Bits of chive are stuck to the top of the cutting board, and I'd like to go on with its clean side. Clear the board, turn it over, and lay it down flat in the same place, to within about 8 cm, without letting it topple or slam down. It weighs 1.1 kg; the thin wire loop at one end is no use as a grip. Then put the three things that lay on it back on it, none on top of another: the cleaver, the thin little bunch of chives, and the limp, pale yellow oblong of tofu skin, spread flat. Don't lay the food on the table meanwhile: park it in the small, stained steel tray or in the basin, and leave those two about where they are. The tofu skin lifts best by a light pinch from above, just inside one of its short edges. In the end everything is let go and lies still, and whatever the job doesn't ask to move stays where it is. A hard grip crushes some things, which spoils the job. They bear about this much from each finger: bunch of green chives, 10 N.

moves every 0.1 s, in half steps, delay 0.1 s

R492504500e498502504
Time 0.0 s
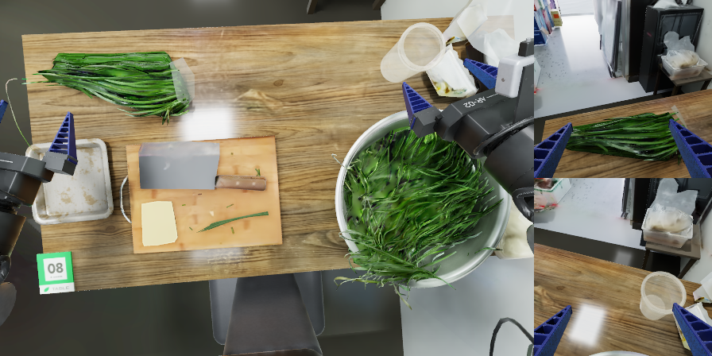C593 R573614290472556578593498535103e611589178 L416618277518527595598497483103e397585145

R472514500496494504500e493508514
R438526500492488508500e486514527
R410538499487484509500e478520541
R380548493483478509500e471522554
R357550486481470509500e462522566
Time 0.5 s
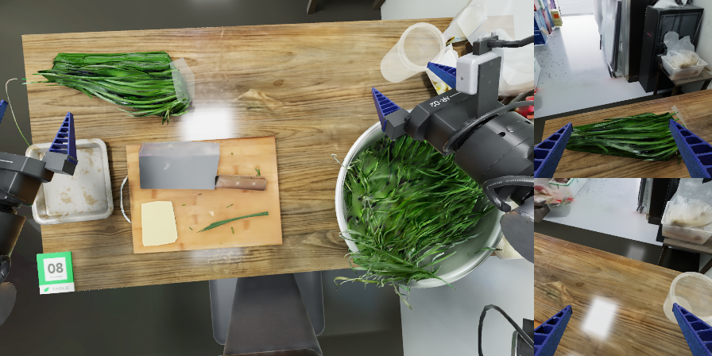C593 R558621290462560571590506544103e608592184 L416618277518527595598497483103e397585145

R335550472480464507500e456520574
R322550458480460503500e447516581
R317548441480454497500e441510585
R324546426480450491500e435502588
R339544414483446485500e431494588
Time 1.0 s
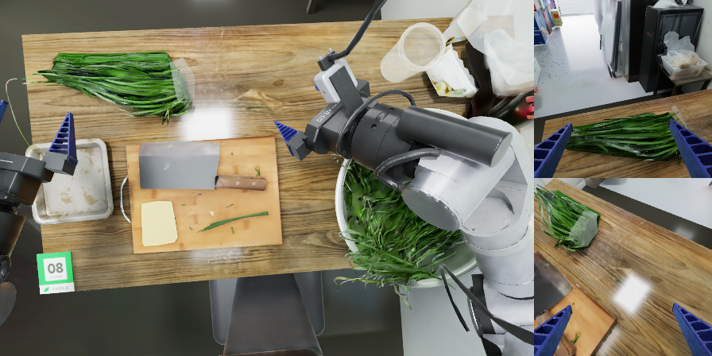C593 R515634279441570541569518570103e595595203 L416618277518527595598497483103e397585145

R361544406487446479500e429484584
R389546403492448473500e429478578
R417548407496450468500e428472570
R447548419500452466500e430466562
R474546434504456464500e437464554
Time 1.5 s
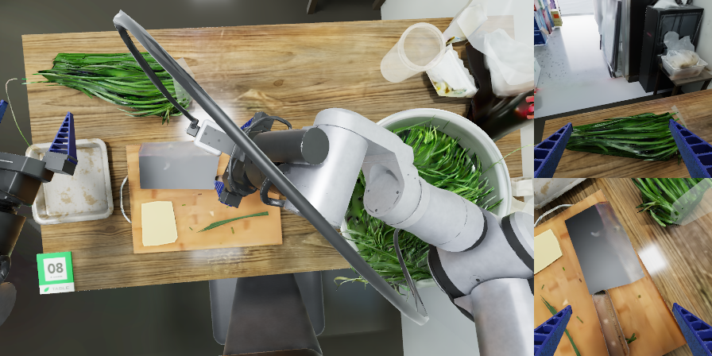C593 R485645255448585507534513593103e577591223 L416618277518527595598497483103e397585145

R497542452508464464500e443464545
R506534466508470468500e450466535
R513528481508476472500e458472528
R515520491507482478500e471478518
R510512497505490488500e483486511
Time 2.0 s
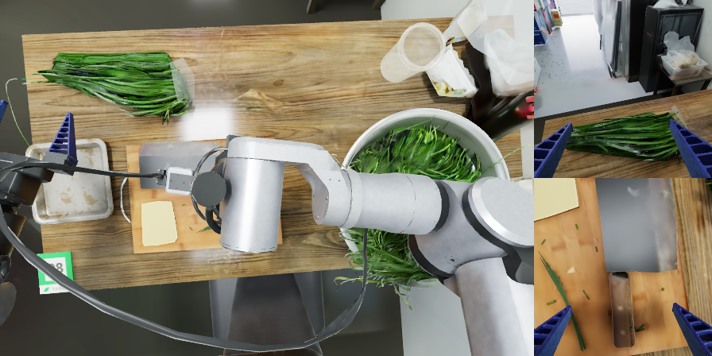C593 R485654245472596501509502600103e565583232 L416618277518527595598497483103e397585145

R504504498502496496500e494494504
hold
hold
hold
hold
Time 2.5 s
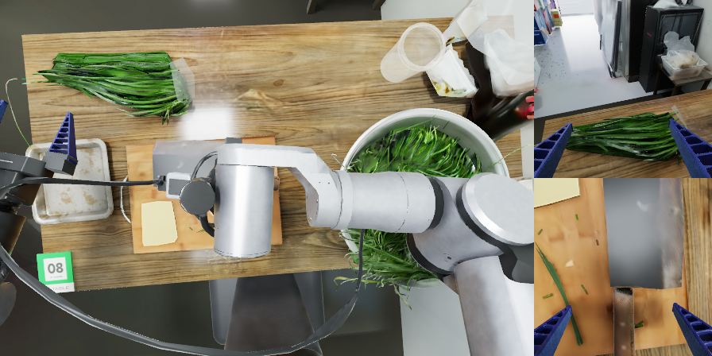C593 R486655244475597501506500600103e563582233 L416618277518527595598497483103e397585145

R518526501500502498460
R530546502500504498460
R534552498498506498462
R518530497500504500481
R506526498500500500493
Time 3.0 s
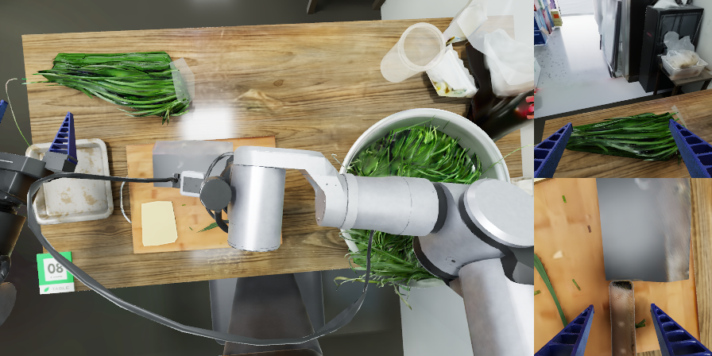C593 R490663245476597502508500600056e566584232 L416618277518527595598497483103e397585145

R496528498
R498530500
R498526498
R498522500
R498518498
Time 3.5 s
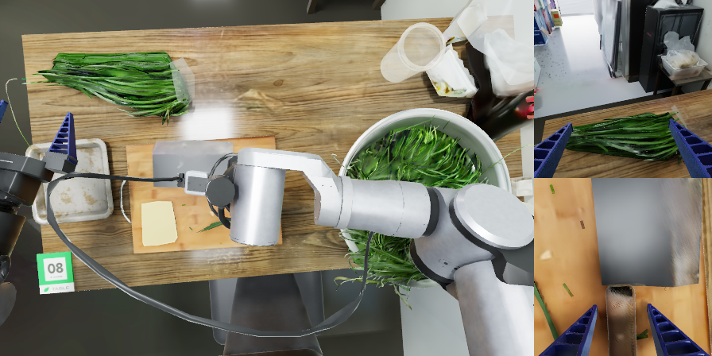C593 R490669245476597502508500600052e565586230 L416618277518527595598497483103e397585145

R498514500
R498514498
R498514498
R500514498
R500508498
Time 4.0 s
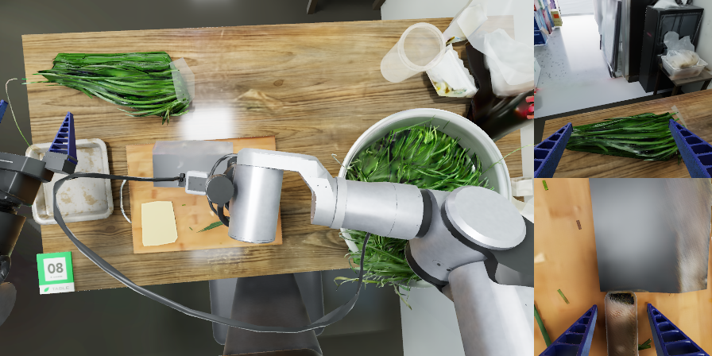C593 R490672245476597502508500600052e564588229 L416618277518527595598497483103e397585145

R500504498
hold
hold
R498502500500500500460
R498502500500500500460
R500500500500500500461
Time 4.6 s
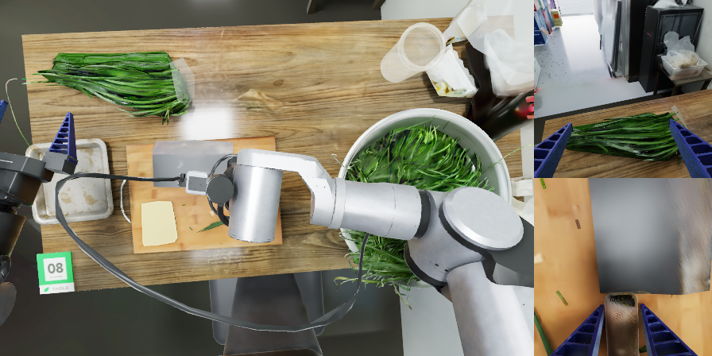C593 R490673245476597502508500600034e564588229 L416618277518527595598497483103e397585145

R500500500500500500470
R500500500500500500470
R500500500500500500470
R500486500
R500470500
R496452502
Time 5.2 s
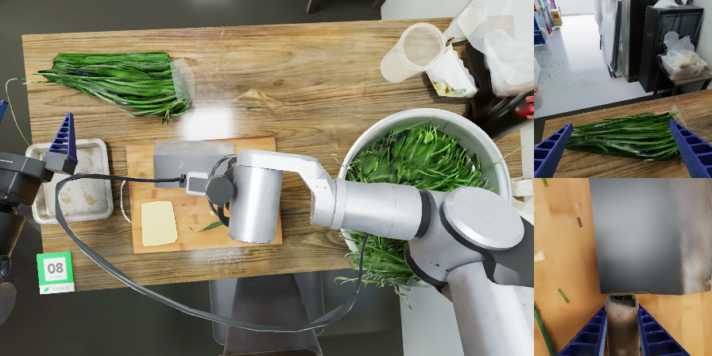C593 R490672244477597502508500600030e564588229 L416618277518527595598497483103e397585145

R494442504
R494462504
R496484504
R498494502
R498496502
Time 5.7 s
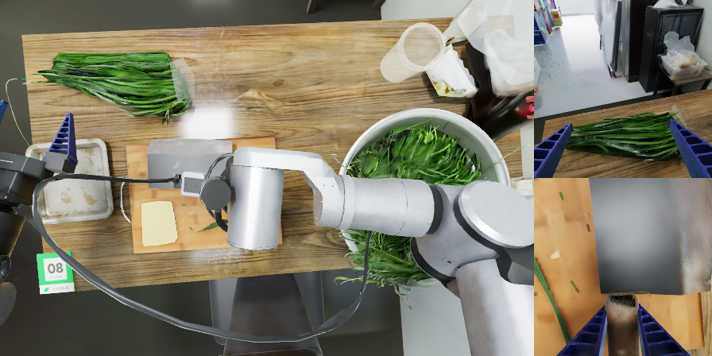C593 R490664244476597502508500600030e566585231 L416618277518527595598497483103e397585145

R498496502
R498496502
R498496502
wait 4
R528500508
R557500513
R573502518
R548500509
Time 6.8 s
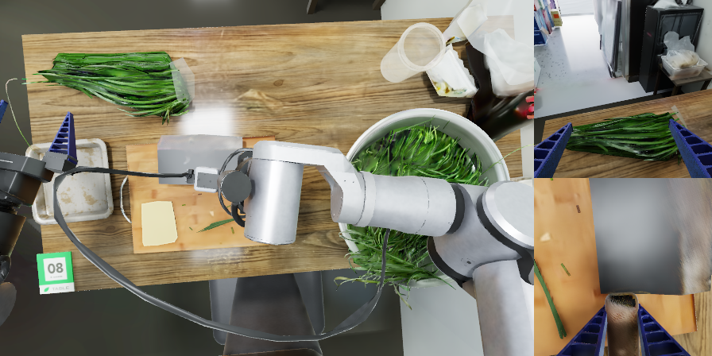C593 R497663247476597502508500600030e572583231 L416618277518527595598497483103e397585145

R545500511
R555500515
R573502522
R547502515
R537502526
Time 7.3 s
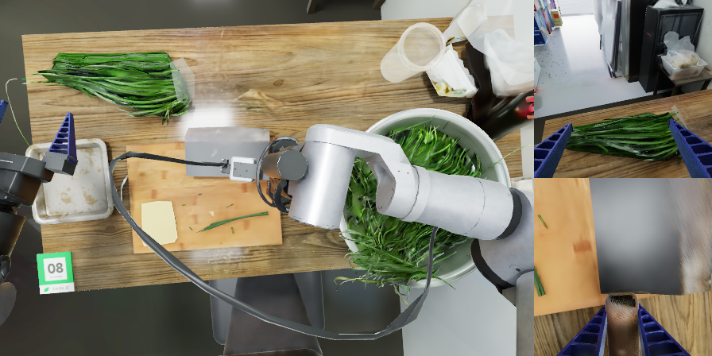C593 R512663251476597502508500600030e584580229 L416618277518527595598497483103e397585145

R538502542
R553502561
R534500542
R519500547
R510502561
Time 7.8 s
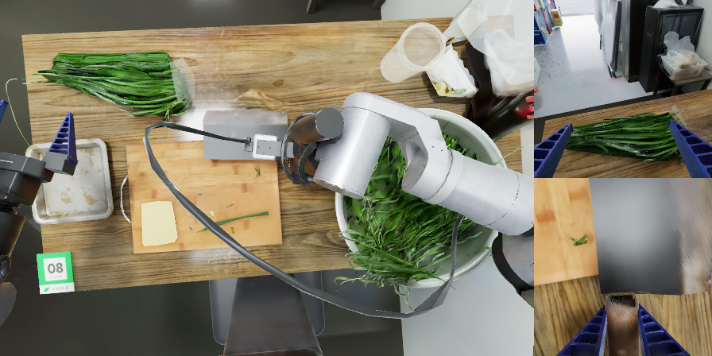C593 R521663261476597502508500600030e588577229 L416618277518527595598497483103e397585145

R514500577
R511500553
R509508553
R508516561
R510516569
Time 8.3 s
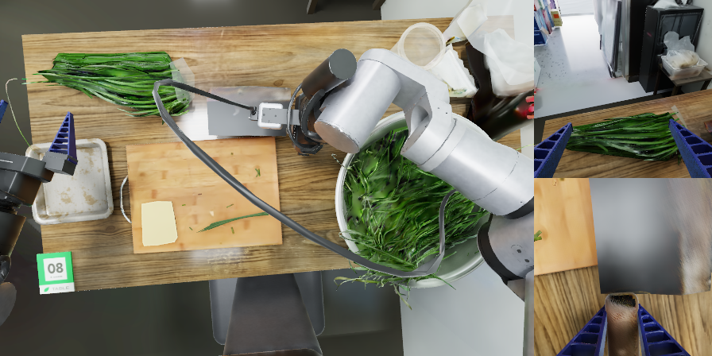C593 R523664276476597501507500600030e582576232 L416618277518527595598497483103e397585145

R511512551
R506524526
R503534512
R502536504
R504532504
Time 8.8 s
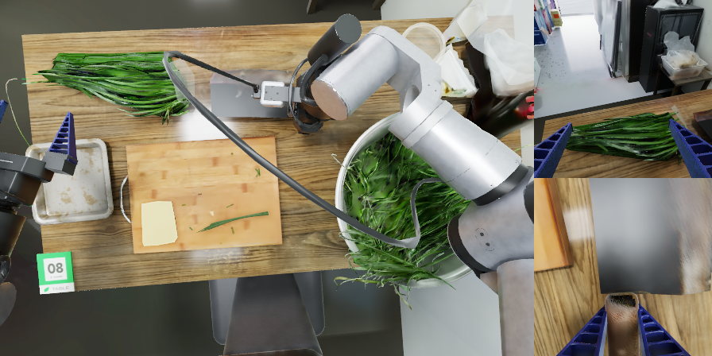C593 R524670285476597502508500600030e574577235 L416618277518527595598497483103e397585145

R506526502
R504522502
R504520500
R502516500
R502516500
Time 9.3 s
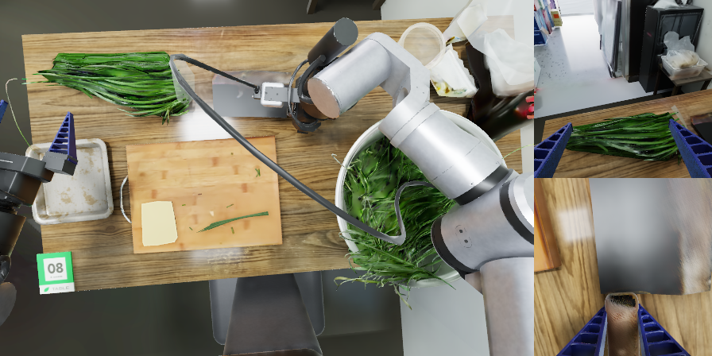C593 R525675286476597502508500600030e570579234 L416618277518527595598497483103e397585145

R502516500
R502514500
R504508500
R502504498
hold
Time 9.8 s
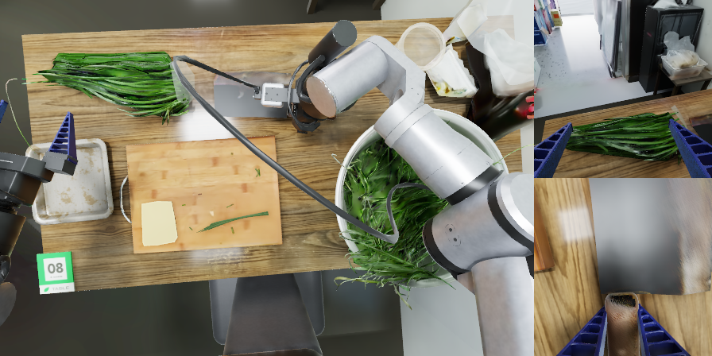C593 R525677287476597502508500600030e568580234 L416618277518527595598497483103e397585145

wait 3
L506504500498500498500e500500502
L524514497492504494500e498502508
L552528495485508489500e495502516
L575540490477510487500e493502524
L593550481469514484500e490502531
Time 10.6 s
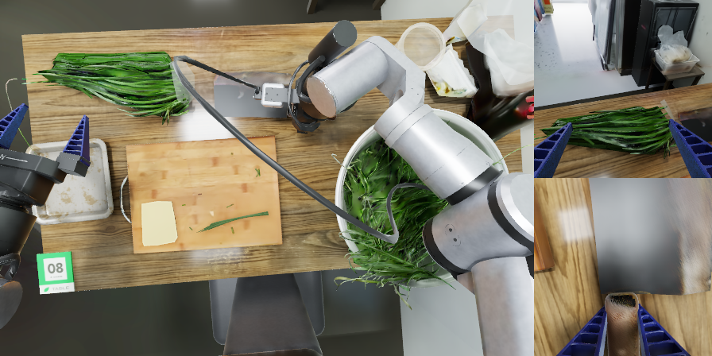C593 R525678287476597502508500600030e568580234 L422623276522534591598490480103e396585148

L606558468463514482500e490502537
L611562454457514481500e490502541
L608566438453514487500e489500545
L597564421448510493500e489496547
L584564407446508499500e489494549
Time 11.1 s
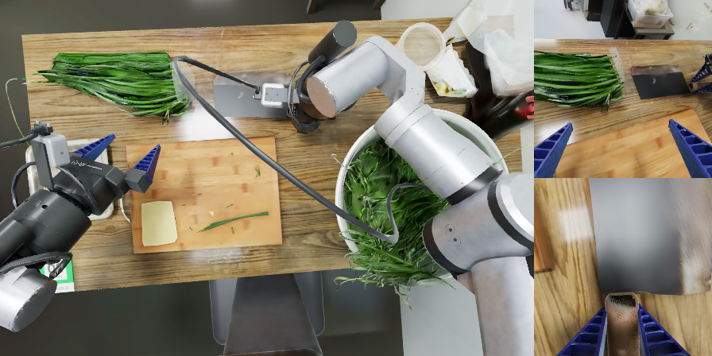C593 R525678287476597502508500600030e568580234 L448640264537562569592467480103e394585157

L564558400448506505500e489492547
L540554392449504511500e491490548
L516544391453500517500e491488544
L494536395459496522500e492486542
L478526403464496526500e492484540
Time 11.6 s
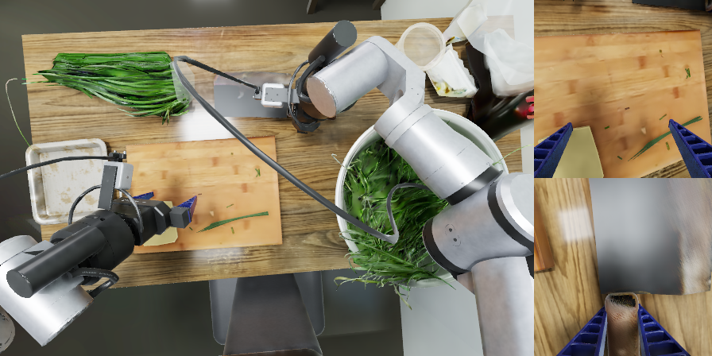C593 R525678287476597502508500600030e568580234 L459654236531589532595469496103e392583169

L465518412468496530500e494486538
L458508427474494529500e496486534
L455502441480494527500e494486526
L459500452487494523500e497488520
L470496466491496518500e497490514
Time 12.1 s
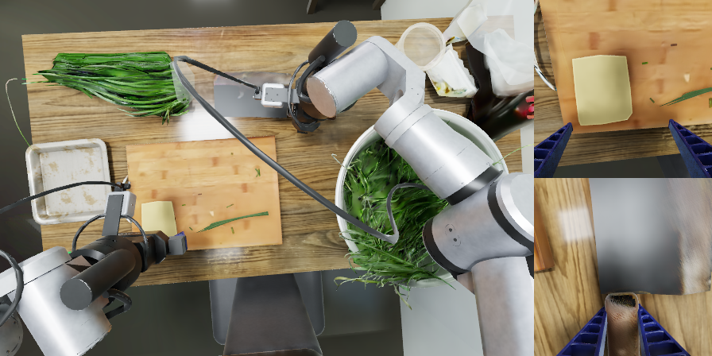C593 R525678287476597502508500600030e568580234 L449658216506599510600493507103e390580177

L479496481495498510500e498494508
L492498494e498496502
hold
hold
hold
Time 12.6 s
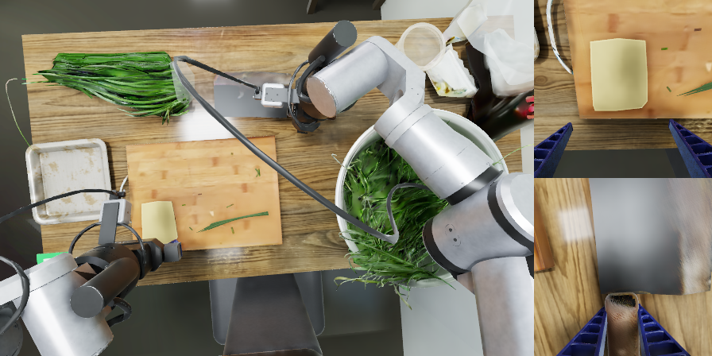C593 R525678287476597502508500600030e568580234 L445658213500600507600500509103e390579178

hold
R500500500500498500540 L500520498504500500489
R500500500500498500540 L498538494508500502489
R500500500500500500540 L501546486506498500493
R498500500500500500540 L503542490506498500500
R500476500498502502532 L502538494
R504454498498504502519 L504534494
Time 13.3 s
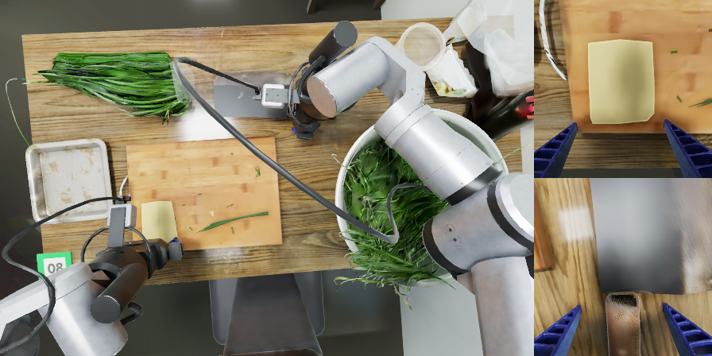C593 R525677286476597501508501600091e569580234 L445666212498599514600501510093e391582174

R500450500494518502505 L500530500
R490456495490530503500 L500528500
R484458493488534503500 L500522500
R486458493488532503500 L500516500
R482464493490532505500 L500508500
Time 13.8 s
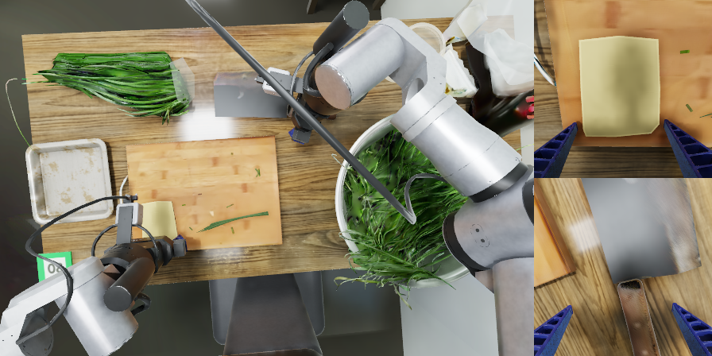C593 R524667284474597498531510595102e573576235 L445673212498599514600501510093e393584173

R484472493490534503500
R483476487488534503500
R481478485486534505500
R479480483488534505500
R479484479488534503500
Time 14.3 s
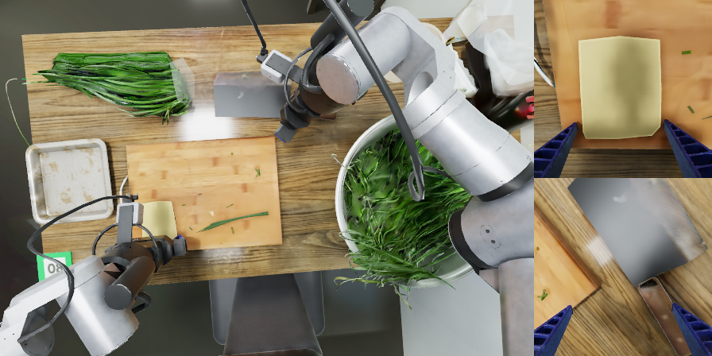C593 R519660281470595497559522578102e575575235 L445673212498599514600501510093e393585173

R475486475486534503500
R473488474486534503500
R472492472488534505500
R470492470488532505500
R472494470488532503500
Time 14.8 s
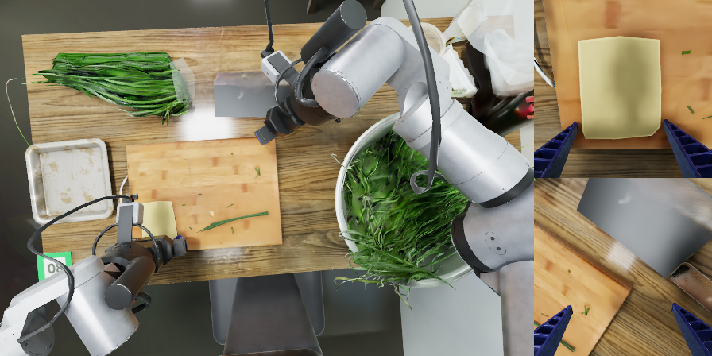C593 R512658274465594495580532551102e577577234 L445673212498599514600501510092e393585173

R471494474488534503500
R475496477490532503500
R481496481492526504500
R485496483492520504500
R492498494496510502500
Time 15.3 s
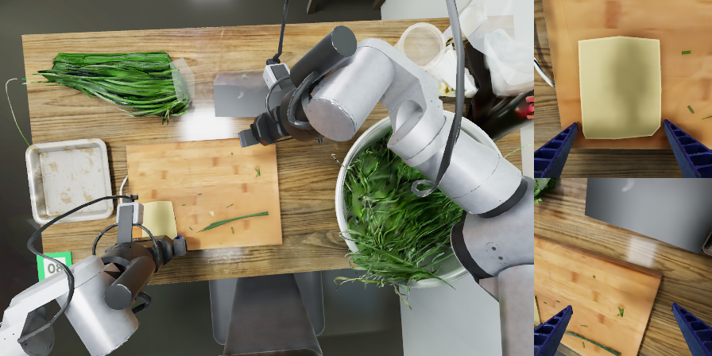C593 R506657267461592496589539523102e579580231 L445673212498599514600501510092e393585173

R492498496498508500500
R490498493498510500500
R488498491496510502500
R490498491496512502500
R490498491496512502500
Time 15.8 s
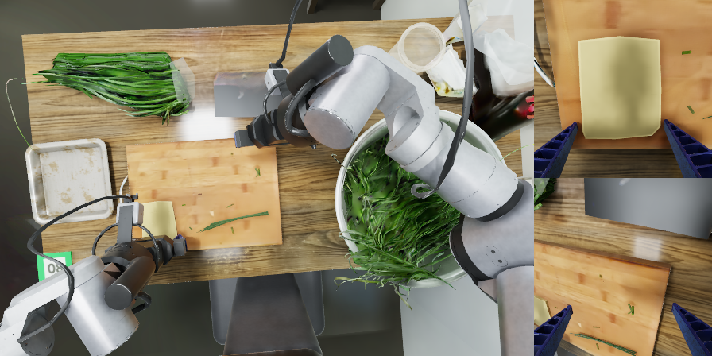C593 R504656265460592496591540512102e579581230 L445673212498599514600501510092e393585173

R492498492498510502500
R496498498e506494502
Re504492504
R502498504
hold
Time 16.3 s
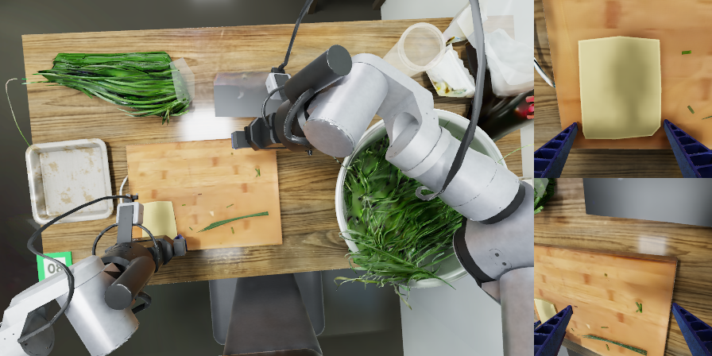C593 R502656264459591497591541506102e580581230 L445673212498599514600501510092e393585173

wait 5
L502502500500500498495
L502502500500500498495
L500502498500500500491
L500502498500500500491
L500502498500500500491
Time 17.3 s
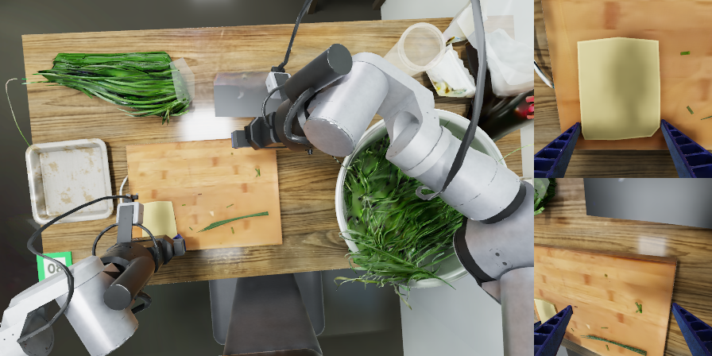C593 R502656264459591497591541506102e580581230 L445673213499599514600500510085e393585173

L500502498500500500491
L500502498498500500491
L500502496498498500491
L500502498500498500495
L500502498500500500495
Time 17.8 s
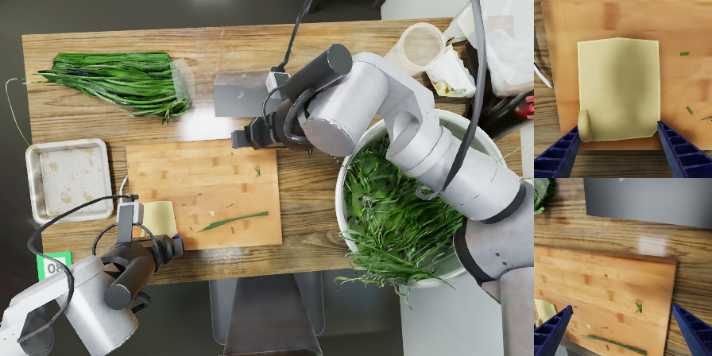C593 R502656264459591497591541506102e580581230 L445673213498599514600500510078e393584174

L500478502494500500495
L500454506490500499506
L496424530492502500500
L496412536490502499500
L495402548490502499500
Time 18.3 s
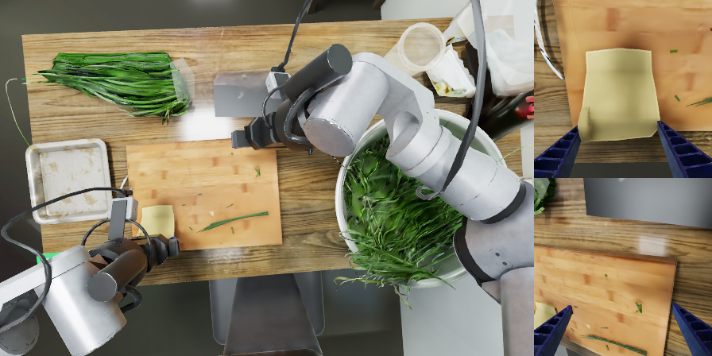C593 R502656264459591497591541506102e580581230 L445663214499600505600500510078e391581179

L495398550490502499500
L494438536
L495480518e493478516
Le494484506
hold
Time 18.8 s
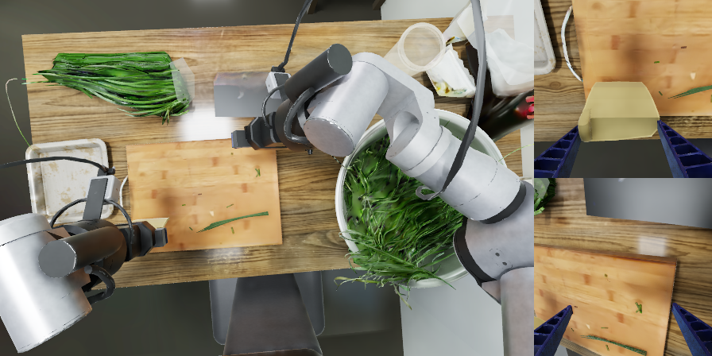C593 R502656264459591497591541506102e580581230 L445648220500600499600500509078e390575189

hold
hold
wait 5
L477502519
L454502539
L439502551
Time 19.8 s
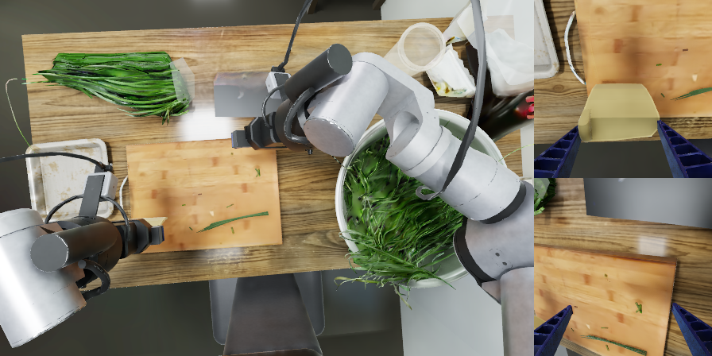C593 R502656264459591497591541506102e580581230 L442648223500600499600500508078e389572189

L464502530
L464502530
L456502539e492476502
L441502551e492474504
L464502530
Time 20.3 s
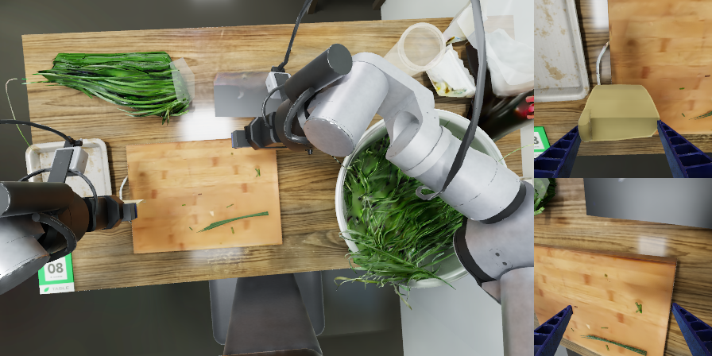C593 R502656264459591497591541506102e580581230 L430648233500600500600500508078e387567189

L464502530
L454502541500498498500
L441500551
L462500530
L464500530
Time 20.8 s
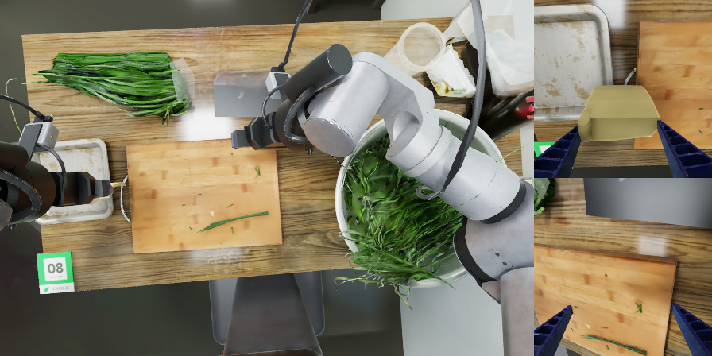C593 R502656264459591497591541506102e580581230 L419649242500600499600500510078e387565190

L454502539
L445502551
L468502530
L466502530
L456504539
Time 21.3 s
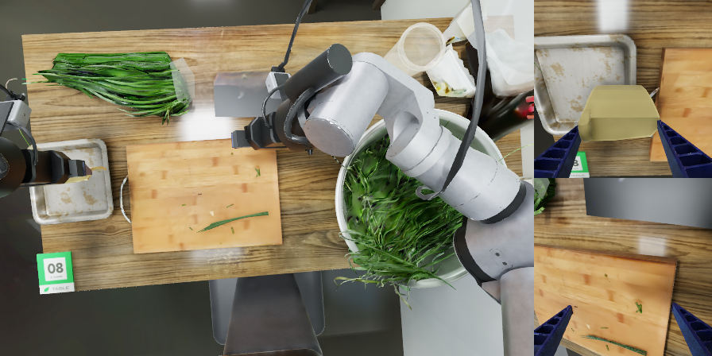C593 R502656264459591497591541506102e580581230 L409649250500600500600500510078e388565194

L443504547
L468502526
L468502528
L456504537
L443504545
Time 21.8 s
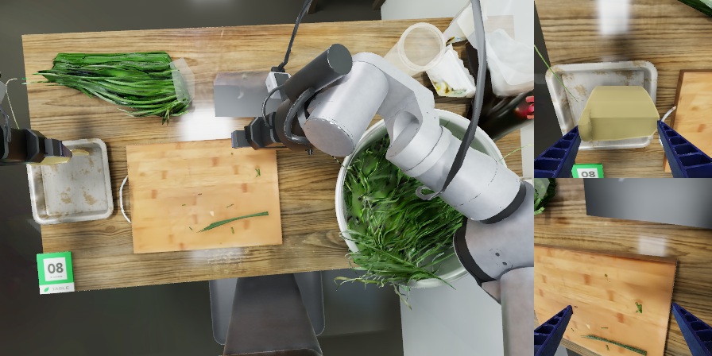C593 R502656264459591497591541506102e580581230 L398649260501600500600499509078e391566199

L464504526
L472524502
L467544490
L478548463
L497542442
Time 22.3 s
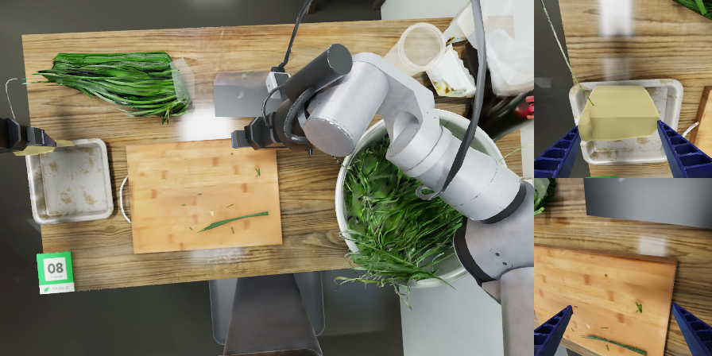C593 R502656264459591497591541506102e580581230 L389655263501600500600499510078e395568203

L505530450
L507528452
L509530444
L507524452
L506528460
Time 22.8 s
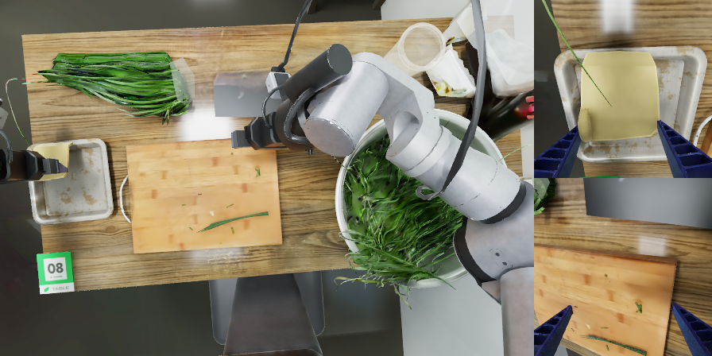C593 R502656264459591497591541506102e580581230 L389663250500600499599500510078e389569192

L504534458
L502526462
L502522474
L501526478
L502528474
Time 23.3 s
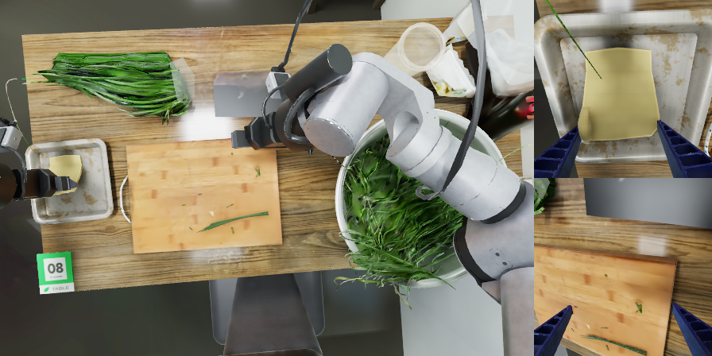C593 R502656264459591497591541506102e580581230 L390669242500600500599500510078e387570186

L503518482
L505516486
L503516488
L503518488
L503516490
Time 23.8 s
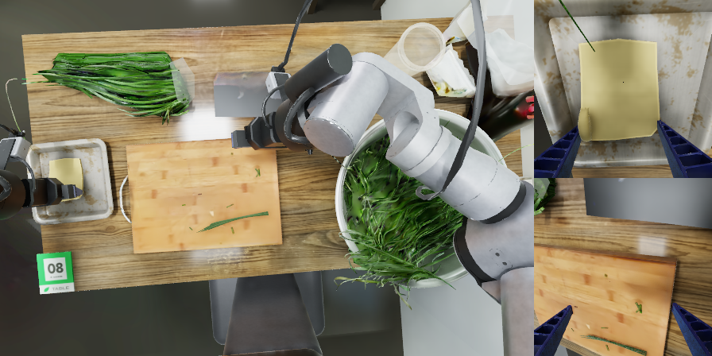C593 R502656264459591497591541506102e580581230 L391673238500600500599500510078e387571184

L503516490
L501516490
L500512492
L500508494
L500504496
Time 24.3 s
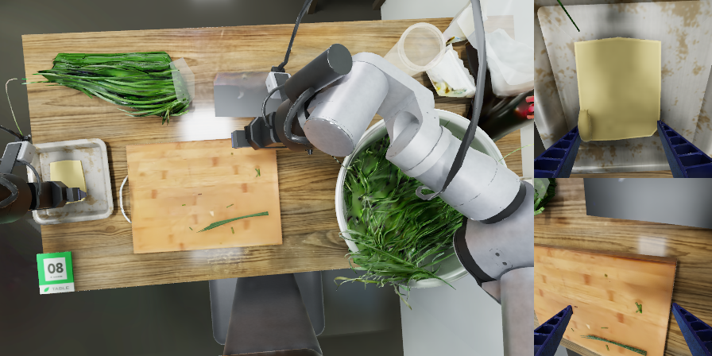C593 R502656264459591497591541506102e580581230 L391676237500600500599500510078e388572183

L500504496
L500504498
hold
hold
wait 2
L500500500500500500514
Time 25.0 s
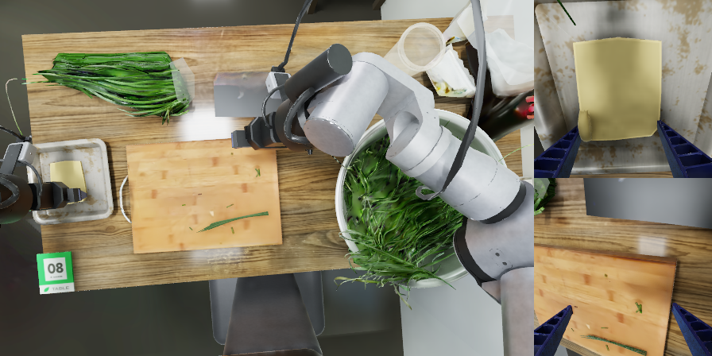C593 R502656264459591497591541506102e580581230 L391677236500600500599500510078e388573183

L500500500500500500509
hold
hold
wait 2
L506466498500504500500
L512432497500510500500
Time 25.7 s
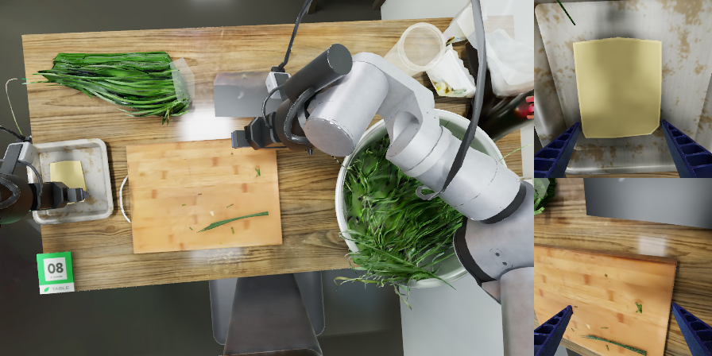C593 R502656264459591497591541506102e580581230 L391676236500600499600500510087e387572183

L526422500502522500500
L540432494502530500500
L557452491500532500500
L567468490500532500500
L561480492500526500500
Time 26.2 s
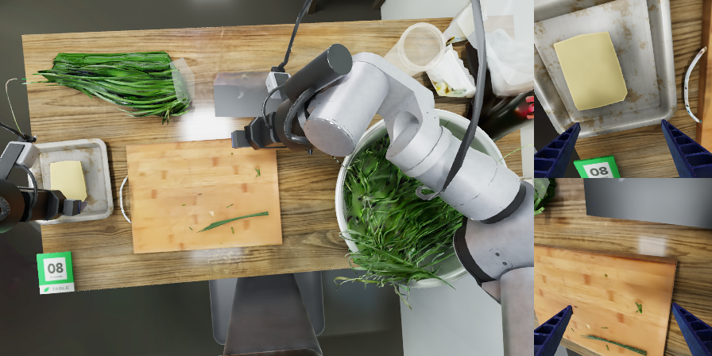C593 R502656264459591497591541506102e580581230 L400661235500600500599500488087e384563181

L559486491500522500500
L565492490500524500500
L573496488500526500500
L571496490500526500500
L575494490500528500500
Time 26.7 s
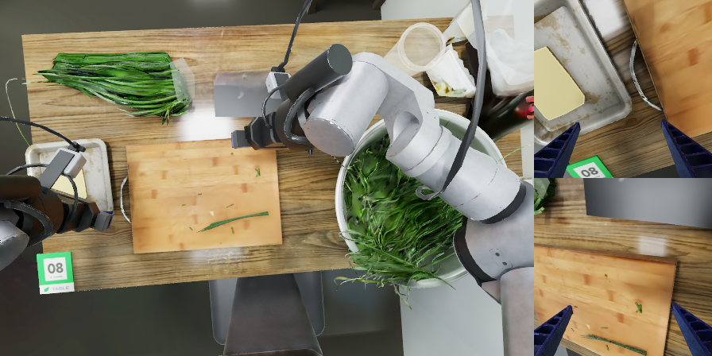C593 R502656264459591497591541506102e580581230 L417659232500600500594500466087e385565184

L569494490500526500500
L569496490500526498500
L569496490500526500500
L567496490500524500500
L567496490500526500500
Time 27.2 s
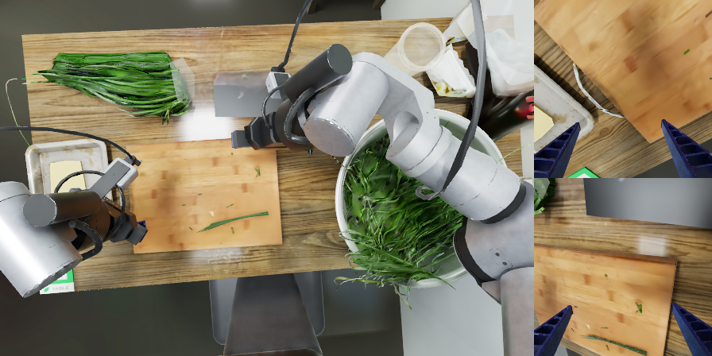C593 R502656264459591497591541506102e580581230 L434658230500600500584500445087e390572190

L569496490500528500500
L569494490500526500500
L567494492500524500500
L569496490500526500500
L565496490500526500500
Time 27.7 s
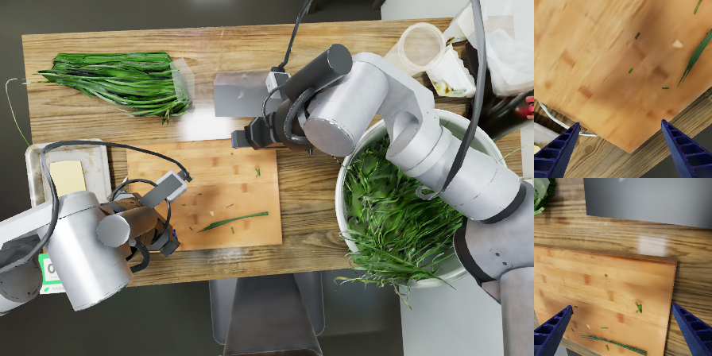C593 R502656264459591497591541506102e580581230 L452657227500600500569500428087e398579198

L565496490500526500500e539504550
L569494492500528500500e545500557
L565494492500526500500
L563496490500526502500
L563498492500526502500
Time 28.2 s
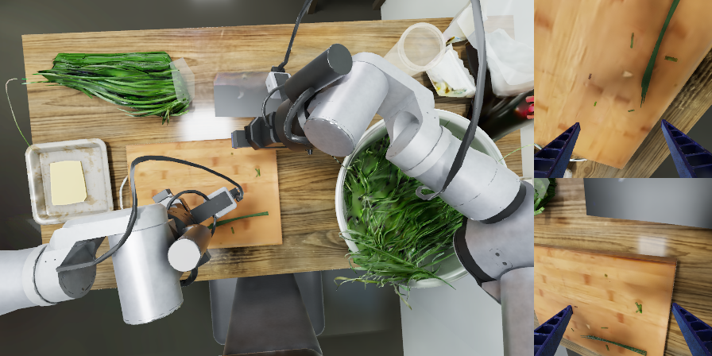C593 R502656264459591497591541506102e580581230 L469656224500600500550500413087e409582209

L558498493500524500500e549488549
L532498498502514500500e528474540
L524498499502510502500
L528498496500512502500
L530498496500512500500
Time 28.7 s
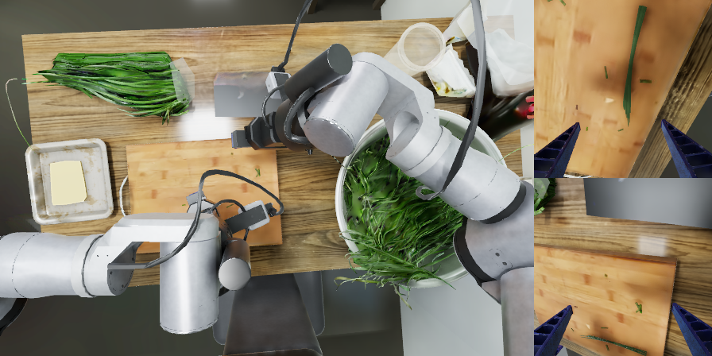C593 R502656264459591497591541506102e580581230 L481656222500600500535500406087e419581218

L522498497500508500500e522478527
L516498497500508502500e520472527
L512498503502506502500
L514500499500506500500
L514498499
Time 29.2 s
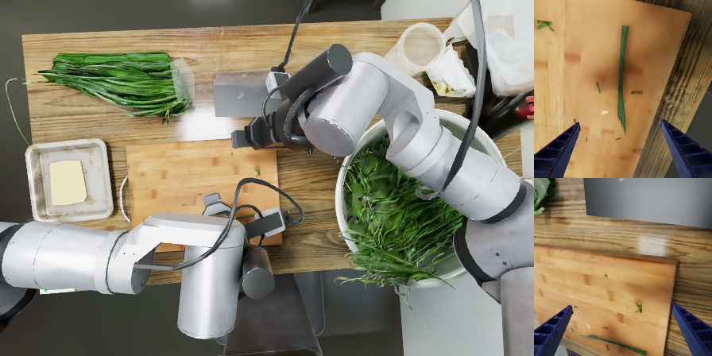C593 R502656264459591497591541506102e580581230 L486656222500600500528500404087e425579223

L514498499500504500500e517482517
L510498499500504500500e515478519
L504498502
hold
hold
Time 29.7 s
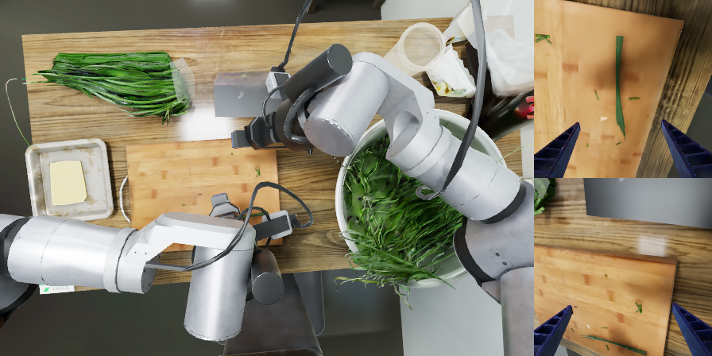C593 R502656264459591497591541506102e580581230 L489656221500600500525500403087e428577225

hold
L496528500500500502460
L494550500500500502460
L492554498498500502460
L496530500500500500476
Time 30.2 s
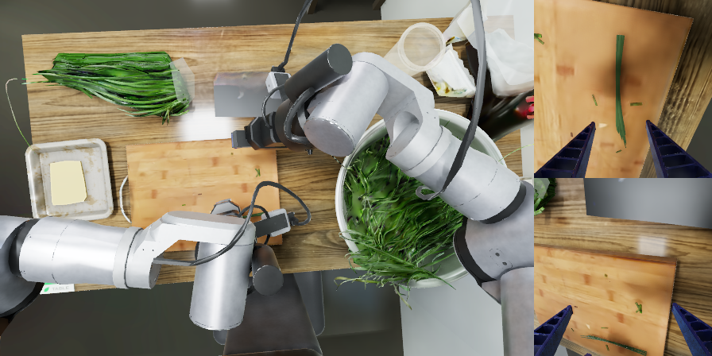C593 R502656264459591497591541506102e580581230 L489662221500600500525500403049e428579224

L496524500500498500488
L498526500
L496526500
L498520500
L500518500
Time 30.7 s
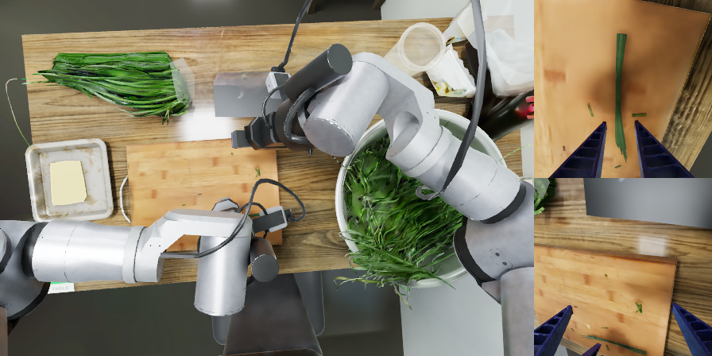C593 R502656264459591497591541506102e580581230 L488668222500600500526500403031e428582222

L500516500
L498516500
L498516500
L498514498
L500508498
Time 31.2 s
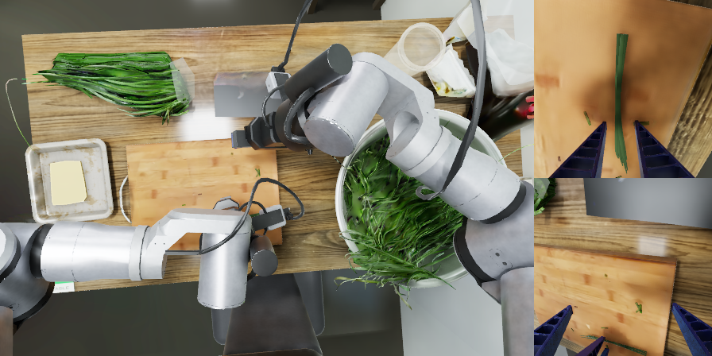C593 R502656264459591497591541506102e580581230 L488672222500600500526500403031e429583221

hold
hold
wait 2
L500500500500502500495
L500500500500500500495
L500500500500500500495
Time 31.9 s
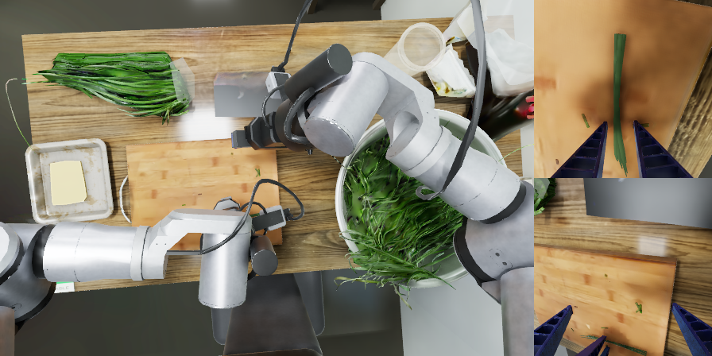C593 R502656264459591497591541506102e580581230 L488673221500600500525500403029e429584221

L500500502500500500495
L500500502500500500495
L500500500500500500495
L500498500500500500495
L500498500500500500495
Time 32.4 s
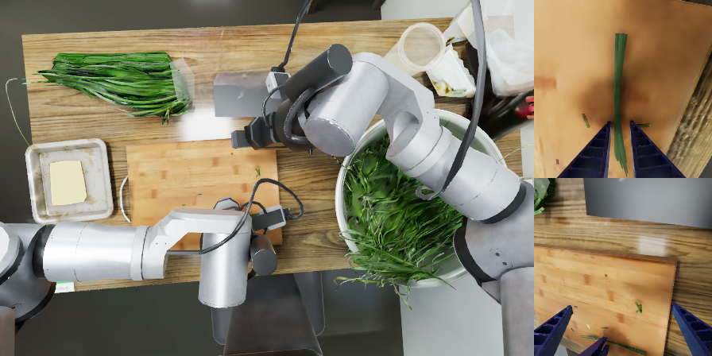C593 R502656264459591497591541506102e580581230 L488673221500600500525500403021e429584221

L500500500500500500495
hold
hold
L500482500500500500508
L500464500
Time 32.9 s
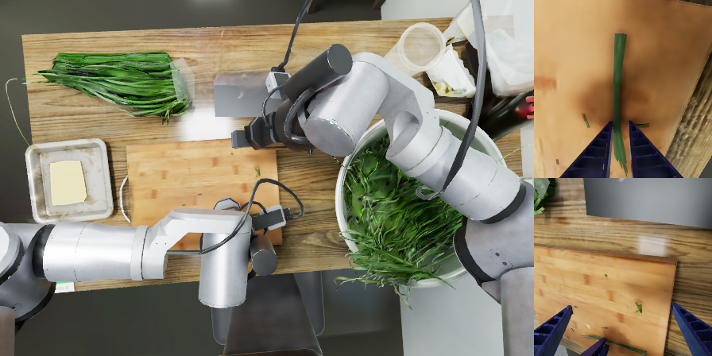C593 R502656264459591497591541506102e580581230 L488673221500600500525500403019e429583221

L498446502
L498436502
L500460502
L502488502
hold
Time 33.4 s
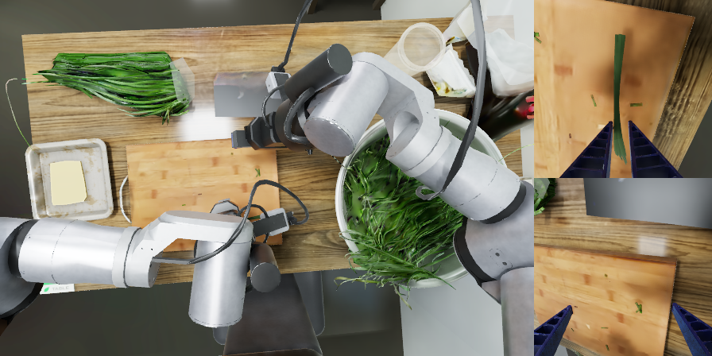C593 R502656264459591497591541506102e580581230 L488662221500600500525500403019e427579223

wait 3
L469500510500486500500
L441500519500472500500
L447500515500476500500
L453500511500476500500
L443500517500470498500
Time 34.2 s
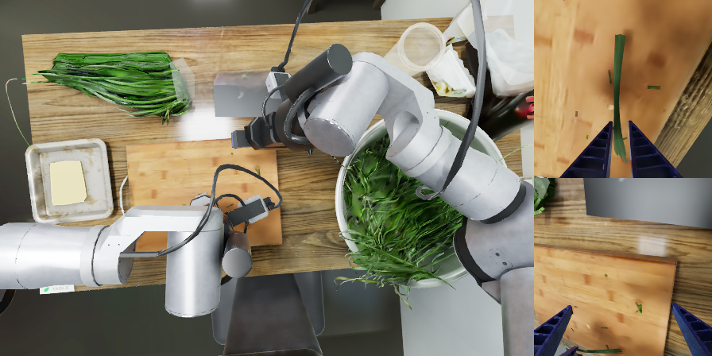C593 R502656264459591497591541506102e580581230 L478662224499600500540501408019e418577220

L451500515500476500500
L451500513500476500500
L441500517500470498500
L447500515500474500500
L453500513500476498500
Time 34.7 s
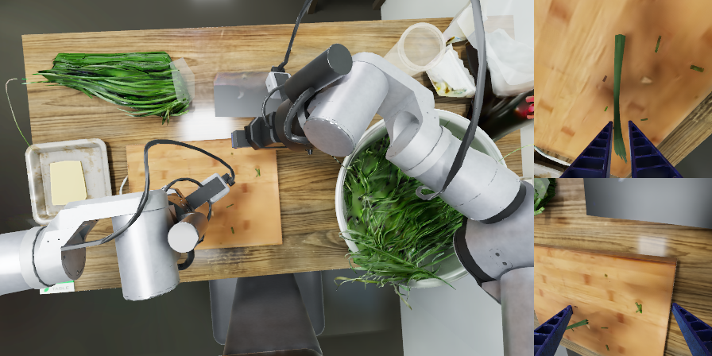C593 R502656264459591497591541506102e580581230 L464662229499600501561501421019e407573214

L443500519500470498500
L447502515500474500500
L451502515500474500500
L439500518498468500500
L445500519500474500500
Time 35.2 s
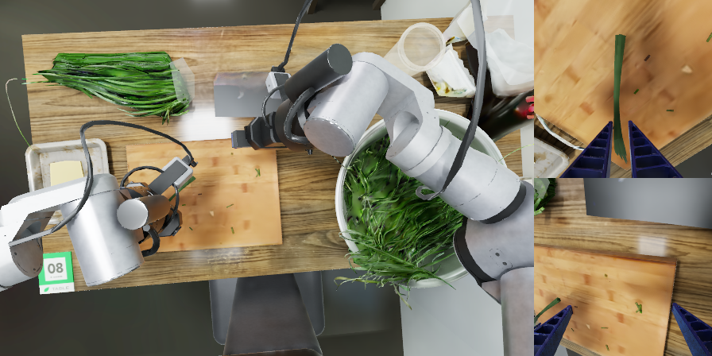C593 R502656264459591497591541506102e580581230 L451662233500600500578500438019e398568208

L449502517502476500500
L441502517500470500500
L445500517500474500500
L447500519500474500500
L439500520500470500500
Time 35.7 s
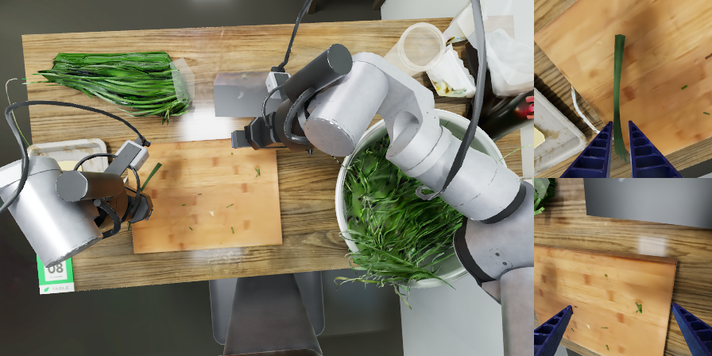C593 R502656264459591497591541506102e580581230 L437662237500600500591500458019e392564202

L445500519502476500500
L447500517500474500500
L439502518500468500500
L445500519502474502500
L445500515500476500500
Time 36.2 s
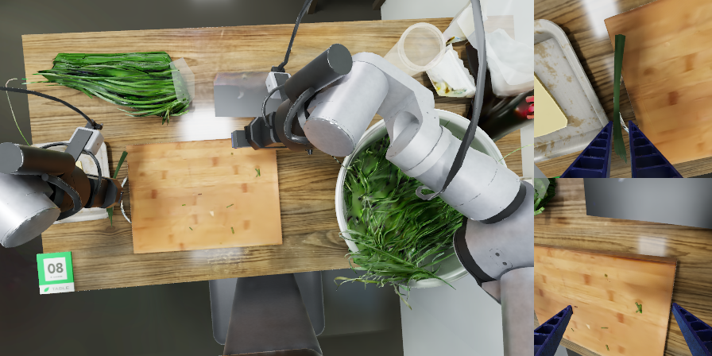C593 R502656264459591497591541506102e580581230 L423662241500600500598500482019e389560198

L439502520500470500500
L441502519502474502500e495502486
L453514515502476500500e499512490
L451524513500474500500
L467520508500482500500
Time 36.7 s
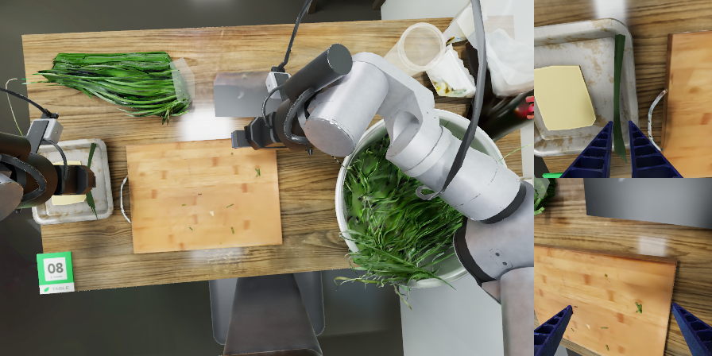C593 R502656264459591497591541506102e580581230 L409663245500600500600500505019e388560196

L486524505500492500500
L498532502
L496534500
L494526500
L496522502
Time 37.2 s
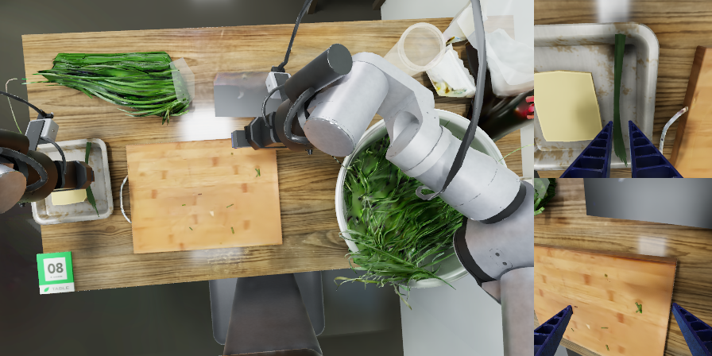C593 R502656264459591497591541506102e580581230 L406670246500600500599500511019e389564197

L496518502
L498516502
L496516502
L498516502
L496514500
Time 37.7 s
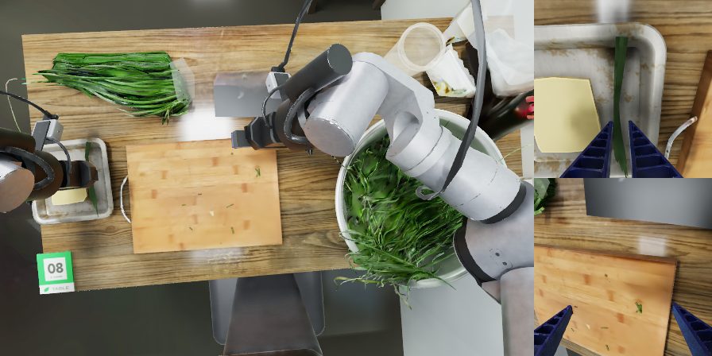C593 R502656264459591497591541506102e580581230 L406674247500600500599500511019e391567197

L498508500
L498504500
hold
hold
hold
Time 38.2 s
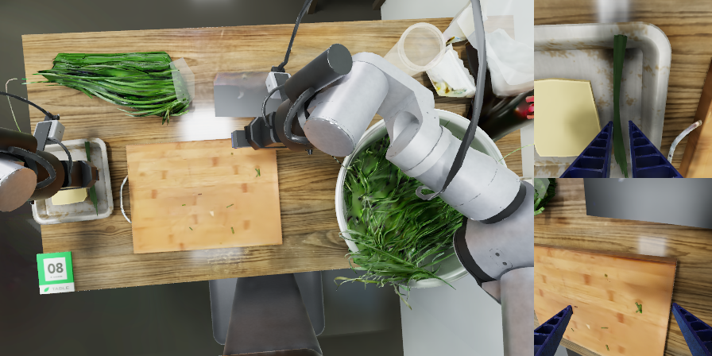C593 R502656264459591497591541506102e580581230 L406675247500600500599500511019e391568197

hold
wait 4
L500500500500500500514
L500500500500500500509
hold
hold
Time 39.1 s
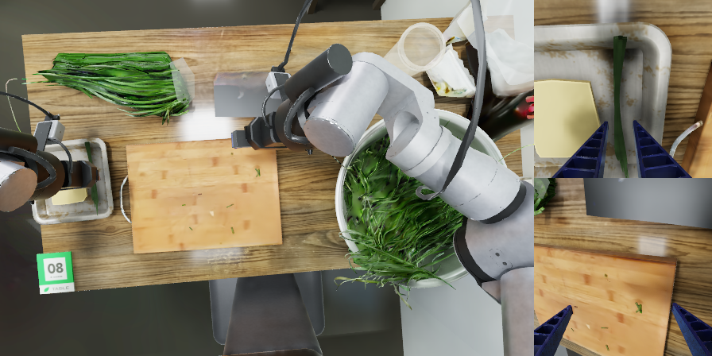C593 R502656264459591497591541506102e580581230 L406675247500600500599500511028e391568197

hold
hold
L504472502500500498500
L508446502500502496500
L521430513503502486500
L537430516501502476500
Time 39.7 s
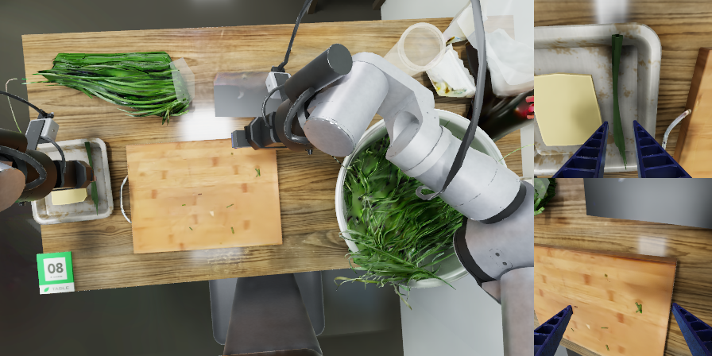C593 R502656264459591497591541506102e580581230 L407669247503600500599497510028e390565197

L549446525501502476500
L556462529503502478500
L551476523503502482500
L551486525501502482500
L557490525501502482500
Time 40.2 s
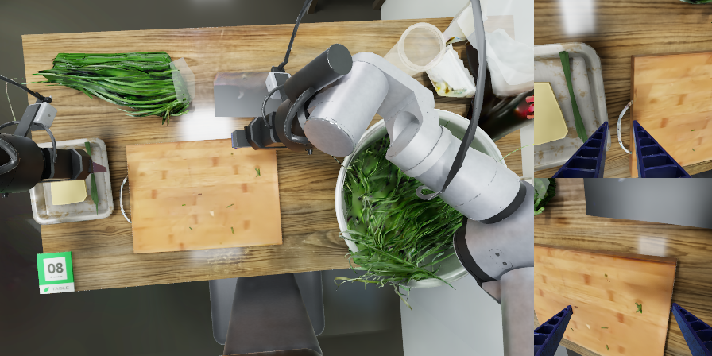C593 R502656264459591497591541506102e580581230 L420659252523597501597477508028e389562197

L553492525501500484500
L531494516500500492500
L525494513500500494500
L527494514500500492500
L527496512501502490500
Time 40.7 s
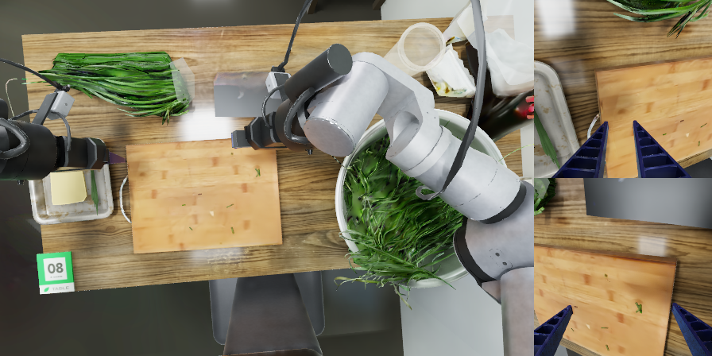C593 R502656264459591497591541506102e580581230 L430658257533595502594467507028e392565200

L521496509500502492500
L518496509
L516496509500500496500
L516496507500500494500
L514496507
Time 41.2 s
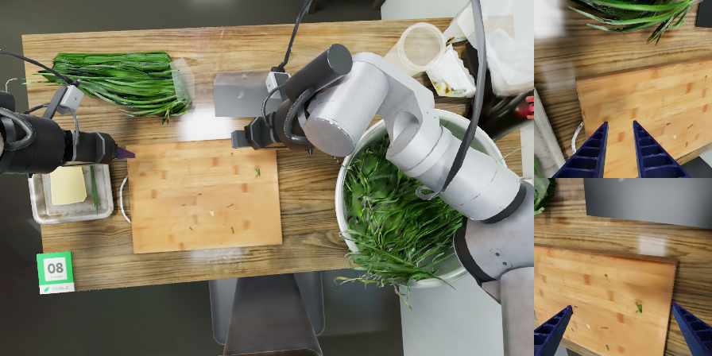C593 R502656264459591497591541506102e580581230 L435657259538593502592462505028e394567202

L514496505500500496500
L510496505
L506498502
L502498502
hold
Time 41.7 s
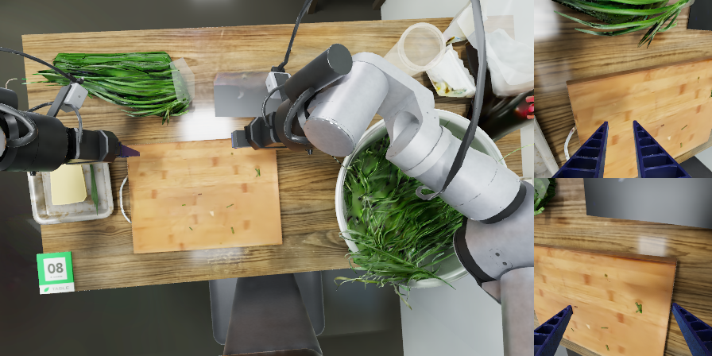C593 R502656264459591497591541506102e580581230 L437657260540592502592460505028e394568203

hold
L502496500
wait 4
R500510500 L500510500500500498540
R500520498 L498520500500500498540
R502528496 L498530500498500500540
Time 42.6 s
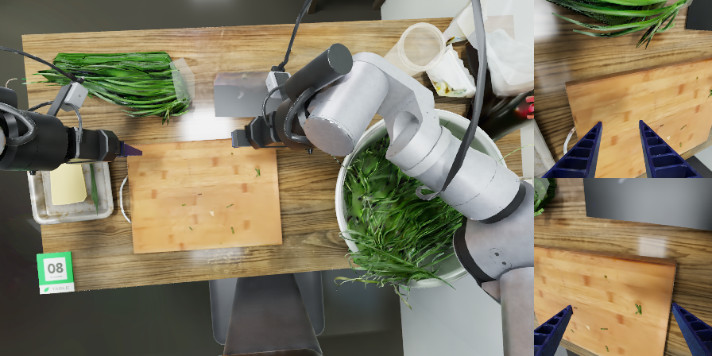C593 R502657265459591497591541506102e580581230 L437657260541591502591459505050e395568203

R502532496 L498532500500500500540
R502534498 L498532500500500500530
R502534498 L496534500500500500515
R502532498 L498532500
R502528498 L496530498
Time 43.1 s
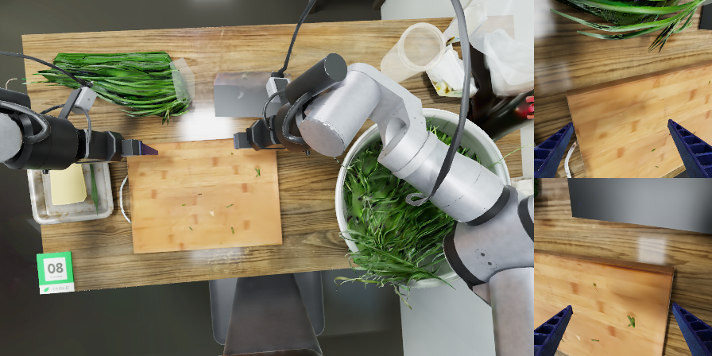C593 R503665264459591497591541506102e578584229 L437665261541591502591459505102e397572204

R500522496 L498524498
R500518498 L498520500
R500516498 L498518500
R500516498 L498516500
R500516498 L498516498
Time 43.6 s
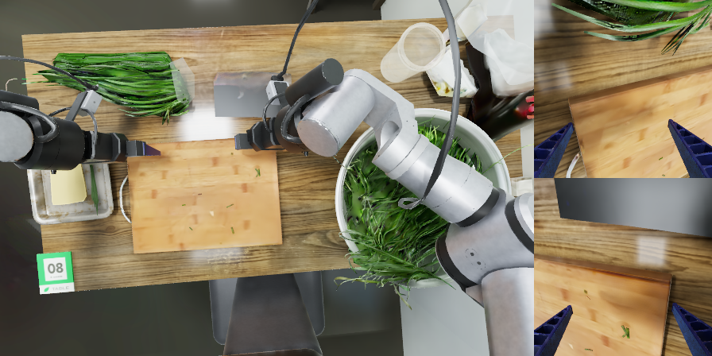C593 R503669264459591497591541506102e577586228 L437669261541591502591459505102e399575205

R500516498 L500518498
R500512498 L498514498
R500508496 L498508500
R500504498 L498504500
hold
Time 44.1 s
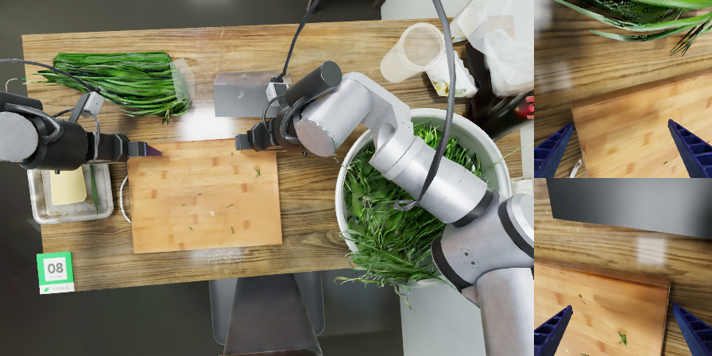C593 R503671264459591497591541506102e576587227 L437672261541591502591459505102e400576205

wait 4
R494502498 L506502498
R490502497 L510502499
R486498497 L516498499
R488496501 L516496501
R484494501 L518494501
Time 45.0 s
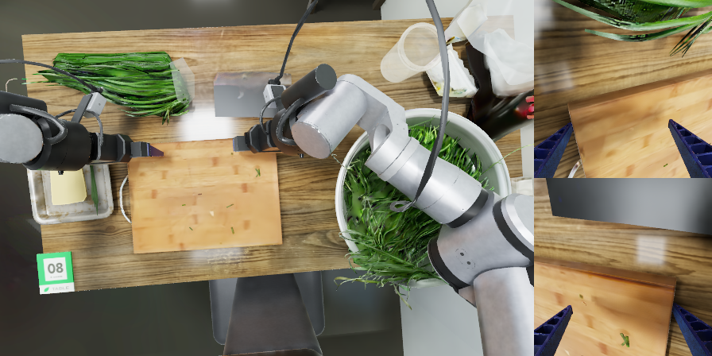C593 R502672264460591497591541506103e575587227 L438672261540592502591460505103e400576205

R480492501 L522490501
R476490501 L526488500
R472490500 L530486502
R474488498 L530488504
R474488498 L528488506
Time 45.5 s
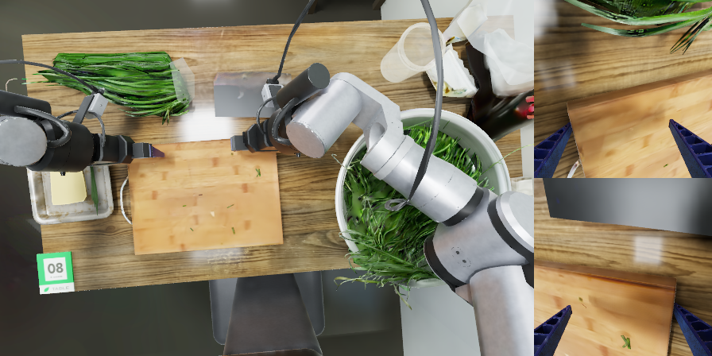C593 R501673264462592497592538505104e573587228 L438672260538592502592462506104e400576205

R474488498 L528488506
R474488498 L528488506
R474488498 L528488508
R474488498 L528488508
R474488498 L528488506
R474488498 L528488506
R474488498 L528488506
R474488498 L528488506
R474488498 L528488508
R474488498 L528488508
R474488498 L528488506
R474488498 L528488506
R474472498504500506500 L530476508504500494500
R476456499510500507500 L532466508508500494500
R473434508516498507500 L529444516516502495500
R471420516520498509500 L527428524522502495500
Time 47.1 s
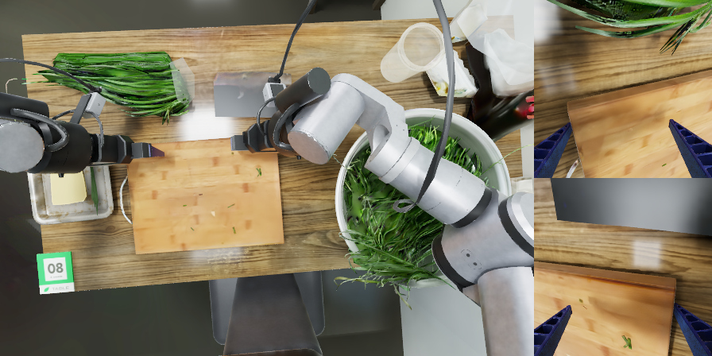C593 R502669265463593501593537505104e576585228 L439668260538592505592462505104e397573203

R468410534523496509500 L524416543524502495500
R469406546525496509500 L525412556526504496500
R469406558525496509500 L524412568528504496500
R468410560526496508500 L524416570526502496500
R468414564526498508500 L524420572524502495500
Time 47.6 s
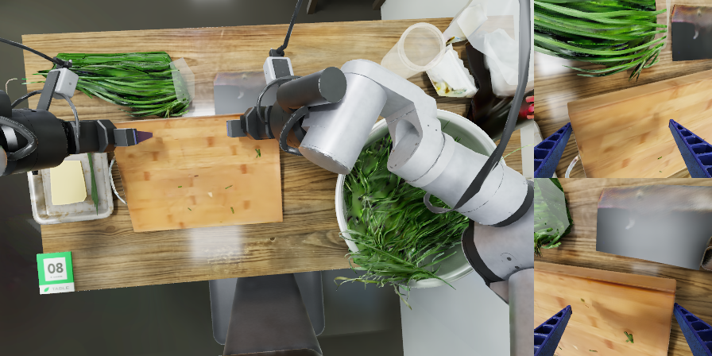C593 R501651276461590519592537514104e582579231 L438651272536590524593463497104e391565200

R468416564525496509500 L522420575526502496500
R468414564525496509500 L522418575528502496500
R466414562527496510500 L522416573530504496500
R467408552531496510500 L522410563532504496500
R467402542531496510500 L523406553534504496500
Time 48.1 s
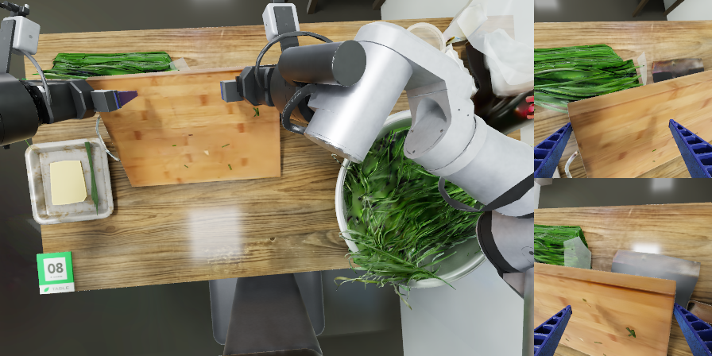C593 R500634293461583539592534521104e583573234 L437633289535583543593466489104e390559200

R471408490518494507500 L526412502518504495500
R475414444504494506500 L531422452502502494500
R478436423490494505500 L528444430488504495500
R482452425484494505500 L526460429482506495500
R484464439486494505500 L523470445484504493500e493484484
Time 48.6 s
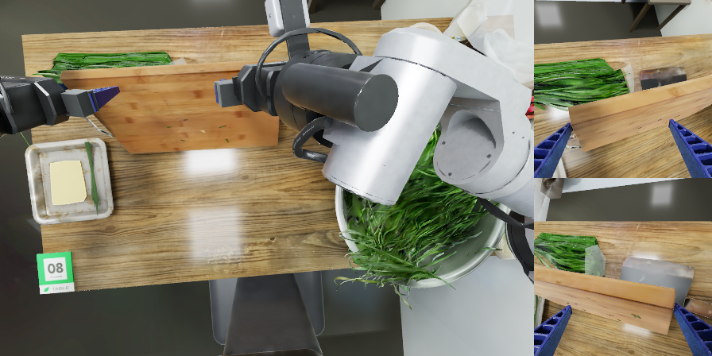C593 R501618287460582542592533522104e587567235 L437617283535581546593467487104e385550194

R488472437480496505500 L519478441480502493500e495488488
R490478429474496504500 L516482431474502492500
R491482441478496505500 L513488443478502495500
R492488439478498505500 L515494441476502497500
R492490427472498502500 L516494431470502496500
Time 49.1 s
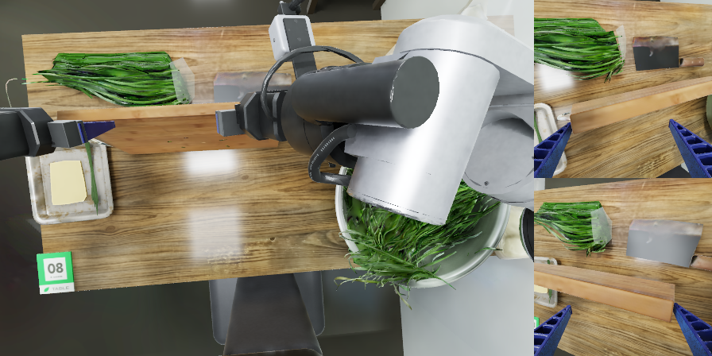C593 R501614272459588525591538516104e588564235 L438614268537588530593463494104e384545191

R492492437478498501500 L515496441476502495500
R490496439478498501500 L517498443478500495500
R490500427472498502500 L518504431472500496500
R488500439478498503500 L517504441476502497500
R487506441478498503500 L519506443478502495500
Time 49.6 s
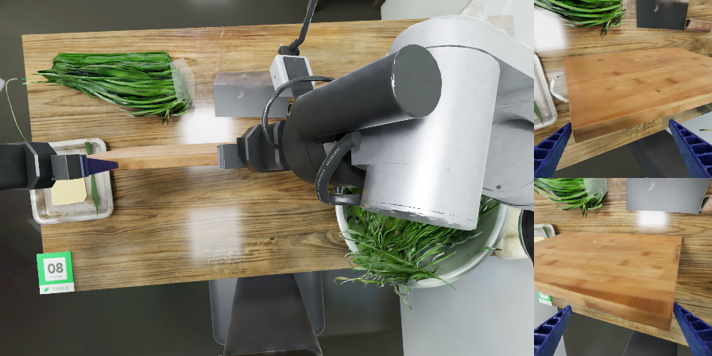C593 R502615256461592504592539507104e588565235 L439615252538592509592461503104e384543190

R486512429474498502500 L522512433474502494500
R486510439478498503500 L523510441476500495500
R485514443482498505500 L525514445480500493500
R484518435480500505500 L528518438480502493500
R484516439482500505500 L527518443484502493500
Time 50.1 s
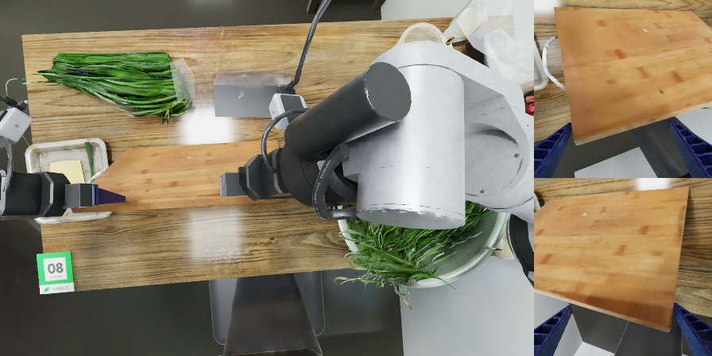C593 R503619241462592486593538500104e588569233 L440620237538592491592463511104e383544189

R481520443490498505500 L527520445490500493500
R482526437494498506500 L527526443494500492500
R482524439496498508500 L525524445494502492500
R479526443496498508500 L525528449496500494500
R481534443498500508500 L527536449500500494500
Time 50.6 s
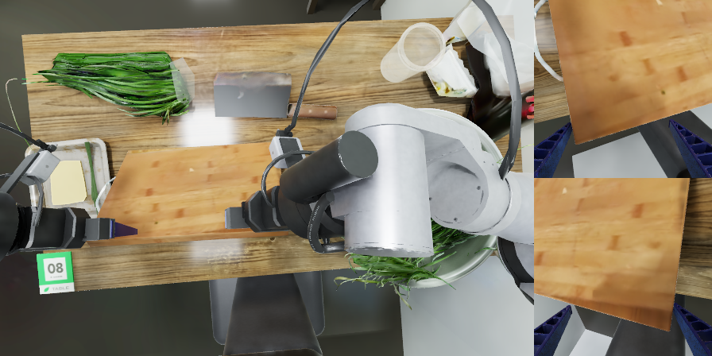C593 R504628227464591479593536497104e590575229 L441628223539591483592463513104e382544185

R481532447500500508500 L527536451500500494500
R483536451500500508500 L527538455498500492500
R481542453500500508500 L527546457498500492500
R482540457498500508500 L526544459500500494500
R482542461498498508500 L528546464500500494500
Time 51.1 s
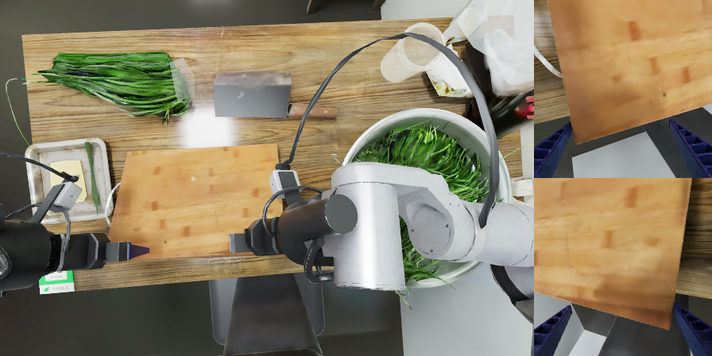C593 R504641216463591479593537496104e593582222 L441641212538591483592464513104e381545180

R482550463500498508500 L528552466498500492500
R482548467500500506500 L528548470498498492500
R480548471500500506500 L525550477500498494500
R477548475500500508500 L523552481500498494500
R479542479498500508500 L525546483498498492500e507548490
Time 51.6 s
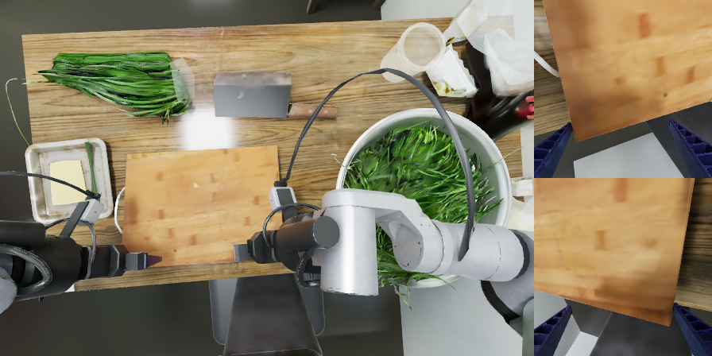C593 R505656208464591479593537497104e594588216 L442656204538591483592463513104e381552179

R479516487498500508500 L522522493498498494500e504532492
R477510491500502508500 L522516497
R477514491500500508500 L522520499
R479516491500500506500 L524520497500500494500
R476510493500500506500 L522514499500500494500
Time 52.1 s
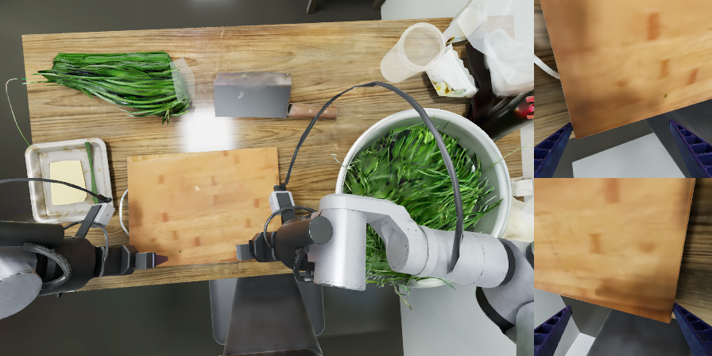C593 R505664206464591479593537497104e594591212 L442665202538591482592464513104e382560177

R476504493500500508500 L522510501500498492500
R476502495498500508500 L522508501500498492500
R478502495498500508500 L524506501500498494500
R478500495500502506500 L524504501
R476500495500502506500 L524504501
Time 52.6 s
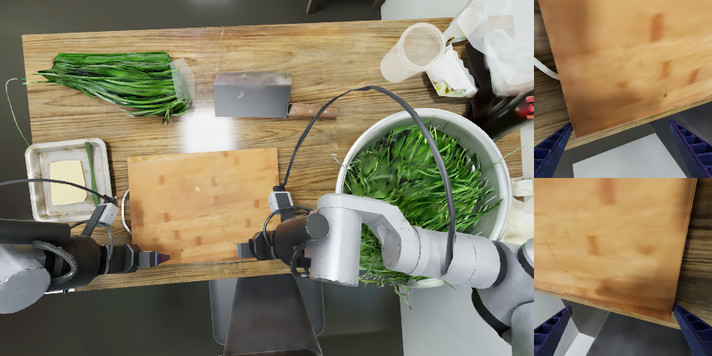C593 R505669206464591479593537497104e593593211 L442669201539590482592463513104e383563177

R476500495500500508500 L522506503500498494500
R476496495500500508500 L524502503500500494500
R476492497500500508500 L524496503500500494500
R476490497500500508500 L524494503502500494500
R476490497500500506500 L524494503502498494500
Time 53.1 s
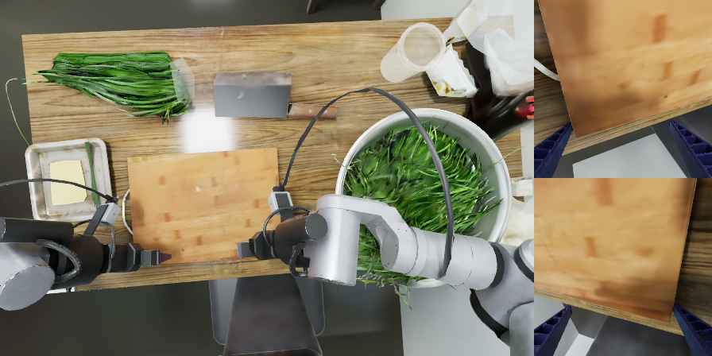C593 R505670206464591479593537497104e593593210 L442670201539590482592463513104e383564177

R476490497500500506500 L524494503502498494500
R476488497500500508500 L524494503500500494500
R476488497500500508500 L524494501500500494500
R476488497500500508500 L524494501500500494500
R476488497500502508500 L524494503500498494500
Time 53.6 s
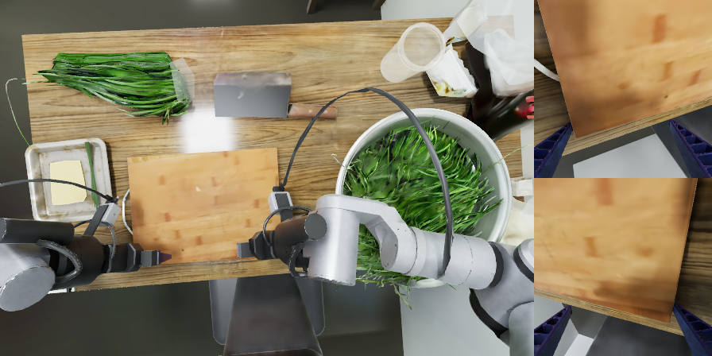C593 R505670206464591479593537497104e593593210 L442670201539591482592463513104e383564177

R476488497500502508500 L524494503500498494500
R476488497500500508500 L524494503500498494500
R476488497500500508500 L524494503500498494500
R476488497500500508500 L524494501500500494500
R484492497500500508500 L516496501500500494500
R492496498500500508500 L510498501500498494500
R498498500 L502502500500498494500
R504500500 L496502500
R508470504 L496488502
R510442509 L494474502
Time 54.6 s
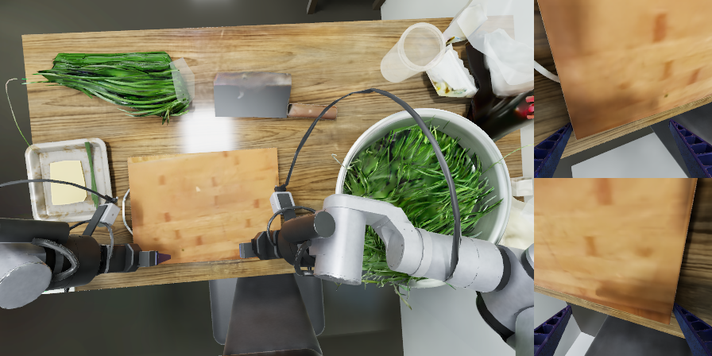C593 R506670205460589478592540497104e595592210 L442670201541589483591460513104e383564177

R505454510 L496478502
R503466520508486500500 L494472504
R506462530512474499500 L490460507500500502500
R501466550518468501500 L483458519504500508500
R503476560518466501500 L485462525505500512500
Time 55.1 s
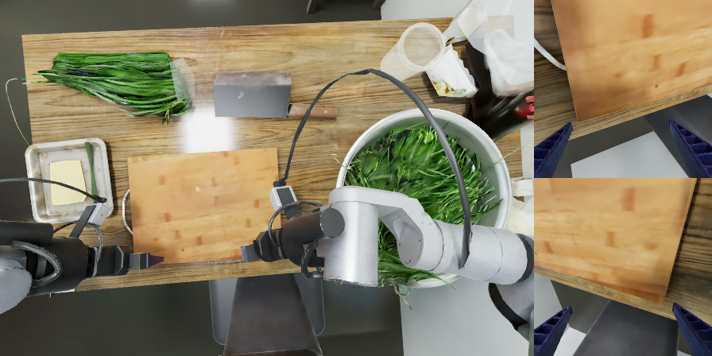C593 R507659210463590479591540511103e595587215 L440663203540590483591461513104e382558177

R502488570516470499500 L480472531505500512500
R502492576514474499500 L478482533505500510500
R502496562510482499500 L478490529503500510500
R500498564512480501500 L476492533503500510500
R500500570514474501500 L470494540505500510500
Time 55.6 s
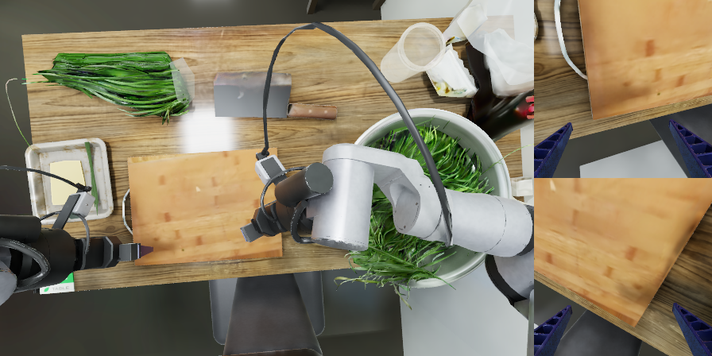C593 R508657226468593482584537539103e590582224 L435658210532594487595470512104e381553179

R501498554510482499500 L476498531504500506500
R503500552510482499500 L476500529502500506500
R504500562512472501500 L472500536502500508500
R505500548508482500500 L478500531504500506500
R507500549510482499500 L478500531504500506500
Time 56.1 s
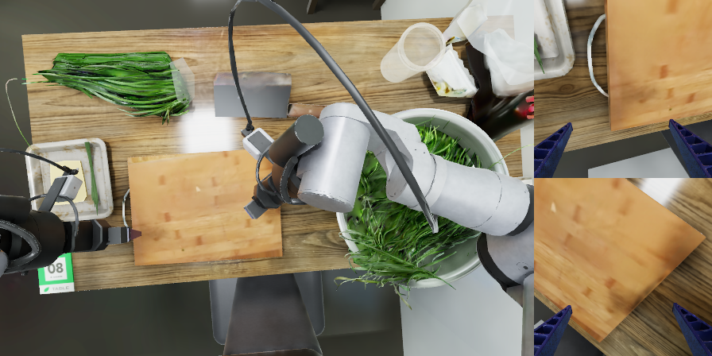C593 R509657241471594485573532560103e585578230 L428657218525596489596476511104e382554181

R510502561514472499500 L470502538504500508500
R509500547510482501500 L476502531504498506500
R515502545510484501500 L476502529504498508500
R521504559514474501500 L470502536503500510500
R517502547510482499500 L478500529502500508500
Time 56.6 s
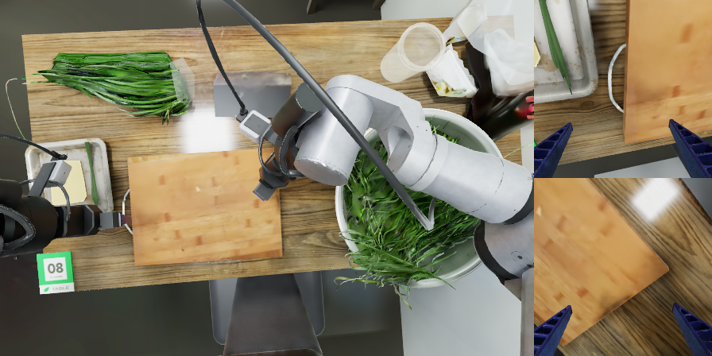C593 R512658253473596489558525577103e582576232 L422658226519598492598482511104e383556184

R520502543508484498500 L478502529502500508500
R525504554512472501500 L472504534503498510500
R521502545510482501500 L476500529504498506500
R524502543510484499500 L476500527502500506500
R529504556514474501500 L470502534503500510500
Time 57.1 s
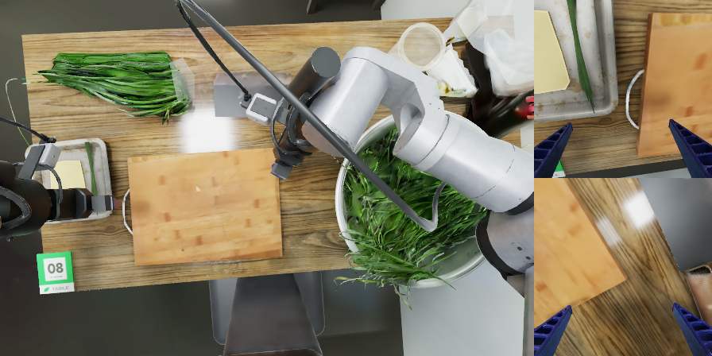C593 R517659265475597493542517589103e581574234 L416659233512599495599488510104e384558187

R523502545510482501500 L478502529504498508500
R524502541508484498500 L481502525502498506500
R519500545510480501500 L476502527502500508500
R521502545510482501500 L476500529504500508500
R513500525506490500500 L487500515
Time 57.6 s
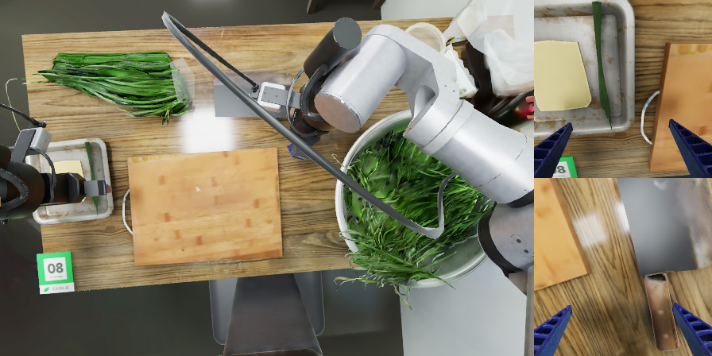C593 R523661277476597498523508597103e580572235 L411659241505600498599495510104e386560191

R509498521504494500500 L487500511
R509500523506490500500 L487500513500500504500
R509500525506492500500 L487500513
R507498518504492500500 L491500512502498504500
R507498516504494500500 L489500509
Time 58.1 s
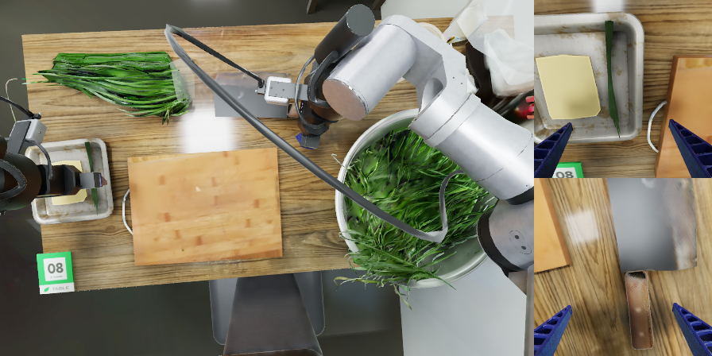C593 R526661282476597500514504599103e580572236 L408660244502600499599498510104e387561192

R503498514504496502500 L494500508
R503498514502494500500 L494500508500500502500
R507500512502494500500 L494500506
R505498512 L494500508500500502500
R504498508 L494498504
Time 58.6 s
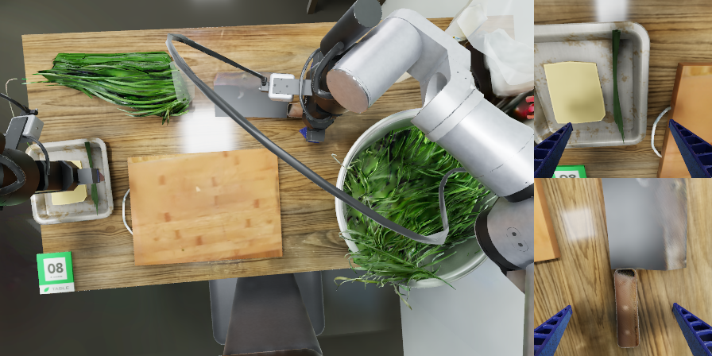C593 R528661286476597501509501600103e579571236 L406660246501600500599499510104e387561193

R500498504
R496496502
R496496502
R498496502
R498496500
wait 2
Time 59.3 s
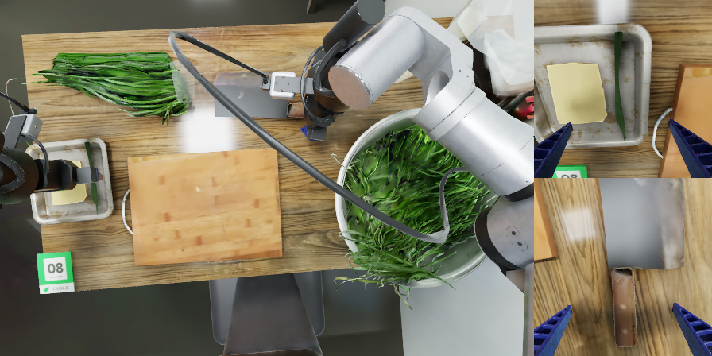C593 R528661286476597501509501600103e579571236 L406660246500600499599500510104e387561194

hold
hold
L500514500502498500460
L500528500502498500460
L502542496500498500460
L502544496498498500460
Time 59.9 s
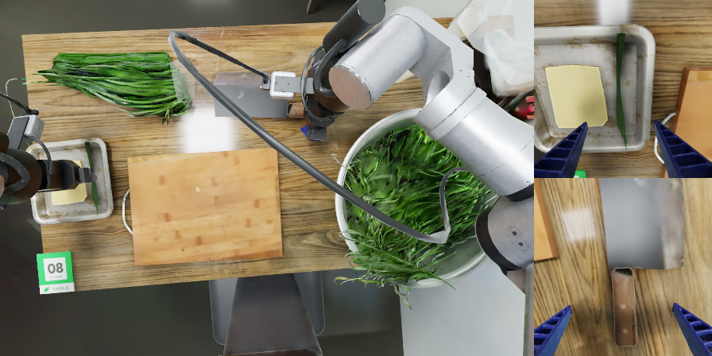C593 R528661286476597501509501600103e579571236 L406663247500600500599500511065e388563194

L500542496498500500469
L500538500500500500485
L500526498
L502522498
L502520500
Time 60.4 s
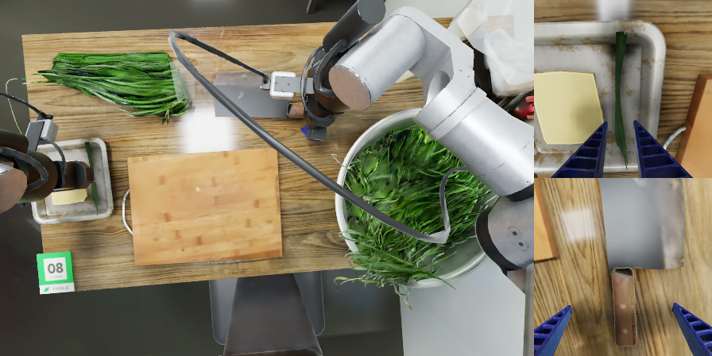C593 R528661286476597501509501600103e579571236 L405671246500600500599500512029e390568195

L502520498
L500518500
L502518500
L502518500
L502516498
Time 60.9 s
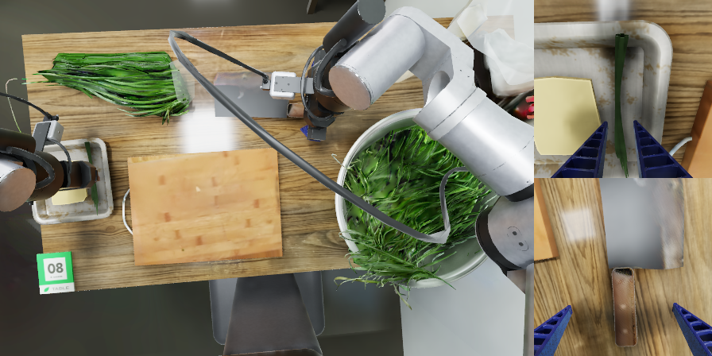C593 R528661286476597501509501600103e579571236 L405675246500600500599500512029e391570196

L502510498
L502506500
hold
hold
hold
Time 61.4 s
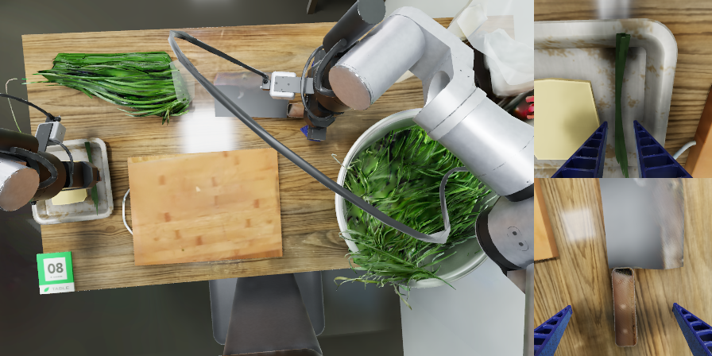C593 R528661286476597501509501600103e579571236 L405677246500600500599500512029e392571196

hold
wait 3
L500500498500500500495
L500500498500500500495
L500500500500500500495
L498500500500500500495
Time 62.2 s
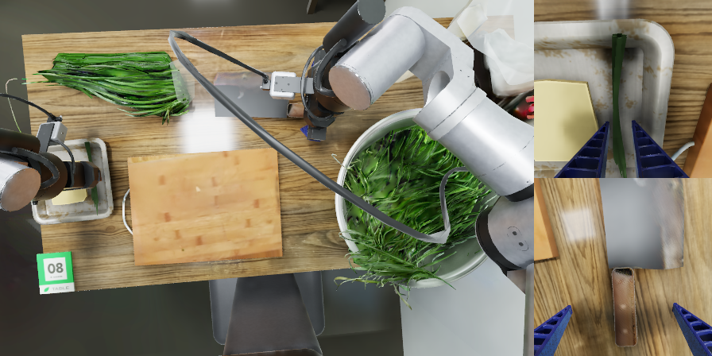C593 R528661286476597501509501600103e579571236 L406677246500600500599500511025e392571196

L498500500500500500495
L498500500500500500495
L500500498500500500495
L500500498500500500495
hold
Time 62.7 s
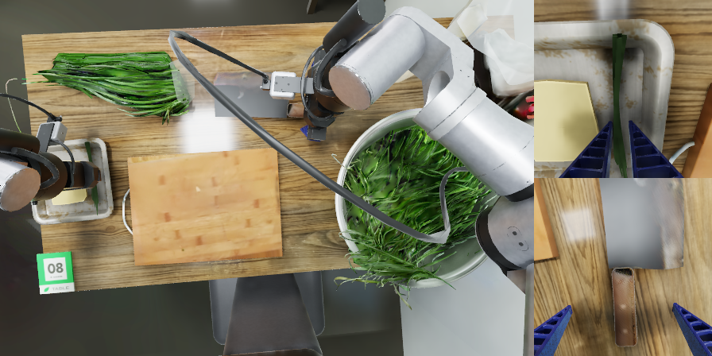C593 R528661286476597501509501600103e579571236 L406677246500600500599500511019e392571196

hold
L500476500500500500508
L500452500
L502426504
L506412506
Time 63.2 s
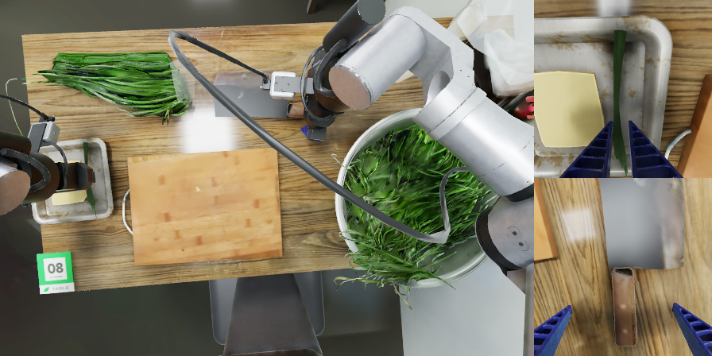C593 R528661286476597501509501600103e579571236 L405671245500600499599500512019e390568195

L504444506
L506482506
L506498500
L504498500
L504498500
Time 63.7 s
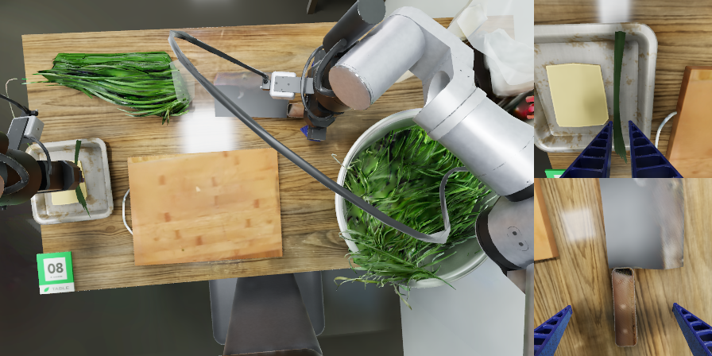C593 R528661286476597501509501600103e579571236 L405662246500600500599500511019e387562193

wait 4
L529500490500514500500
L555500479500528500500
L549500481500524500500
L549500481500524500500
L559500477500530500500
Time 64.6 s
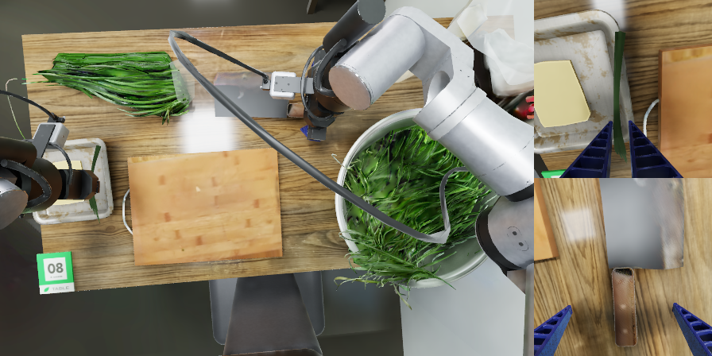C593 R528661286476597501509501600103e579571236 L414662243500600500600500496019e388563194

L551502481500524498500
L549500481500524500500
L557500477500530500500
L553500481500524498500
L547500481500524500500
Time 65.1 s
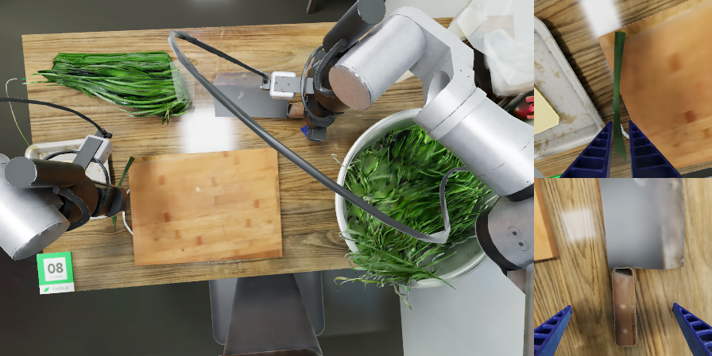C593 R528661286476597501509501600103e579571236 L428662237500600500596500473019e389565196

L557500477500530500500
L551500481500524498500
L547500481500524500500
L557502477500532502500
L553500481500526498500
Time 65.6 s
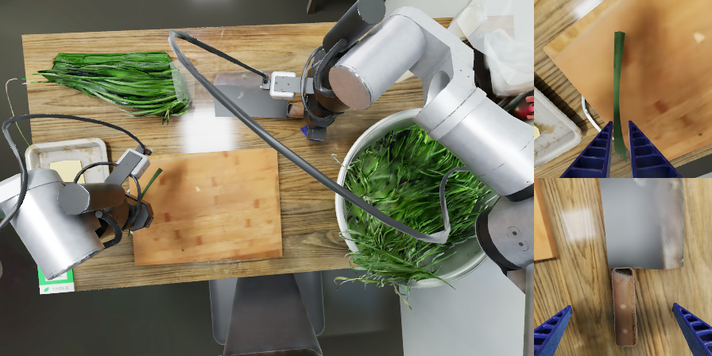C593 R528661286476597501509501600103e579571236 L440662232499600500588501452019e392568199

L549500481500524498500
L557500477500530500500
L551500479500524500500
L547500483500524500500
L557500477500530500500
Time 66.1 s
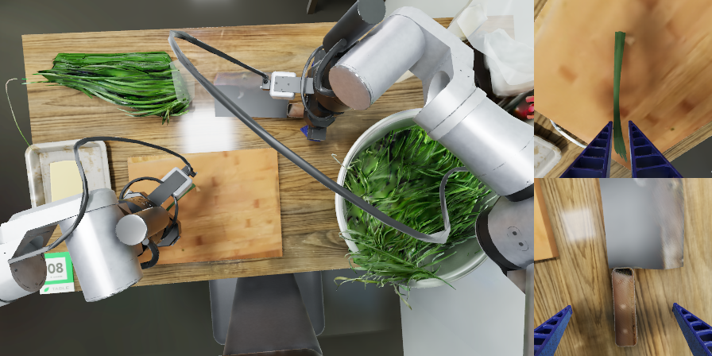C593 R528661286476597501509501600103e579571236 L453662227500600500575500434019e398574204

L549500481500524498500
L547500481500524500500
L557500479500532500500
L551500481500526498500
L545500483502522500500
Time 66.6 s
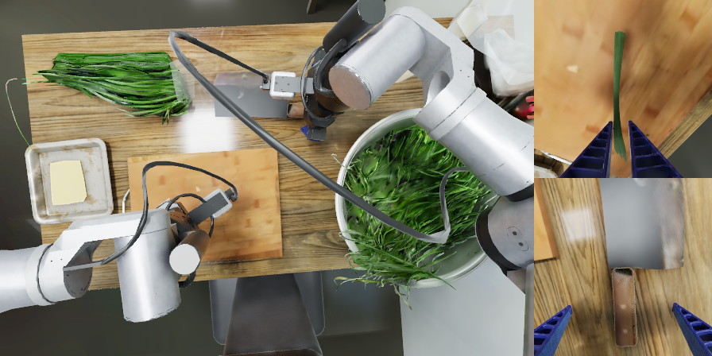C593 R528661286476597501509501600103e579571236 L467662222500600500556500417019e407579210

L557500477500530500500
L551500481500524500500
L541510486500524500500
L541516484500528500500
L537514486500522500500
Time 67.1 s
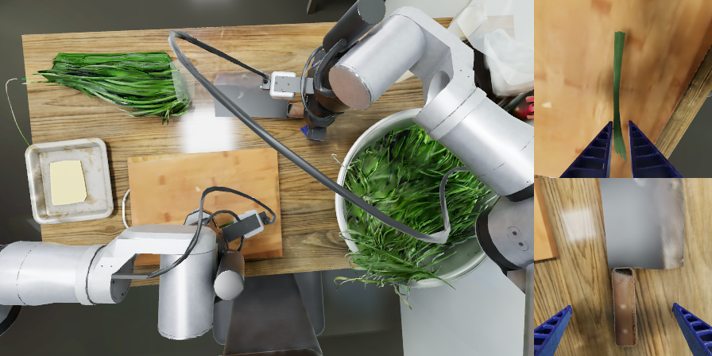C593 R528661286476597501509501600103e579571236 L479663217500600500536500407019e417583215

L518522495500510500500e523498515
L506528500e512498509
L502526500
L506522498
L504520498
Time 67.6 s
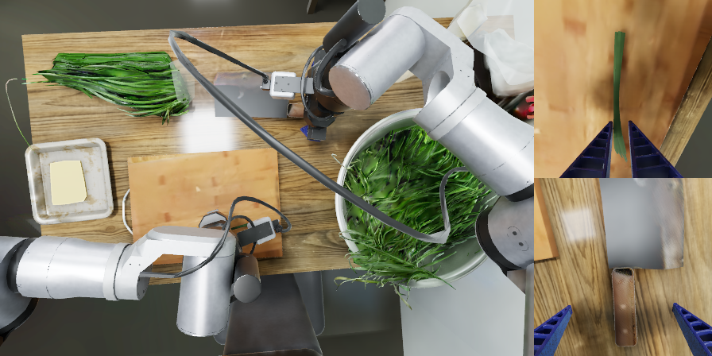C593 R528661286476597501509501600103e579571236 L483668215500600500529500404019e422585217

L504518498
L504516498
L504516498
L504516498
L502510498
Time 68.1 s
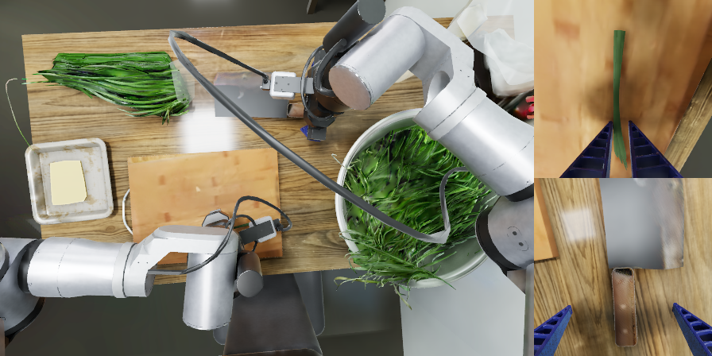C593 R528661286476597501509501600103e579571236 L483672215500600500529500404019e423586216

L502504500
hold
hold
L502500500500500500540
L502498500500500500540
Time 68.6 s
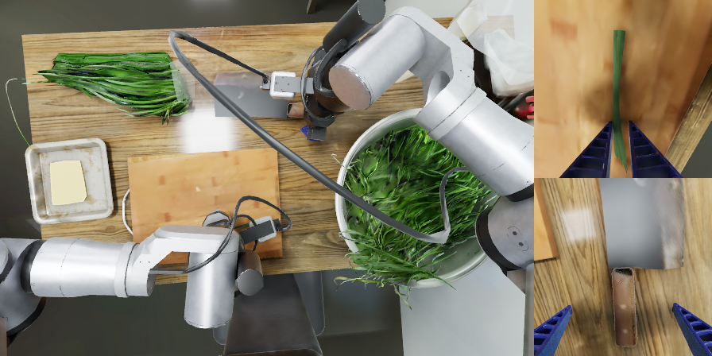C593 R528661286476597501509501600103e579571236 L484673215500600500529500404025e423586216

L496470502502496500540
L488440503502492500540
L473438508502482498529
L461450510504472496513
L443468511504470498500
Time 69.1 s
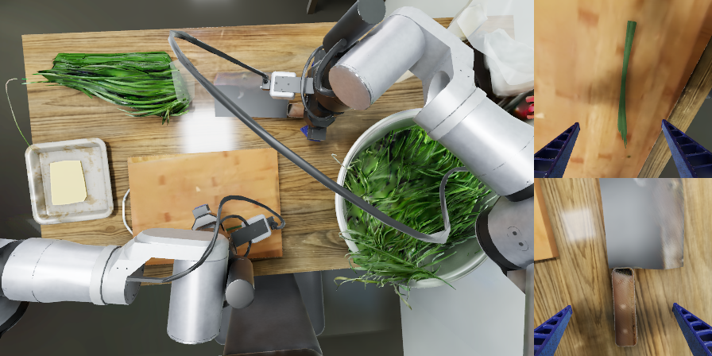C593 R528661286476597501509501600103e579571236 L480663216500600501539501408089e418583216

L435482510502472498500e435464476
L443490511500476498500e443466477
L441494511502478498500
L437498512502476498500
L439500510502478498500
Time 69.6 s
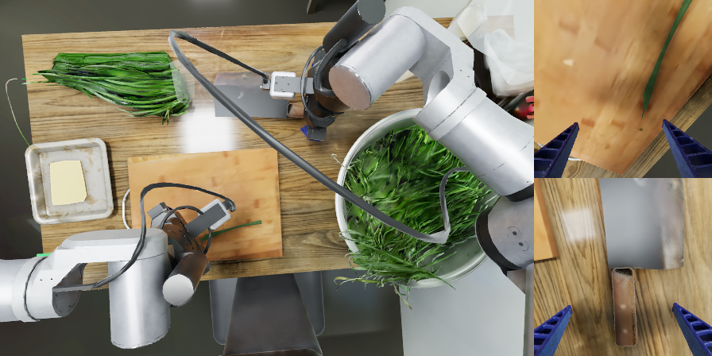C593 R528661286476597501509501600103e579571236 L464659219501600503560502420090e403575209

L441500511502476498500
L433500510502472498500
L441500511502476500500
L441500511502476500500
L435500512502472498500
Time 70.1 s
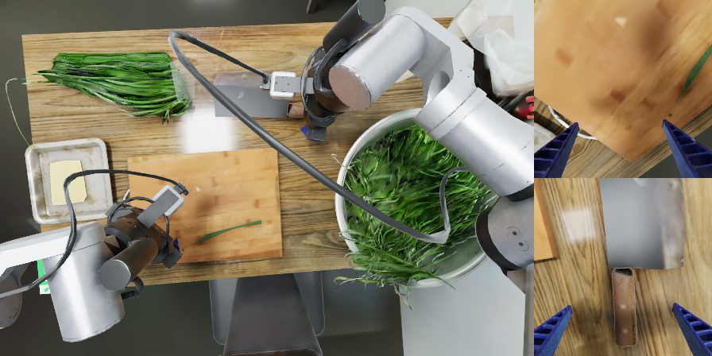C593 R528661286476597501509501600103e579571236 L449659222502600506575503434090e392566200

L435500512502474498500
L439500512502476498500
L431502514502472500500
L437502512502476500500
L439500510502476498500
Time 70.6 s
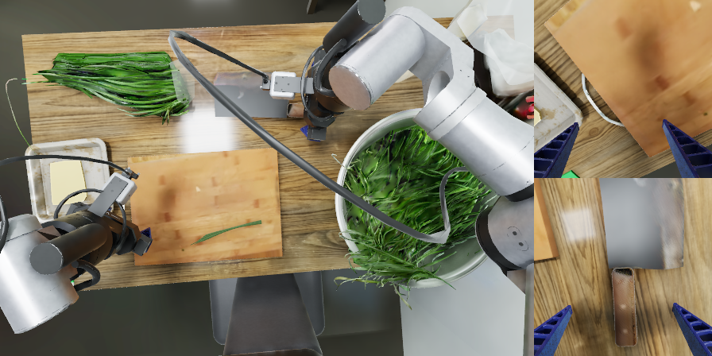C593 R528661286476597501509501600103e579571236 L433659226502600508589502454090e385557191

L433500512502472498500
L435500512502476500500
L437500512502476500500
L431502514502472500500
L435502512502476500500
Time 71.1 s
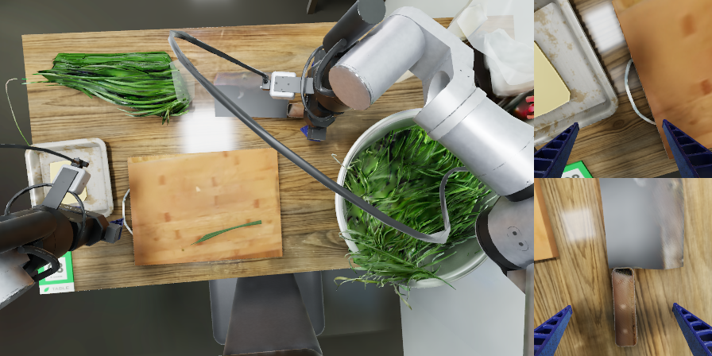C593 R528661286476597501509501600103e579571236 L417659229501599510597501475090e382549185

L437500512502476500500
L435500512502474500500
L437500512504476500500
L463500508502488500500
L470500506500490500500
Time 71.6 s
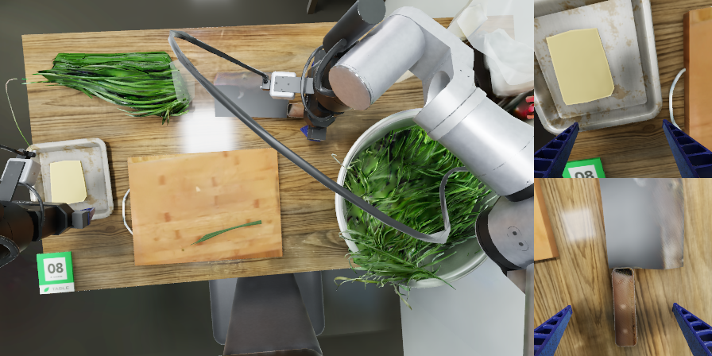C593 R528661286476597501509501600103e579571236 L402660232500599513600501495090e381545181

L470500506502488500500
L468498506502488500500
L474500502500490500500
L478500507500492500500
L482500505500494500500
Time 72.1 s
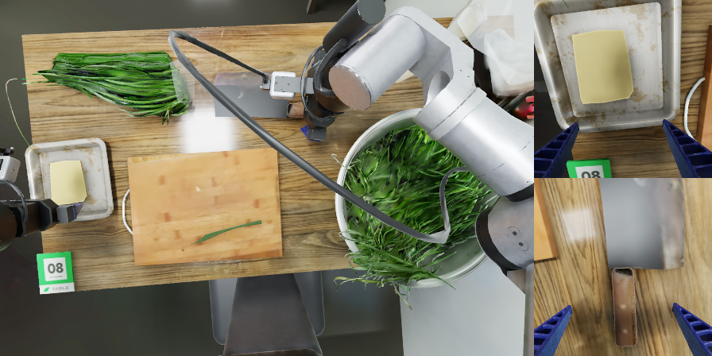C593 R528661286476597501509501600103e579571236 L396660233499599513600500504090e381544181

L484498505502494500500
L486498503502494500500
L482500503500494500500
L488500503
L494500502
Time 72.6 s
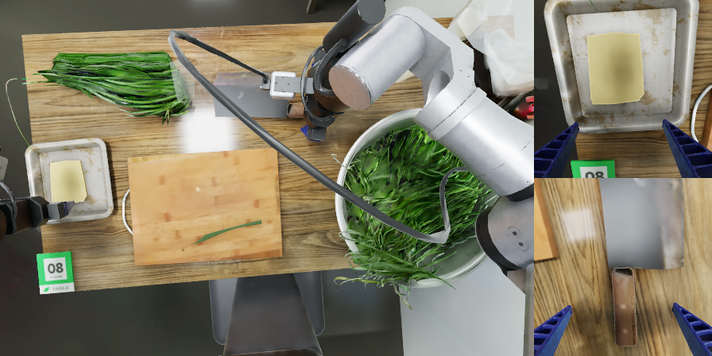C593 R528661286476597501509501600103e579571236 L392660234499599513600500509090e381544180

hold
hold
hold
R496524502502498500460 L500522504502498500500
R494546504502496500460 L498546508
R498536496498498500462 L498536502
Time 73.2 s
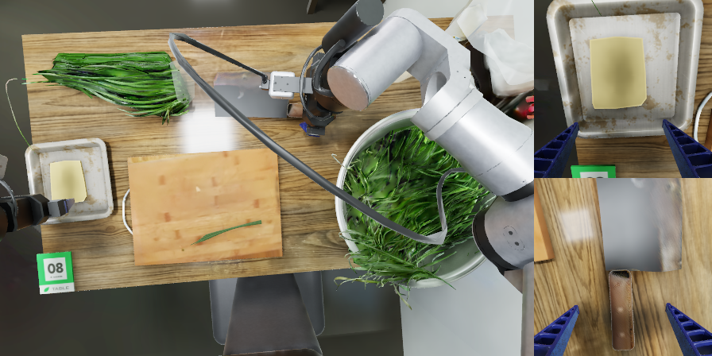C593 R527664287475597502508500600080e578572236 L392662235499599514600500509090e381546181

R500530498498500500482 L496530502498498500500
R496534502500500500493 L498534506
R492536498 L500534504
R500522498 L496518502
R500518500 L496516500
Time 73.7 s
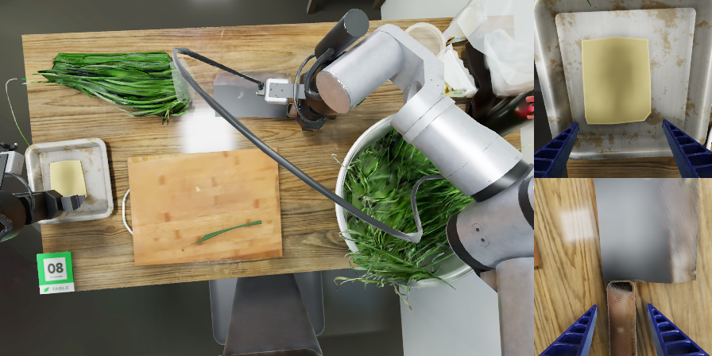C593 R526671287475597501507500600052e573576235 L392671236499599514599500510090e382553183

R498518500 L498518502
R496520498 L500518502
R498518498 L498516502
R498516498 L498514500
R498514500 L498514500
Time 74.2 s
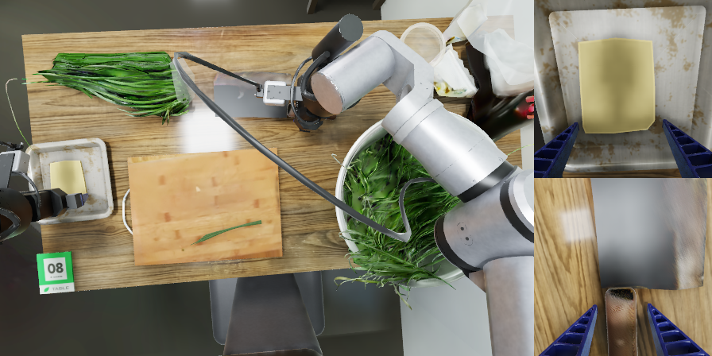C593 R525675287475597502507500600052e570578235 L391674236499599514599500510090e383557184

R498514498 L498514500
R500512498 L500512500
R500508498 L500506500
R500506498
R500504498
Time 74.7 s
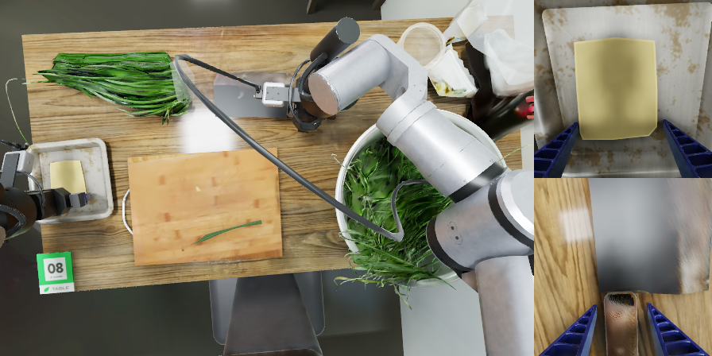C593 R525677287475597502507500600052e568579235 L391677237499599514599500510090e384558185

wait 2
L498500500500498500495
L498500500500498500495
L500500500500500500491
L500500500500500500491
L500500500500500500491
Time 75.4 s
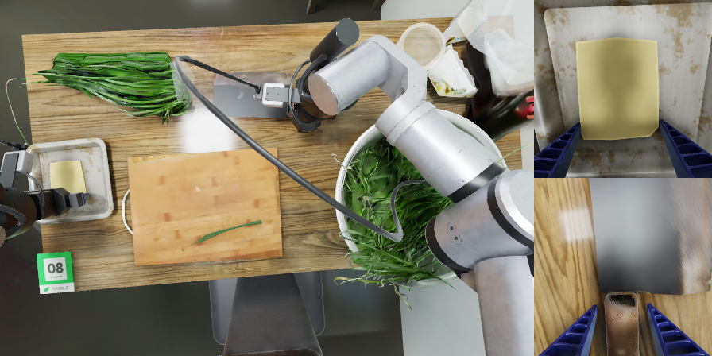C593 R525678287475597501507500600052e568579235 L391677237498599514599500511082e384559185

L500500500500500500491
L500500500500500500491
L500500500500500500495
L500500500500500500495
L500474506496500500495
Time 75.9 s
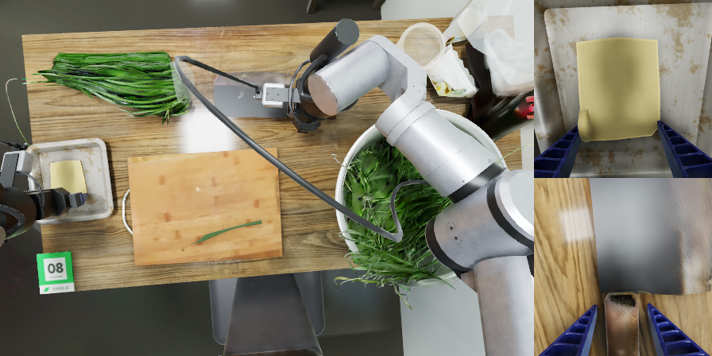C593 R525678287475597501507500600052e568579235 L391677237498599514599500511078e383558185

L499446510490500499506
L496412528490500499500
L496398534490500499500
L494388542490502499500
L496388542488502499500
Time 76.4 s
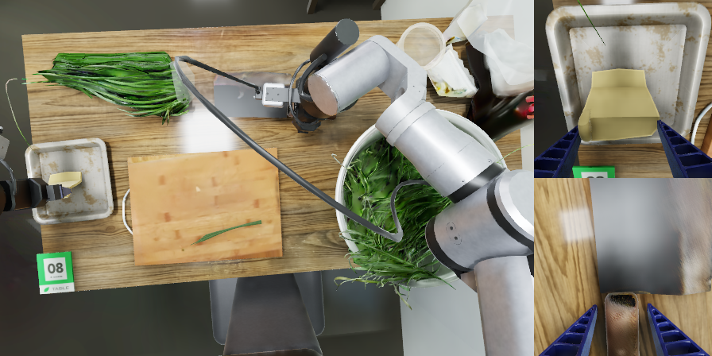C593 R525678287475597501507500600052e568579235 L391659240500600504599500511078e383551188

L494432530
L495478514
L498498496
hold
hold
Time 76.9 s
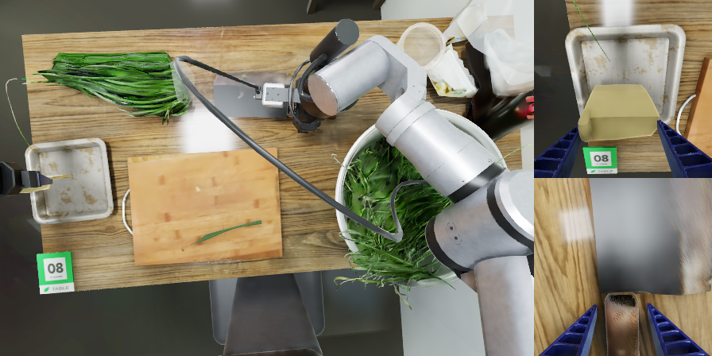C593 R525678287475597501507500600052e568579235 L391648245500600500599500510078e384547190

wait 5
L528500496
L559500491
L575500488
L549500493
L550502493500506498500
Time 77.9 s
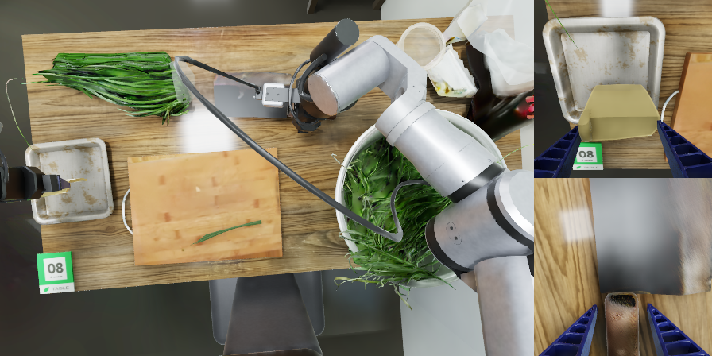C593 R525678287475597501507500600052e568579235 L401648243500600500599500511078e384547191

L561502492
L579500489
L550500493
L548500495500506500500
L561500492
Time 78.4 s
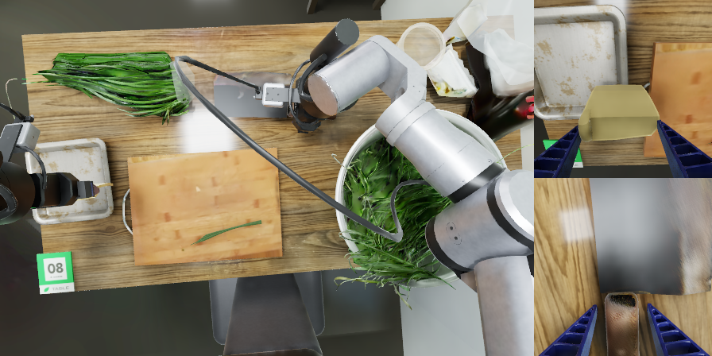C593 R525678287475597501507500600052e568579235 L414648241500600500600500510078e385549193

L579500491
L549500493
L549500493500504498500
L561502492
L577502488502506498500
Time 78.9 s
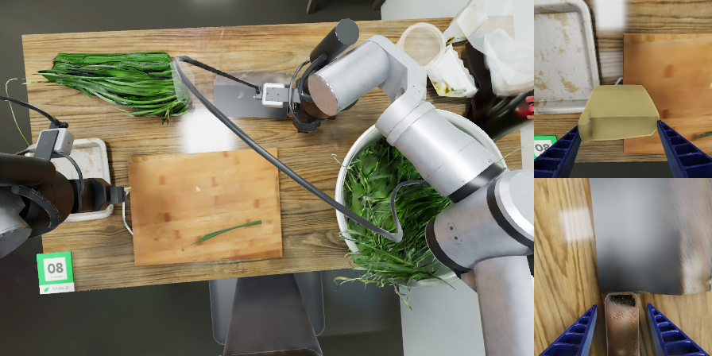C593 R525678287475597501507500600052e568579235 L429648238500600499600500509078e387552197

L549500493
L543510482
L548520471
L550522465
L527526455
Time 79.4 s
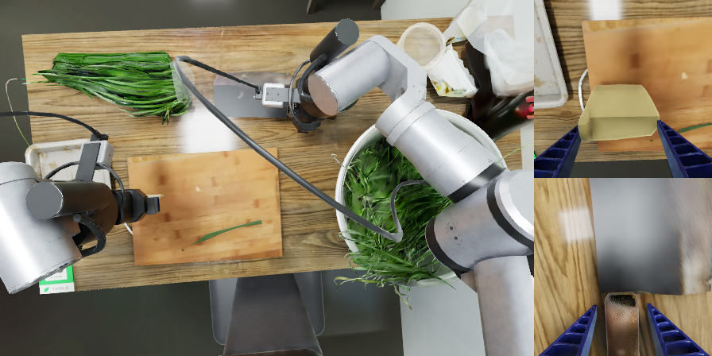C593 R525678287475597501507500600052e568579235 L442650234500600501600500507078e390558201

L511532443
L507528446
L505526448
L505532442
L505526448e495524476
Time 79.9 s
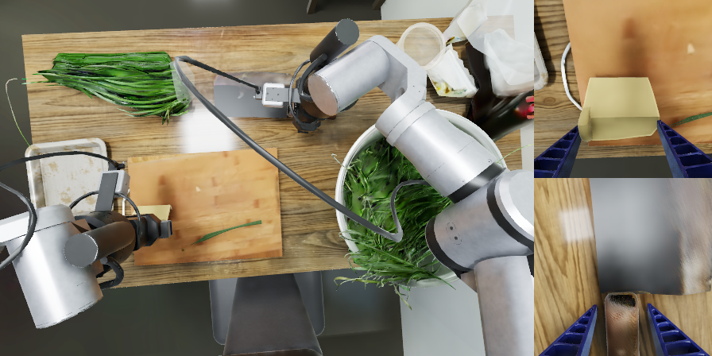C593 R525678287475597501507500600052e568579235 L444657221500600501600500507078e390562198

L505528452
L507534454
L508526460
L508524472
L507526476
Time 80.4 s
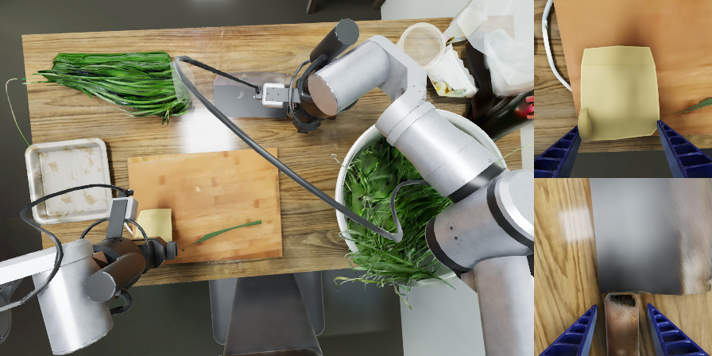C593 R525678287475597501507500600052e568579235 L445664211500600501600500506078e389567193

L506528472
L503518482
L503516488
L504516492
L505516490
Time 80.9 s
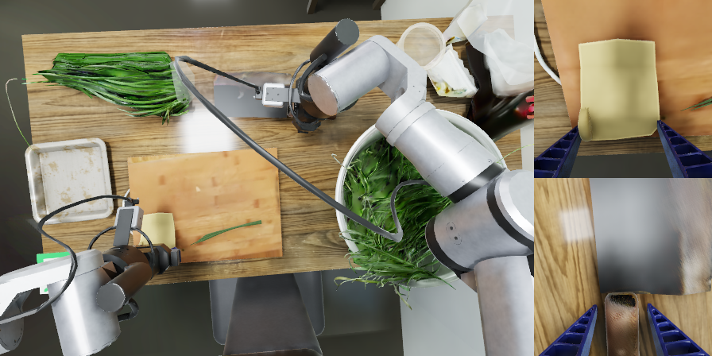C593 R525678287475597501507500600052e568579235 L445669206500600501600500506078e389570190

L502514492
L502514492
L502516492
L504514492
L504508496
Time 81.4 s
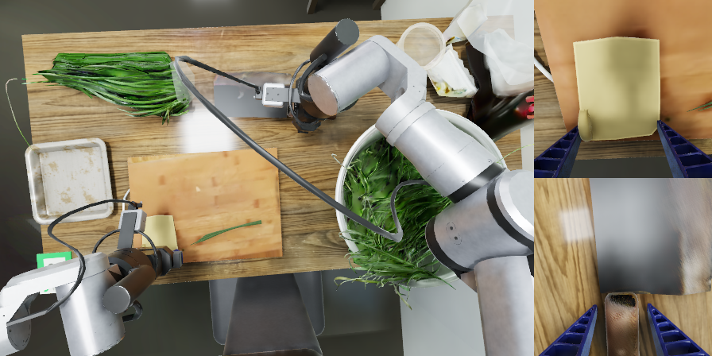C593 R525678287475597501507500600052e568579235 L445672204500600500600500506078e390572189

L504502500
hold
hold
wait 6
R500500500500498500460 L500500500498502500514
R500500500500498500460 L500500500498502500514
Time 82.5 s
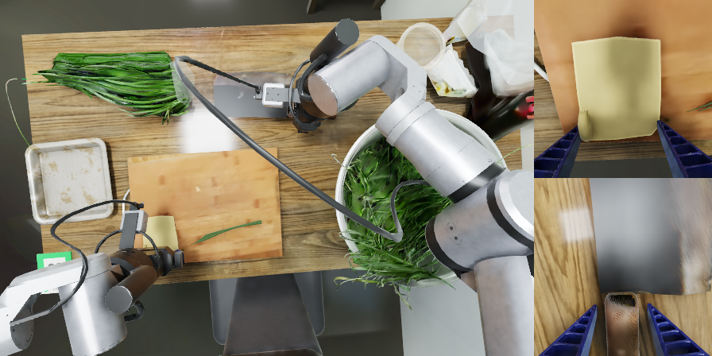C593 R525678287475597501507500600045e568579235 L446673204500600500600500506080e390573189

R500500500500500500462 L498500502500500500509
R500498502500500500470
R500498500500500500470
R500500500500500500470
hold
R500476502 L490470503
R500454502 L484440507500500498500
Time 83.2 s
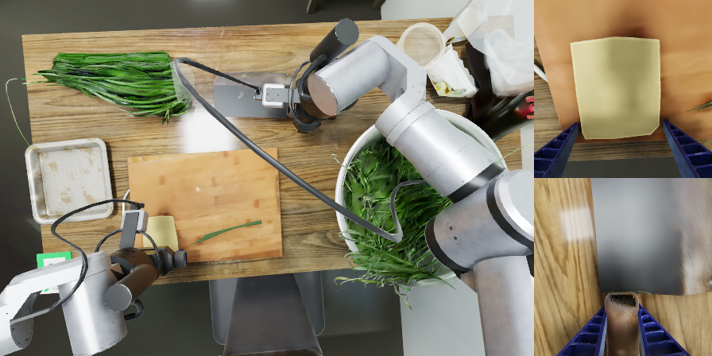C593 R525677286475597501507501600030e569578235 L445672204501600499600500506090e389571189

R498430506 L462430528502502492500
R494416504 L442434541503502486500
R494446504 L433446544503500488500
R492480504 L444460539503500490500
R496498500 L454468531502500492500
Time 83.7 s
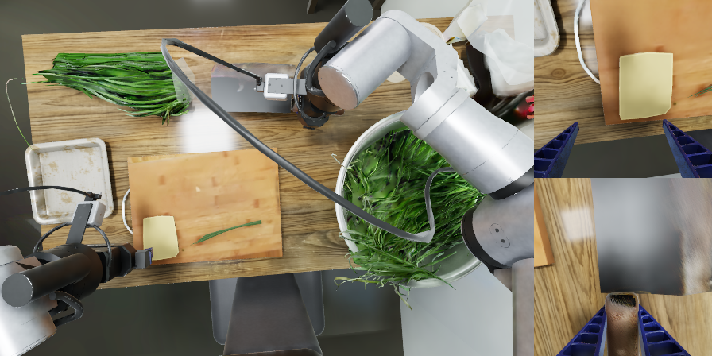C593 R525664287476597501507500600030e576573236 L434657210510600499599490505090e382550184

R496498500 L467478524
R496498500 L473482520500498496500
L477484517
L475486519502498498500
L485488513502500496500
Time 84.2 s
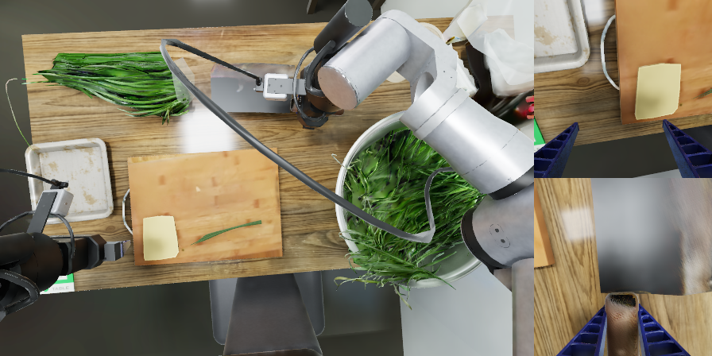C593 R525664287476597501507500600030e576573236 L426652215514599499599486505090e381540181

L485490511
L488492507
L490492507500500498500
L490492507
L489494509500500498500
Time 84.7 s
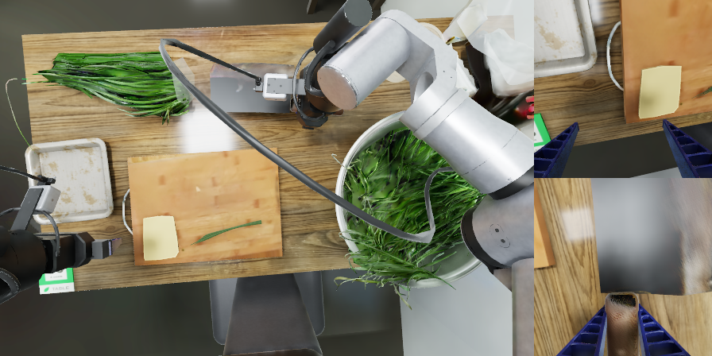C593 R525664287475597501507500600030e576573236 L423649217516599500599484505090e381537179

L492494508
L494496506
L498498504
hold
hold
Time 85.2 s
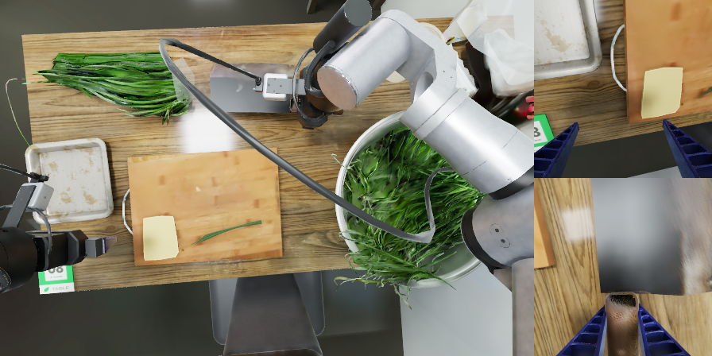C593 R525664287475597501507500600030e576573236 L421648217517599499598483505090e381536179

R496500470
R493500442
R492504423500496500490
R495504448
R493502450
R496502440500498498490
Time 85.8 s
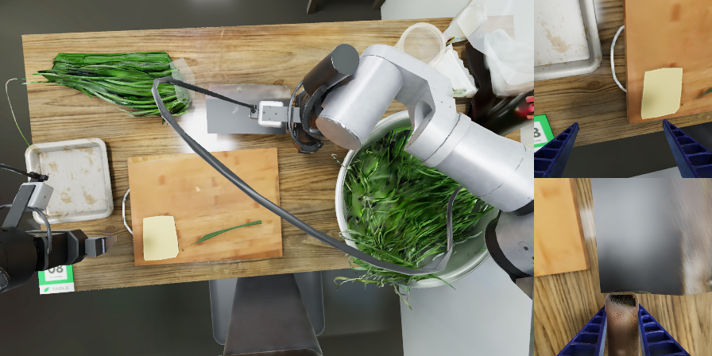C593 R523663274475597501507500600030e584573233 L421648218517599500598483505090e381536179

R492504423
R495502448
R495502450500496500490
R493502442
R488504423498496500490
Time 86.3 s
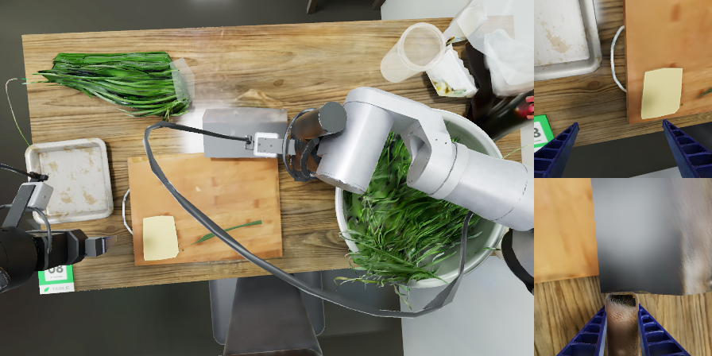C593 R521663260476597501505500600030e589574230 L421648218517599500598483505090e381536179

R493504450
R476502457
R461502456502498500490
R445502443500494502490
R470502462
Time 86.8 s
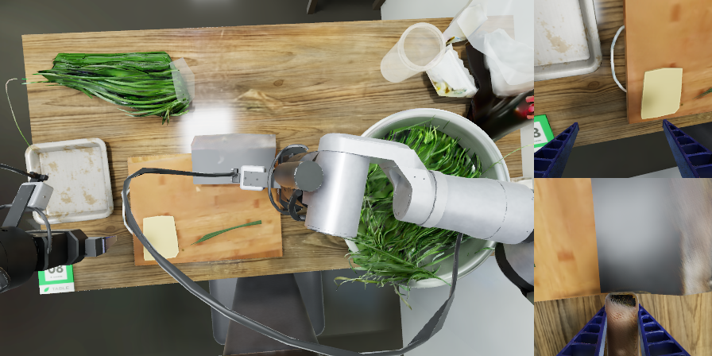C593 R514663246475597501504500600030e588577229 L421648218517599500598483505090e381536179

R463502476
R447504483500498498490
R427502478
R457502489
R459504490
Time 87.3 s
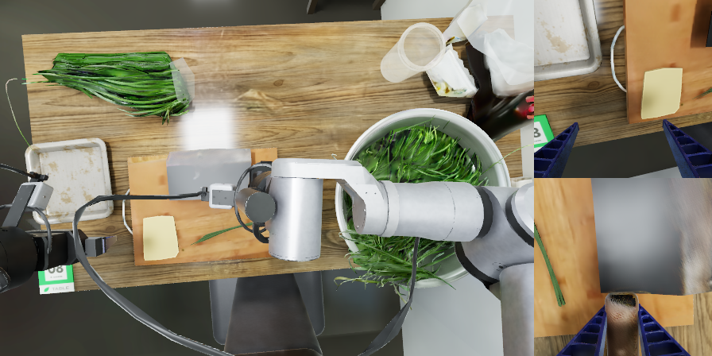C593 R500663239475597500501501600030e577581231 L421648218517599500598483505090e381536179

R447506489502498498490
R435504482
R457504489
R474518496
R482528499
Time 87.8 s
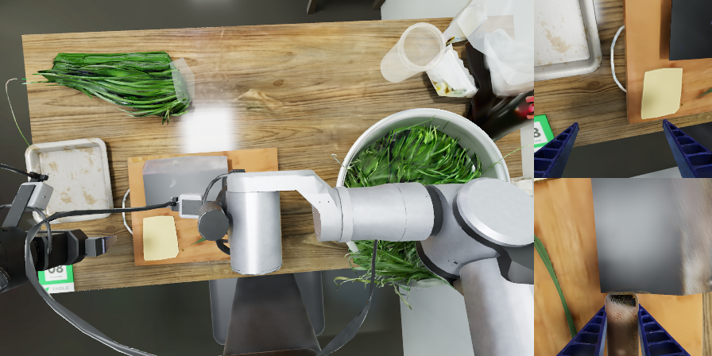C593 R488664236476597500500500600030e565584232 L421648218517599500598483505090e381536179

R486528497
R490524495
R490518497
R492516498
R494514498
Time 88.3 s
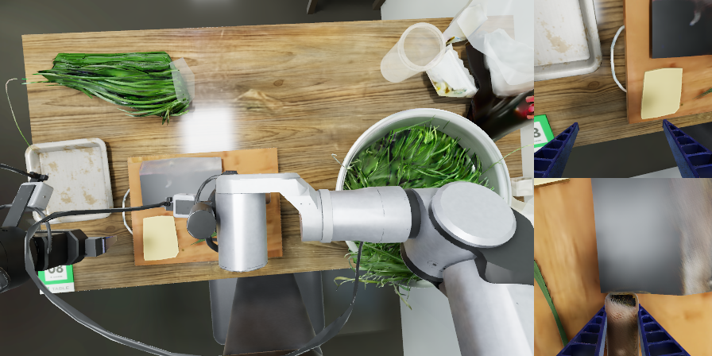C593 R484669236476597500500500600030e561586231 L421648218517599500598483505090e381536179

R496514498
R494514498
R494514498500498500490
R496510498
R500506500
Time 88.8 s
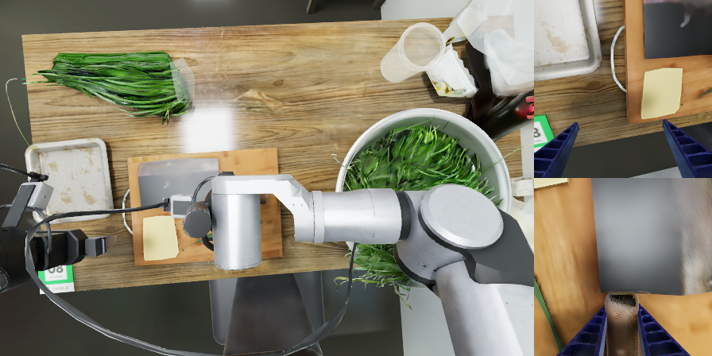C593 R483672235476597500500500600030e559587230 L421648218517599500598483505090e381536179

hold
hold
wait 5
R500500500500500500532
R500500500500500500532
R500500500500500500527
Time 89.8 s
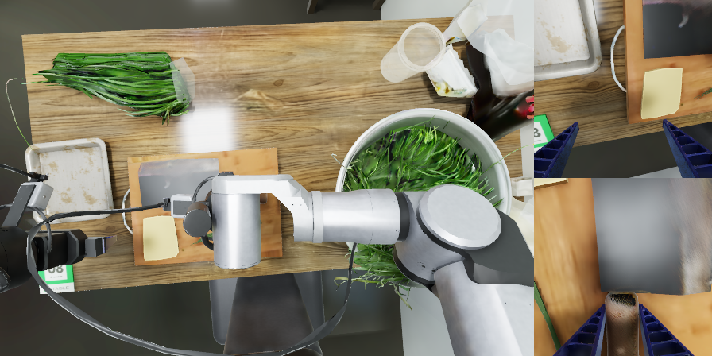C593 R483673235476597500500500600044e559587230 L421648218517599500598483505090e381536179

R500500500500500500507
hold
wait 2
R510472501
R518444501
R535428516
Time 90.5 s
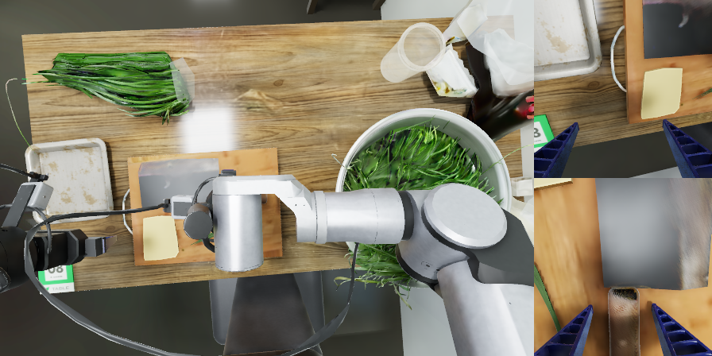C593 R484669235476597500500500600061e561586230 L421648218517599500598483505090e381536179

R551424525
R564430536
R564436536
R566440538
R566440538
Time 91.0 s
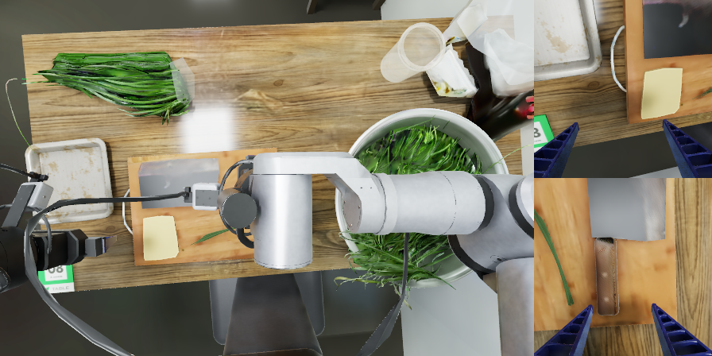C593 R498652242476597499499500600061e574577235 L421648218517599500598483505090e381536179

R539464522
R512488509
hold
hold
hold
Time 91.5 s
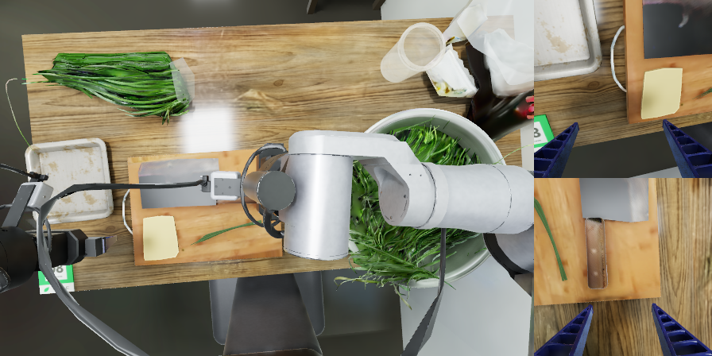C593 R505646246476597500499500600061e582572235 L421648218517599500598483505090e381536179

hold
hold
hold
hold
hold
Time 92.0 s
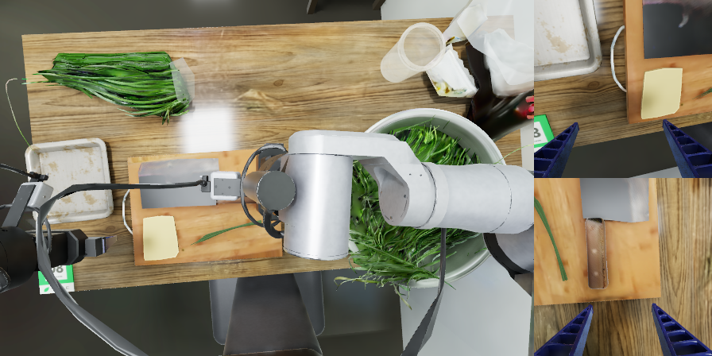C593 R505646246476597500499500600061e582572235 L421648218517599500598483505090e381536179

hold
hold
hold
hold
hold
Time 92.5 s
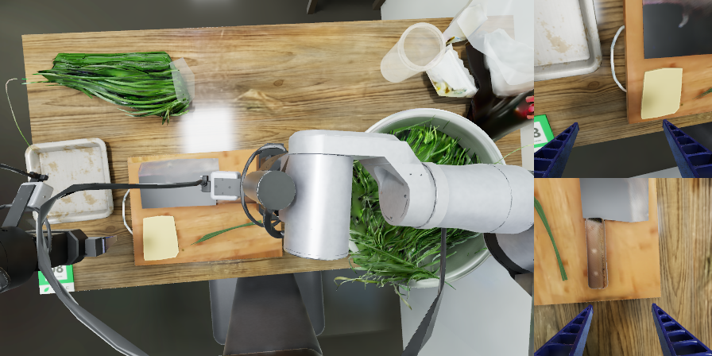C593 R505646246476597500499500600061e582572235 L421648218517599500598483505090e381536179

done
